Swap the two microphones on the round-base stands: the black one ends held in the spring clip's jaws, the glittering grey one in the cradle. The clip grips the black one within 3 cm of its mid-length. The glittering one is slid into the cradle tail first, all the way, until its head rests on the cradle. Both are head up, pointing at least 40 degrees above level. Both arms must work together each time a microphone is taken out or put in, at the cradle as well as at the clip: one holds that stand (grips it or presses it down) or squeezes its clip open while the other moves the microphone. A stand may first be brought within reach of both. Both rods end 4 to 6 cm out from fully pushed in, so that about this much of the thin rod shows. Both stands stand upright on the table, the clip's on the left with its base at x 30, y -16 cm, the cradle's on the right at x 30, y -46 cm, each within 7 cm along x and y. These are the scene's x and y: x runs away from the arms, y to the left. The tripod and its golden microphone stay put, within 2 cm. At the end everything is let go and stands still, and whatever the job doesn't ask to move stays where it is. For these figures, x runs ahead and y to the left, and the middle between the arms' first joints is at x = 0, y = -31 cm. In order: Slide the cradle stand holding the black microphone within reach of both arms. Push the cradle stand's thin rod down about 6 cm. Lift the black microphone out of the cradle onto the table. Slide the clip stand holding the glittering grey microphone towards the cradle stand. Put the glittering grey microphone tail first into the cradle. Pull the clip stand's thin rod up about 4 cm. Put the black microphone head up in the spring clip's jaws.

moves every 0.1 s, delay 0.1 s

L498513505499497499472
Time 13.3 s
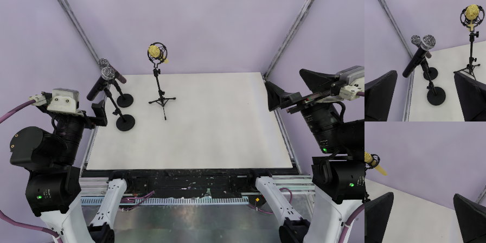C560 R564578328468472591594481527087 L423594326500493600596528502088

L497525509499493497472
L494538513499489496479
L485536511501482495500
L466529510504472494500
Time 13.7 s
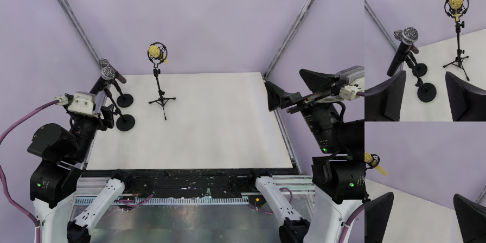C560 R564578328468472591594481527087 L429608331506502600596528494060

L468512506506476494500
L479513507507482492500
L486516508507485491500
L489527511506485491500
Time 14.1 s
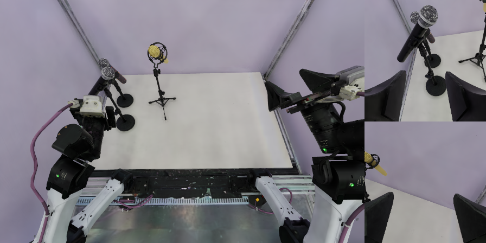C560 R564578328468472591594481527087 L421617334484502599595526515060

L492517508505489492500
L491516508506489492500
L490516509507489491500
L491529513506487491500
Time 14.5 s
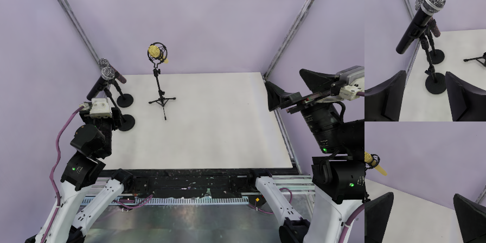C560 R564578328468472591594481527087 L420627338475503597594523524060

L493521510505490492500
L491518510506489492500
L491518512506489491500
L490530516505487492500
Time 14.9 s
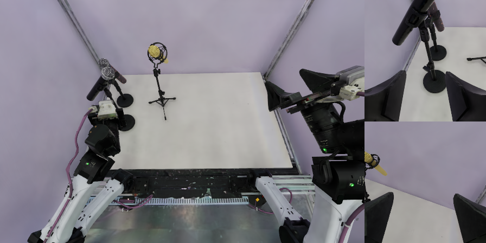C560 R564578328468472591594481527087 L419637341467504594593519532060

L492523513503490493500
L492523513504490493500
L491520514506490492500
L490529516506488492500
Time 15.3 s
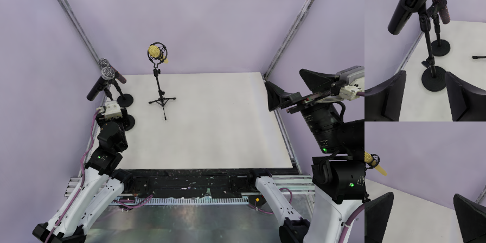C560 R564578328468472591594481527087 L418646345460507591591518538060

L492523512505491494500
L493521513506491494500
L492519514507490493500
L490525517507488492500
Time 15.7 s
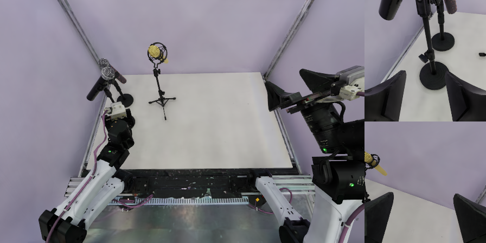C560 R564578328468472591594481527087 L416658350453511588588517545060

L491519513506490493500
L491521513506490493500
L491519513508490493500
L489524517509488492500
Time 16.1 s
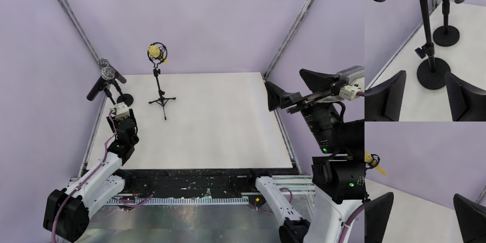C560 R564578328468472591594481527087 L415668354447514584585515551060

L491520513507491494500
L491520513507491494500
L491515514510490493500
L491520517510488493500
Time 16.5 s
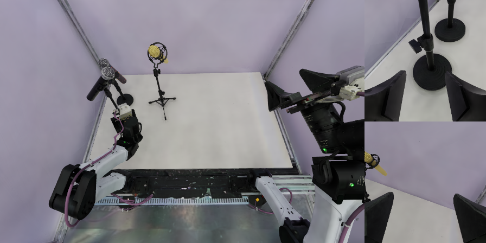C560 R564578328468472591594481527087 L413679359441516579581513558060

L491519513507490494500
L492511511509491494500
L492502511511491494500
L492504511510492495500
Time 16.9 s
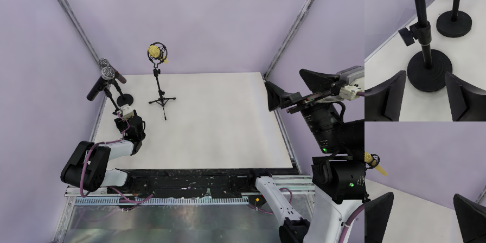C560 R564578328468472591594481527087 L412689362437519575577512562060

L493504511508492496500
L494498511508493496500
L495494511509494496500
L495493511509494496500
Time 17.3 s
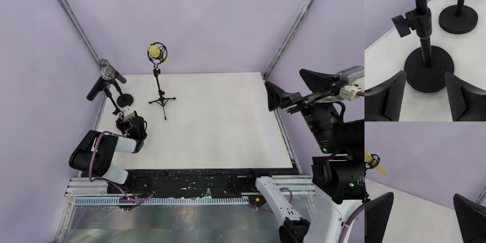C560 R564578328468472591594481527087 L412694364434520572575511566060

L494495510508494497500
L494496510507494497500
L494495510507494497500
L495492509507495498500
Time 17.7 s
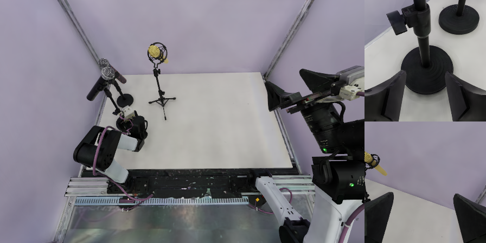C560 R564578328468472591594481527087 L411697365432520571573509567060

L495490508507496498500
L496489506506496498500
L496488506506496498500
L496489505506496498500
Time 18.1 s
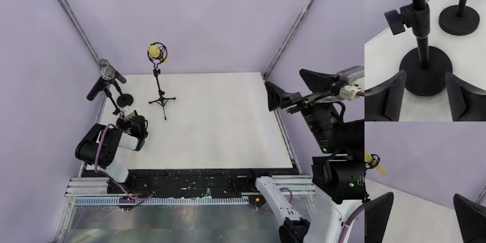C560 R564578328468472591594481527087 L411697366432520570573508568060

L496490505505497499500
L496491503504497499500
L497493502503498499500
L499495502
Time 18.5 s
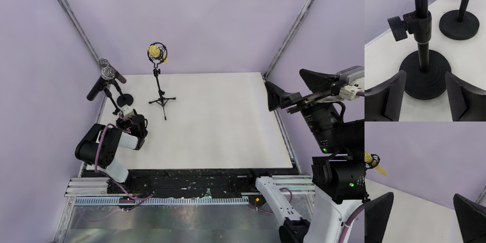C560 R564578328468472591594481527087 L410695367430518569571505570060

L500496501
L500497500
L500498500
hold
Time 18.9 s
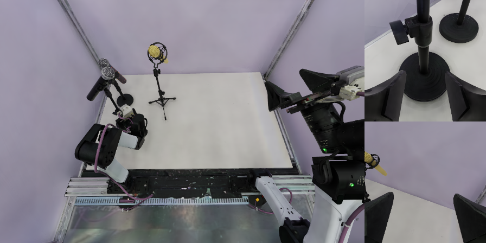C560 R564578328468472591594481527087 L410694367430517569571504571060

hold
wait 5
L496503503502504503500
L491504507504507505500
L488505510504508505474
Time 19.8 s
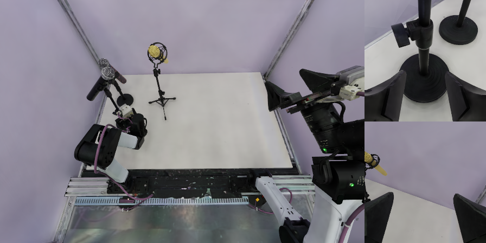C560 R564578328468472591594481527087 L409694368430516569570502571060

L490507509502508505474
L495501511502508504481
L498500511502507503500
L498502509501507503500
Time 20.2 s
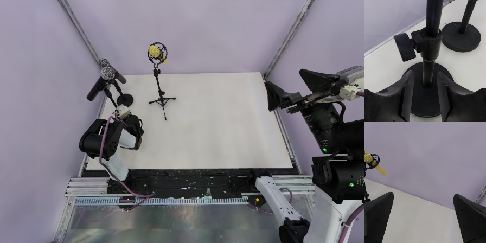C560 R564578328468472591594481527087 L404695370431512571572502569035

L498503509500506503500
L498503510500506503500
L499503510500505503500
L501502509500505502500
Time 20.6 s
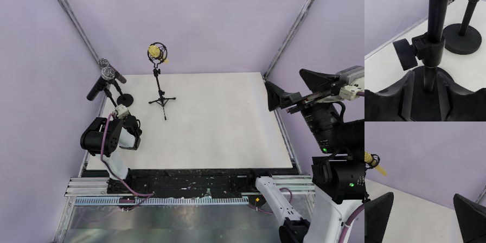C560 R564578328468472591594481527087 L402696372432511573574503568035

L503500507501505502500
L504499505501504502500
L504500505500504502500
L503502504500503502500
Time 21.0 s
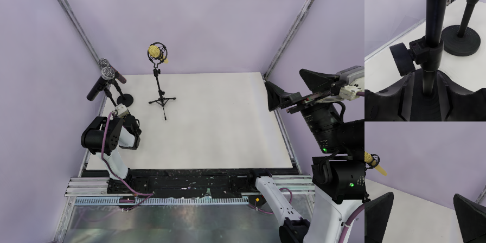C560 R564578328468472591594481527087 L402695373433510574574503567035

L503502503499503501500
L503502503
L502500502
L502499502
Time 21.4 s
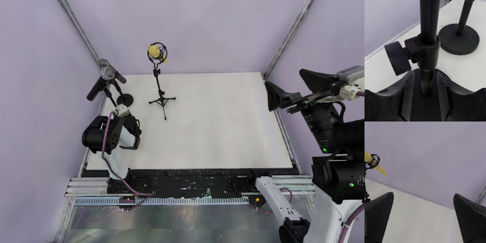C560 R564578328468472591594481527087 L402696373435510575576504565035

hold
hold
hold
hold
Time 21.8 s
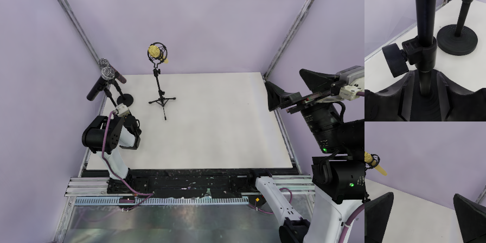C560 R564578328468472591594481527087 L403696374435510576576504565035

hold
L500501499500500500465
L500501499500500500465
L500501499500500500478
L500500499500500500485
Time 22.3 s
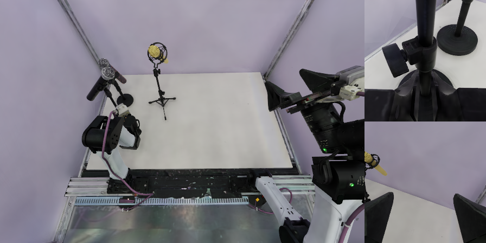C560 R564578328468472591594481527087 L403696374435510576576504565016

L500500499500500500485
L500501499500500500485
L501486499
L503472499
L517470495500506500490
L531470492502511500490
L543471492506516499490
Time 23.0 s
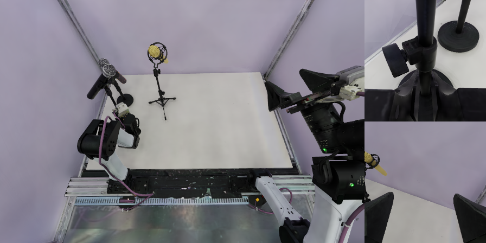C560 R564578328468472591594481527087 L405693372438514577578508562016

L534477494507512499490
L533477494508512499490
L533475494510512498490
L541473491511514498490
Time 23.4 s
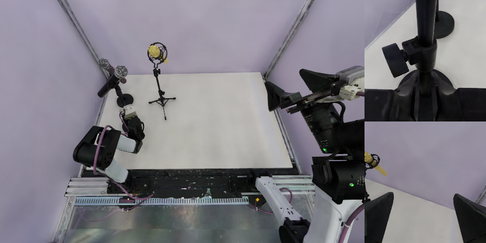C560 R564578328468472591594481527087 L417695369450518585587511548016

L534471495512511497490
L535471496512512497490
L534472495511511496490
L540473492511513496490
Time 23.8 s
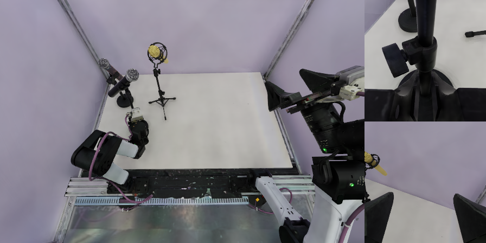C560 R564578328468472591594481527087 L428694366464518591593511535016

L533472495511511496490
L533472496512511495490
L534473496511511495490
L541472494511513495490
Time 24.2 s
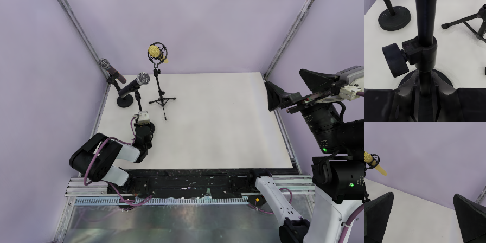C560 R564578328468472591594481527087 L438694363476518595597511522016

L534470497512511494490
L534471498511511493490
L535471499511511493490
L543471497511514492490
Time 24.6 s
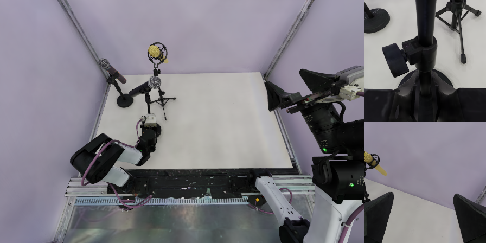C560 R564578328468472591594481527087 L450694361490518598599512508016

L552470498511517492490
L554470501511517492490
L553470503510517491490
L557469506510517491490
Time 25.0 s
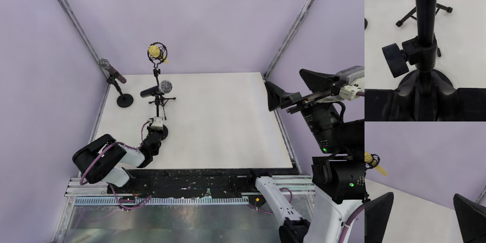C560 R564578328468472591594481527087 L463694358507518598599512491016

L559469506509519491490
L560470506509519491490
L560470507509520491490
L561470507508520491490
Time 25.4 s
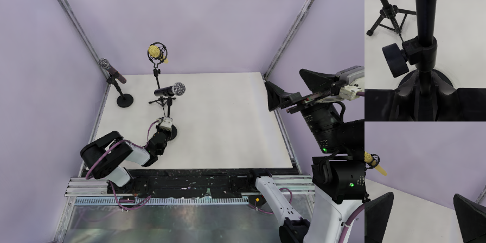C560 R564578328468472591594481527087 L477694358524518595596511473016

L561470507508520491490
R498510504499497500462 L562469506508522491490
R495519507498495500462 L563470506507523491490
R493524508498493500472 L558469505507521491490
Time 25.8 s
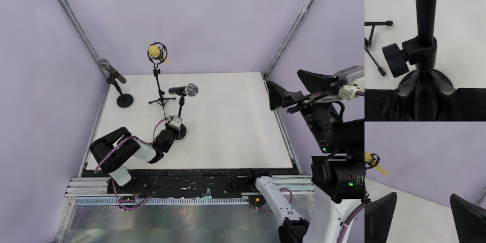C560 R565581330470475592595481526051 L492695359542518589590509456016

R485526505499487500500 L555470504507521491490
R482525503501484500500 L552470503507521491490
R483529505502483500500 L551470503507521491490
R483519502502485500500 L541470503507517492490
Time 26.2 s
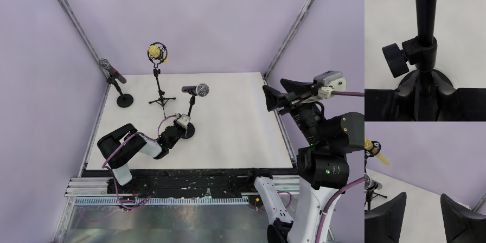C560 R564592335463480591593483534049 L503695360555519581582507443016

R481518501503484500500 L539470502507517492490
R481517501504485499500 L538470502507518492490
R482528505502484499500 L542470503507520492490
R486521504502488499500 L535470504507517492490
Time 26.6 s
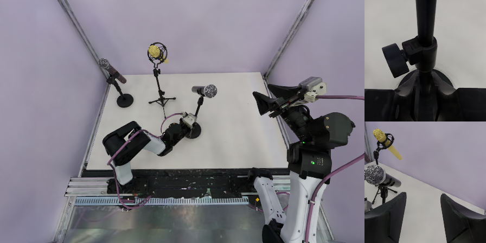C560 R559604338450483585587485548049 L514695360569518570571505429016

R487520504502488499500 L531470504506517492490
R486521505503487499500 L529470504506517493490
R486531509501486499500 L532470505506519492490
R488524507500488500500 L528470505507516492490
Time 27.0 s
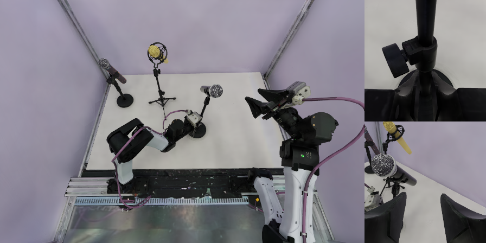C560 R557614342441485580581486557049 L521695360578518560560504420016

R488523507501488500500 L527470503507517492490
R487523507501487499500 L525470502507518493490
R485532509501485499500 L527470503506520493490
R487524506500488499500 L523470503506516493490
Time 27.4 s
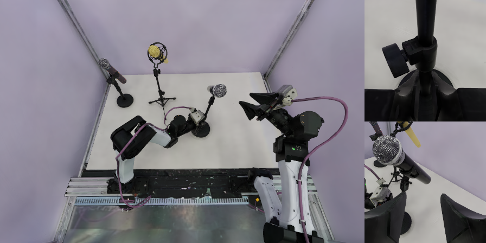C560 R554624346433488574575488565049 L526695361586518548548503412016

R486525506501487500500 L522470502506517493490
R486524505502487499500 L522470501506518493490
R485532508501485499500 L524470502506520493490
R487522505502488499500 L520471502507517492490
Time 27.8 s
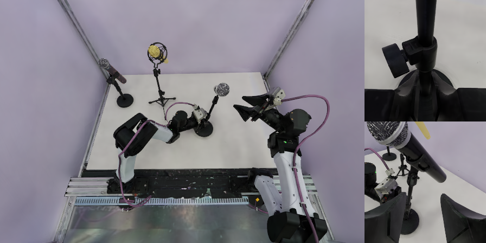C560 R552634349427490568568491572049 L530695361591518537538501407016

R487524506501488500500 L519471501507517493490
R486525505502487499500 L519471501507518493490
R484529506502485499500 L522470502506521493490
R487523504502488499500 L518470502506517493490
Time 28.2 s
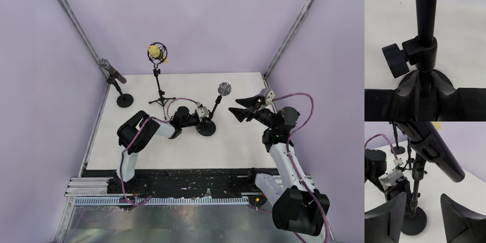C560 R549646354419493559559495581049 L535695361596517522522500403016

R488522503502488499500 L515476501506515493490
R488518501504488499500 L511480499507512493490
R488518502504488499500 L512483500507512493490
R489521502502489500500 L511485500506510494490
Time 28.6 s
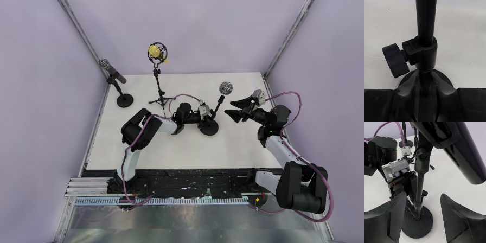C560 R547656358414495551551498586049 L538695362598515512512500401016

R490515500502491500500 L509487501505509494490
R492505497504493500500 L506487501504506495490
R493499495504495499500 L504490501504505496490
R495496494503496499500 L503494501503503496490
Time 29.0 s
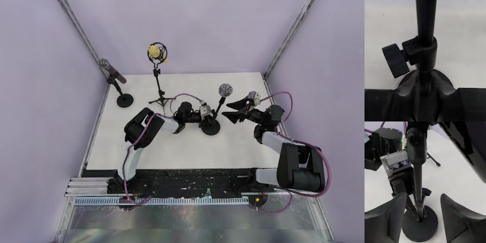C560 R546661359412495547547499588049 L540695362599513507507502400016

R495497494502497500500 L503496501503503497490
R496497495502497500500 L503499501502503497490
R496497496 L502501501501502498490
R497499496 L501504501
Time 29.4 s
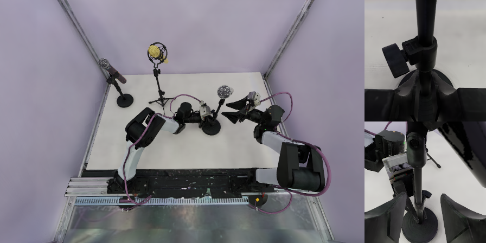C560 R545660359410494544544496589049 L541695361599510505505504400016

R498501497 L501506501
R499501498 L500505501
L500505501
L500505501
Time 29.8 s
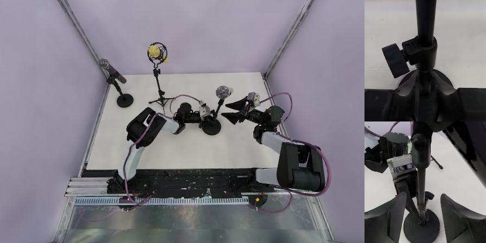C560 R544660358410494543543496590049 L541695362599509505505504400016

L500505501
L500505501
L500505501
L500505501
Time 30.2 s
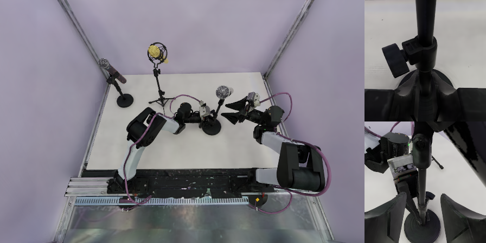C560 R544660358410494543543496590049 L541695362600509505504504400016

L499505501
L499505501
L499505501
R498500502499497500500 L499505501
R495500503499494500500 L499505501
R490500505499488500500 L499505501
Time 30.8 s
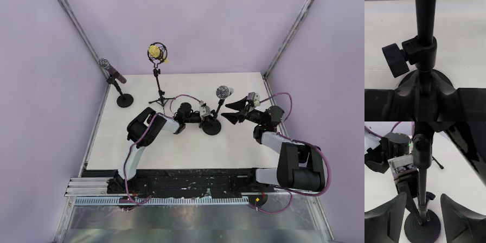C560 R544661357409495541542497591049 L541695362600509504504504400016

R486497508501484500500 L499505501
R489492508503487499500 L499505501
R490489506505491499479 L499505501
R491488503505495499479 L499504501
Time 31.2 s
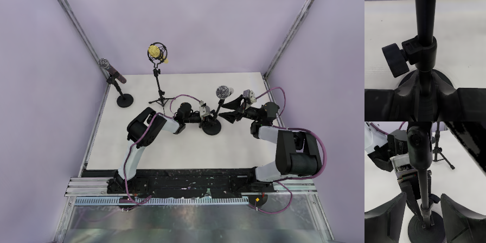C560 R540663359405495530530501595044 L541695362600508504504504400016

R490489505505497500484 L499505501
R490491507504498500500 L499505501
R491492509503500500500 L499505501
R492492510 L499504501
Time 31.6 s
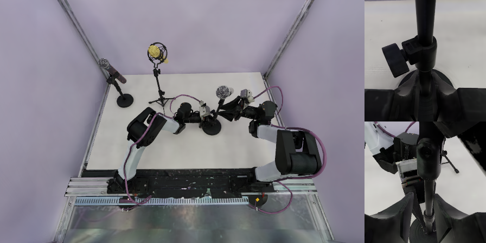C560 R537662358404495527527499596029 L541695361600508504503504400016

R493494510 L499505501
R496494510 L499505501
R498494509 L499505501
R500494509 L499505501
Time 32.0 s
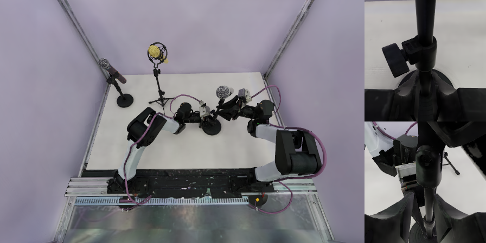C560 R535662359404495527527499596029 L541695361600508504503504400016

R500494508503501500500 L499505501
R500494508503501500500 L499505501
R500493508503501500500 L499504501
R501494508 L499505501
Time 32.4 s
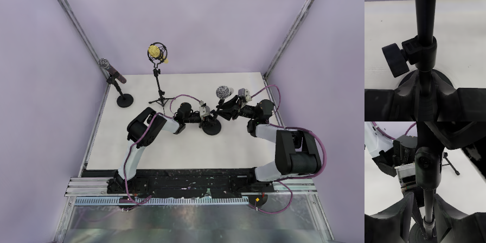C560 R535661359404495526526498596029 L541695361600508504503504400016

R501497506 L499505501
R501500504 L499505501
R501501502 L499505501
L499505501
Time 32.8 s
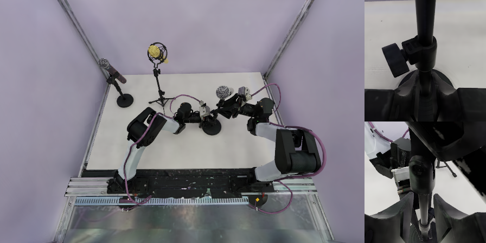C560 R535660361404494527527497596029 L541695361600508504503504400016

L499505501
L499505501
R500500500500500500471 L499505501
R500500500500500500471 L499504501
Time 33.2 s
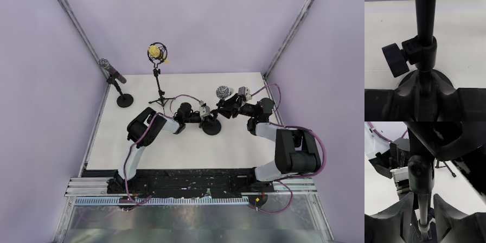C560 R535660361404494527527497596023 L541695361600508504503504400016

R500501500500500500481 L499504501
R500500500500500500489 L499505500
R500500500500500500489 L499504500
R500500500500500500489 L499504500
R500507499498499500490 L499504500
R500514498495499500490 L499504500
R499526496492498499490 L499504500
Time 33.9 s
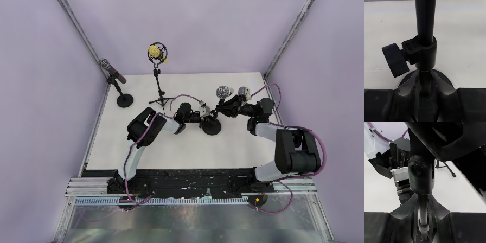C560 R535660361404494527527497596011 L541695361600508504503504400016

R498537494488498499490 L499504500
R498549492485497499490 L499504500
R497560490481497499490 L499504500
R497556489482497499490 L499504499
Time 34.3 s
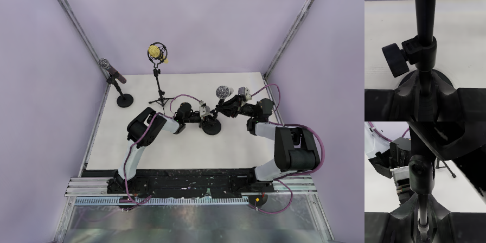C560 R535661361404493526526496596011 L541695362600508504504504400016

R497559487480497499490 L499504499
R497559485478497499490 L499504498
R497562484475497499490 L500504498
R498557483475497499490 L500504497
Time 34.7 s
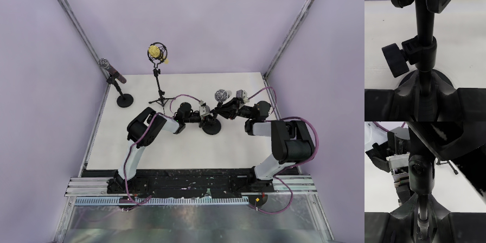C560 R534668362403494525525497597011 L541695362600508505505504400016

R498555482474497499490 L500504497
R498554481473497499490 L500504497
R498554481472497499490 L500504497
R498555480471497499490 L500504497
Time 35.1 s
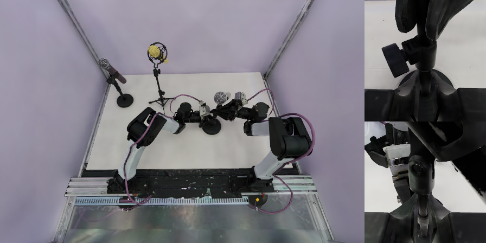C560 R534671362403495525525497597011 L541695362600508505505504400016

R498555480470497499490 L500504497
R498556479469497500490 L499504498
R497556478469497500490 L499504498
R498554478469497500490 L499504499
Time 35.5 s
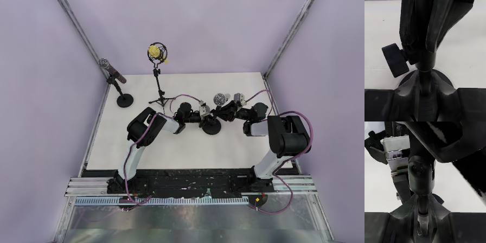C560 R534673362403495524524497597011 L541695362600508505505504400016

R498549478469498500490 L500504498
R498549478469498500490 L499504498
R498548478469498500490 L499504498
R498549478469498500490 L499504499
R498549478469498500490 L499504499
R498549478469498500490 L499504498
R498549478469498500490 L499504498
R498549478469498500490 L499504498
R498543481473498500490 L499504498
R498538483476498500490 L499504498
R499528487482499500490 L500504498
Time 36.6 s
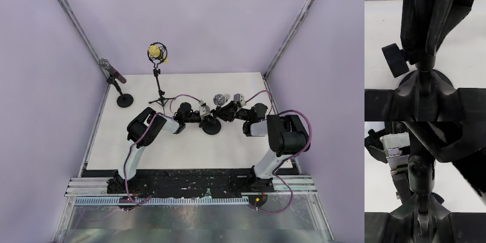C560 R534674362403495524524497597011 L541695362600508505505504400016

R499521492487499500490 L499504498
R499512496493499500490 L499504498
R500502500499500500490 L499504499
R500503500 L499504498
R500504500 L499504498
R500504499498500500514 L499504498
R500504500498500500514 L499504498
R500504500498500500513 L499504498
R500504499 L499504498
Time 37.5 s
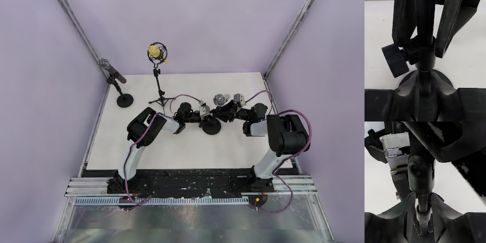C560 R534674362403495524524497597023 L541695362600508505505504400016

R500504499 L499504498
R500504499 L499504498
R500504499 L499504498
R508503495497504497514 L499504498
R517503492496508495514 L499504498
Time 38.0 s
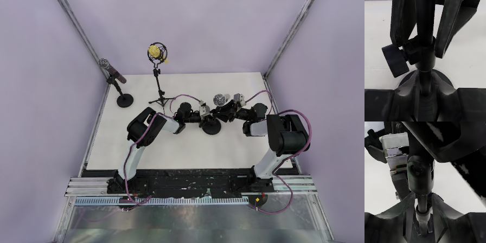C560 R534674363403495524524496597027 L541695362600508505505504400016

R529497486498512492540 L499504498
R538490482502515489534 L499504499
R530490484504512491525 L499504498
R525484481510508491500 L499504498
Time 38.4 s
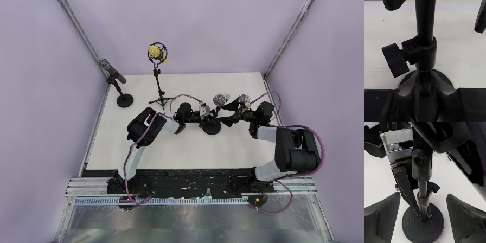C560 R544668360407502537537491592070 L541695362600508505505504400016

R521484478512505492500 L499504498
R521476477517505491500 L499504498
R520465477523505490500 L499504498
R509463478525503489500 L499504498
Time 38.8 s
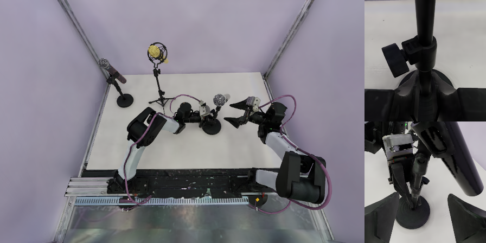C560 R551661356412503547544474586070 L541695362600508505505504400016

R502465480524502489500 L499504498
R493465486524502489500 L499504498
R488462491526504489500 L499504498
R482459497527505489500 L499504499
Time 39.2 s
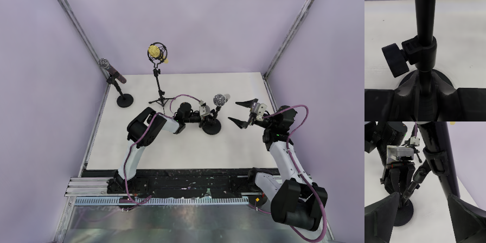C560 R551653351413502549543454578070 L541695362600508505505504400016

R477455499529506489500 L499504498
R476462507523506491500 L499504498
R479471512517507494500 L499504498
R483480516511506496500 L499504498
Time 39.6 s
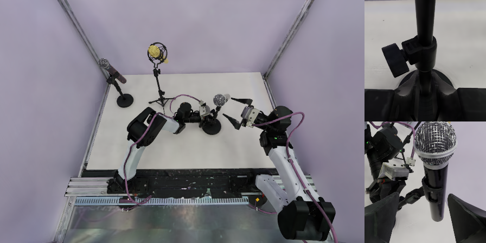C560 R541642351414499550538433564070 L541695362600508505505504400016

R488484515509506498500 L499504498
R491485513508505499486 L499504498
R492483510507504500486 L499504498
R492479506508502501489 L499504498
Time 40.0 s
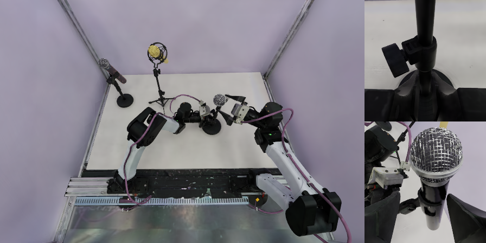C560 R538643356417501556540431560058 L541695362600508505505504400016

R490482503506499501500 L499504498
R490483502506499501500 L499504499
R490482502507499502500 L499504498
R490482501507498502500 L499504498
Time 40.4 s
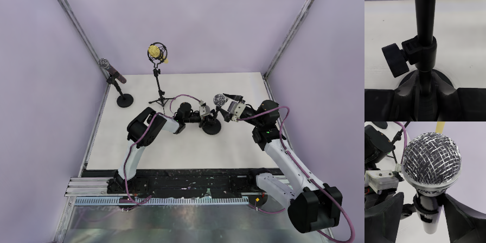C560 R535643358418502557540431560057 L541695362600508505505504400016

R492482500507498502500 L499504498
R494481498507498502500 L499504498
R494481496506497502500 L499504498
R495481495506497502500 L499504498
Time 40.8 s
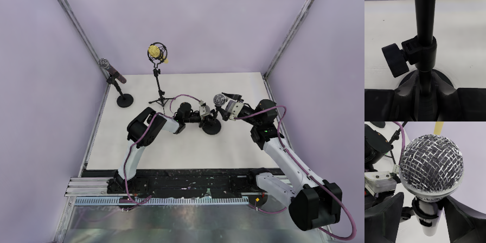C560 R535644359418501558540430559057 L541695362600508505505504400016

R495481495506497502500 L499504498
R495481495506497502500 L499504498
R496482495506497502500 L499504498
R497484496505498502500 L499504498
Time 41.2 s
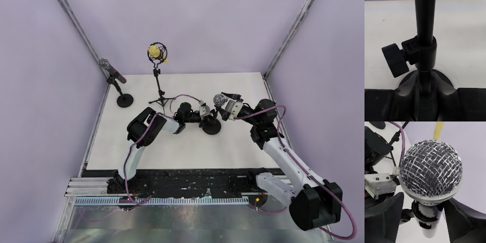C560 R534642359417500556540429559057 L541695362600508505505504400016

R499488496505498502500 L499504498
R500491497503499501500 L499504498
R500495498 L499504498
L499504498
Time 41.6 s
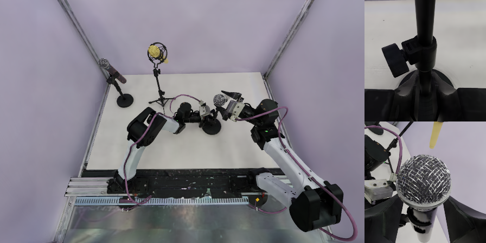C560 R533638358416497555540427556057 L541695362600508505505504400016

R501502501 L499504498
R501503501 L499504498
R501503501 L499504498
R501503501 L499504498
R501503501 L499504499
R501503501 L499504498
R501503501 L499504498
R501503501 L499504498
R501503501 L499504498
R501503501 L499504498
R500502501 L499504498
L499504498
L499504498
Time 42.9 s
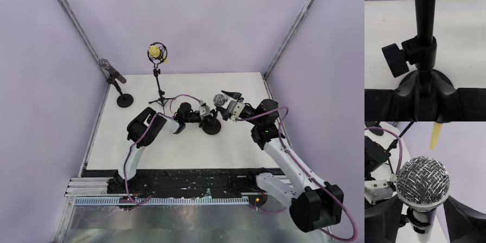C560 R533639358416497555539428557057 L541695362600508505505504400016

L499504498
L499504498
L499504498
R500500500500500500460 L499504498
R500500500500500500460 L499504498
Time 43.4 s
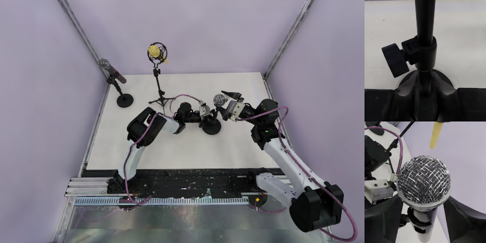C560 R533639358416497555539428557052 L541695362600508505505504400016

R500500500500500500460 L499504499
R500501500500500500466 L499504498
R500501500500500500466 L499504498
R500501500500500500466 L499504498
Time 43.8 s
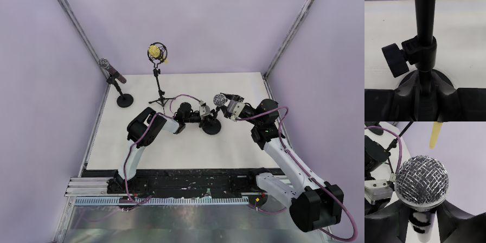C560 R533639358417497555540428556034 L541695362600508505505504400016

R496493493 L499504499
R492485486 L499504499
R486475477 L499504499
R482465469 L499504499
R481462469503498501490 L499505499
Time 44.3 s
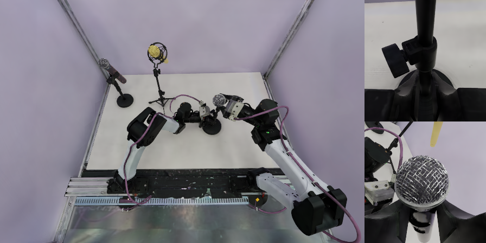C560 R530635354417499556540429558034 L541695362600508504503506400016

R483463470 L499505500
R485467473 L499505500
R487470477 L499505500498499501490
R487467474 L499505499498499501490
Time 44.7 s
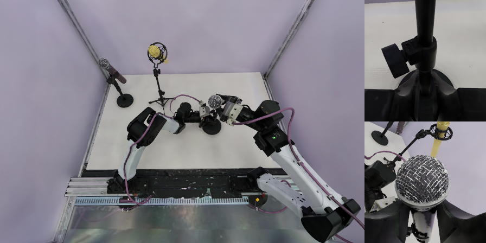C560 R524625345416498554539428558035 L541695362600508504503506400016

R487466473 L499505500498499501490
R489469476 L498505500497499501490
R489468475 L498505500497499501490
R490468476501503501490 L499505500497499501490
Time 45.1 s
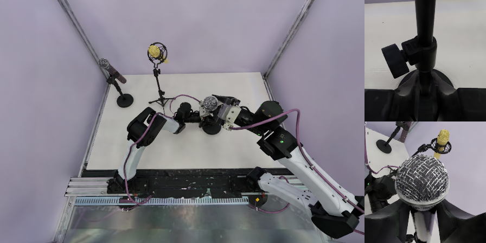C560 R520617338415498553538428558035 L541695362600508504503506400016

R491470479501503502490 L499505499497499501490
R493472482500504502490 L499505499497499501490
R496475487498507501490 L499505500497499501490
R502482496492512500490 L499505500497499501490
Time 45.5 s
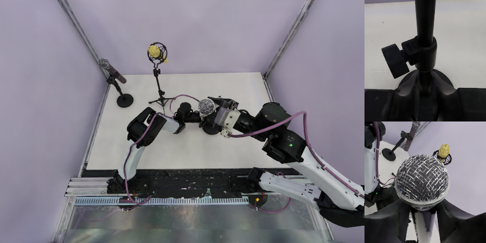C560 R514609329414499551536428559035 L541695362600508503503507400016

R509488504486517499490 L499505500497499501490
R517497513481521499490 L499505499497499501490
R519504515478522498490 L499505499497499501490
R519509513477521498490 L499505499497499501514
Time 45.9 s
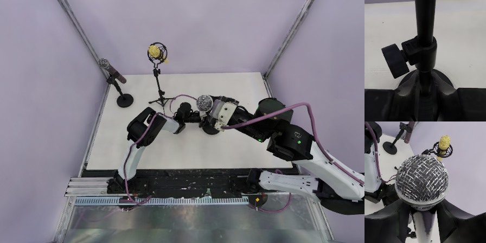C560 R515606330422510562542436564035 L541695362600508503503507400016

R520511511477521498490 L499505500497499501514
R523515510477520498490 L485503499497499501527
R526518510477520498490 L472490498498499498516
R528521509479518498490 L461475501500496495528
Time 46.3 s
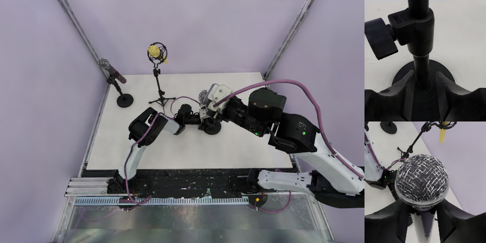C560 R519609332434528570551449569035 L538705360599516504504501400042

R529522510481517498490 L455460507503492492518
R528522508484515499490 L453453509504490491513
R520514505489510500490 L469451507506493490500
R519514504489509501490 L471448509507491490500
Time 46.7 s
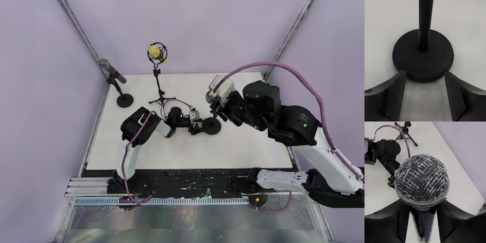C560 R526616336447543573560458568035 L524706361598518512512498401059

R519515505489508501490 L470448511507488490500
R523519507488510501490 L460450512506485490500
R517515505491507501490 L468450514507487490500
R518519504490506501490 L468451516507488489500
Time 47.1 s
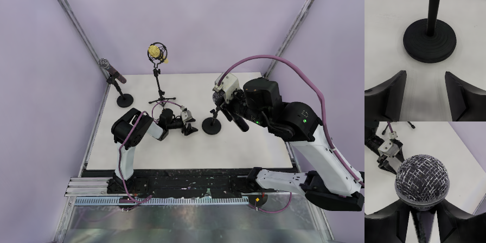C560 R534622338456552573567465566035 L513704361596519522523499403060

R519524505489506501490 L467452514507488490500
R526532507486508500490 L460454512506488490500
R520528505489506500490 L468454512506490490500
R518530503489504500490 L469453512507491490500
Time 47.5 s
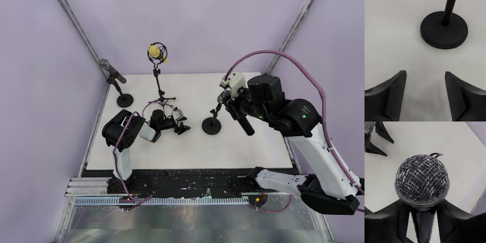C560 R542628341463560571573471562035 L501701363592518533534500406060

R518531503489504500490 L468455511507492490500
R524536505487506500490 L460457509506492491500
R521530504489505500490 L468457509507494491500
R519531503489504499490 L469457507507496491500
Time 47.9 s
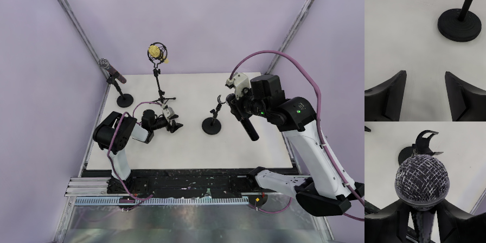C560 R551638343472570566580479557035 L487698367587517545546500411060

R518534504489503499490 L469459504507497492500
R523541506487504498490 L462460503506496492500
R519535505489503498490 L469462503506498492500
R518534505489503498490 L470463501506499493500
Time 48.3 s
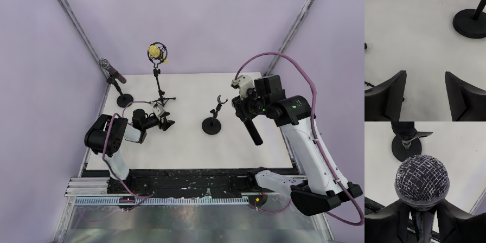C560 R559647345478578559584485551035 L475694370584515553553501415060

R517534504489503499490 L470467500505500494500
R522541505487504499490 L462467500504498494500
R519535504489504499490 L471468500505499495500
R516535504489503499490 L471469499505500495500
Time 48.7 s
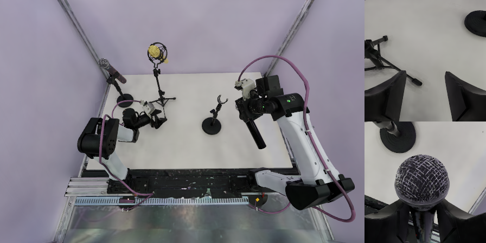C560 R565656346483584552587489547035 L465692372581513557557500418060

R515535505490503499490 L471471498505501496500
R519541505488505499490 L461471499505499496500
R517535505490504499490 L469471500506500497500
R516535506491504499490 L471470500506501497500
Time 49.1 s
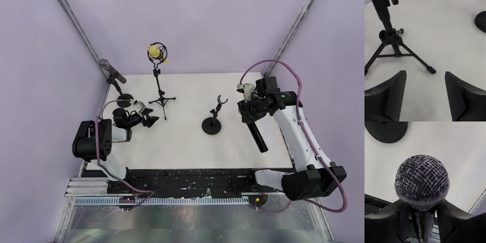C560 R572667347488591540591494541035 L452690373577512562563498422060

R516535506491504499490 L471470501506501498500
R520542506489506499490 L462468505507499498500
R516536504491505499490 L469466507508500498500
R516537504491505498490 L470465508509500499500
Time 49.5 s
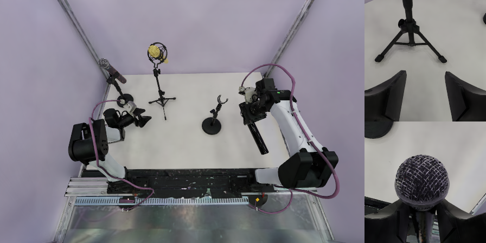C560 R576676348491595531593497536035 L442690374575512565566496425060

R517536504491505498490 L469467508508500499500
R522542504488508497490 L461468510507498500500
R519537501490507498490 L468470509507499500500
R518538499489507497490 L470473510506499500500
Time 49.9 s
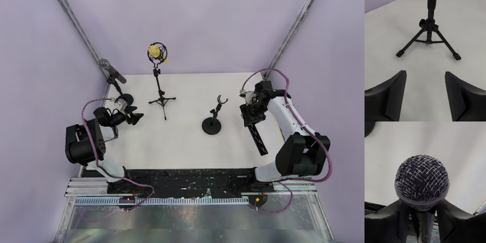C560 R582688350494598520596500529035 L429686377570511571571498430060

R518537499490507497490 L470476511505498499500
R521543500488509497490 L462477515504496499500
R518537499489507498490 L468478513504497499500
R514531497492506498490 L469478515504496499500
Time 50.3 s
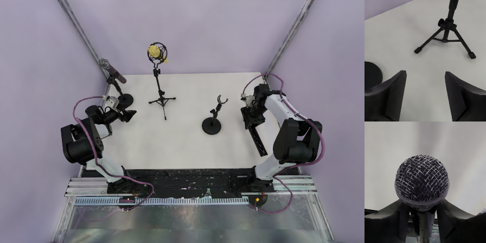C560 R586697351496599511597501523035 L420685381566510574575499434060

R508525496496503498490 L469478518504495499500
R507525496497503498490 L463479523504492499500
R505523494496502499490 L469478519504493499500
R505525493496502499490 L471480524504490499500
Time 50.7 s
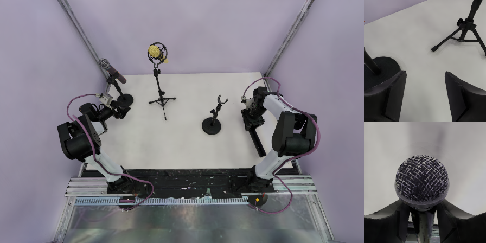C560 R588705353498600507598501520035 L410685386560510579580500440060

R503524493497502499490 L472480530503488499500
R502525492 L469480537503485499500
R502521491497501499490 L473478533504487499500
R502515492 L478477529504488499500
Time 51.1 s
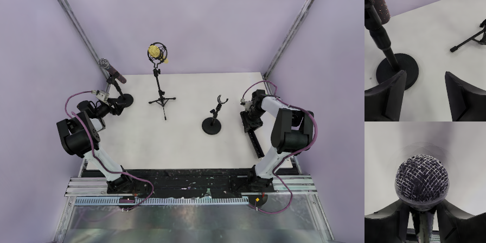C560 R589711353498600506598501519035 L402686394550512586586500449060

R502509492 L482477526504489498500
R502506491 L484476526505490499500
R502506490 L487476524505492498500
R501506489497501500490 L490475521505493498500
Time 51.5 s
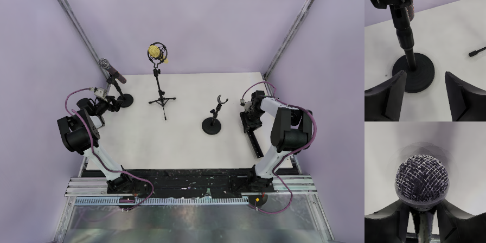C560 R589712353499600507598500519035 L397688400542513590591500458060

R501505489497501500490 L491474518506494498500
R501503493 L493473516506495498500
R501501497 L494472516506496498500
L495472516506496498500
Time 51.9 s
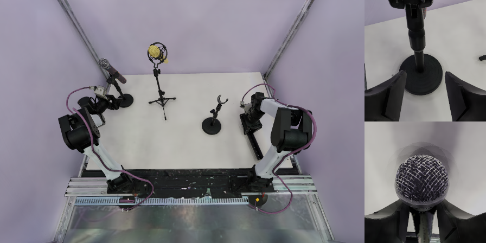C560 R589713351498600505598501518035 L394689403536514592593500463060

L495471516507496498500
R501500498 L497472513506498498500
L499472511506499498500
L500471509507500498500
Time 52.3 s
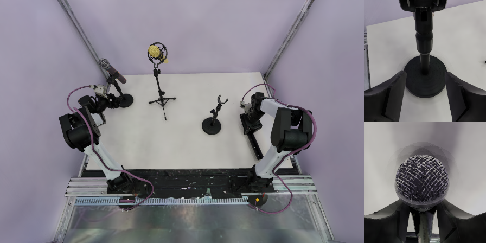C560 R589713351498600505598501518035 L393689405534515593594500466060

L500470508507500498500
L501471507507500498500
L501471507507500498500
L501472507507500499500
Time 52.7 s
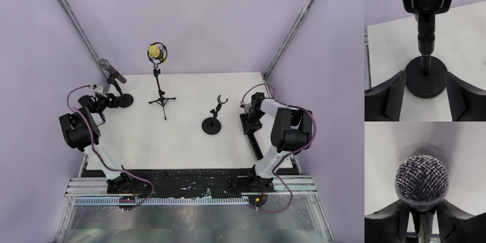C560 R589713351498600505598501518035 L393688405533514593594499467060

L501475505506500500500
L501480503505500500500
L500485501504500501500
L500488500
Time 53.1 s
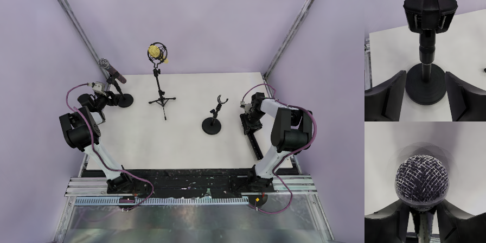C560 R589713351498600505598501518035 L393684407533510594594499467060

L500491500
L500495499
hold
L500503499
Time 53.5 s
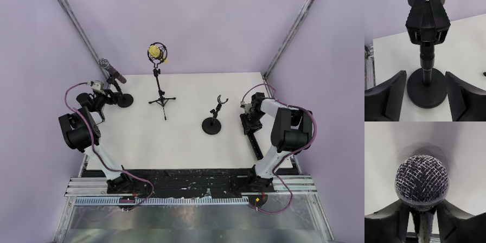C560 R589713351498600505598501518035 L393681407533508594594501467060

L500504499
L500504499
L500504499
L500504499
L500504499
L500504499
L500504499
L500504499
L500504499
L500504499
R500500500500499500531 L503505507502500498500
R500500500500499500531 L505506513505500497500
R500500500500499500530 L506505514506500496500
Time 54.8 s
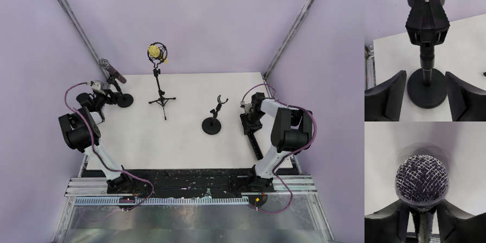C560 R590713350500600504598500518062 L393680408533506594594502466060

R498498504 L506506517505500496482
R497498506 L503501517504500497482
R497498506 L501495517504499498486
R497498506 L501495516504499498500
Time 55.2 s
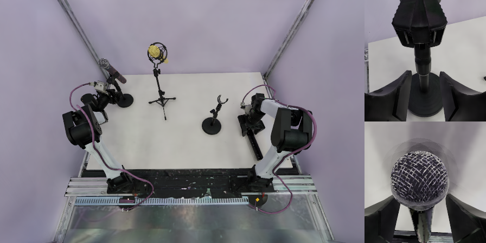C560 R590714349500600503598499518065 L396682411535503594594501465042

R498498506 L502500514502499498500
R498498505 L502504514502499497500
R498498505 L502504514501499497500
R498498505 L501504513501499497500
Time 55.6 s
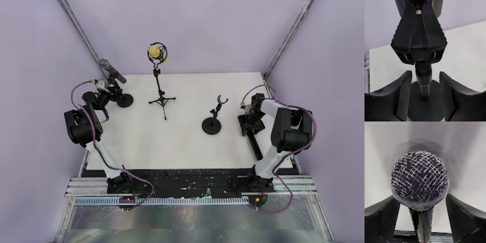C560 R590714350500600503598500518065 L397681414535501594594502465042

R499498504 L499503510
R499498503 L499502507
L498503505
L498504505
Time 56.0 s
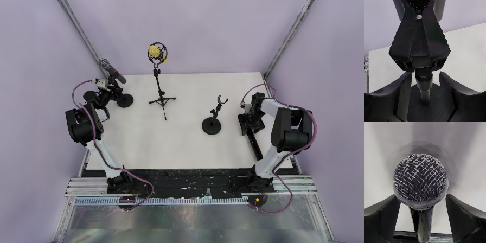C560 R590713351499600505598500518065 L397681415535501594594502465042

L498504505
L499504504
L500502503
L500499501
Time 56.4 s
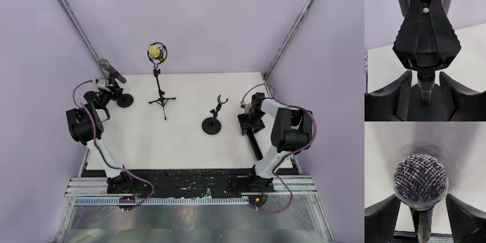C560 R590713351499600505598500518065 L397683416534501594594500466042

L500497501
L500498501
hold
hold
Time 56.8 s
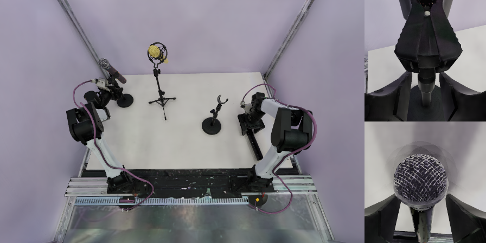C560 R590713351499600505598500518065 L397682417534500594594500466042

hold
hold
L500501499500500500460
L500501499500500500460
L501501499500500501471
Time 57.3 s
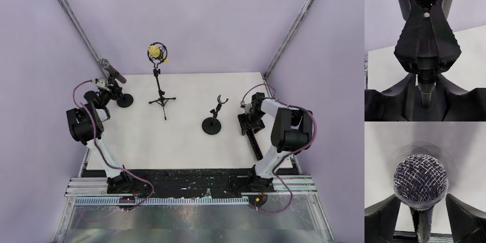C560 R590713351499600505598500518065 L397682417534499594594500466025

L499501499500500501476
L500501499500500501476
L500501499500500501476
R500486499 L500487498
R501471498 L500473498
R499458497501500500521 L511470488500504500490
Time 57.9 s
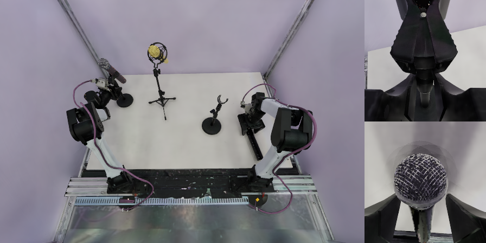C560 R590711351499600504598500518065 L397682417534500594594500466025

R497449495503499501521 L521469478500507500490
R494447492503498501516 L531467470502510501490
R494461489 L531467472504511501490
R487469488503497503500 L536467471506513502490
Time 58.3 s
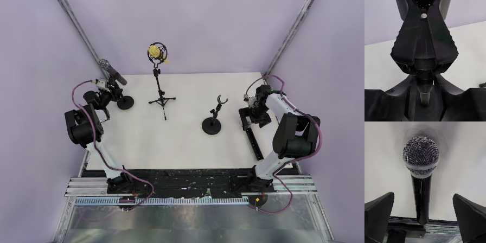C560 R590697352499600510598499518086 L400681412536504593593496465025

R480476488506495504500 L539468470507515502490
R473474489511494505500 L543468465508516502490
R476480491510494504500 L538468470508515502490
R475484490509495505500 L539468470509515502490
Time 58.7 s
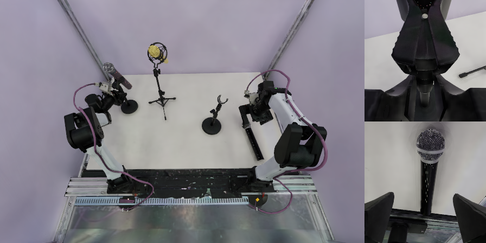C560 R584686350496598521597499523086 L410681403545506589589494455025

R475488491509495505500 L540468469509515502490
R472488491510494505500 L543468464510516502490
R477490493510496505500 L538468469510515502490
R476487497512496505500 L538469469510516502490
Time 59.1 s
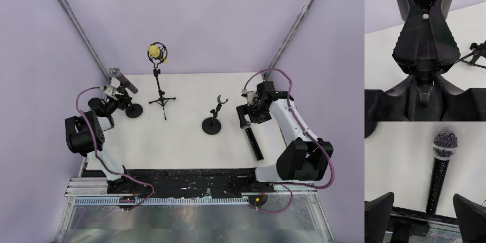C560 R578680348492595530595499530086 L419681395554506584584493446025

R476487499513497505500 L537469468510516502490
R472486499514496506500 L539479463506515501490
R476489500512497505500 L535482467505514500490
R475488501513497506500 L538482466505515500490
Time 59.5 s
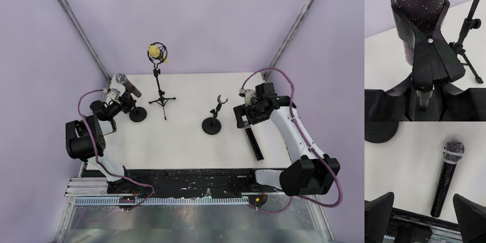C560 R571674346487590541594498535086 L428677387562503578578497438024

R474488501513497506500 L538483465505515500490
R469486501514496506500 L541485460504516500490
R474488502512497505500 L536486466504514500490
R473487504513497505500 L536485465504515500490
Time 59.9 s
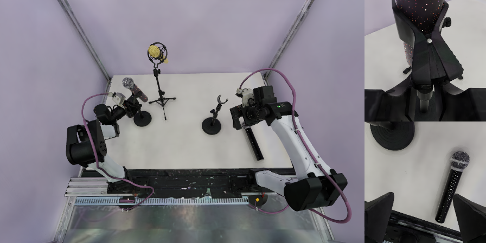C560 R565669345481585550592497539086 L436677380569502572572498431024

R473489504514498505500 L535486465504514500490
R469487503515497505500 L538486461504515500490
R475488505514499505500 L534486466504514500490
R474486507515500505500 L534486466504514500490
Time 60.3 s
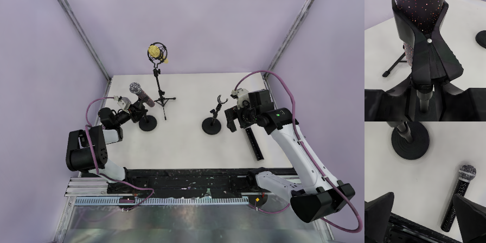C560 R554663343472576558588496547086 L447677370578502563563497422024

R471487508515500505500 L533486466505514500490
R464486506516499505500 L536486462505514500490
R471487507514500505500 L531486467505513500490
R472486509515502505500 L531487467505513500490
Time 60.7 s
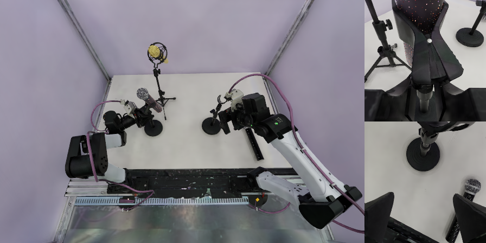C560 R544659341465568565585494552086 L457676362584502554554496416024

R470485509516502505500 L530487467505513500490
R462483508518501506500 L534487463505513499490
R468485508516501506500 L529487469505512499490
R468484510516503507500 L521493476505509499490
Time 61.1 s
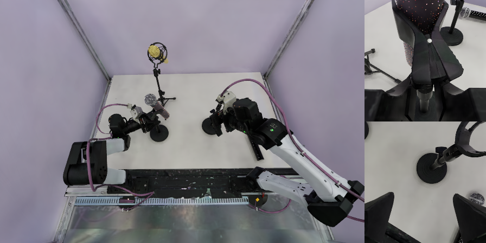C560 R536656340460560569582490556086 L465676354589502545545496411024

R467483510517503507500 L514498483505506499490
R459481508518501508500 L513504484506505499490
R464486508515501507500 L512504485505505499490
R464487510515503507500 L509510489503504499490
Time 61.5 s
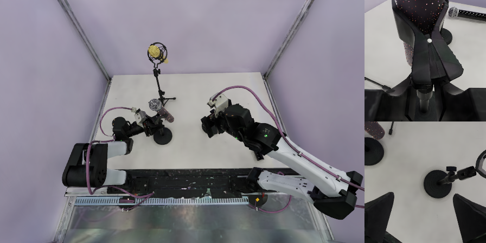C560 R523650339454547575579485559086 L471677349592500538538500408024

R463487509515503507500 L504517492
R455485506517501508500 L502524493
R464487506514501507500 L501525492
R464485507515501507500 L501524490498501503490
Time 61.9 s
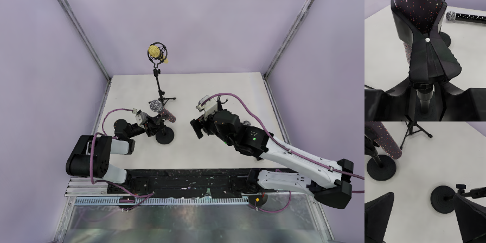C560 R512648338449537578578481560086 L472677350593495537538502407025

R463483507516501508500 L500524489496501504490
R455483504517500508500 L500524489495501504490
R463486504515500507500 L500524489495501504490
R464485503515500507500 L500524489495501504490
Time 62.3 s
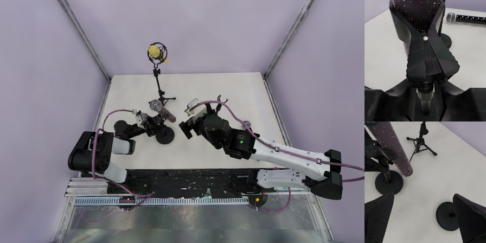C560 R500645338445526579576477561086 L472677349593494537538503407025

R463482503516500508500 L500524489495501504490
R458481501516499508500 L500524489495501504490
R463484501514499507500 L500524489495501504490
R468481501513500508500 L500524490494501504490
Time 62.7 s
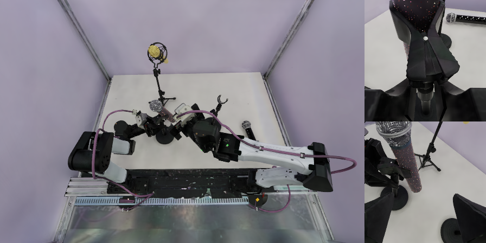C560 R488644337441517579574470561086 L472677349593494537538503407025

R474475502512501510500 L500524490494501504490
R475473501511500511500 L500524490494501504490
R477475501510500510500 L500525490494501504490
R481477501509500509500 L500525490494501504490
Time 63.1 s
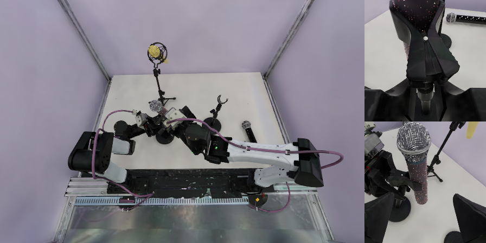C560 R482642337439509579573467560086 L472677349593494537538503407025

R484479500508501509500 L500525490494501504490
R486481499507501508500 L500525490494501504490
R488482499506501508500 L500524490494501504490
R488483500505501507500 L500524490494501504490
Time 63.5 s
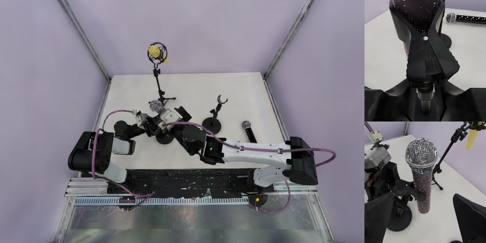C560 R477640337438503578573465559086 L472677349593494537538503407025

R489484500505501507500 L500524490494501504490
R490486500504501507500 L500525490494501504490
R493488499503501506500 L500524490494501504490
R495489500502501506500 L500525490494501504490
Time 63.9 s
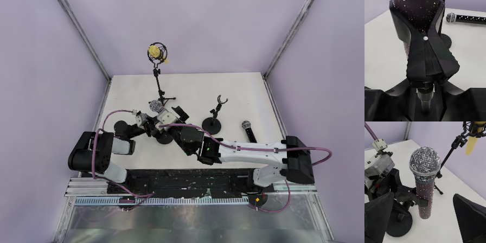C560 R475638337437501578573465559086 L472677349593494537538503407025

R497489500502501506500 L500525490494501504490
R497490500502501506500 L500525490494501504490
R497491500502501506500 L500525489494501504490
R497491500502501506500 L500524490494501504490
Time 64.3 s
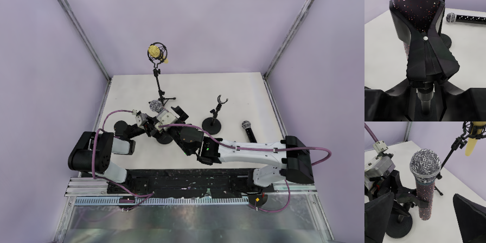C560 R475637337438499578573465558086 L472677349593494537538503407025

R497493499501501505500 L500525490494501504490
R498495499501501503500 L500525490494501504490
R499497500 L500525489494501504490
L500524489494501504490
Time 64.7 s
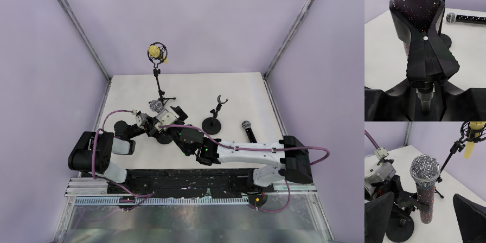C560 R474636336438496578575467557086 L472677349593494537538503407025

L500525489494501504490
L500525489494501504490
L500525490494501504490
L500525490494501504490
L500525490494501504490
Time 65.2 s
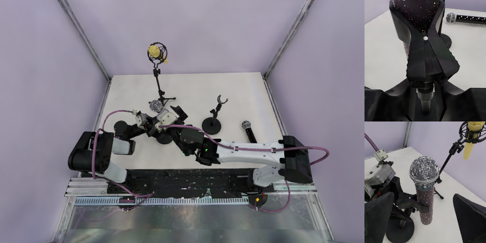C560 R474635337439495579576468557086 L472677349593494537538503407025

L500525490494501504490
L500525490494501504490
R495501507501497500500 L500525490494501504490
R490501513503494500500 L500525490494501504490
R485500519504492501482 L500525490494501504490
R483497521505491502482 L500525490494501504490
R482493518505490503486 L500525490494501504490
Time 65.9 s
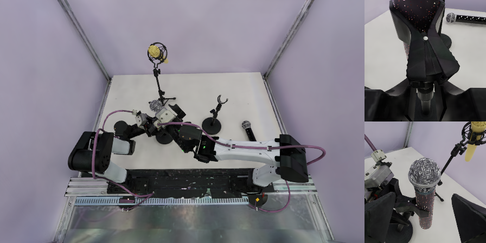C560 R471637342436495577573465559069 L472677349593494537538503407025

R483490512505490504500 L500525490494501504490
R488490506504492504500 L500525490494501504490
R489491504503494503500 L500525490494501504490
R491491504503496503500 L500525490494501504490
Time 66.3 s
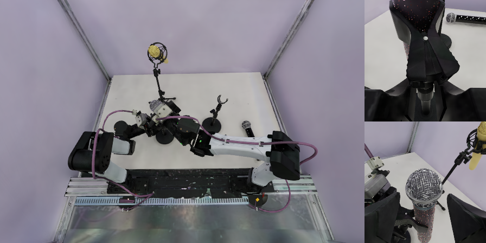C560 R468637345432492573570465562068 L472677349593494537538503407025

R491492506502497502500 L500524490494501504490
R492493508502498502500 L500525490494501504490
R493494508 L500525490494501504490
R493495508 L500525490494501504490
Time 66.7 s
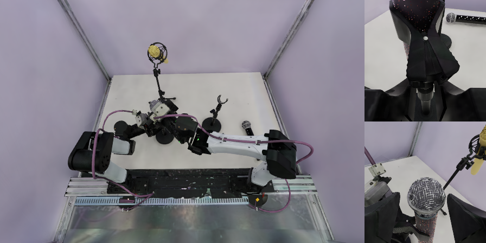C560 R465636347431491572570465562068 L472677349593494537538503407025

R495496505 L500525490494501504490
R497497504 L500525490494501504490
R499497502 L500525490494501504490
R500497502 L500525490494501504490
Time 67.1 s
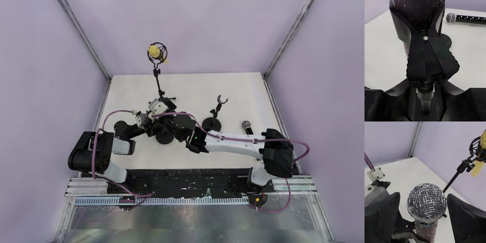C560 R464635348431490572570465563068 L472677349593494537538504407025

R500497502 L500525490494501504490
R500497502 L500525490494501504490
R500497502 L500525490494501504490
R500497501 L500525490494501504490
R500498499 L500525490494501504490
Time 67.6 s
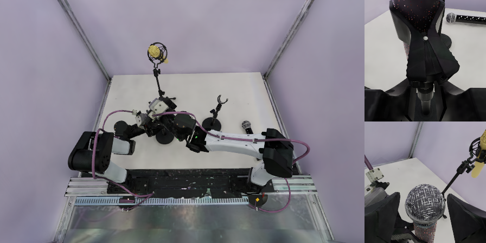C560 R464635348430490571569465563068 L472677349593494537538504407025

L500525490494501504490
L500525490494501504490
L500525490494501504490
L500525490494501504490
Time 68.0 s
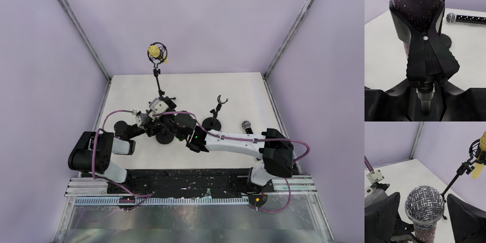C560 R464634348430489571569465563068 L472677349593494537537504407025

L500525490494501504490
R500501500500500500460 L500525490494501504490
R500501500500500500460 L500525490494501504490
R500501500500500500460 L500525490494501504490
R500501499499500500460 L500525490494501504490
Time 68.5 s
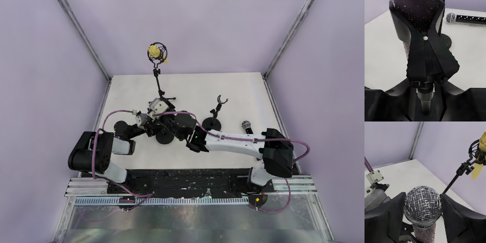C560 R464634348430489571569465563051 L472677349593494537538504407025

R500501499499500500460 L500525490494501504490
R500501500499500500460 L500525490494501504490
R498490498 L500525490494501504490
R495480495 L500525490494501504490
R491466491 L500525490494501504490
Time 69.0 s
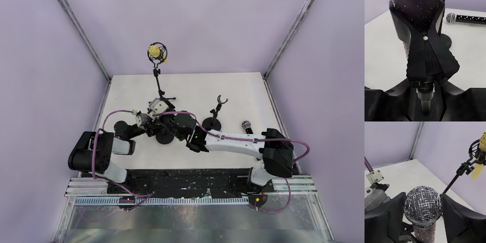C560 R463634348430490571569465563051 L472677349593494537538504407025

R488453489 L500525490494501504490
R488446487501500504490 L500525490494501504490
R488440485502499505490 L500525490494501504490
R488446485501499503490 L500524490494502504490
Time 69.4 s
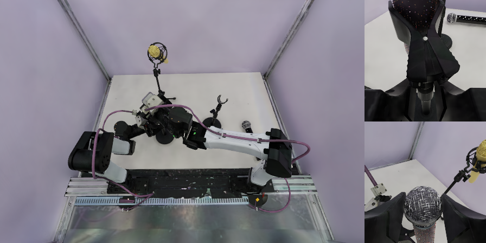C560 R461625347431492572569464563051 L472677349592494538538504408025

R488453486 L500525490494502504490
R487451484501499503490 L500524490494502504490
R487450483501499503490 L500525490493501504490
R488453483501499503490 L500525490493501504490
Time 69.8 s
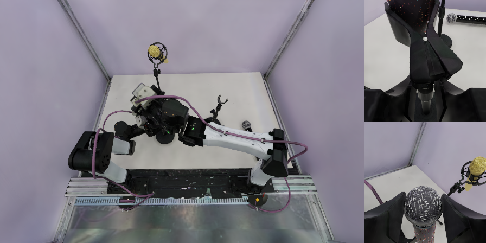C560 R457612345431492572569464562051 L472677349592494538538504408025

R489453483501498503490 L500525490493501504490
R491455483 L500525490493501504490
R505466481507496497490 L500525490493501504490
R519484479513494490490 L500525490493501504490
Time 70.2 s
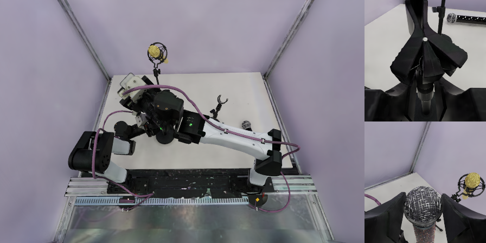C560 R453596340430487570570466563051 L472677349592494538538504408025

R533506480517493482490 L500525490493501504490
R543507478521492481490 L500525490493501504490
R548495477522491486490 L500525490493501504490
R550489477522491490490 L499525490493501504490
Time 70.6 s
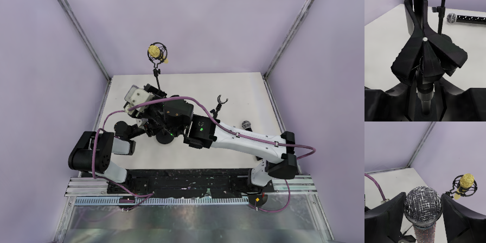C560 R463604335423494564555444562051 L472677349592494538538504408025

R547489478520491492490 L499525490493501504490
R544494479518492493490 L499517493495501503490
R543500481517494493490 L499510496497500502490
R543504481516495493490 L499502499498500500490
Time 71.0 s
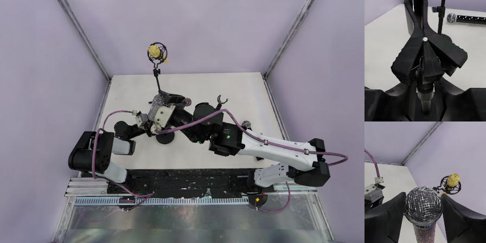C560 R477604328418491556545430556051 L472677349592494538538504408025

R533502486513496494490 L499501500
R534501486512496495490
R535504485512496494490
R540514483511496491490
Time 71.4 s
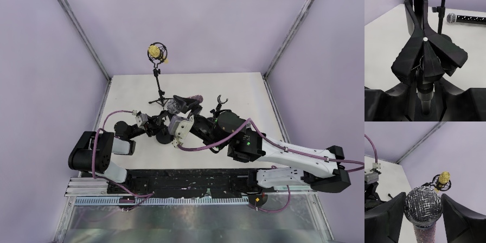C560 R487604324415489552541424550051 L472677349592494538538504408025

R533512486510497492490
R533512486510496492490 L500501499499500500514
R533516486510496491490 L500501499500500500514
R536524484510496488490 L500501498500500500513
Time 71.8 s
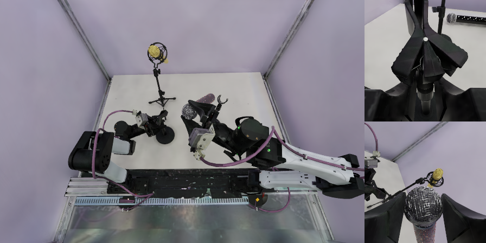C560 R499605319413488548536418544051 L472677349592494538538504408030

R530520487509497490490
R517514492506498492490 L487500493499500504515
R503513497504499493490 L474500487497500507515
R497513500502499494490 L469495475496499507519
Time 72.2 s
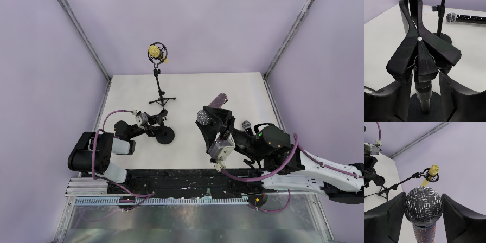C560 R509606315412487545533414539051 L470676349592495538538504408046

R495514500501499494490 L471496464494499505509
R496511500501499495490 L479504455489501503506
R497511500501500496490 L494514451485502501500
R497509501501500497490 L507518451483503500500
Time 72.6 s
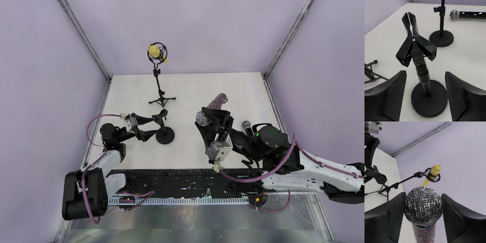C560 R508609316411491545528412538051 L460667340591498542542513410059

R499506501 L517522450482504499500
L525530459481505501500
L530537469481504504500
R501498500 L534544478481503506500
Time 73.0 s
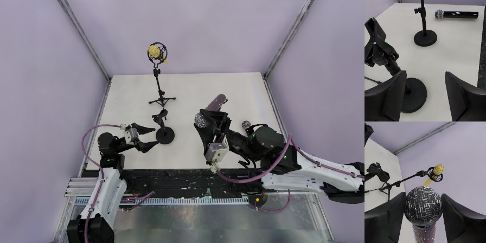C560 R507611316411493544526411538051 L468668325594501533533509406059

R501498500 L522541488484499506500
R501498500 L520538494489497507500
R501498500 L522534498492497508500
R501498500 L530535495493500509500
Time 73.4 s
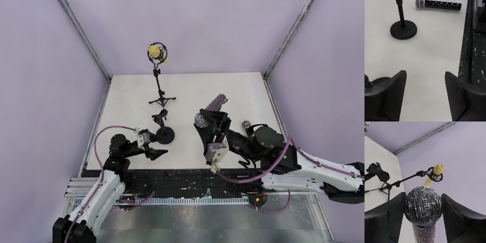C560 R507611316411493544526411538051 L476676319596509528528499404059

L524528497496499508500
L524525504499497507500
L527520508502496505500
L535520507503498504500
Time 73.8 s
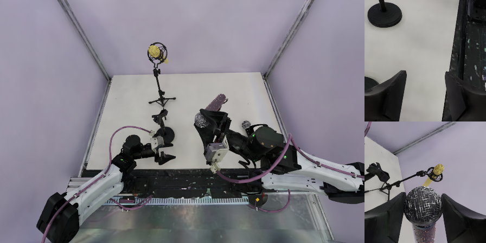C560 R507611316411493544526411538051 L485686315595521522524493403059

L528515507502498503500
L530504516505495499500
L536492524508494496500
L545494527507494496500
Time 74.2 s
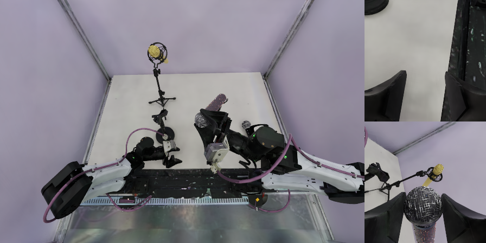C560 R507611316411492544526411538051 L494697314593531519522492403059

L538492523506495495500
L536486529507492493500
L537481535508491491500
L543485540507490492500
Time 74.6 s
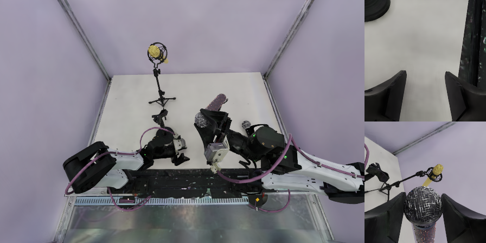C560 R507610316411492544527411538051 L504700319592534522525495403059

L534488532506492493500
L529486534506490492500
L527483538507489491500
L532482545507487491500
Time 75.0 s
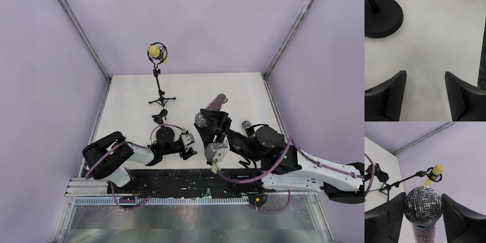C560 R507610316411492544527411538051 L513700328590531530532498405059

L527484537506489492500
L525484537506489492500
L524484538506488491500
L527485542506487491500
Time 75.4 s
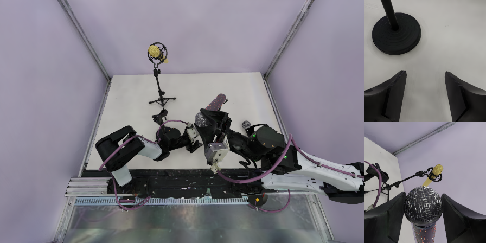C560 R507610316411492544527411538051 L520699338588527539540501408059

L523486536506489492500
L520485532505490492500
L517485528505491492500
L517486527505492492500
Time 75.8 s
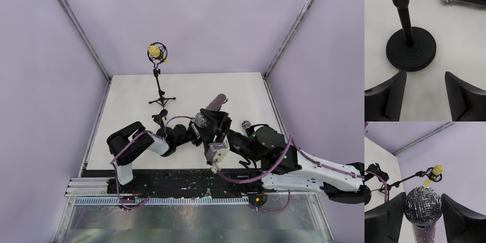C560 R507610316411492544527411538051 L525698347585523547548504412059

L515488523504492493500
L512489520503493494500
L511488517503494494500
L510489515503495494500
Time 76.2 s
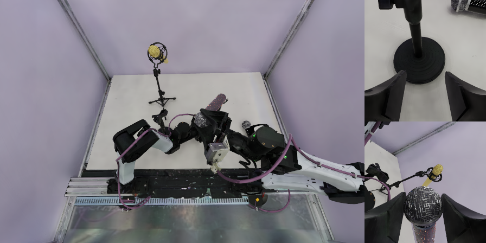C560 R507610316411492544527411538051 L528697353583520553553505415059

L510491513502496494500
L509493512502496494500
L510491513503496494500
L508490511503496494500
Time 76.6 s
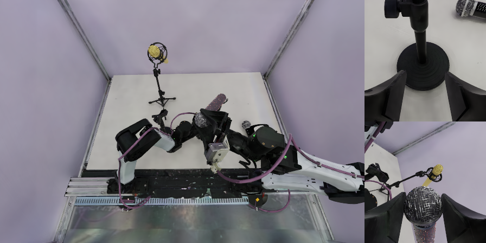C560 R507610316411492544527411538051 L530697356581519555555506417059

L507489509502497494500
L506489506502498494500
L506490505502498495500
L506490505502498495500
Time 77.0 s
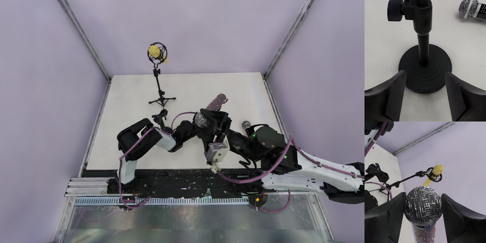C560 R507610316411492544527411538051 L530697357581519556556506417059

L505490505502498495500
L505491503502499495500
L503494502501500496500
L502497500
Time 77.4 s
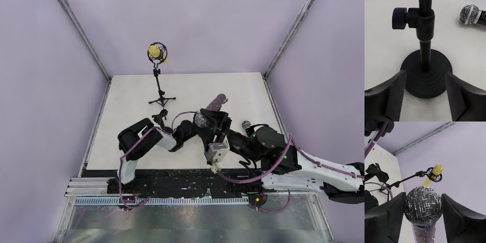C560 R507610316411492544527411538051 L531695358580515558557505418059

hold
hold
hold
hold
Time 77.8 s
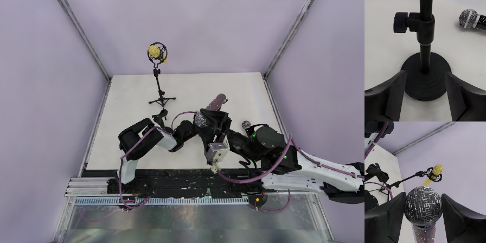C560 R507610316411492544527411538051 L532694358581513558558504418059

hold
L506503504502500498500
L511504508504500495500
L512504509504500495500
L511502508503500496474
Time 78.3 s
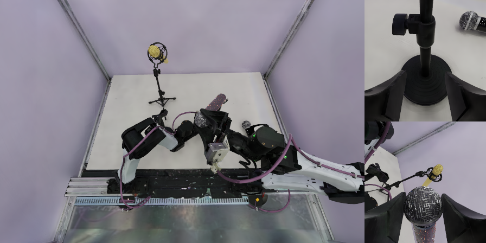C560 R507610316411492544527411538051 L534696360581511558558504418059

L510495507503500496474
L511490508503500496481
L510494507502500497500
L508500505
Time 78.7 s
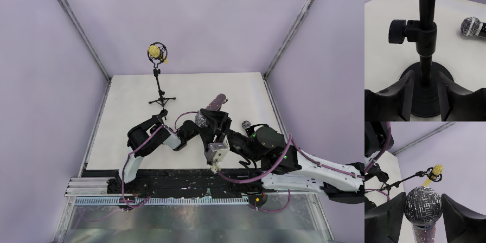C560 R507610316411492544527411538051 L537696362581506558558505419034

L507502504
L508502504
L506502503
L504503502
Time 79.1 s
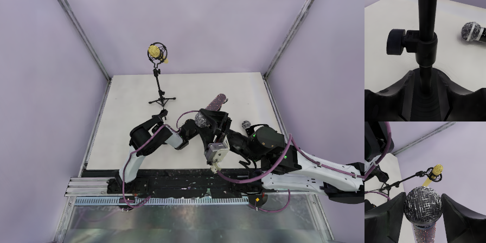C560 R507610316411492544527411538051 L539695364581504558558504419034

L501505500
L499507500
L499506499
L499507499
L499506499
L499506499
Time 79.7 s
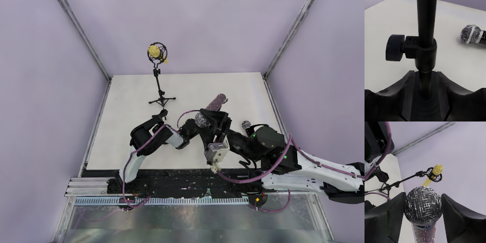C560 R507610316411492544527411538051 L540695364581504558558504419034

L499504500
L500503500
hold
hold
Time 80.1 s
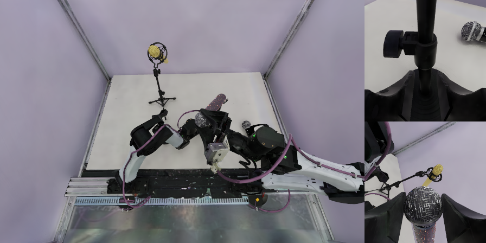C560 R507610316411492544527411538051 L540696364581506558558504418034

hold
hold
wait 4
R501504503499500500490 L500498500501500499466
R503507506 L500499500501500499466
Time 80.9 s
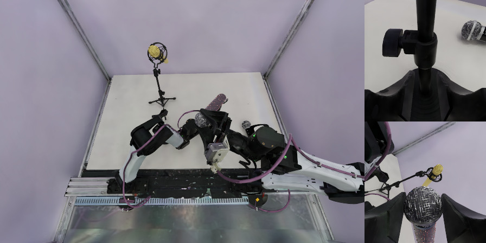C560 R507610316411492544527411538051 L540696364581506558558504418028

R503507507 L500499500501500499478
R503505505498499501490 L500500500501500499485
R503501502498498502490 L500500500501500499485
R503502502498498503490 L500501500501500499485
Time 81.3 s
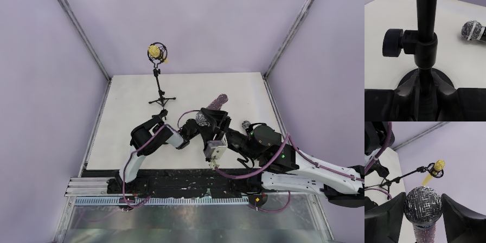C560 R509613319412494546526411538051 L540696364581506558558504419016

R503504503498498503490
R503504504498498503490 L500502500
R502502502498498503490 L499503500
R501498500499498503490 L500503500
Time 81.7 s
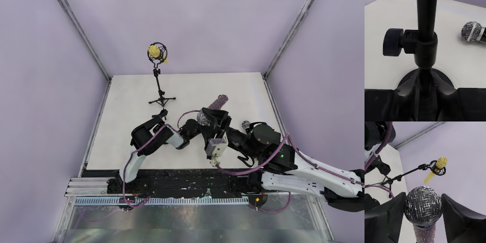C560 R510616321412495547526412539051 L540696364581505558558504419016

R500495497499498503490 L499503500
R500495497500498503490 L499503500
R500495498500498503490 L499503499
R500494498500498503490 L499503499
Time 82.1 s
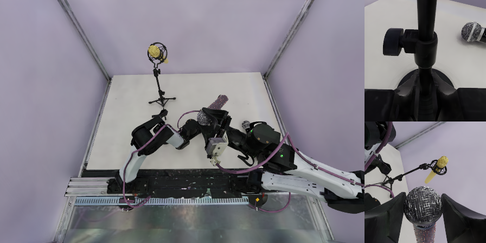C560 R510616321412495547526412540051 L540696364581505558558504419016

R500495498 L499503499
R500497499 L499503499
R500498499 L499503499
L499503499
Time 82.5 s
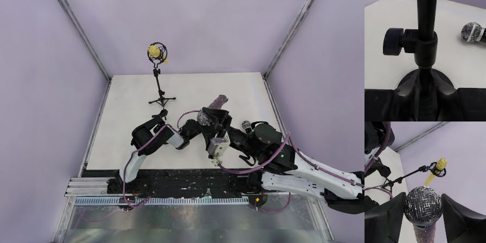C560 R510615320411493545528413540051 L540696364581504558558504419016

L499503499
L499503499
L499503499
L499503499
L499503499
L499503499
L499503499
L499503499
L499503499
L499503499
L499502499
L499502499
L499502499
L499502499
L499502499
L499502499
R501503502 L499502500
R502505504 L500502500
R503509506 L500502500
R503510507 L500503500
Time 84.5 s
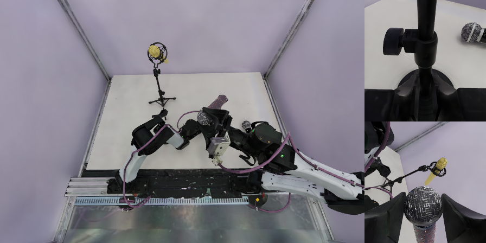C560 R510617322412494547528413540051 L540696364581504558558504419016

R500510502 L500502500
R497512499 L500502500
R498507500497499501490 L500502500
R501501503495500503490 L500502500
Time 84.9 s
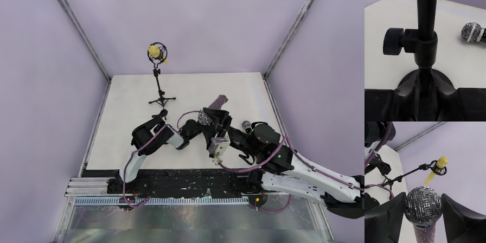C560 R511618322411492545528412539051 L540696364581504558558504419016

R503497506492499504490 L500502500
R504493507490499506490 L500502500
R505491507488499506490 L500502500
R504488505488498507490 L500502500
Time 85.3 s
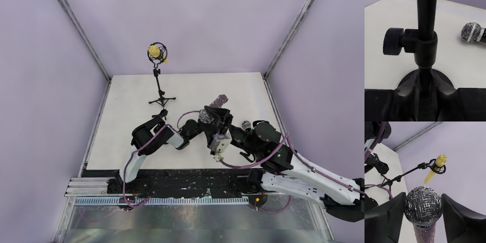C560 R512617324412490546532415542051 L540696364581504558558504419016

R505488506488498506490 L500502500
R506490507488497505490 L500502500
R507491508489497504490
R506493508490497504490 L500502500
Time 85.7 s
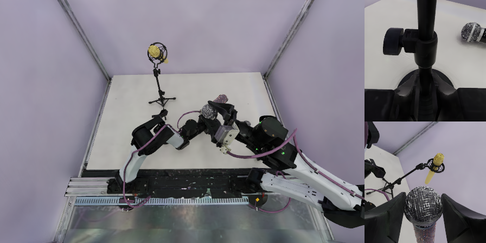C560 R515613327413487547537421548051 L540696364581504558558504419016

R505494507491497504490
R504493505492497504490
R504493504492497503490
R503493504493497503490
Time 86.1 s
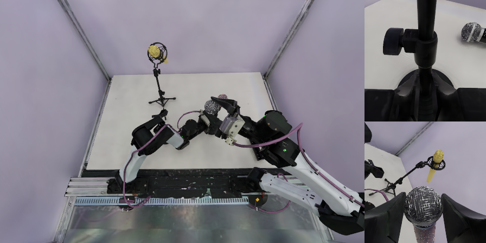C560 R517612330413487547540425553051 L540696364581504558558504419016

R503493504493498503490
R504492504493498503490
R503492502494498503490
R501494500496498502490
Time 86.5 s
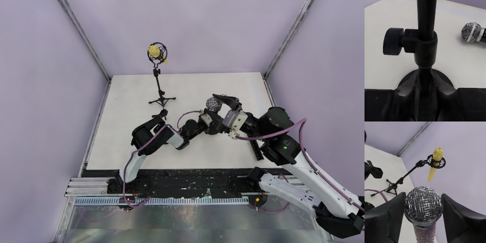C560 R518611332413487548541428556051 L540696364581504558558504419016

R500495498497498501490
R499496497497498501490
R499496498497498501490
R499496498497498501490
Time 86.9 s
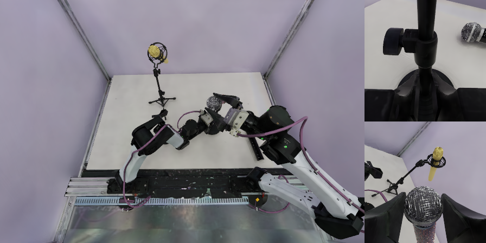C560 R519611333413487548542429557051 L540696364581504558558504419016

R499496498498498500490
R499498497
R499500498
R499501499
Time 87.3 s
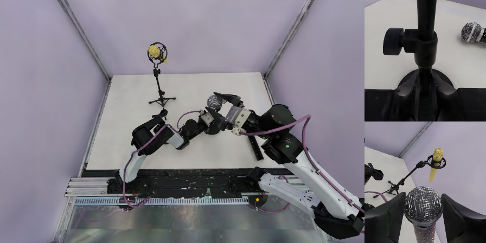C560 R519609332413487547542430558051 L540696364581504558558504419016

R499502499
R499502499
R499501499
R499501499
hold
R503508506
R507515513
R512525521
R515534528
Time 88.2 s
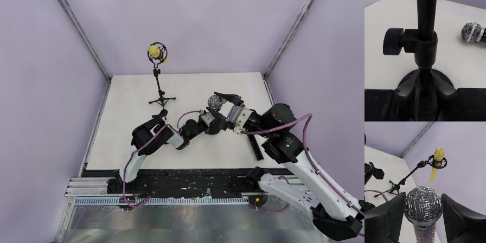C560 R520612334412488546540430559051 L540696364581504558558504419016

R511529524
R511530525
R512532527
R512528523
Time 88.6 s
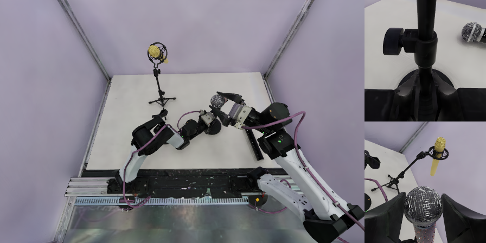C560 R525620342412489547540431560051 L540696364581504558558504419016

R513529523
R512527521
R511525518
R510524517
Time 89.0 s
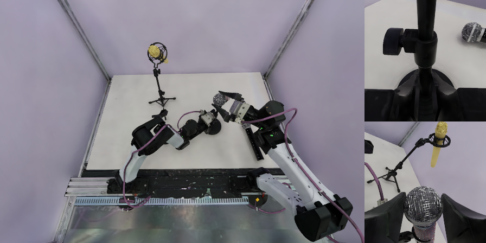C560 R529628350413490548541431560051 L540696364581504558558504419016

R508520514
R507518512
R507518511
R505513507
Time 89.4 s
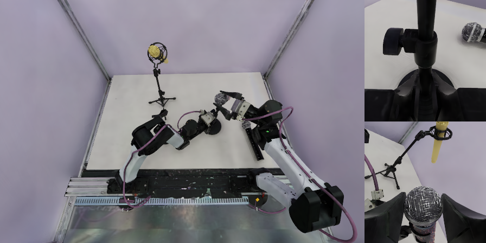C560 R531634355412489546540432561051 L540696364581504559558504419016

R505512506
R504512506
R505513507
R506515509
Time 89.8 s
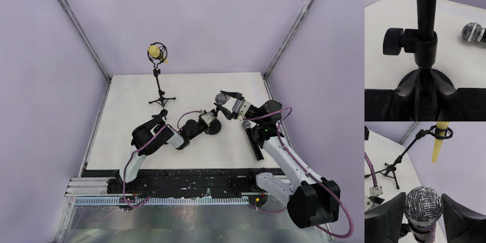C560 R532635356411489544539431561051 L540696364581504559558504419016

R506516509
R506516509500503500490
R505513507500503500490
R504511505500503500490
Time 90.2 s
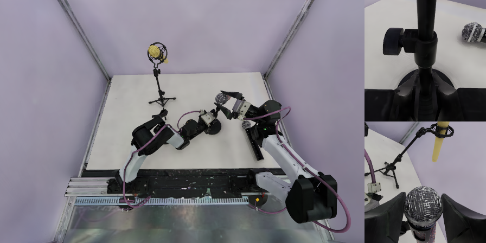C560 R533637357411488544539431561051 L540696364581504559558504419016

R504510504500503500490
R504510504500504500490
R504510504500504500490
R504510504500504500490
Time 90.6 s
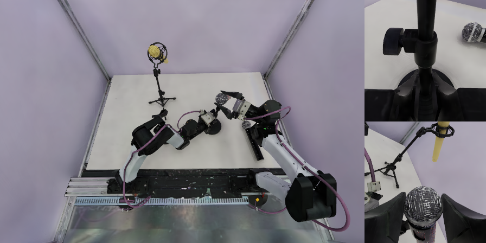C560 R533637357411488544539431561051 L540696364581504559558504419016

R503509504499504500490
R503508504499503500490
R502508504498502500490
R502508503498502500490
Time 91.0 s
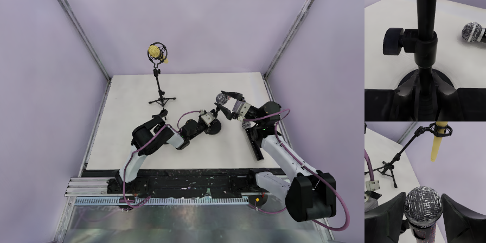C560 R533638358411487545540429558051 L540696364581504558558504419016

R501507503497502500490
R501507503497502500490
R502507503496502500490
R502507503497502500490
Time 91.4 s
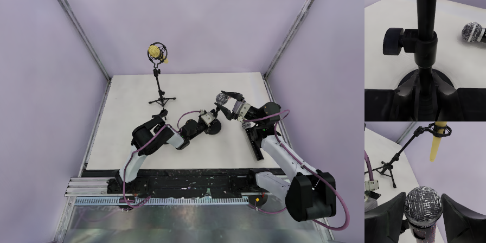C560 R533638358412486545540429558051 L540696364581504559558504419016

R502507502497501500490
R501507502497501500514
R501507502496501500514
R501507502496501500513
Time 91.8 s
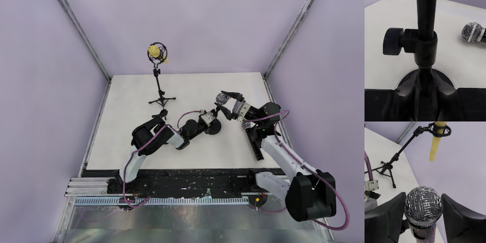C560 R534640358412488547541431559062 L540696364581504558558504419016

hold
R499493497
R498492496502498500500
R498492496502498500500
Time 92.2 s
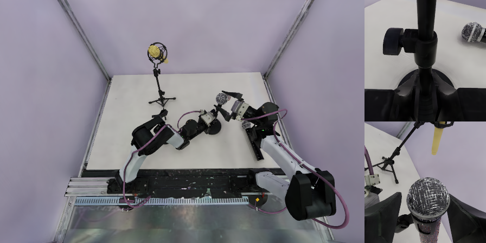C560 R534642359413489548542432560064 L540696364581504558558504419016

R510493490503497500520 L500501499500501500514
R522494483504497500520 L500501499500501500514
R533497476503499501486 L492500493500500500527
R534501469502499503473 L485486490503499496516
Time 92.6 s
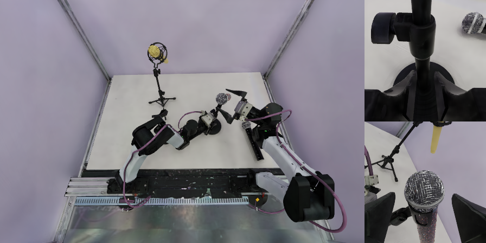C560 R539641358414489550543432559079 L540702363581511557557504418030

R528501466502498503479 L481473489506498492511
R513502471499499505500 L480464483507498493540
R499504476497501506500 L478466475507498497540
R489506480494504507500 L478466470507498499530
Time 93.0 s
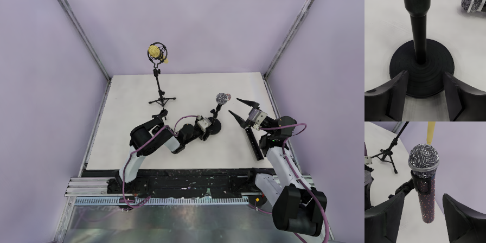C560 R549643349416486553548435559055 L531707355581519555556504417080

R490507487494505506500 L487463479508498497500
R491513495490508508500 L487459482509496497500
R491521501487511508500 L484457485510495497500
R487528502485513509500 L477458479509495498500
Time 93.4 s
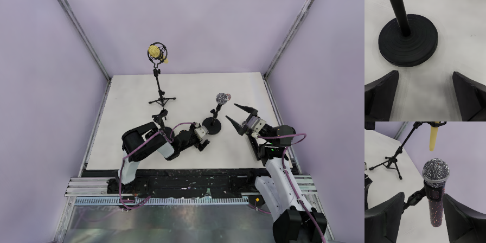C560 R545643343417484554551438559055 L525708345581527553552508415083

R492523503488512507500 L485457487509495495500
R490523506489514505500 L482455492509495493500
R486524509490515505500 L477456495509494492500
R477531508488514505500 L468456491508495493500
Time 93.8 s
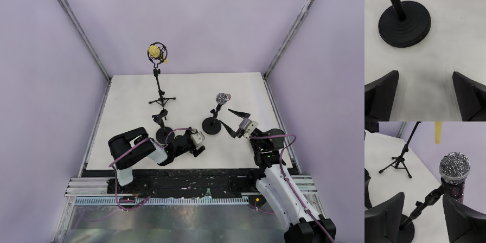C560 R538650342422486561559451564055 L516706336578533553551513415083

R484525508491513503500 L478455495509495491500
R489522513492516503500 L479452498509496489500
R488518514494516504500 L476455498508496489500
R478520510494514505500 L466457495507496490500
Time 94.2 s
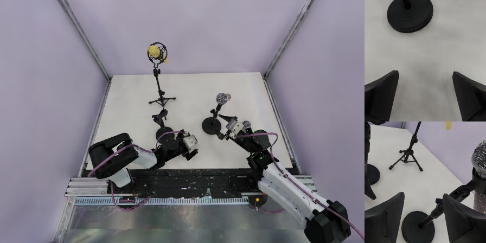C560 R530659342426493567563459566055 L508702331578533553551515416083

R482511508497511506500 L476456500508496489500
R484502510499513508500 L475456503508496488500
R482497511500513511500 L473461501507497489500
R473497509500512512500 L464463498506497490500
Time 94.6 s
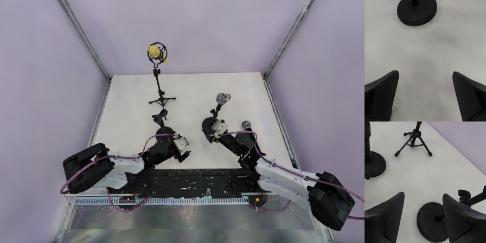C560 R521672342432505573567465566055 L496696327578531555553515417083

R477492507501509512500 L474463499506498490500
R477489510501510513500 L474463500506499490500
R473478512504511517500 L470471498504499492500
R462482510503510518500 L461472497503499493500
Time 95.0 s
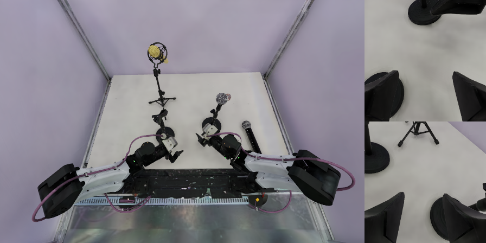C560 R515682342436513576570468565055 L488689326578526557555514418083

R468483508503508516500 L472472497504500493500
R470482509503509518500 L473475497503501494500
R468480509503510519500 L472481497501502496500
R460488508501510519500 L464472501502501493500
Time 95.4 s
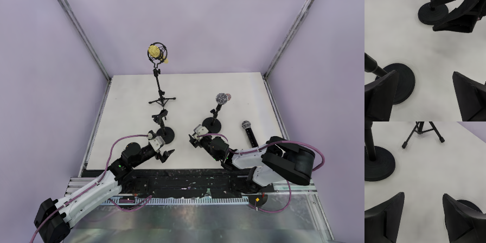C560 R506688343441513579575473560055 L475686325578524558558510419083

R467488505501508516500 L475465501506502492500
R468489505501509517500 L482458504507505490500
R467490505502510518500 L486455508507507490500
R459497503501511518500 L479446517510505487500
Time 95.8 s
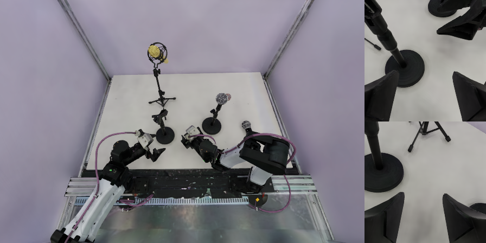C560 R497692343445513582579478557055 L465683327576522561561504421083

R468495502501509516500 L485447516513505489500
R469493501502510517500 L493443518516508489500
R469492501503511518500 L496439523518508489500
R462497500503512518500 L491435531518505489500
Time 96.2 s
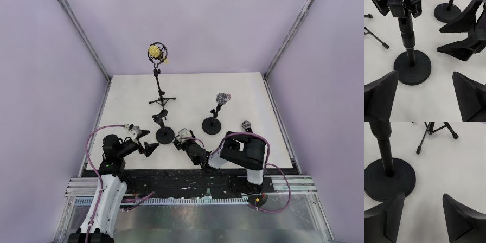C560 R487697344451510587585484550055 L459678332579516559561493421083

R468499498503510515500 L488438531518502491500
R474496499502510515500 L494444520520502495500
R479493500502509514500 L498451511521502498500
R479493500502508514500 L499457506520501500500
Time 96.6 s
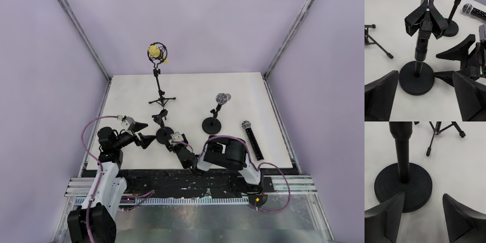C560 R478702343457507590589489543055 L457672338580508559559487421083

R481495498502507512500 L498463506517500501500
R484495497502506511500 L497468507515499501500
R486494498502505511500 L497469507514498501500
R487492497502504511500 L497471507513498501500
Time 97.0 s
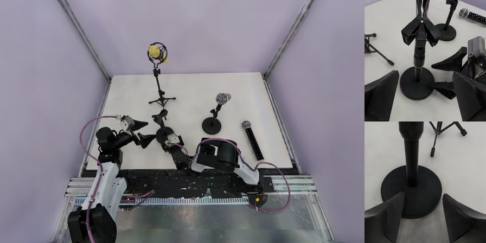C560 R474704343461505592592491539055 L457669338581505558558491419083

R487492497502504510500 L497477506511498501500
R486493497501503510500 L497486505508498501500
R486493497501503510500 L498493503505499501500
R489493497501502509500 L499497502
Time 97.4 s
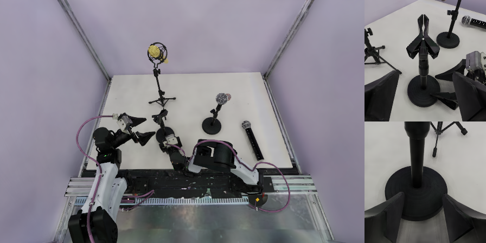C560 R472705343464504593593494536055 L456663339581500559559499419083

R492493497501502508500
R493492497501501507500
R493491497501501507500 L499502501
R493490497501500507500 L500502501
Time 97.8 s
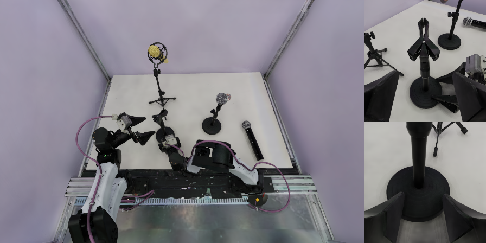C560 R471706343466504594594495535055 L456662340581499559559501419083

R493491496501500507500 L500502501
R494492497501500506500 L500502501
R495494498501500505500
R498497499
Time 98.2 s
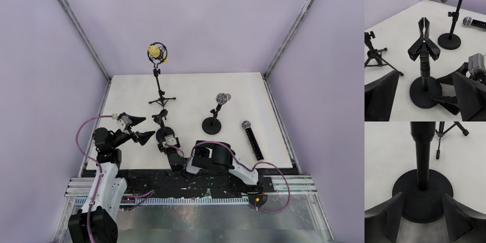C560 R469704342465501594594499535055 L456662340581499559559501419083

hold
hold
hold
hold
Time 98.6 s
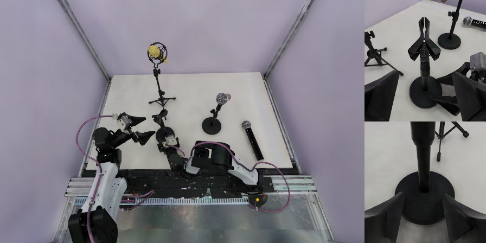C560 R469703342466500594594501534055 L456662340581499559559501419083

hold
R497501508500500499478 L508500505
R495501514500500499478 L513500509
R494501519500500499484 L517499513
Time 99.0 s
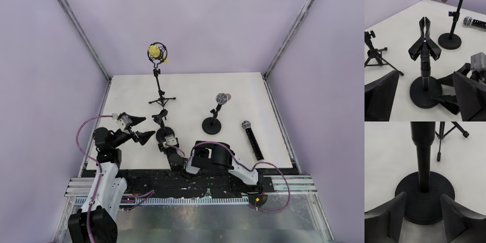C560 R469703342466500594594501534042 L457663340581500559559500419083

R496502516 L510498512
R498504516500499497500 L506495512503497500489
R496504514499498497500 L505493511504496500489
R495504513499498497500 L507492509505498500491
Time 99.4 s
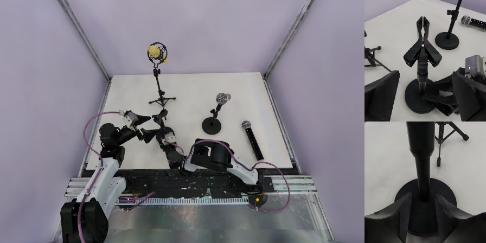C560 R468702346467499594594503533034 L461665343581502559559496419073

R495504513499498497500 L508492509504499500500
R496504513500498497500 L507493509504498500500
R496505512500498497500 L507492509504498500500
R496505512500499497500 L507492508505499500500
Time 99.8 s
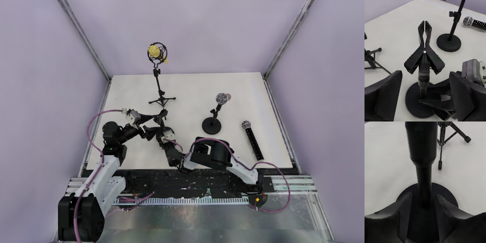C560 R466702349467499594594503534034 L464665345581503559559496419073

R497504510500499497500 L504492506505499500500
R498503508499499497500 L502492505504499500500
R499503506499499496500 L501491502505499500500
R500503505499499496500 L501491501505500500500
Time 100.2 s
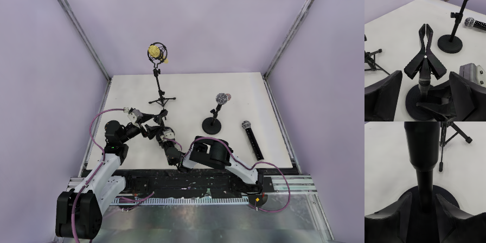C560 R466703350467499594594503533034 L465665347580503560560497420073

R500502505500499497500 L501493501504500500500
R500500505 L501493500504500500500
R500500505 L501494500504500499500
R499500504 L501494500
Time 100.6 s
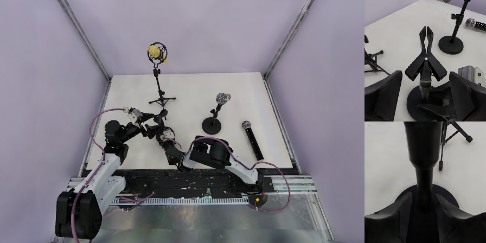C560 R466704351466500594594501534034 L465664347580502560560498420073

R499499501 L501496500
hold
L500502499
L500503499
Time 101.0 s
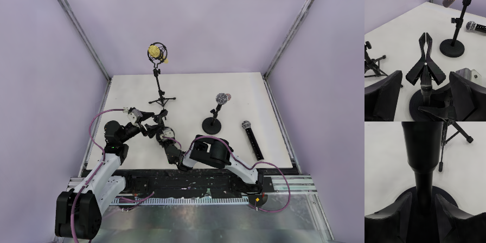C560 R466704351466500594594501534034 L465662347580499560560501420073

L499504499
L500504499
L500504499
L500504499
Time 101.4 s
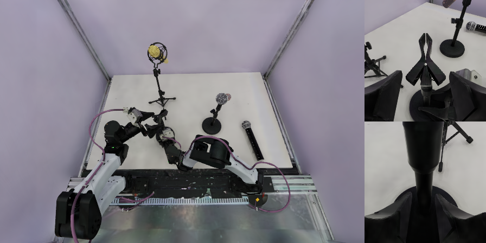C560 R466704351466500594594500534034 L465662347580499560560501420073

L500504499
L500504499
L500504499
L500504499
L499503499
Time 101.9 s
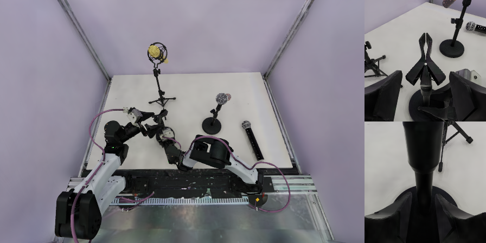C560 R466704351466500594594500534034 L465662347580499560560500420073

L500502499
hold
hold
hold
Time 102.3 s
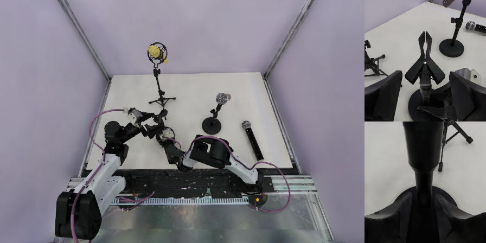C560 R466704351466500594594500534034 L465662347580499560560500420073

hold
R501500500500500500466 L500501500499500501482
R500499500500500500466 L500501500499500501482
R500500500500500500477 L500501500499500501486
R500499500500500500484
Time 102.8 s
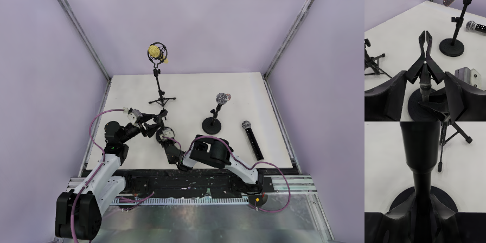C560 R466704351466500594594500534016 L465663347580500560560500420057

R500500500500500500484
R500500500500500500484
R504510499498500496490 L499500500500501500460
R507520498497500492490 L498500499500501500460
R506521498497499492490 L498499500501500500460
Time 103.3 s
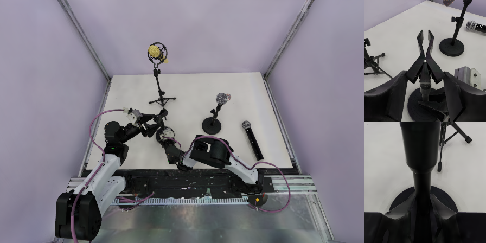C560 R467703353468500595595501532016 L465663347580501561561499420034

R505529494496498487490 L499497499502501500466
R506535493495497485490 L499497498502501500472
R508539492495497483490 L499497498502501500472
R509543492494497482490 L499497497502501500472
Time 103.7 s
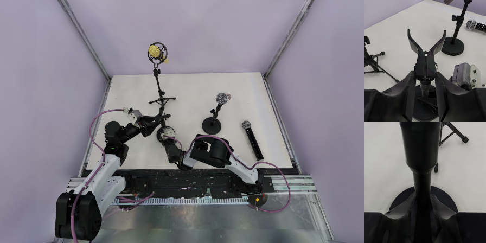C560 R467703353468500595595501532016 L465664347579501561561499421029

R510546492494497481490 L499496497
R511548492494498480490 L499496497
R512550491493498479490 L499496497502502500490
R513553491493498478490 L499496497503502500490
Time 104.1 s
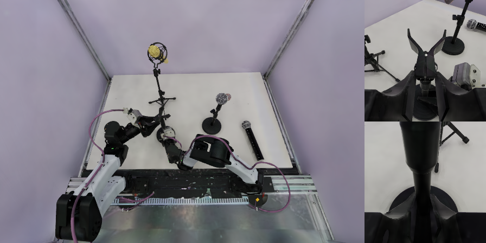C560 R467704353468500595595500532016 L464664347579501561561498421029

R513553491493498478490 L500496498503502500490
R513553491493498479490 L499496496503502500490
R513553491493498479490 L497495495503502499490
R513553491493498479490 L498496495503502499490
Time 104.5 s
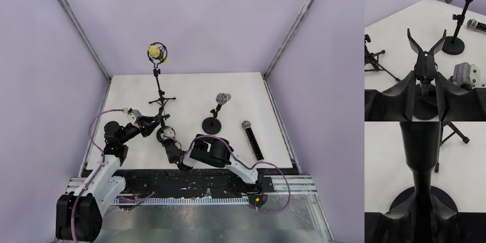C560 R467704352467500594594500533016 L464664346579502561561498421029

R514553492493499479490 L499495496503502500490
R515553493493499479490 L500496497503502500490
R515553494493499479490 L500496498503502500490
R516553494493499479490 L500496498503502500490
R516553494493499479490 L500495498503502500490
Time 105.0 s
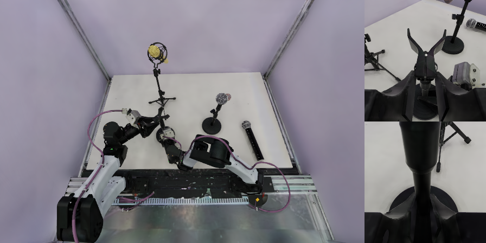C560 R467704352467500594594500533016 L463664346579501561561498421029

R516553493493499479490 L500495498503501500490
R515553493493499479490 L500495498503501500490
R516553493493499479490 L501496499503501499490
R516553494493500479490 L501496499503501500490
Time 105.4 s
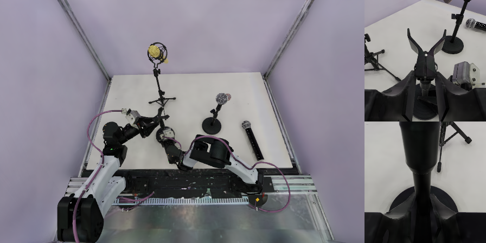C560 R466704352466500594594500534016 L463664345580501561561498421029

R516553494493500479490 L501496499503501500490
R516553494493500479490 L501496500
R517553494493500479490 L501496500
R517553494493500479490 L501496500
R516553494493500479490 L501496500
R517553495493500479490 L501496500
R517553495493500479490 L501496500
R517553495493500479490 L501496500
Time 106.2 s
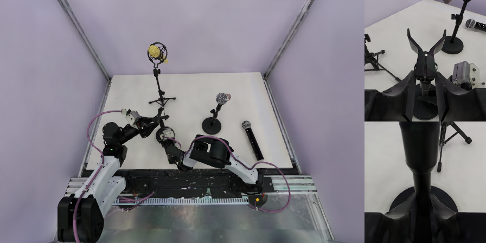C560 R466703352466500594594499534016 L463664345580501561561498420029

R516553494493500479490 L501496500
R516553494493500479490 L501496500
R516553494493500479490 L501496500
R516553494493500479490 L501488500
R516553494493500479490 L501480500
R516553494493500479490 L501467500
R517553495493500479490 L501453500
R517553495493500479490 L501440501
R517553495493500479490 L501428501504500498490
R518553496493500478490 L501429501507500496490
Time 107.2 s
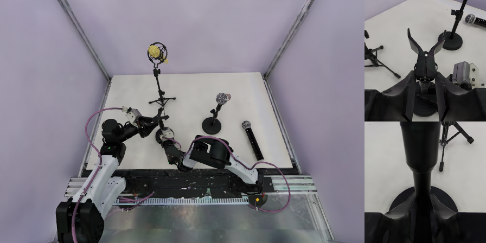C560 R465703351464499593593501536016 L463662345580509560560496420029

R519556497493501477490 L502433500510500495490
R520560497492501476490 L502440499511500494490
R521562497492501475490 L503442499511500494490
R521562497492502475490 L502441499512500494490
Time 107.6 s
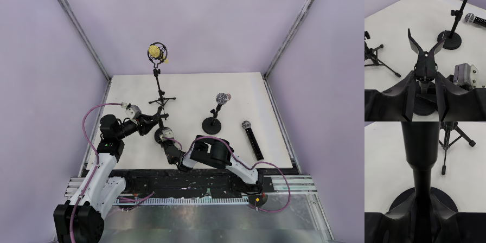C560 R465701350464498593593502536016 L463660345580511560560495420029

R521562497492502475490 L503442499512500493490
R521562498492502475490 L502443500512500493490
R522563498492502475490 L503446500511500494490
R522565498492502475490 L502453501510501495490
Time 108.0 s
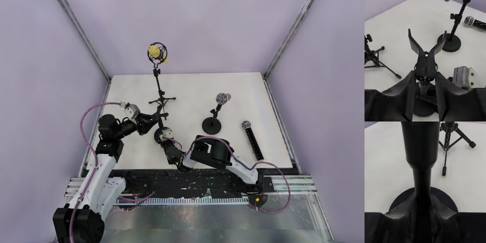C560 R464700350464497593593502536016 L463655345579508561561495421029

R522566498491502475490 L502462501509501496490
R521567498491501475490 L501474501508501497490
R521568498491501474490 L502484501507501499490
R521568498491501474490 L502488501507501499490
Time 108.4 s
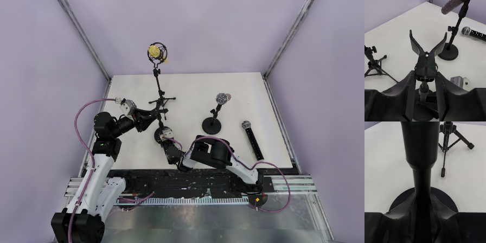C560 R465700350464497593593503536016 L463649345579504561561495421029

R521568498491501474490 L501489501507501500490
R521568498491502474490 L500489502507501500490
R521568498491502474490 L500497501504500500490
R522568498491502474490 L500506500501501500490
R518560498492501477490 L499520498495500499490
R516552498493501480490 L497534497490500499490
R512539499495500485490 L496548496484500499490
R508527499496500490490 L495561495479499499490
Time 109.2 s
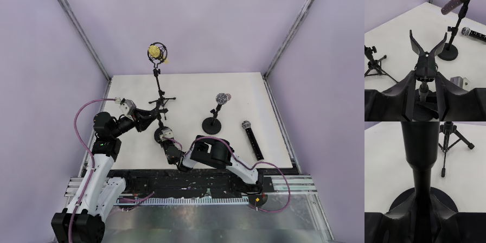C560 R464700350464497593593502536016 L462649345579504561561494421029

R504514500498500495490 L497561495479499500490
R501502501499500500490 L498560495480499500490
R501502501 L498559495480499500490
R501503501 L498559495480499501490
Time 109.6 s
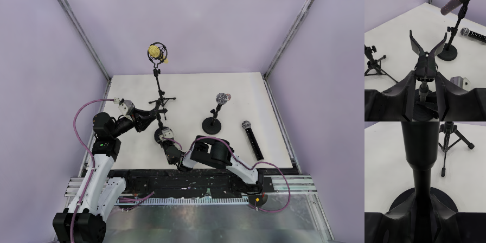C560 R465700350464497593593501536016 L462649345580503560561494421029

R500503501499500500514 L498560495480499501490
R500503501499500500514 L498560495479499501490
R500503501499500500513 L498559495480499501490
R500503501 L495556499482496502490
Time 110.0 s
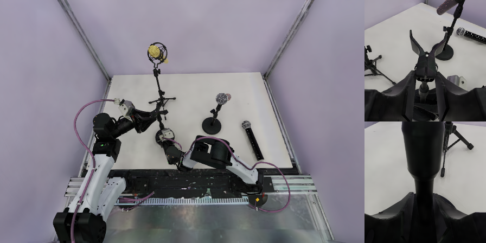C560 R465700350464497593593501536029 L463652343582504556556488418029

R500503501 L493547503486494504490
R500503501 L492545504486493504490
R500503501 L493544503485493504490
R503502488500505500514 L493542503484494504490
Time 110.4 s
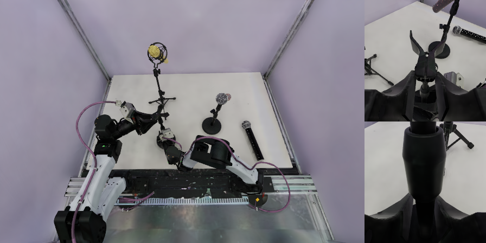C560 R465700350464497593593502536029 L464652343583502556556490417029

R506502475500510500514 L493542502484494503490
R519500470497512499539 L493537503486494503490
R530497468494511498529 L493531503489494503490
R542495473491510497521 L493526504491494503490
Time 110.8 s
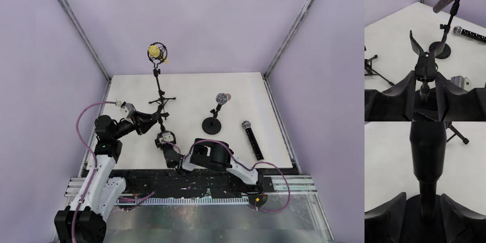C560 R468702343470500595595500530070 L464652343583502556556491417029

R549485485489509499500 L493518504495494503490
R548482490488507501500 L493510505499494502490
R550488492487505499500 L493503506502494502490
R540499493489503497500 L493503507502494502490
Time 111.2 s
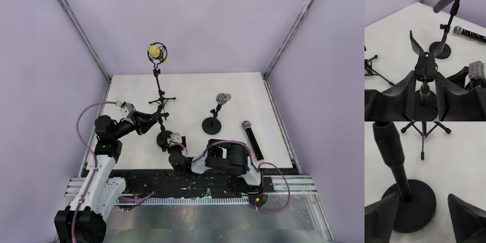C560 R481695339475510596597504525071 L464652343583502556556491417029

R541504494488502495500 L493503507502494502490
R542506494487501494500 L493503506502494502490
R548504492485500493500 L494503506501494502490
R540501493488500495500 L494503506501494502490
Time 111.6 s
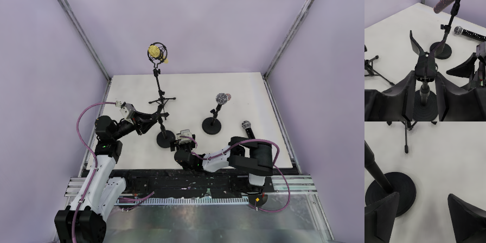C560 R493693338477521595597505522071 L464652343583501556556492418029

R540502492488500494500 L494503506501494502490
R543508491487499492500 L494503506501494502490
R550508490485499491500 L494503505501495502490
R542505492487499493500 L496502504500496502490
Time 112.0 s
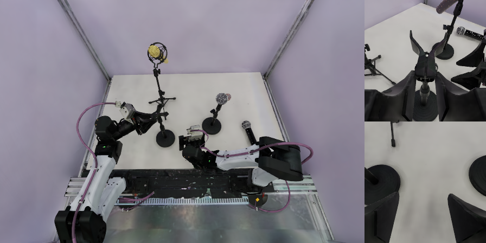C560 R505690337478532592597506522071 L463652344581501559559493420029

R541504491487499493500 L498502502
R543509490486498491500 L499502501
R550510489484499490500
R542508490487499492500
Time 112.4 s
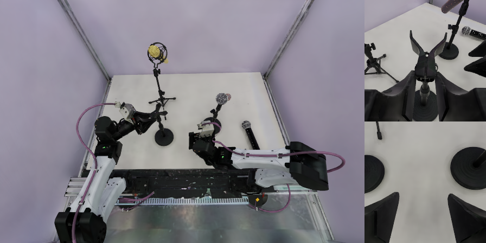C560 R515687336478541589597508521071 L462652345579502561561495421029

R541508489486498492500
R543511489484497490500
R551510490483498490500
R542508490486497491500
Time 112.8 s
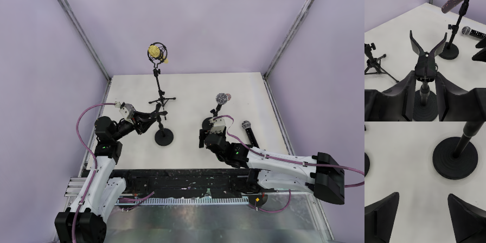C560 R529685335480553583598509517071 L462652345579502561561495421029

R539508489485495491500
R538509489483494490500
R544506491481494490500
R534500493485494493500
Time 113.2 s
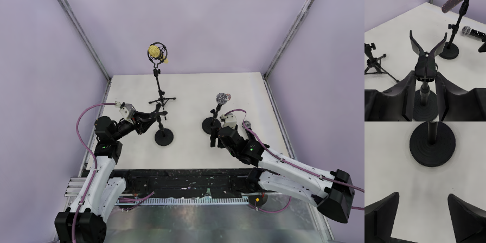C560 R544687334485565574599506514071 L462652345579502561561495421029

R530497494485492494500
R530498495484490494500
R537499498482491494500
R527498499487491495500
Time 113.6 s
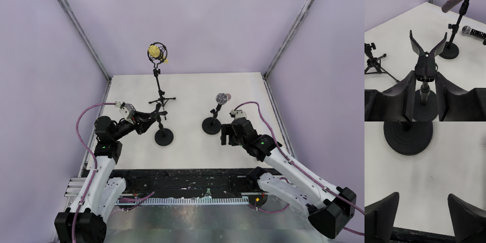C560 R557686334489576564599505511071 L462652345579502561561495421029

R524501500485489496500
R524504501484488496500
R530503507483490496500
R533506513482491495500
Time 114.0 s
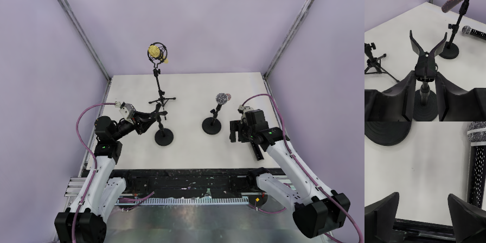C560 R566687335490584553599504511071 L462652345579502561561495421029

R529511515480489495500
R524509515483489496500
R525512519483491496500
R523514519484492496500
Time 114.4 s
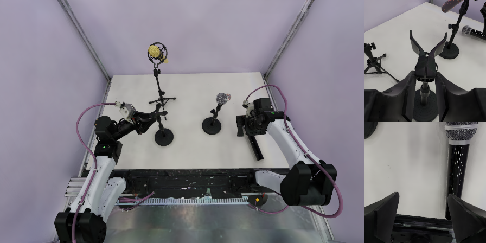C560 R577692340494595532599502513071 L462652345579502561561495421029

R522514521484492496500
R515510514489493497500
R514507511491494497500
R513505509492495497500
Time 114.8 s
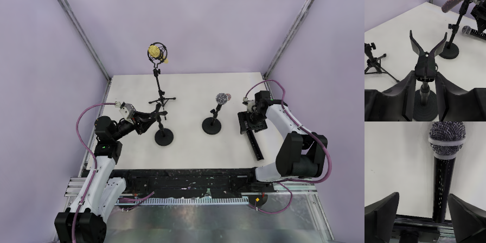C560 R582696345495598519599503516071 L462652345579502561561495421029

R515505511491496496500
R514507509491496496500
R512506505492496496500
R511504504493496497500
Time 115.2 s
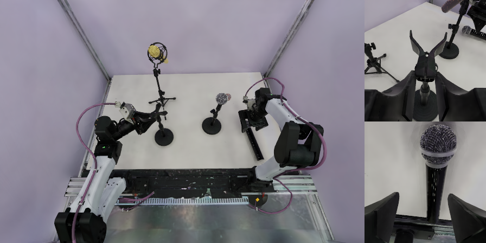C560 R585698348496599512599502516071 L462652345579502561561495421029

R511504505494497497500
R510504505494497497500
R510505504493497497500
R508503503494497497500
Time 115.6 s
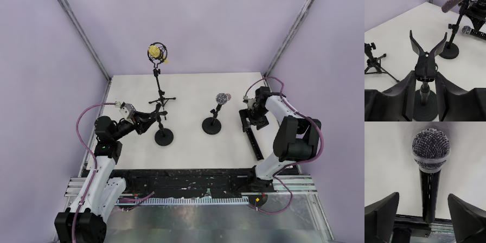C560 R587699350497600508599502517071 L462652345579502561561495421029

R506502502496497498500
R505501500497497498500
R504500499498497498500
R504500499498497498500
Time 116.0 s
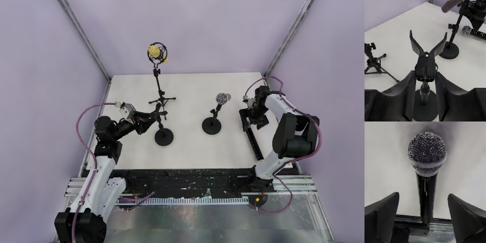C560 R588700351498600507599501517071 L462652345579502561561495421029

R503500499497497499500
R503500500498498499500
hold
hold
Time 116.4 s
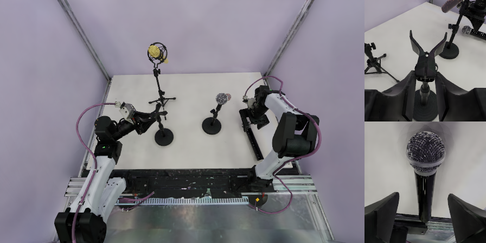C560 R589700351498600505598501519071 L462652345579502561561495421029

hold
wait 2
R499510501
R499518501
R499524500
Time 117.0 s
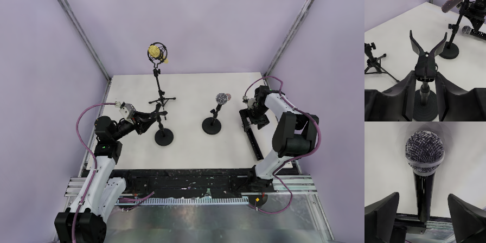C560 R589701351499600504598500519071 L462652345579502561561495421029

R498527499500500500481
R498525498500500500481
R498521500501500500486
R498518501
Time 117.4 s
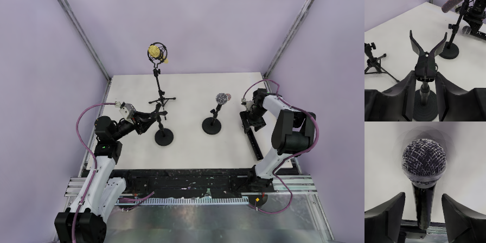C560 R589707351499600503598501519052 L462652345579502561561495421029

R498517500
R498517499
R498517497
R498516497
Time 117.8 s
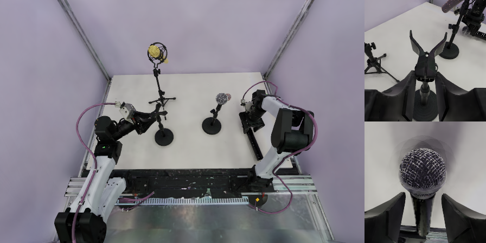C560 R589710351499600504598500519052 L462652345579502561561495421029

R498513497
R498510497
R498508496
R497507495
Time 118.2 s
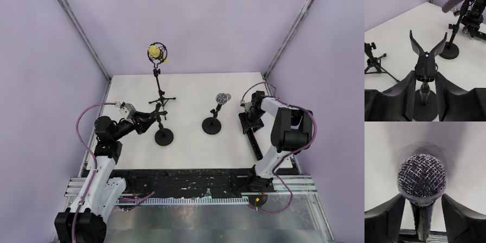C560 R589711352499600505598500519052 L462652345579502561561495421029

R497505495
R498502499
hold
hold
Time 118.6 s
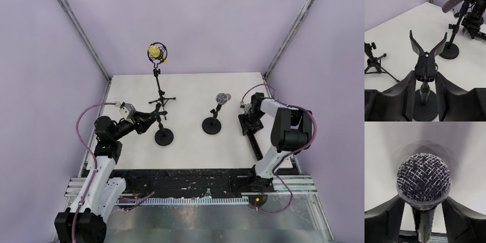C560 R589713350499600504598501519052 L462652345579502561561495421029

hold
hold
hold
R499500499500500500460
R499500499499500500460
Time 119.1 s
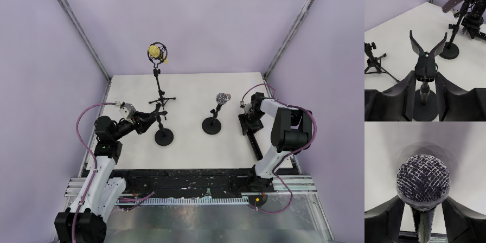C560 R589713351499600504598500519047 L462652345579502561561495421029

R500500499499500500460
R500499500500500500466
R499499500500500500465
R499499500500500500465
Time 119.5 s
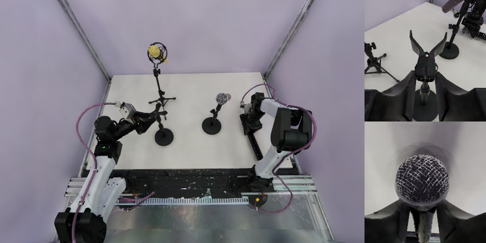C560 R589713351499600504598500519035 L462652345579502561561495421029

R499486499
R499473500
R494456498506498502490
R488439498513496504490
R481434495521493506490
R474438491524491509490
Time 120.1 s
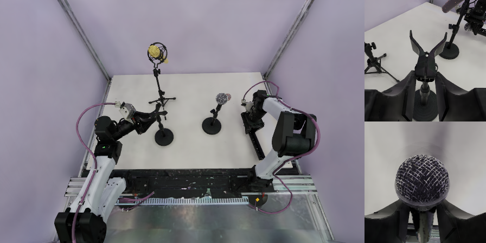C560 R588700350498599513598499520035 L462652345579502561561494421029

R467450485524489511490
R463459481522488512490
R456459482523487511490
R451455486525487511490
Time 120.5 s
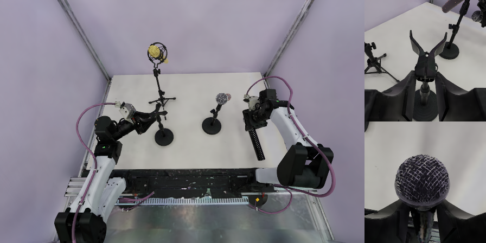C560 R579686344489593536596501528035 L462652345579502561561494421029

R443453486525488510490
R439452487525490511490
R435454488524492510490
R437455490524495509490
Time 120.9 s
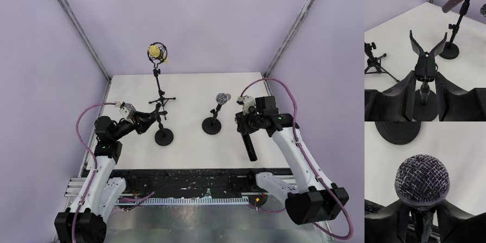C560 R560672337474580554590500544035 L462652345579502561561494421029

R438455495524498509490
R439454499524501509490
R447455508523505509490
R454454515523507510490
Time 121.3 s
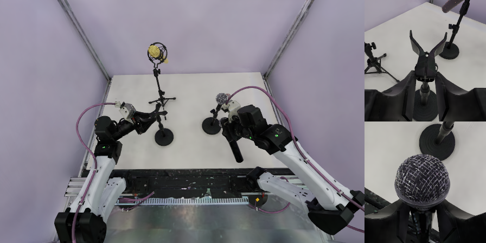C560 R540664329463570561582495557035 L462652345579502561561494421029

R459450521523508511490
R469454523520508511490
R465452522520505512490
R462452523520504512490
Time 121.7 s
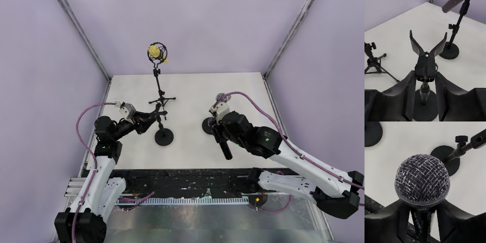C560 R530659331462561570583490555035 L462652345579502561561494421029

R455450522521502512490
R460453520519501512490
R462453523519501513490
R462451526520501513490
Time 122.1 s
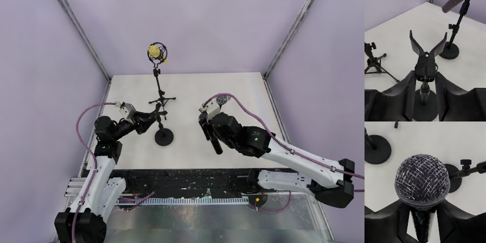C560 R519654334459552575582486555035 L462652345579502561561494421029

R455449528521499513490
R460452524519498512490
R461451526519498512490
R461449528519498513490
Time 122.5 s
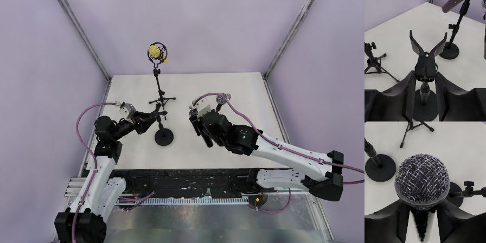C560 R509651339455543578581483556035 L462652345579502561561494421029

R456446532521498513490
R462451527518498513490
R463451528519498513490
R463448529519497513490
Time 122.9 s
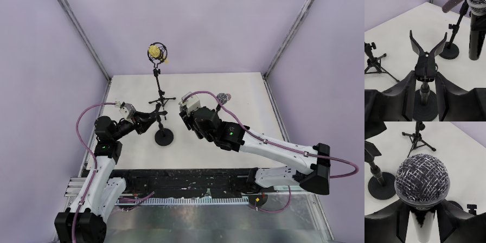C560 R498648345451534580580479557035 L462652345579502561561494421029

R459445531520496514490
R464448527518497513490
R469450525517497513490
R474450523516497513490
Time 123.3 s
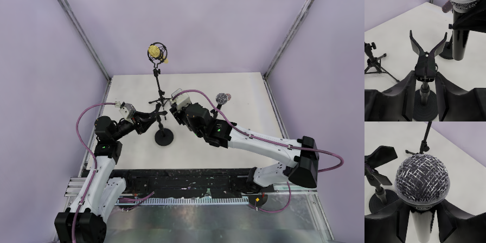C560 R489644351448525581578476558035 L462652345579502561561494421029

R476450522515497513490
R478453519514497512490
R481456516513498511490
R484457514512498511490
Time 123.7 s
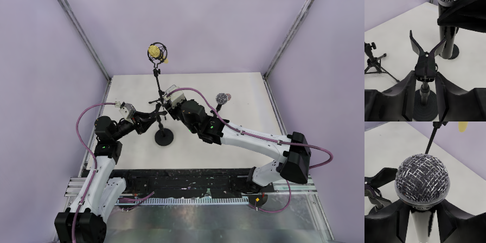C560 R482641356445518582577474558035 L462652345579502561561494421029

R487458513511498511490
R488459512511499511490
R489459512511499510490
R489460512511499510490
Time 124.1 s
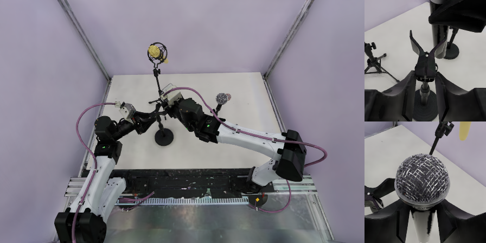C560 R479639357444514581577473558035 L462652345579502561561494421029

R491461511510499510490
R494462509509499510490
R496463508508499510490
R497463507508500510490
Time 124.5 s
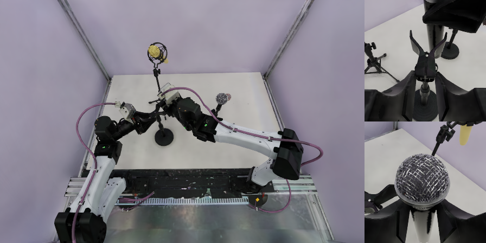C560 R478639358443512581577473558035 L462652345579502561561494421029

R497463507508500509490
R497464507508500509490
R498467506507500509490
R499477504505500507490
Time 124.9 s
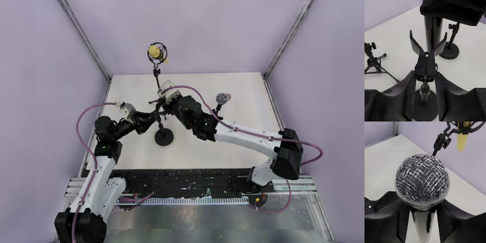C560 R477633360443506582578474557035 L462652345579502561561494421029

R499488502503500504490
R499495500
R499498499
hold
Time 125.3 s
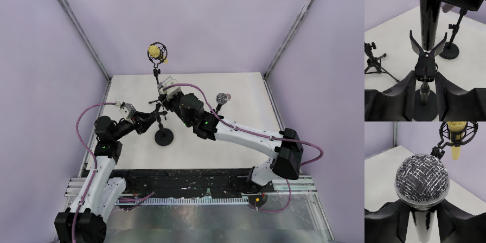C560 R477630360443501582579475556035 L462652345579502561561494421029

hold
R500502499
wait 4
R495505495
R489509490499499500490
R485511488
R481512485
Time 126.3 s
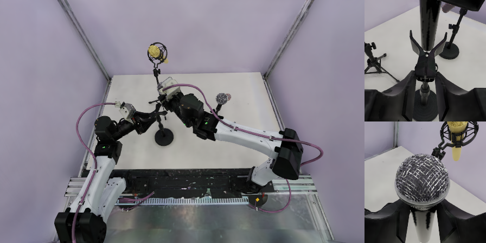C560 R475630359441501581578475557035 L462652345579502561561494421029

R486511490
R489507493
R492503495500503502490
R492501495500503502490
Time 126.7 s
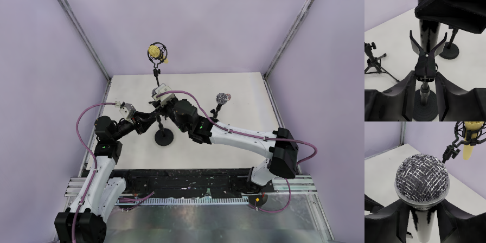C560 R471633356440503580577474559035 L462652345579502561561494421029

R493500495500502502490
R493500496500502502490
R494500496500503502490
R493501496500503502490
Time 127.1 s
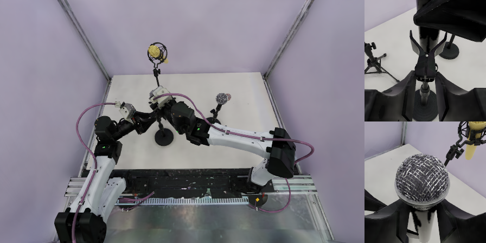C560 R469634354440503580577474558035 L462652345579502561561494421029

R492502494
R493501495
R496500497
R498499499
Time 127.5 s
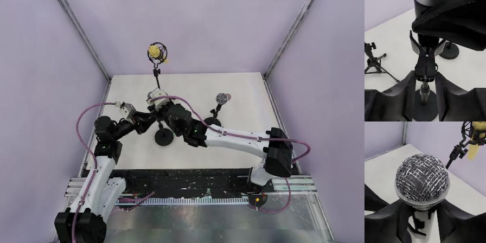C560 R466635353441503580577474558035 L462652345579502561561494421029

hold
hold
hold
hold
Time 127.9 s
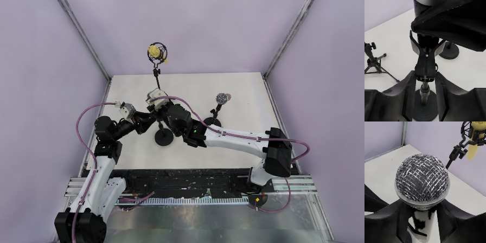C560 R467635353441502581578475557035 L462652345579502561561494421029

hold
hold
hold
hold
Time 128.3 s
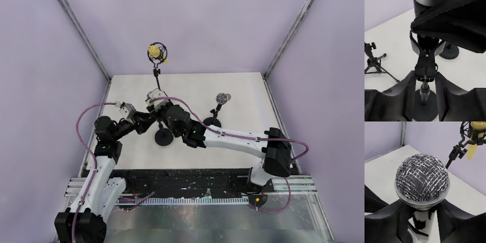C560 R466635353442502582579475556035 L462652345579502561561494421029

hold
hold
L500500500500500500514
L500500500500500500505
L500500500500500500505
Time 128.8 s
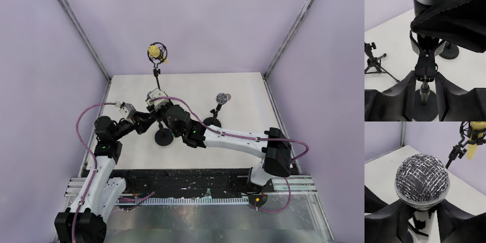C560 R466634353442502582579476556035 L462653345579502561561494421039

L500499500501500500494
L500499500501500500495
L500499500501500500495
L500500501501500500515
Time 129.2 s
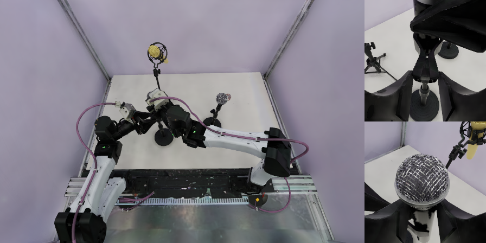C560 R466634353442502582579476556035 L462653345579502561561494421038

L500500501501500500515
L500499500501500500511
L500497500
L500496500
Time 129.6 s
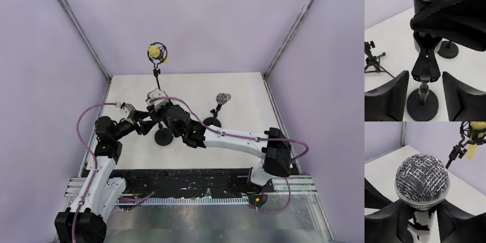C560 R466634353442502582579476556035 L462653344579503561561494421052

L500498501
L500498501
R500500500500500500515 L500498501
R500500500500500500515 L500497501
R500500500500500500515 L499497501
L499498500
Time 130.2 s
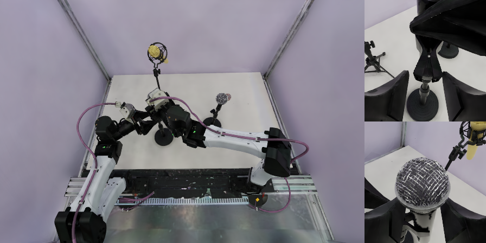C560 R466634353442501582579476556049 L462653345579503561561494421052

R501503500 L500498500
R501503500
R501503500
R507502492500500499530 L491497493500500500528
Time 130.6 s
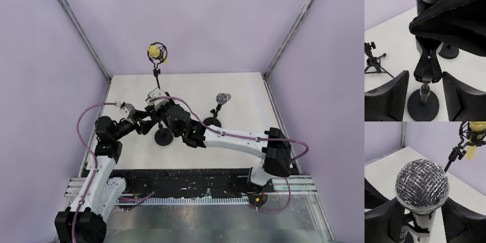C560 R466634353442501582579476556049 L462653345579502561561494421052

R512501484500500499530 L482496486500500500528
R519500474500500499522 L472494478499500500521
R524497469 L472495473
R526493471 L477499471495504500500
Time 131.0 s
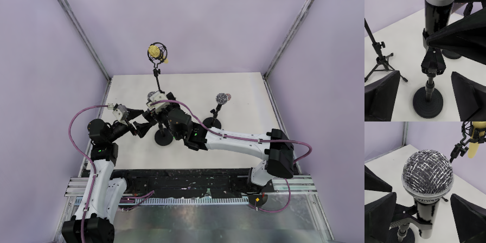C560 R468634348441502581578476557079 L455650342576500565565498424079

R522495480 L488501475495507499500
R520501484 L497501482495507499500
R517508486499502496500 L503498488498507500500
R516510486499501495500 L505497491499505500500
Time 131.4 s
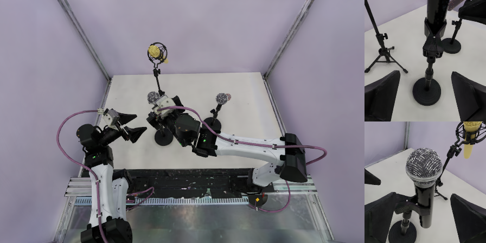C560 R472630342441499581579478557079 L449650337577501564564494423079

R516508486499501495500 L502496495500503501500
R516508488499501496500 L501495496
R515509490499501496500 L500496497
R513511490499501495500 L500495498
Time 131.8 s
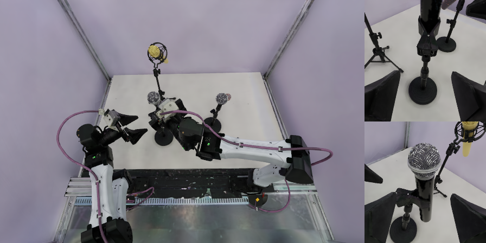C560 R475629338441499581579478557079 L450651336579502562562493422079

R512511490499501495500 L500497499
R511511491499501495500
R511511493499501495500
R510511496499501495500
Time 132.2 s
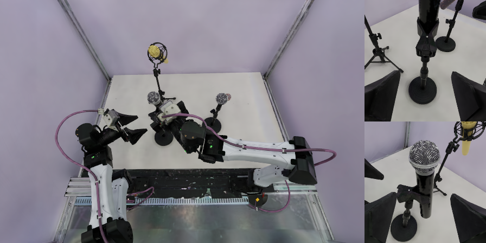C560 R476629336441499581579478557079 L450650335579502561561494421079

R508512498499501495500
R507512498499500495500
R507512498499500495500
R507512497499500495500
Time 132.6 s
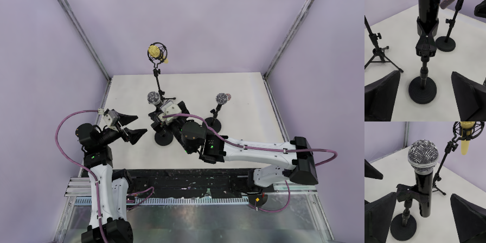C560 R477629336442499581579478557079 L450650335579502561561494421079

R506510498500500496500
R504506498
R502503499
hold
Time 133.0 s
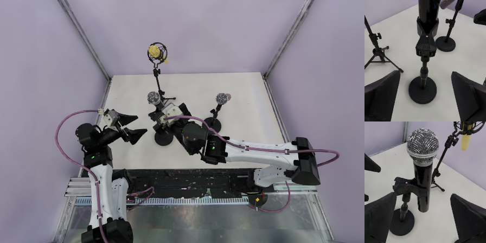C560 R479632335442502581578475557079 L450650335579502561561494421079

hold
hold
hold
hold
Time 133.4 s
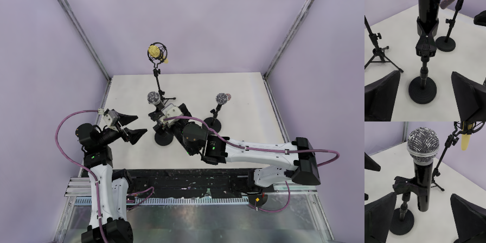C560 R479632335442502581578475557079 L450650335579502561561494421079

hold
hold
hold
hold
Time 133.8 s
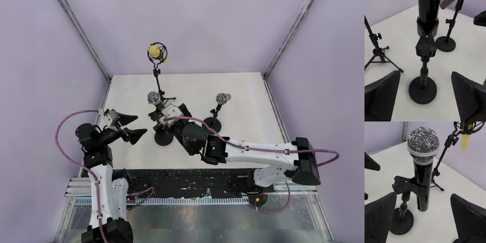C560 R479632335442502581578474557079 L450650335579502561561494421079

hold
hold
hold
hold
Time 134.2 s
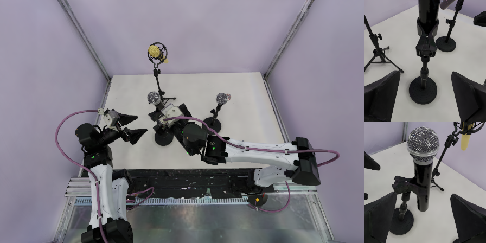C560 R479632335442502581578474557079 L450650335579502561561494421079

done
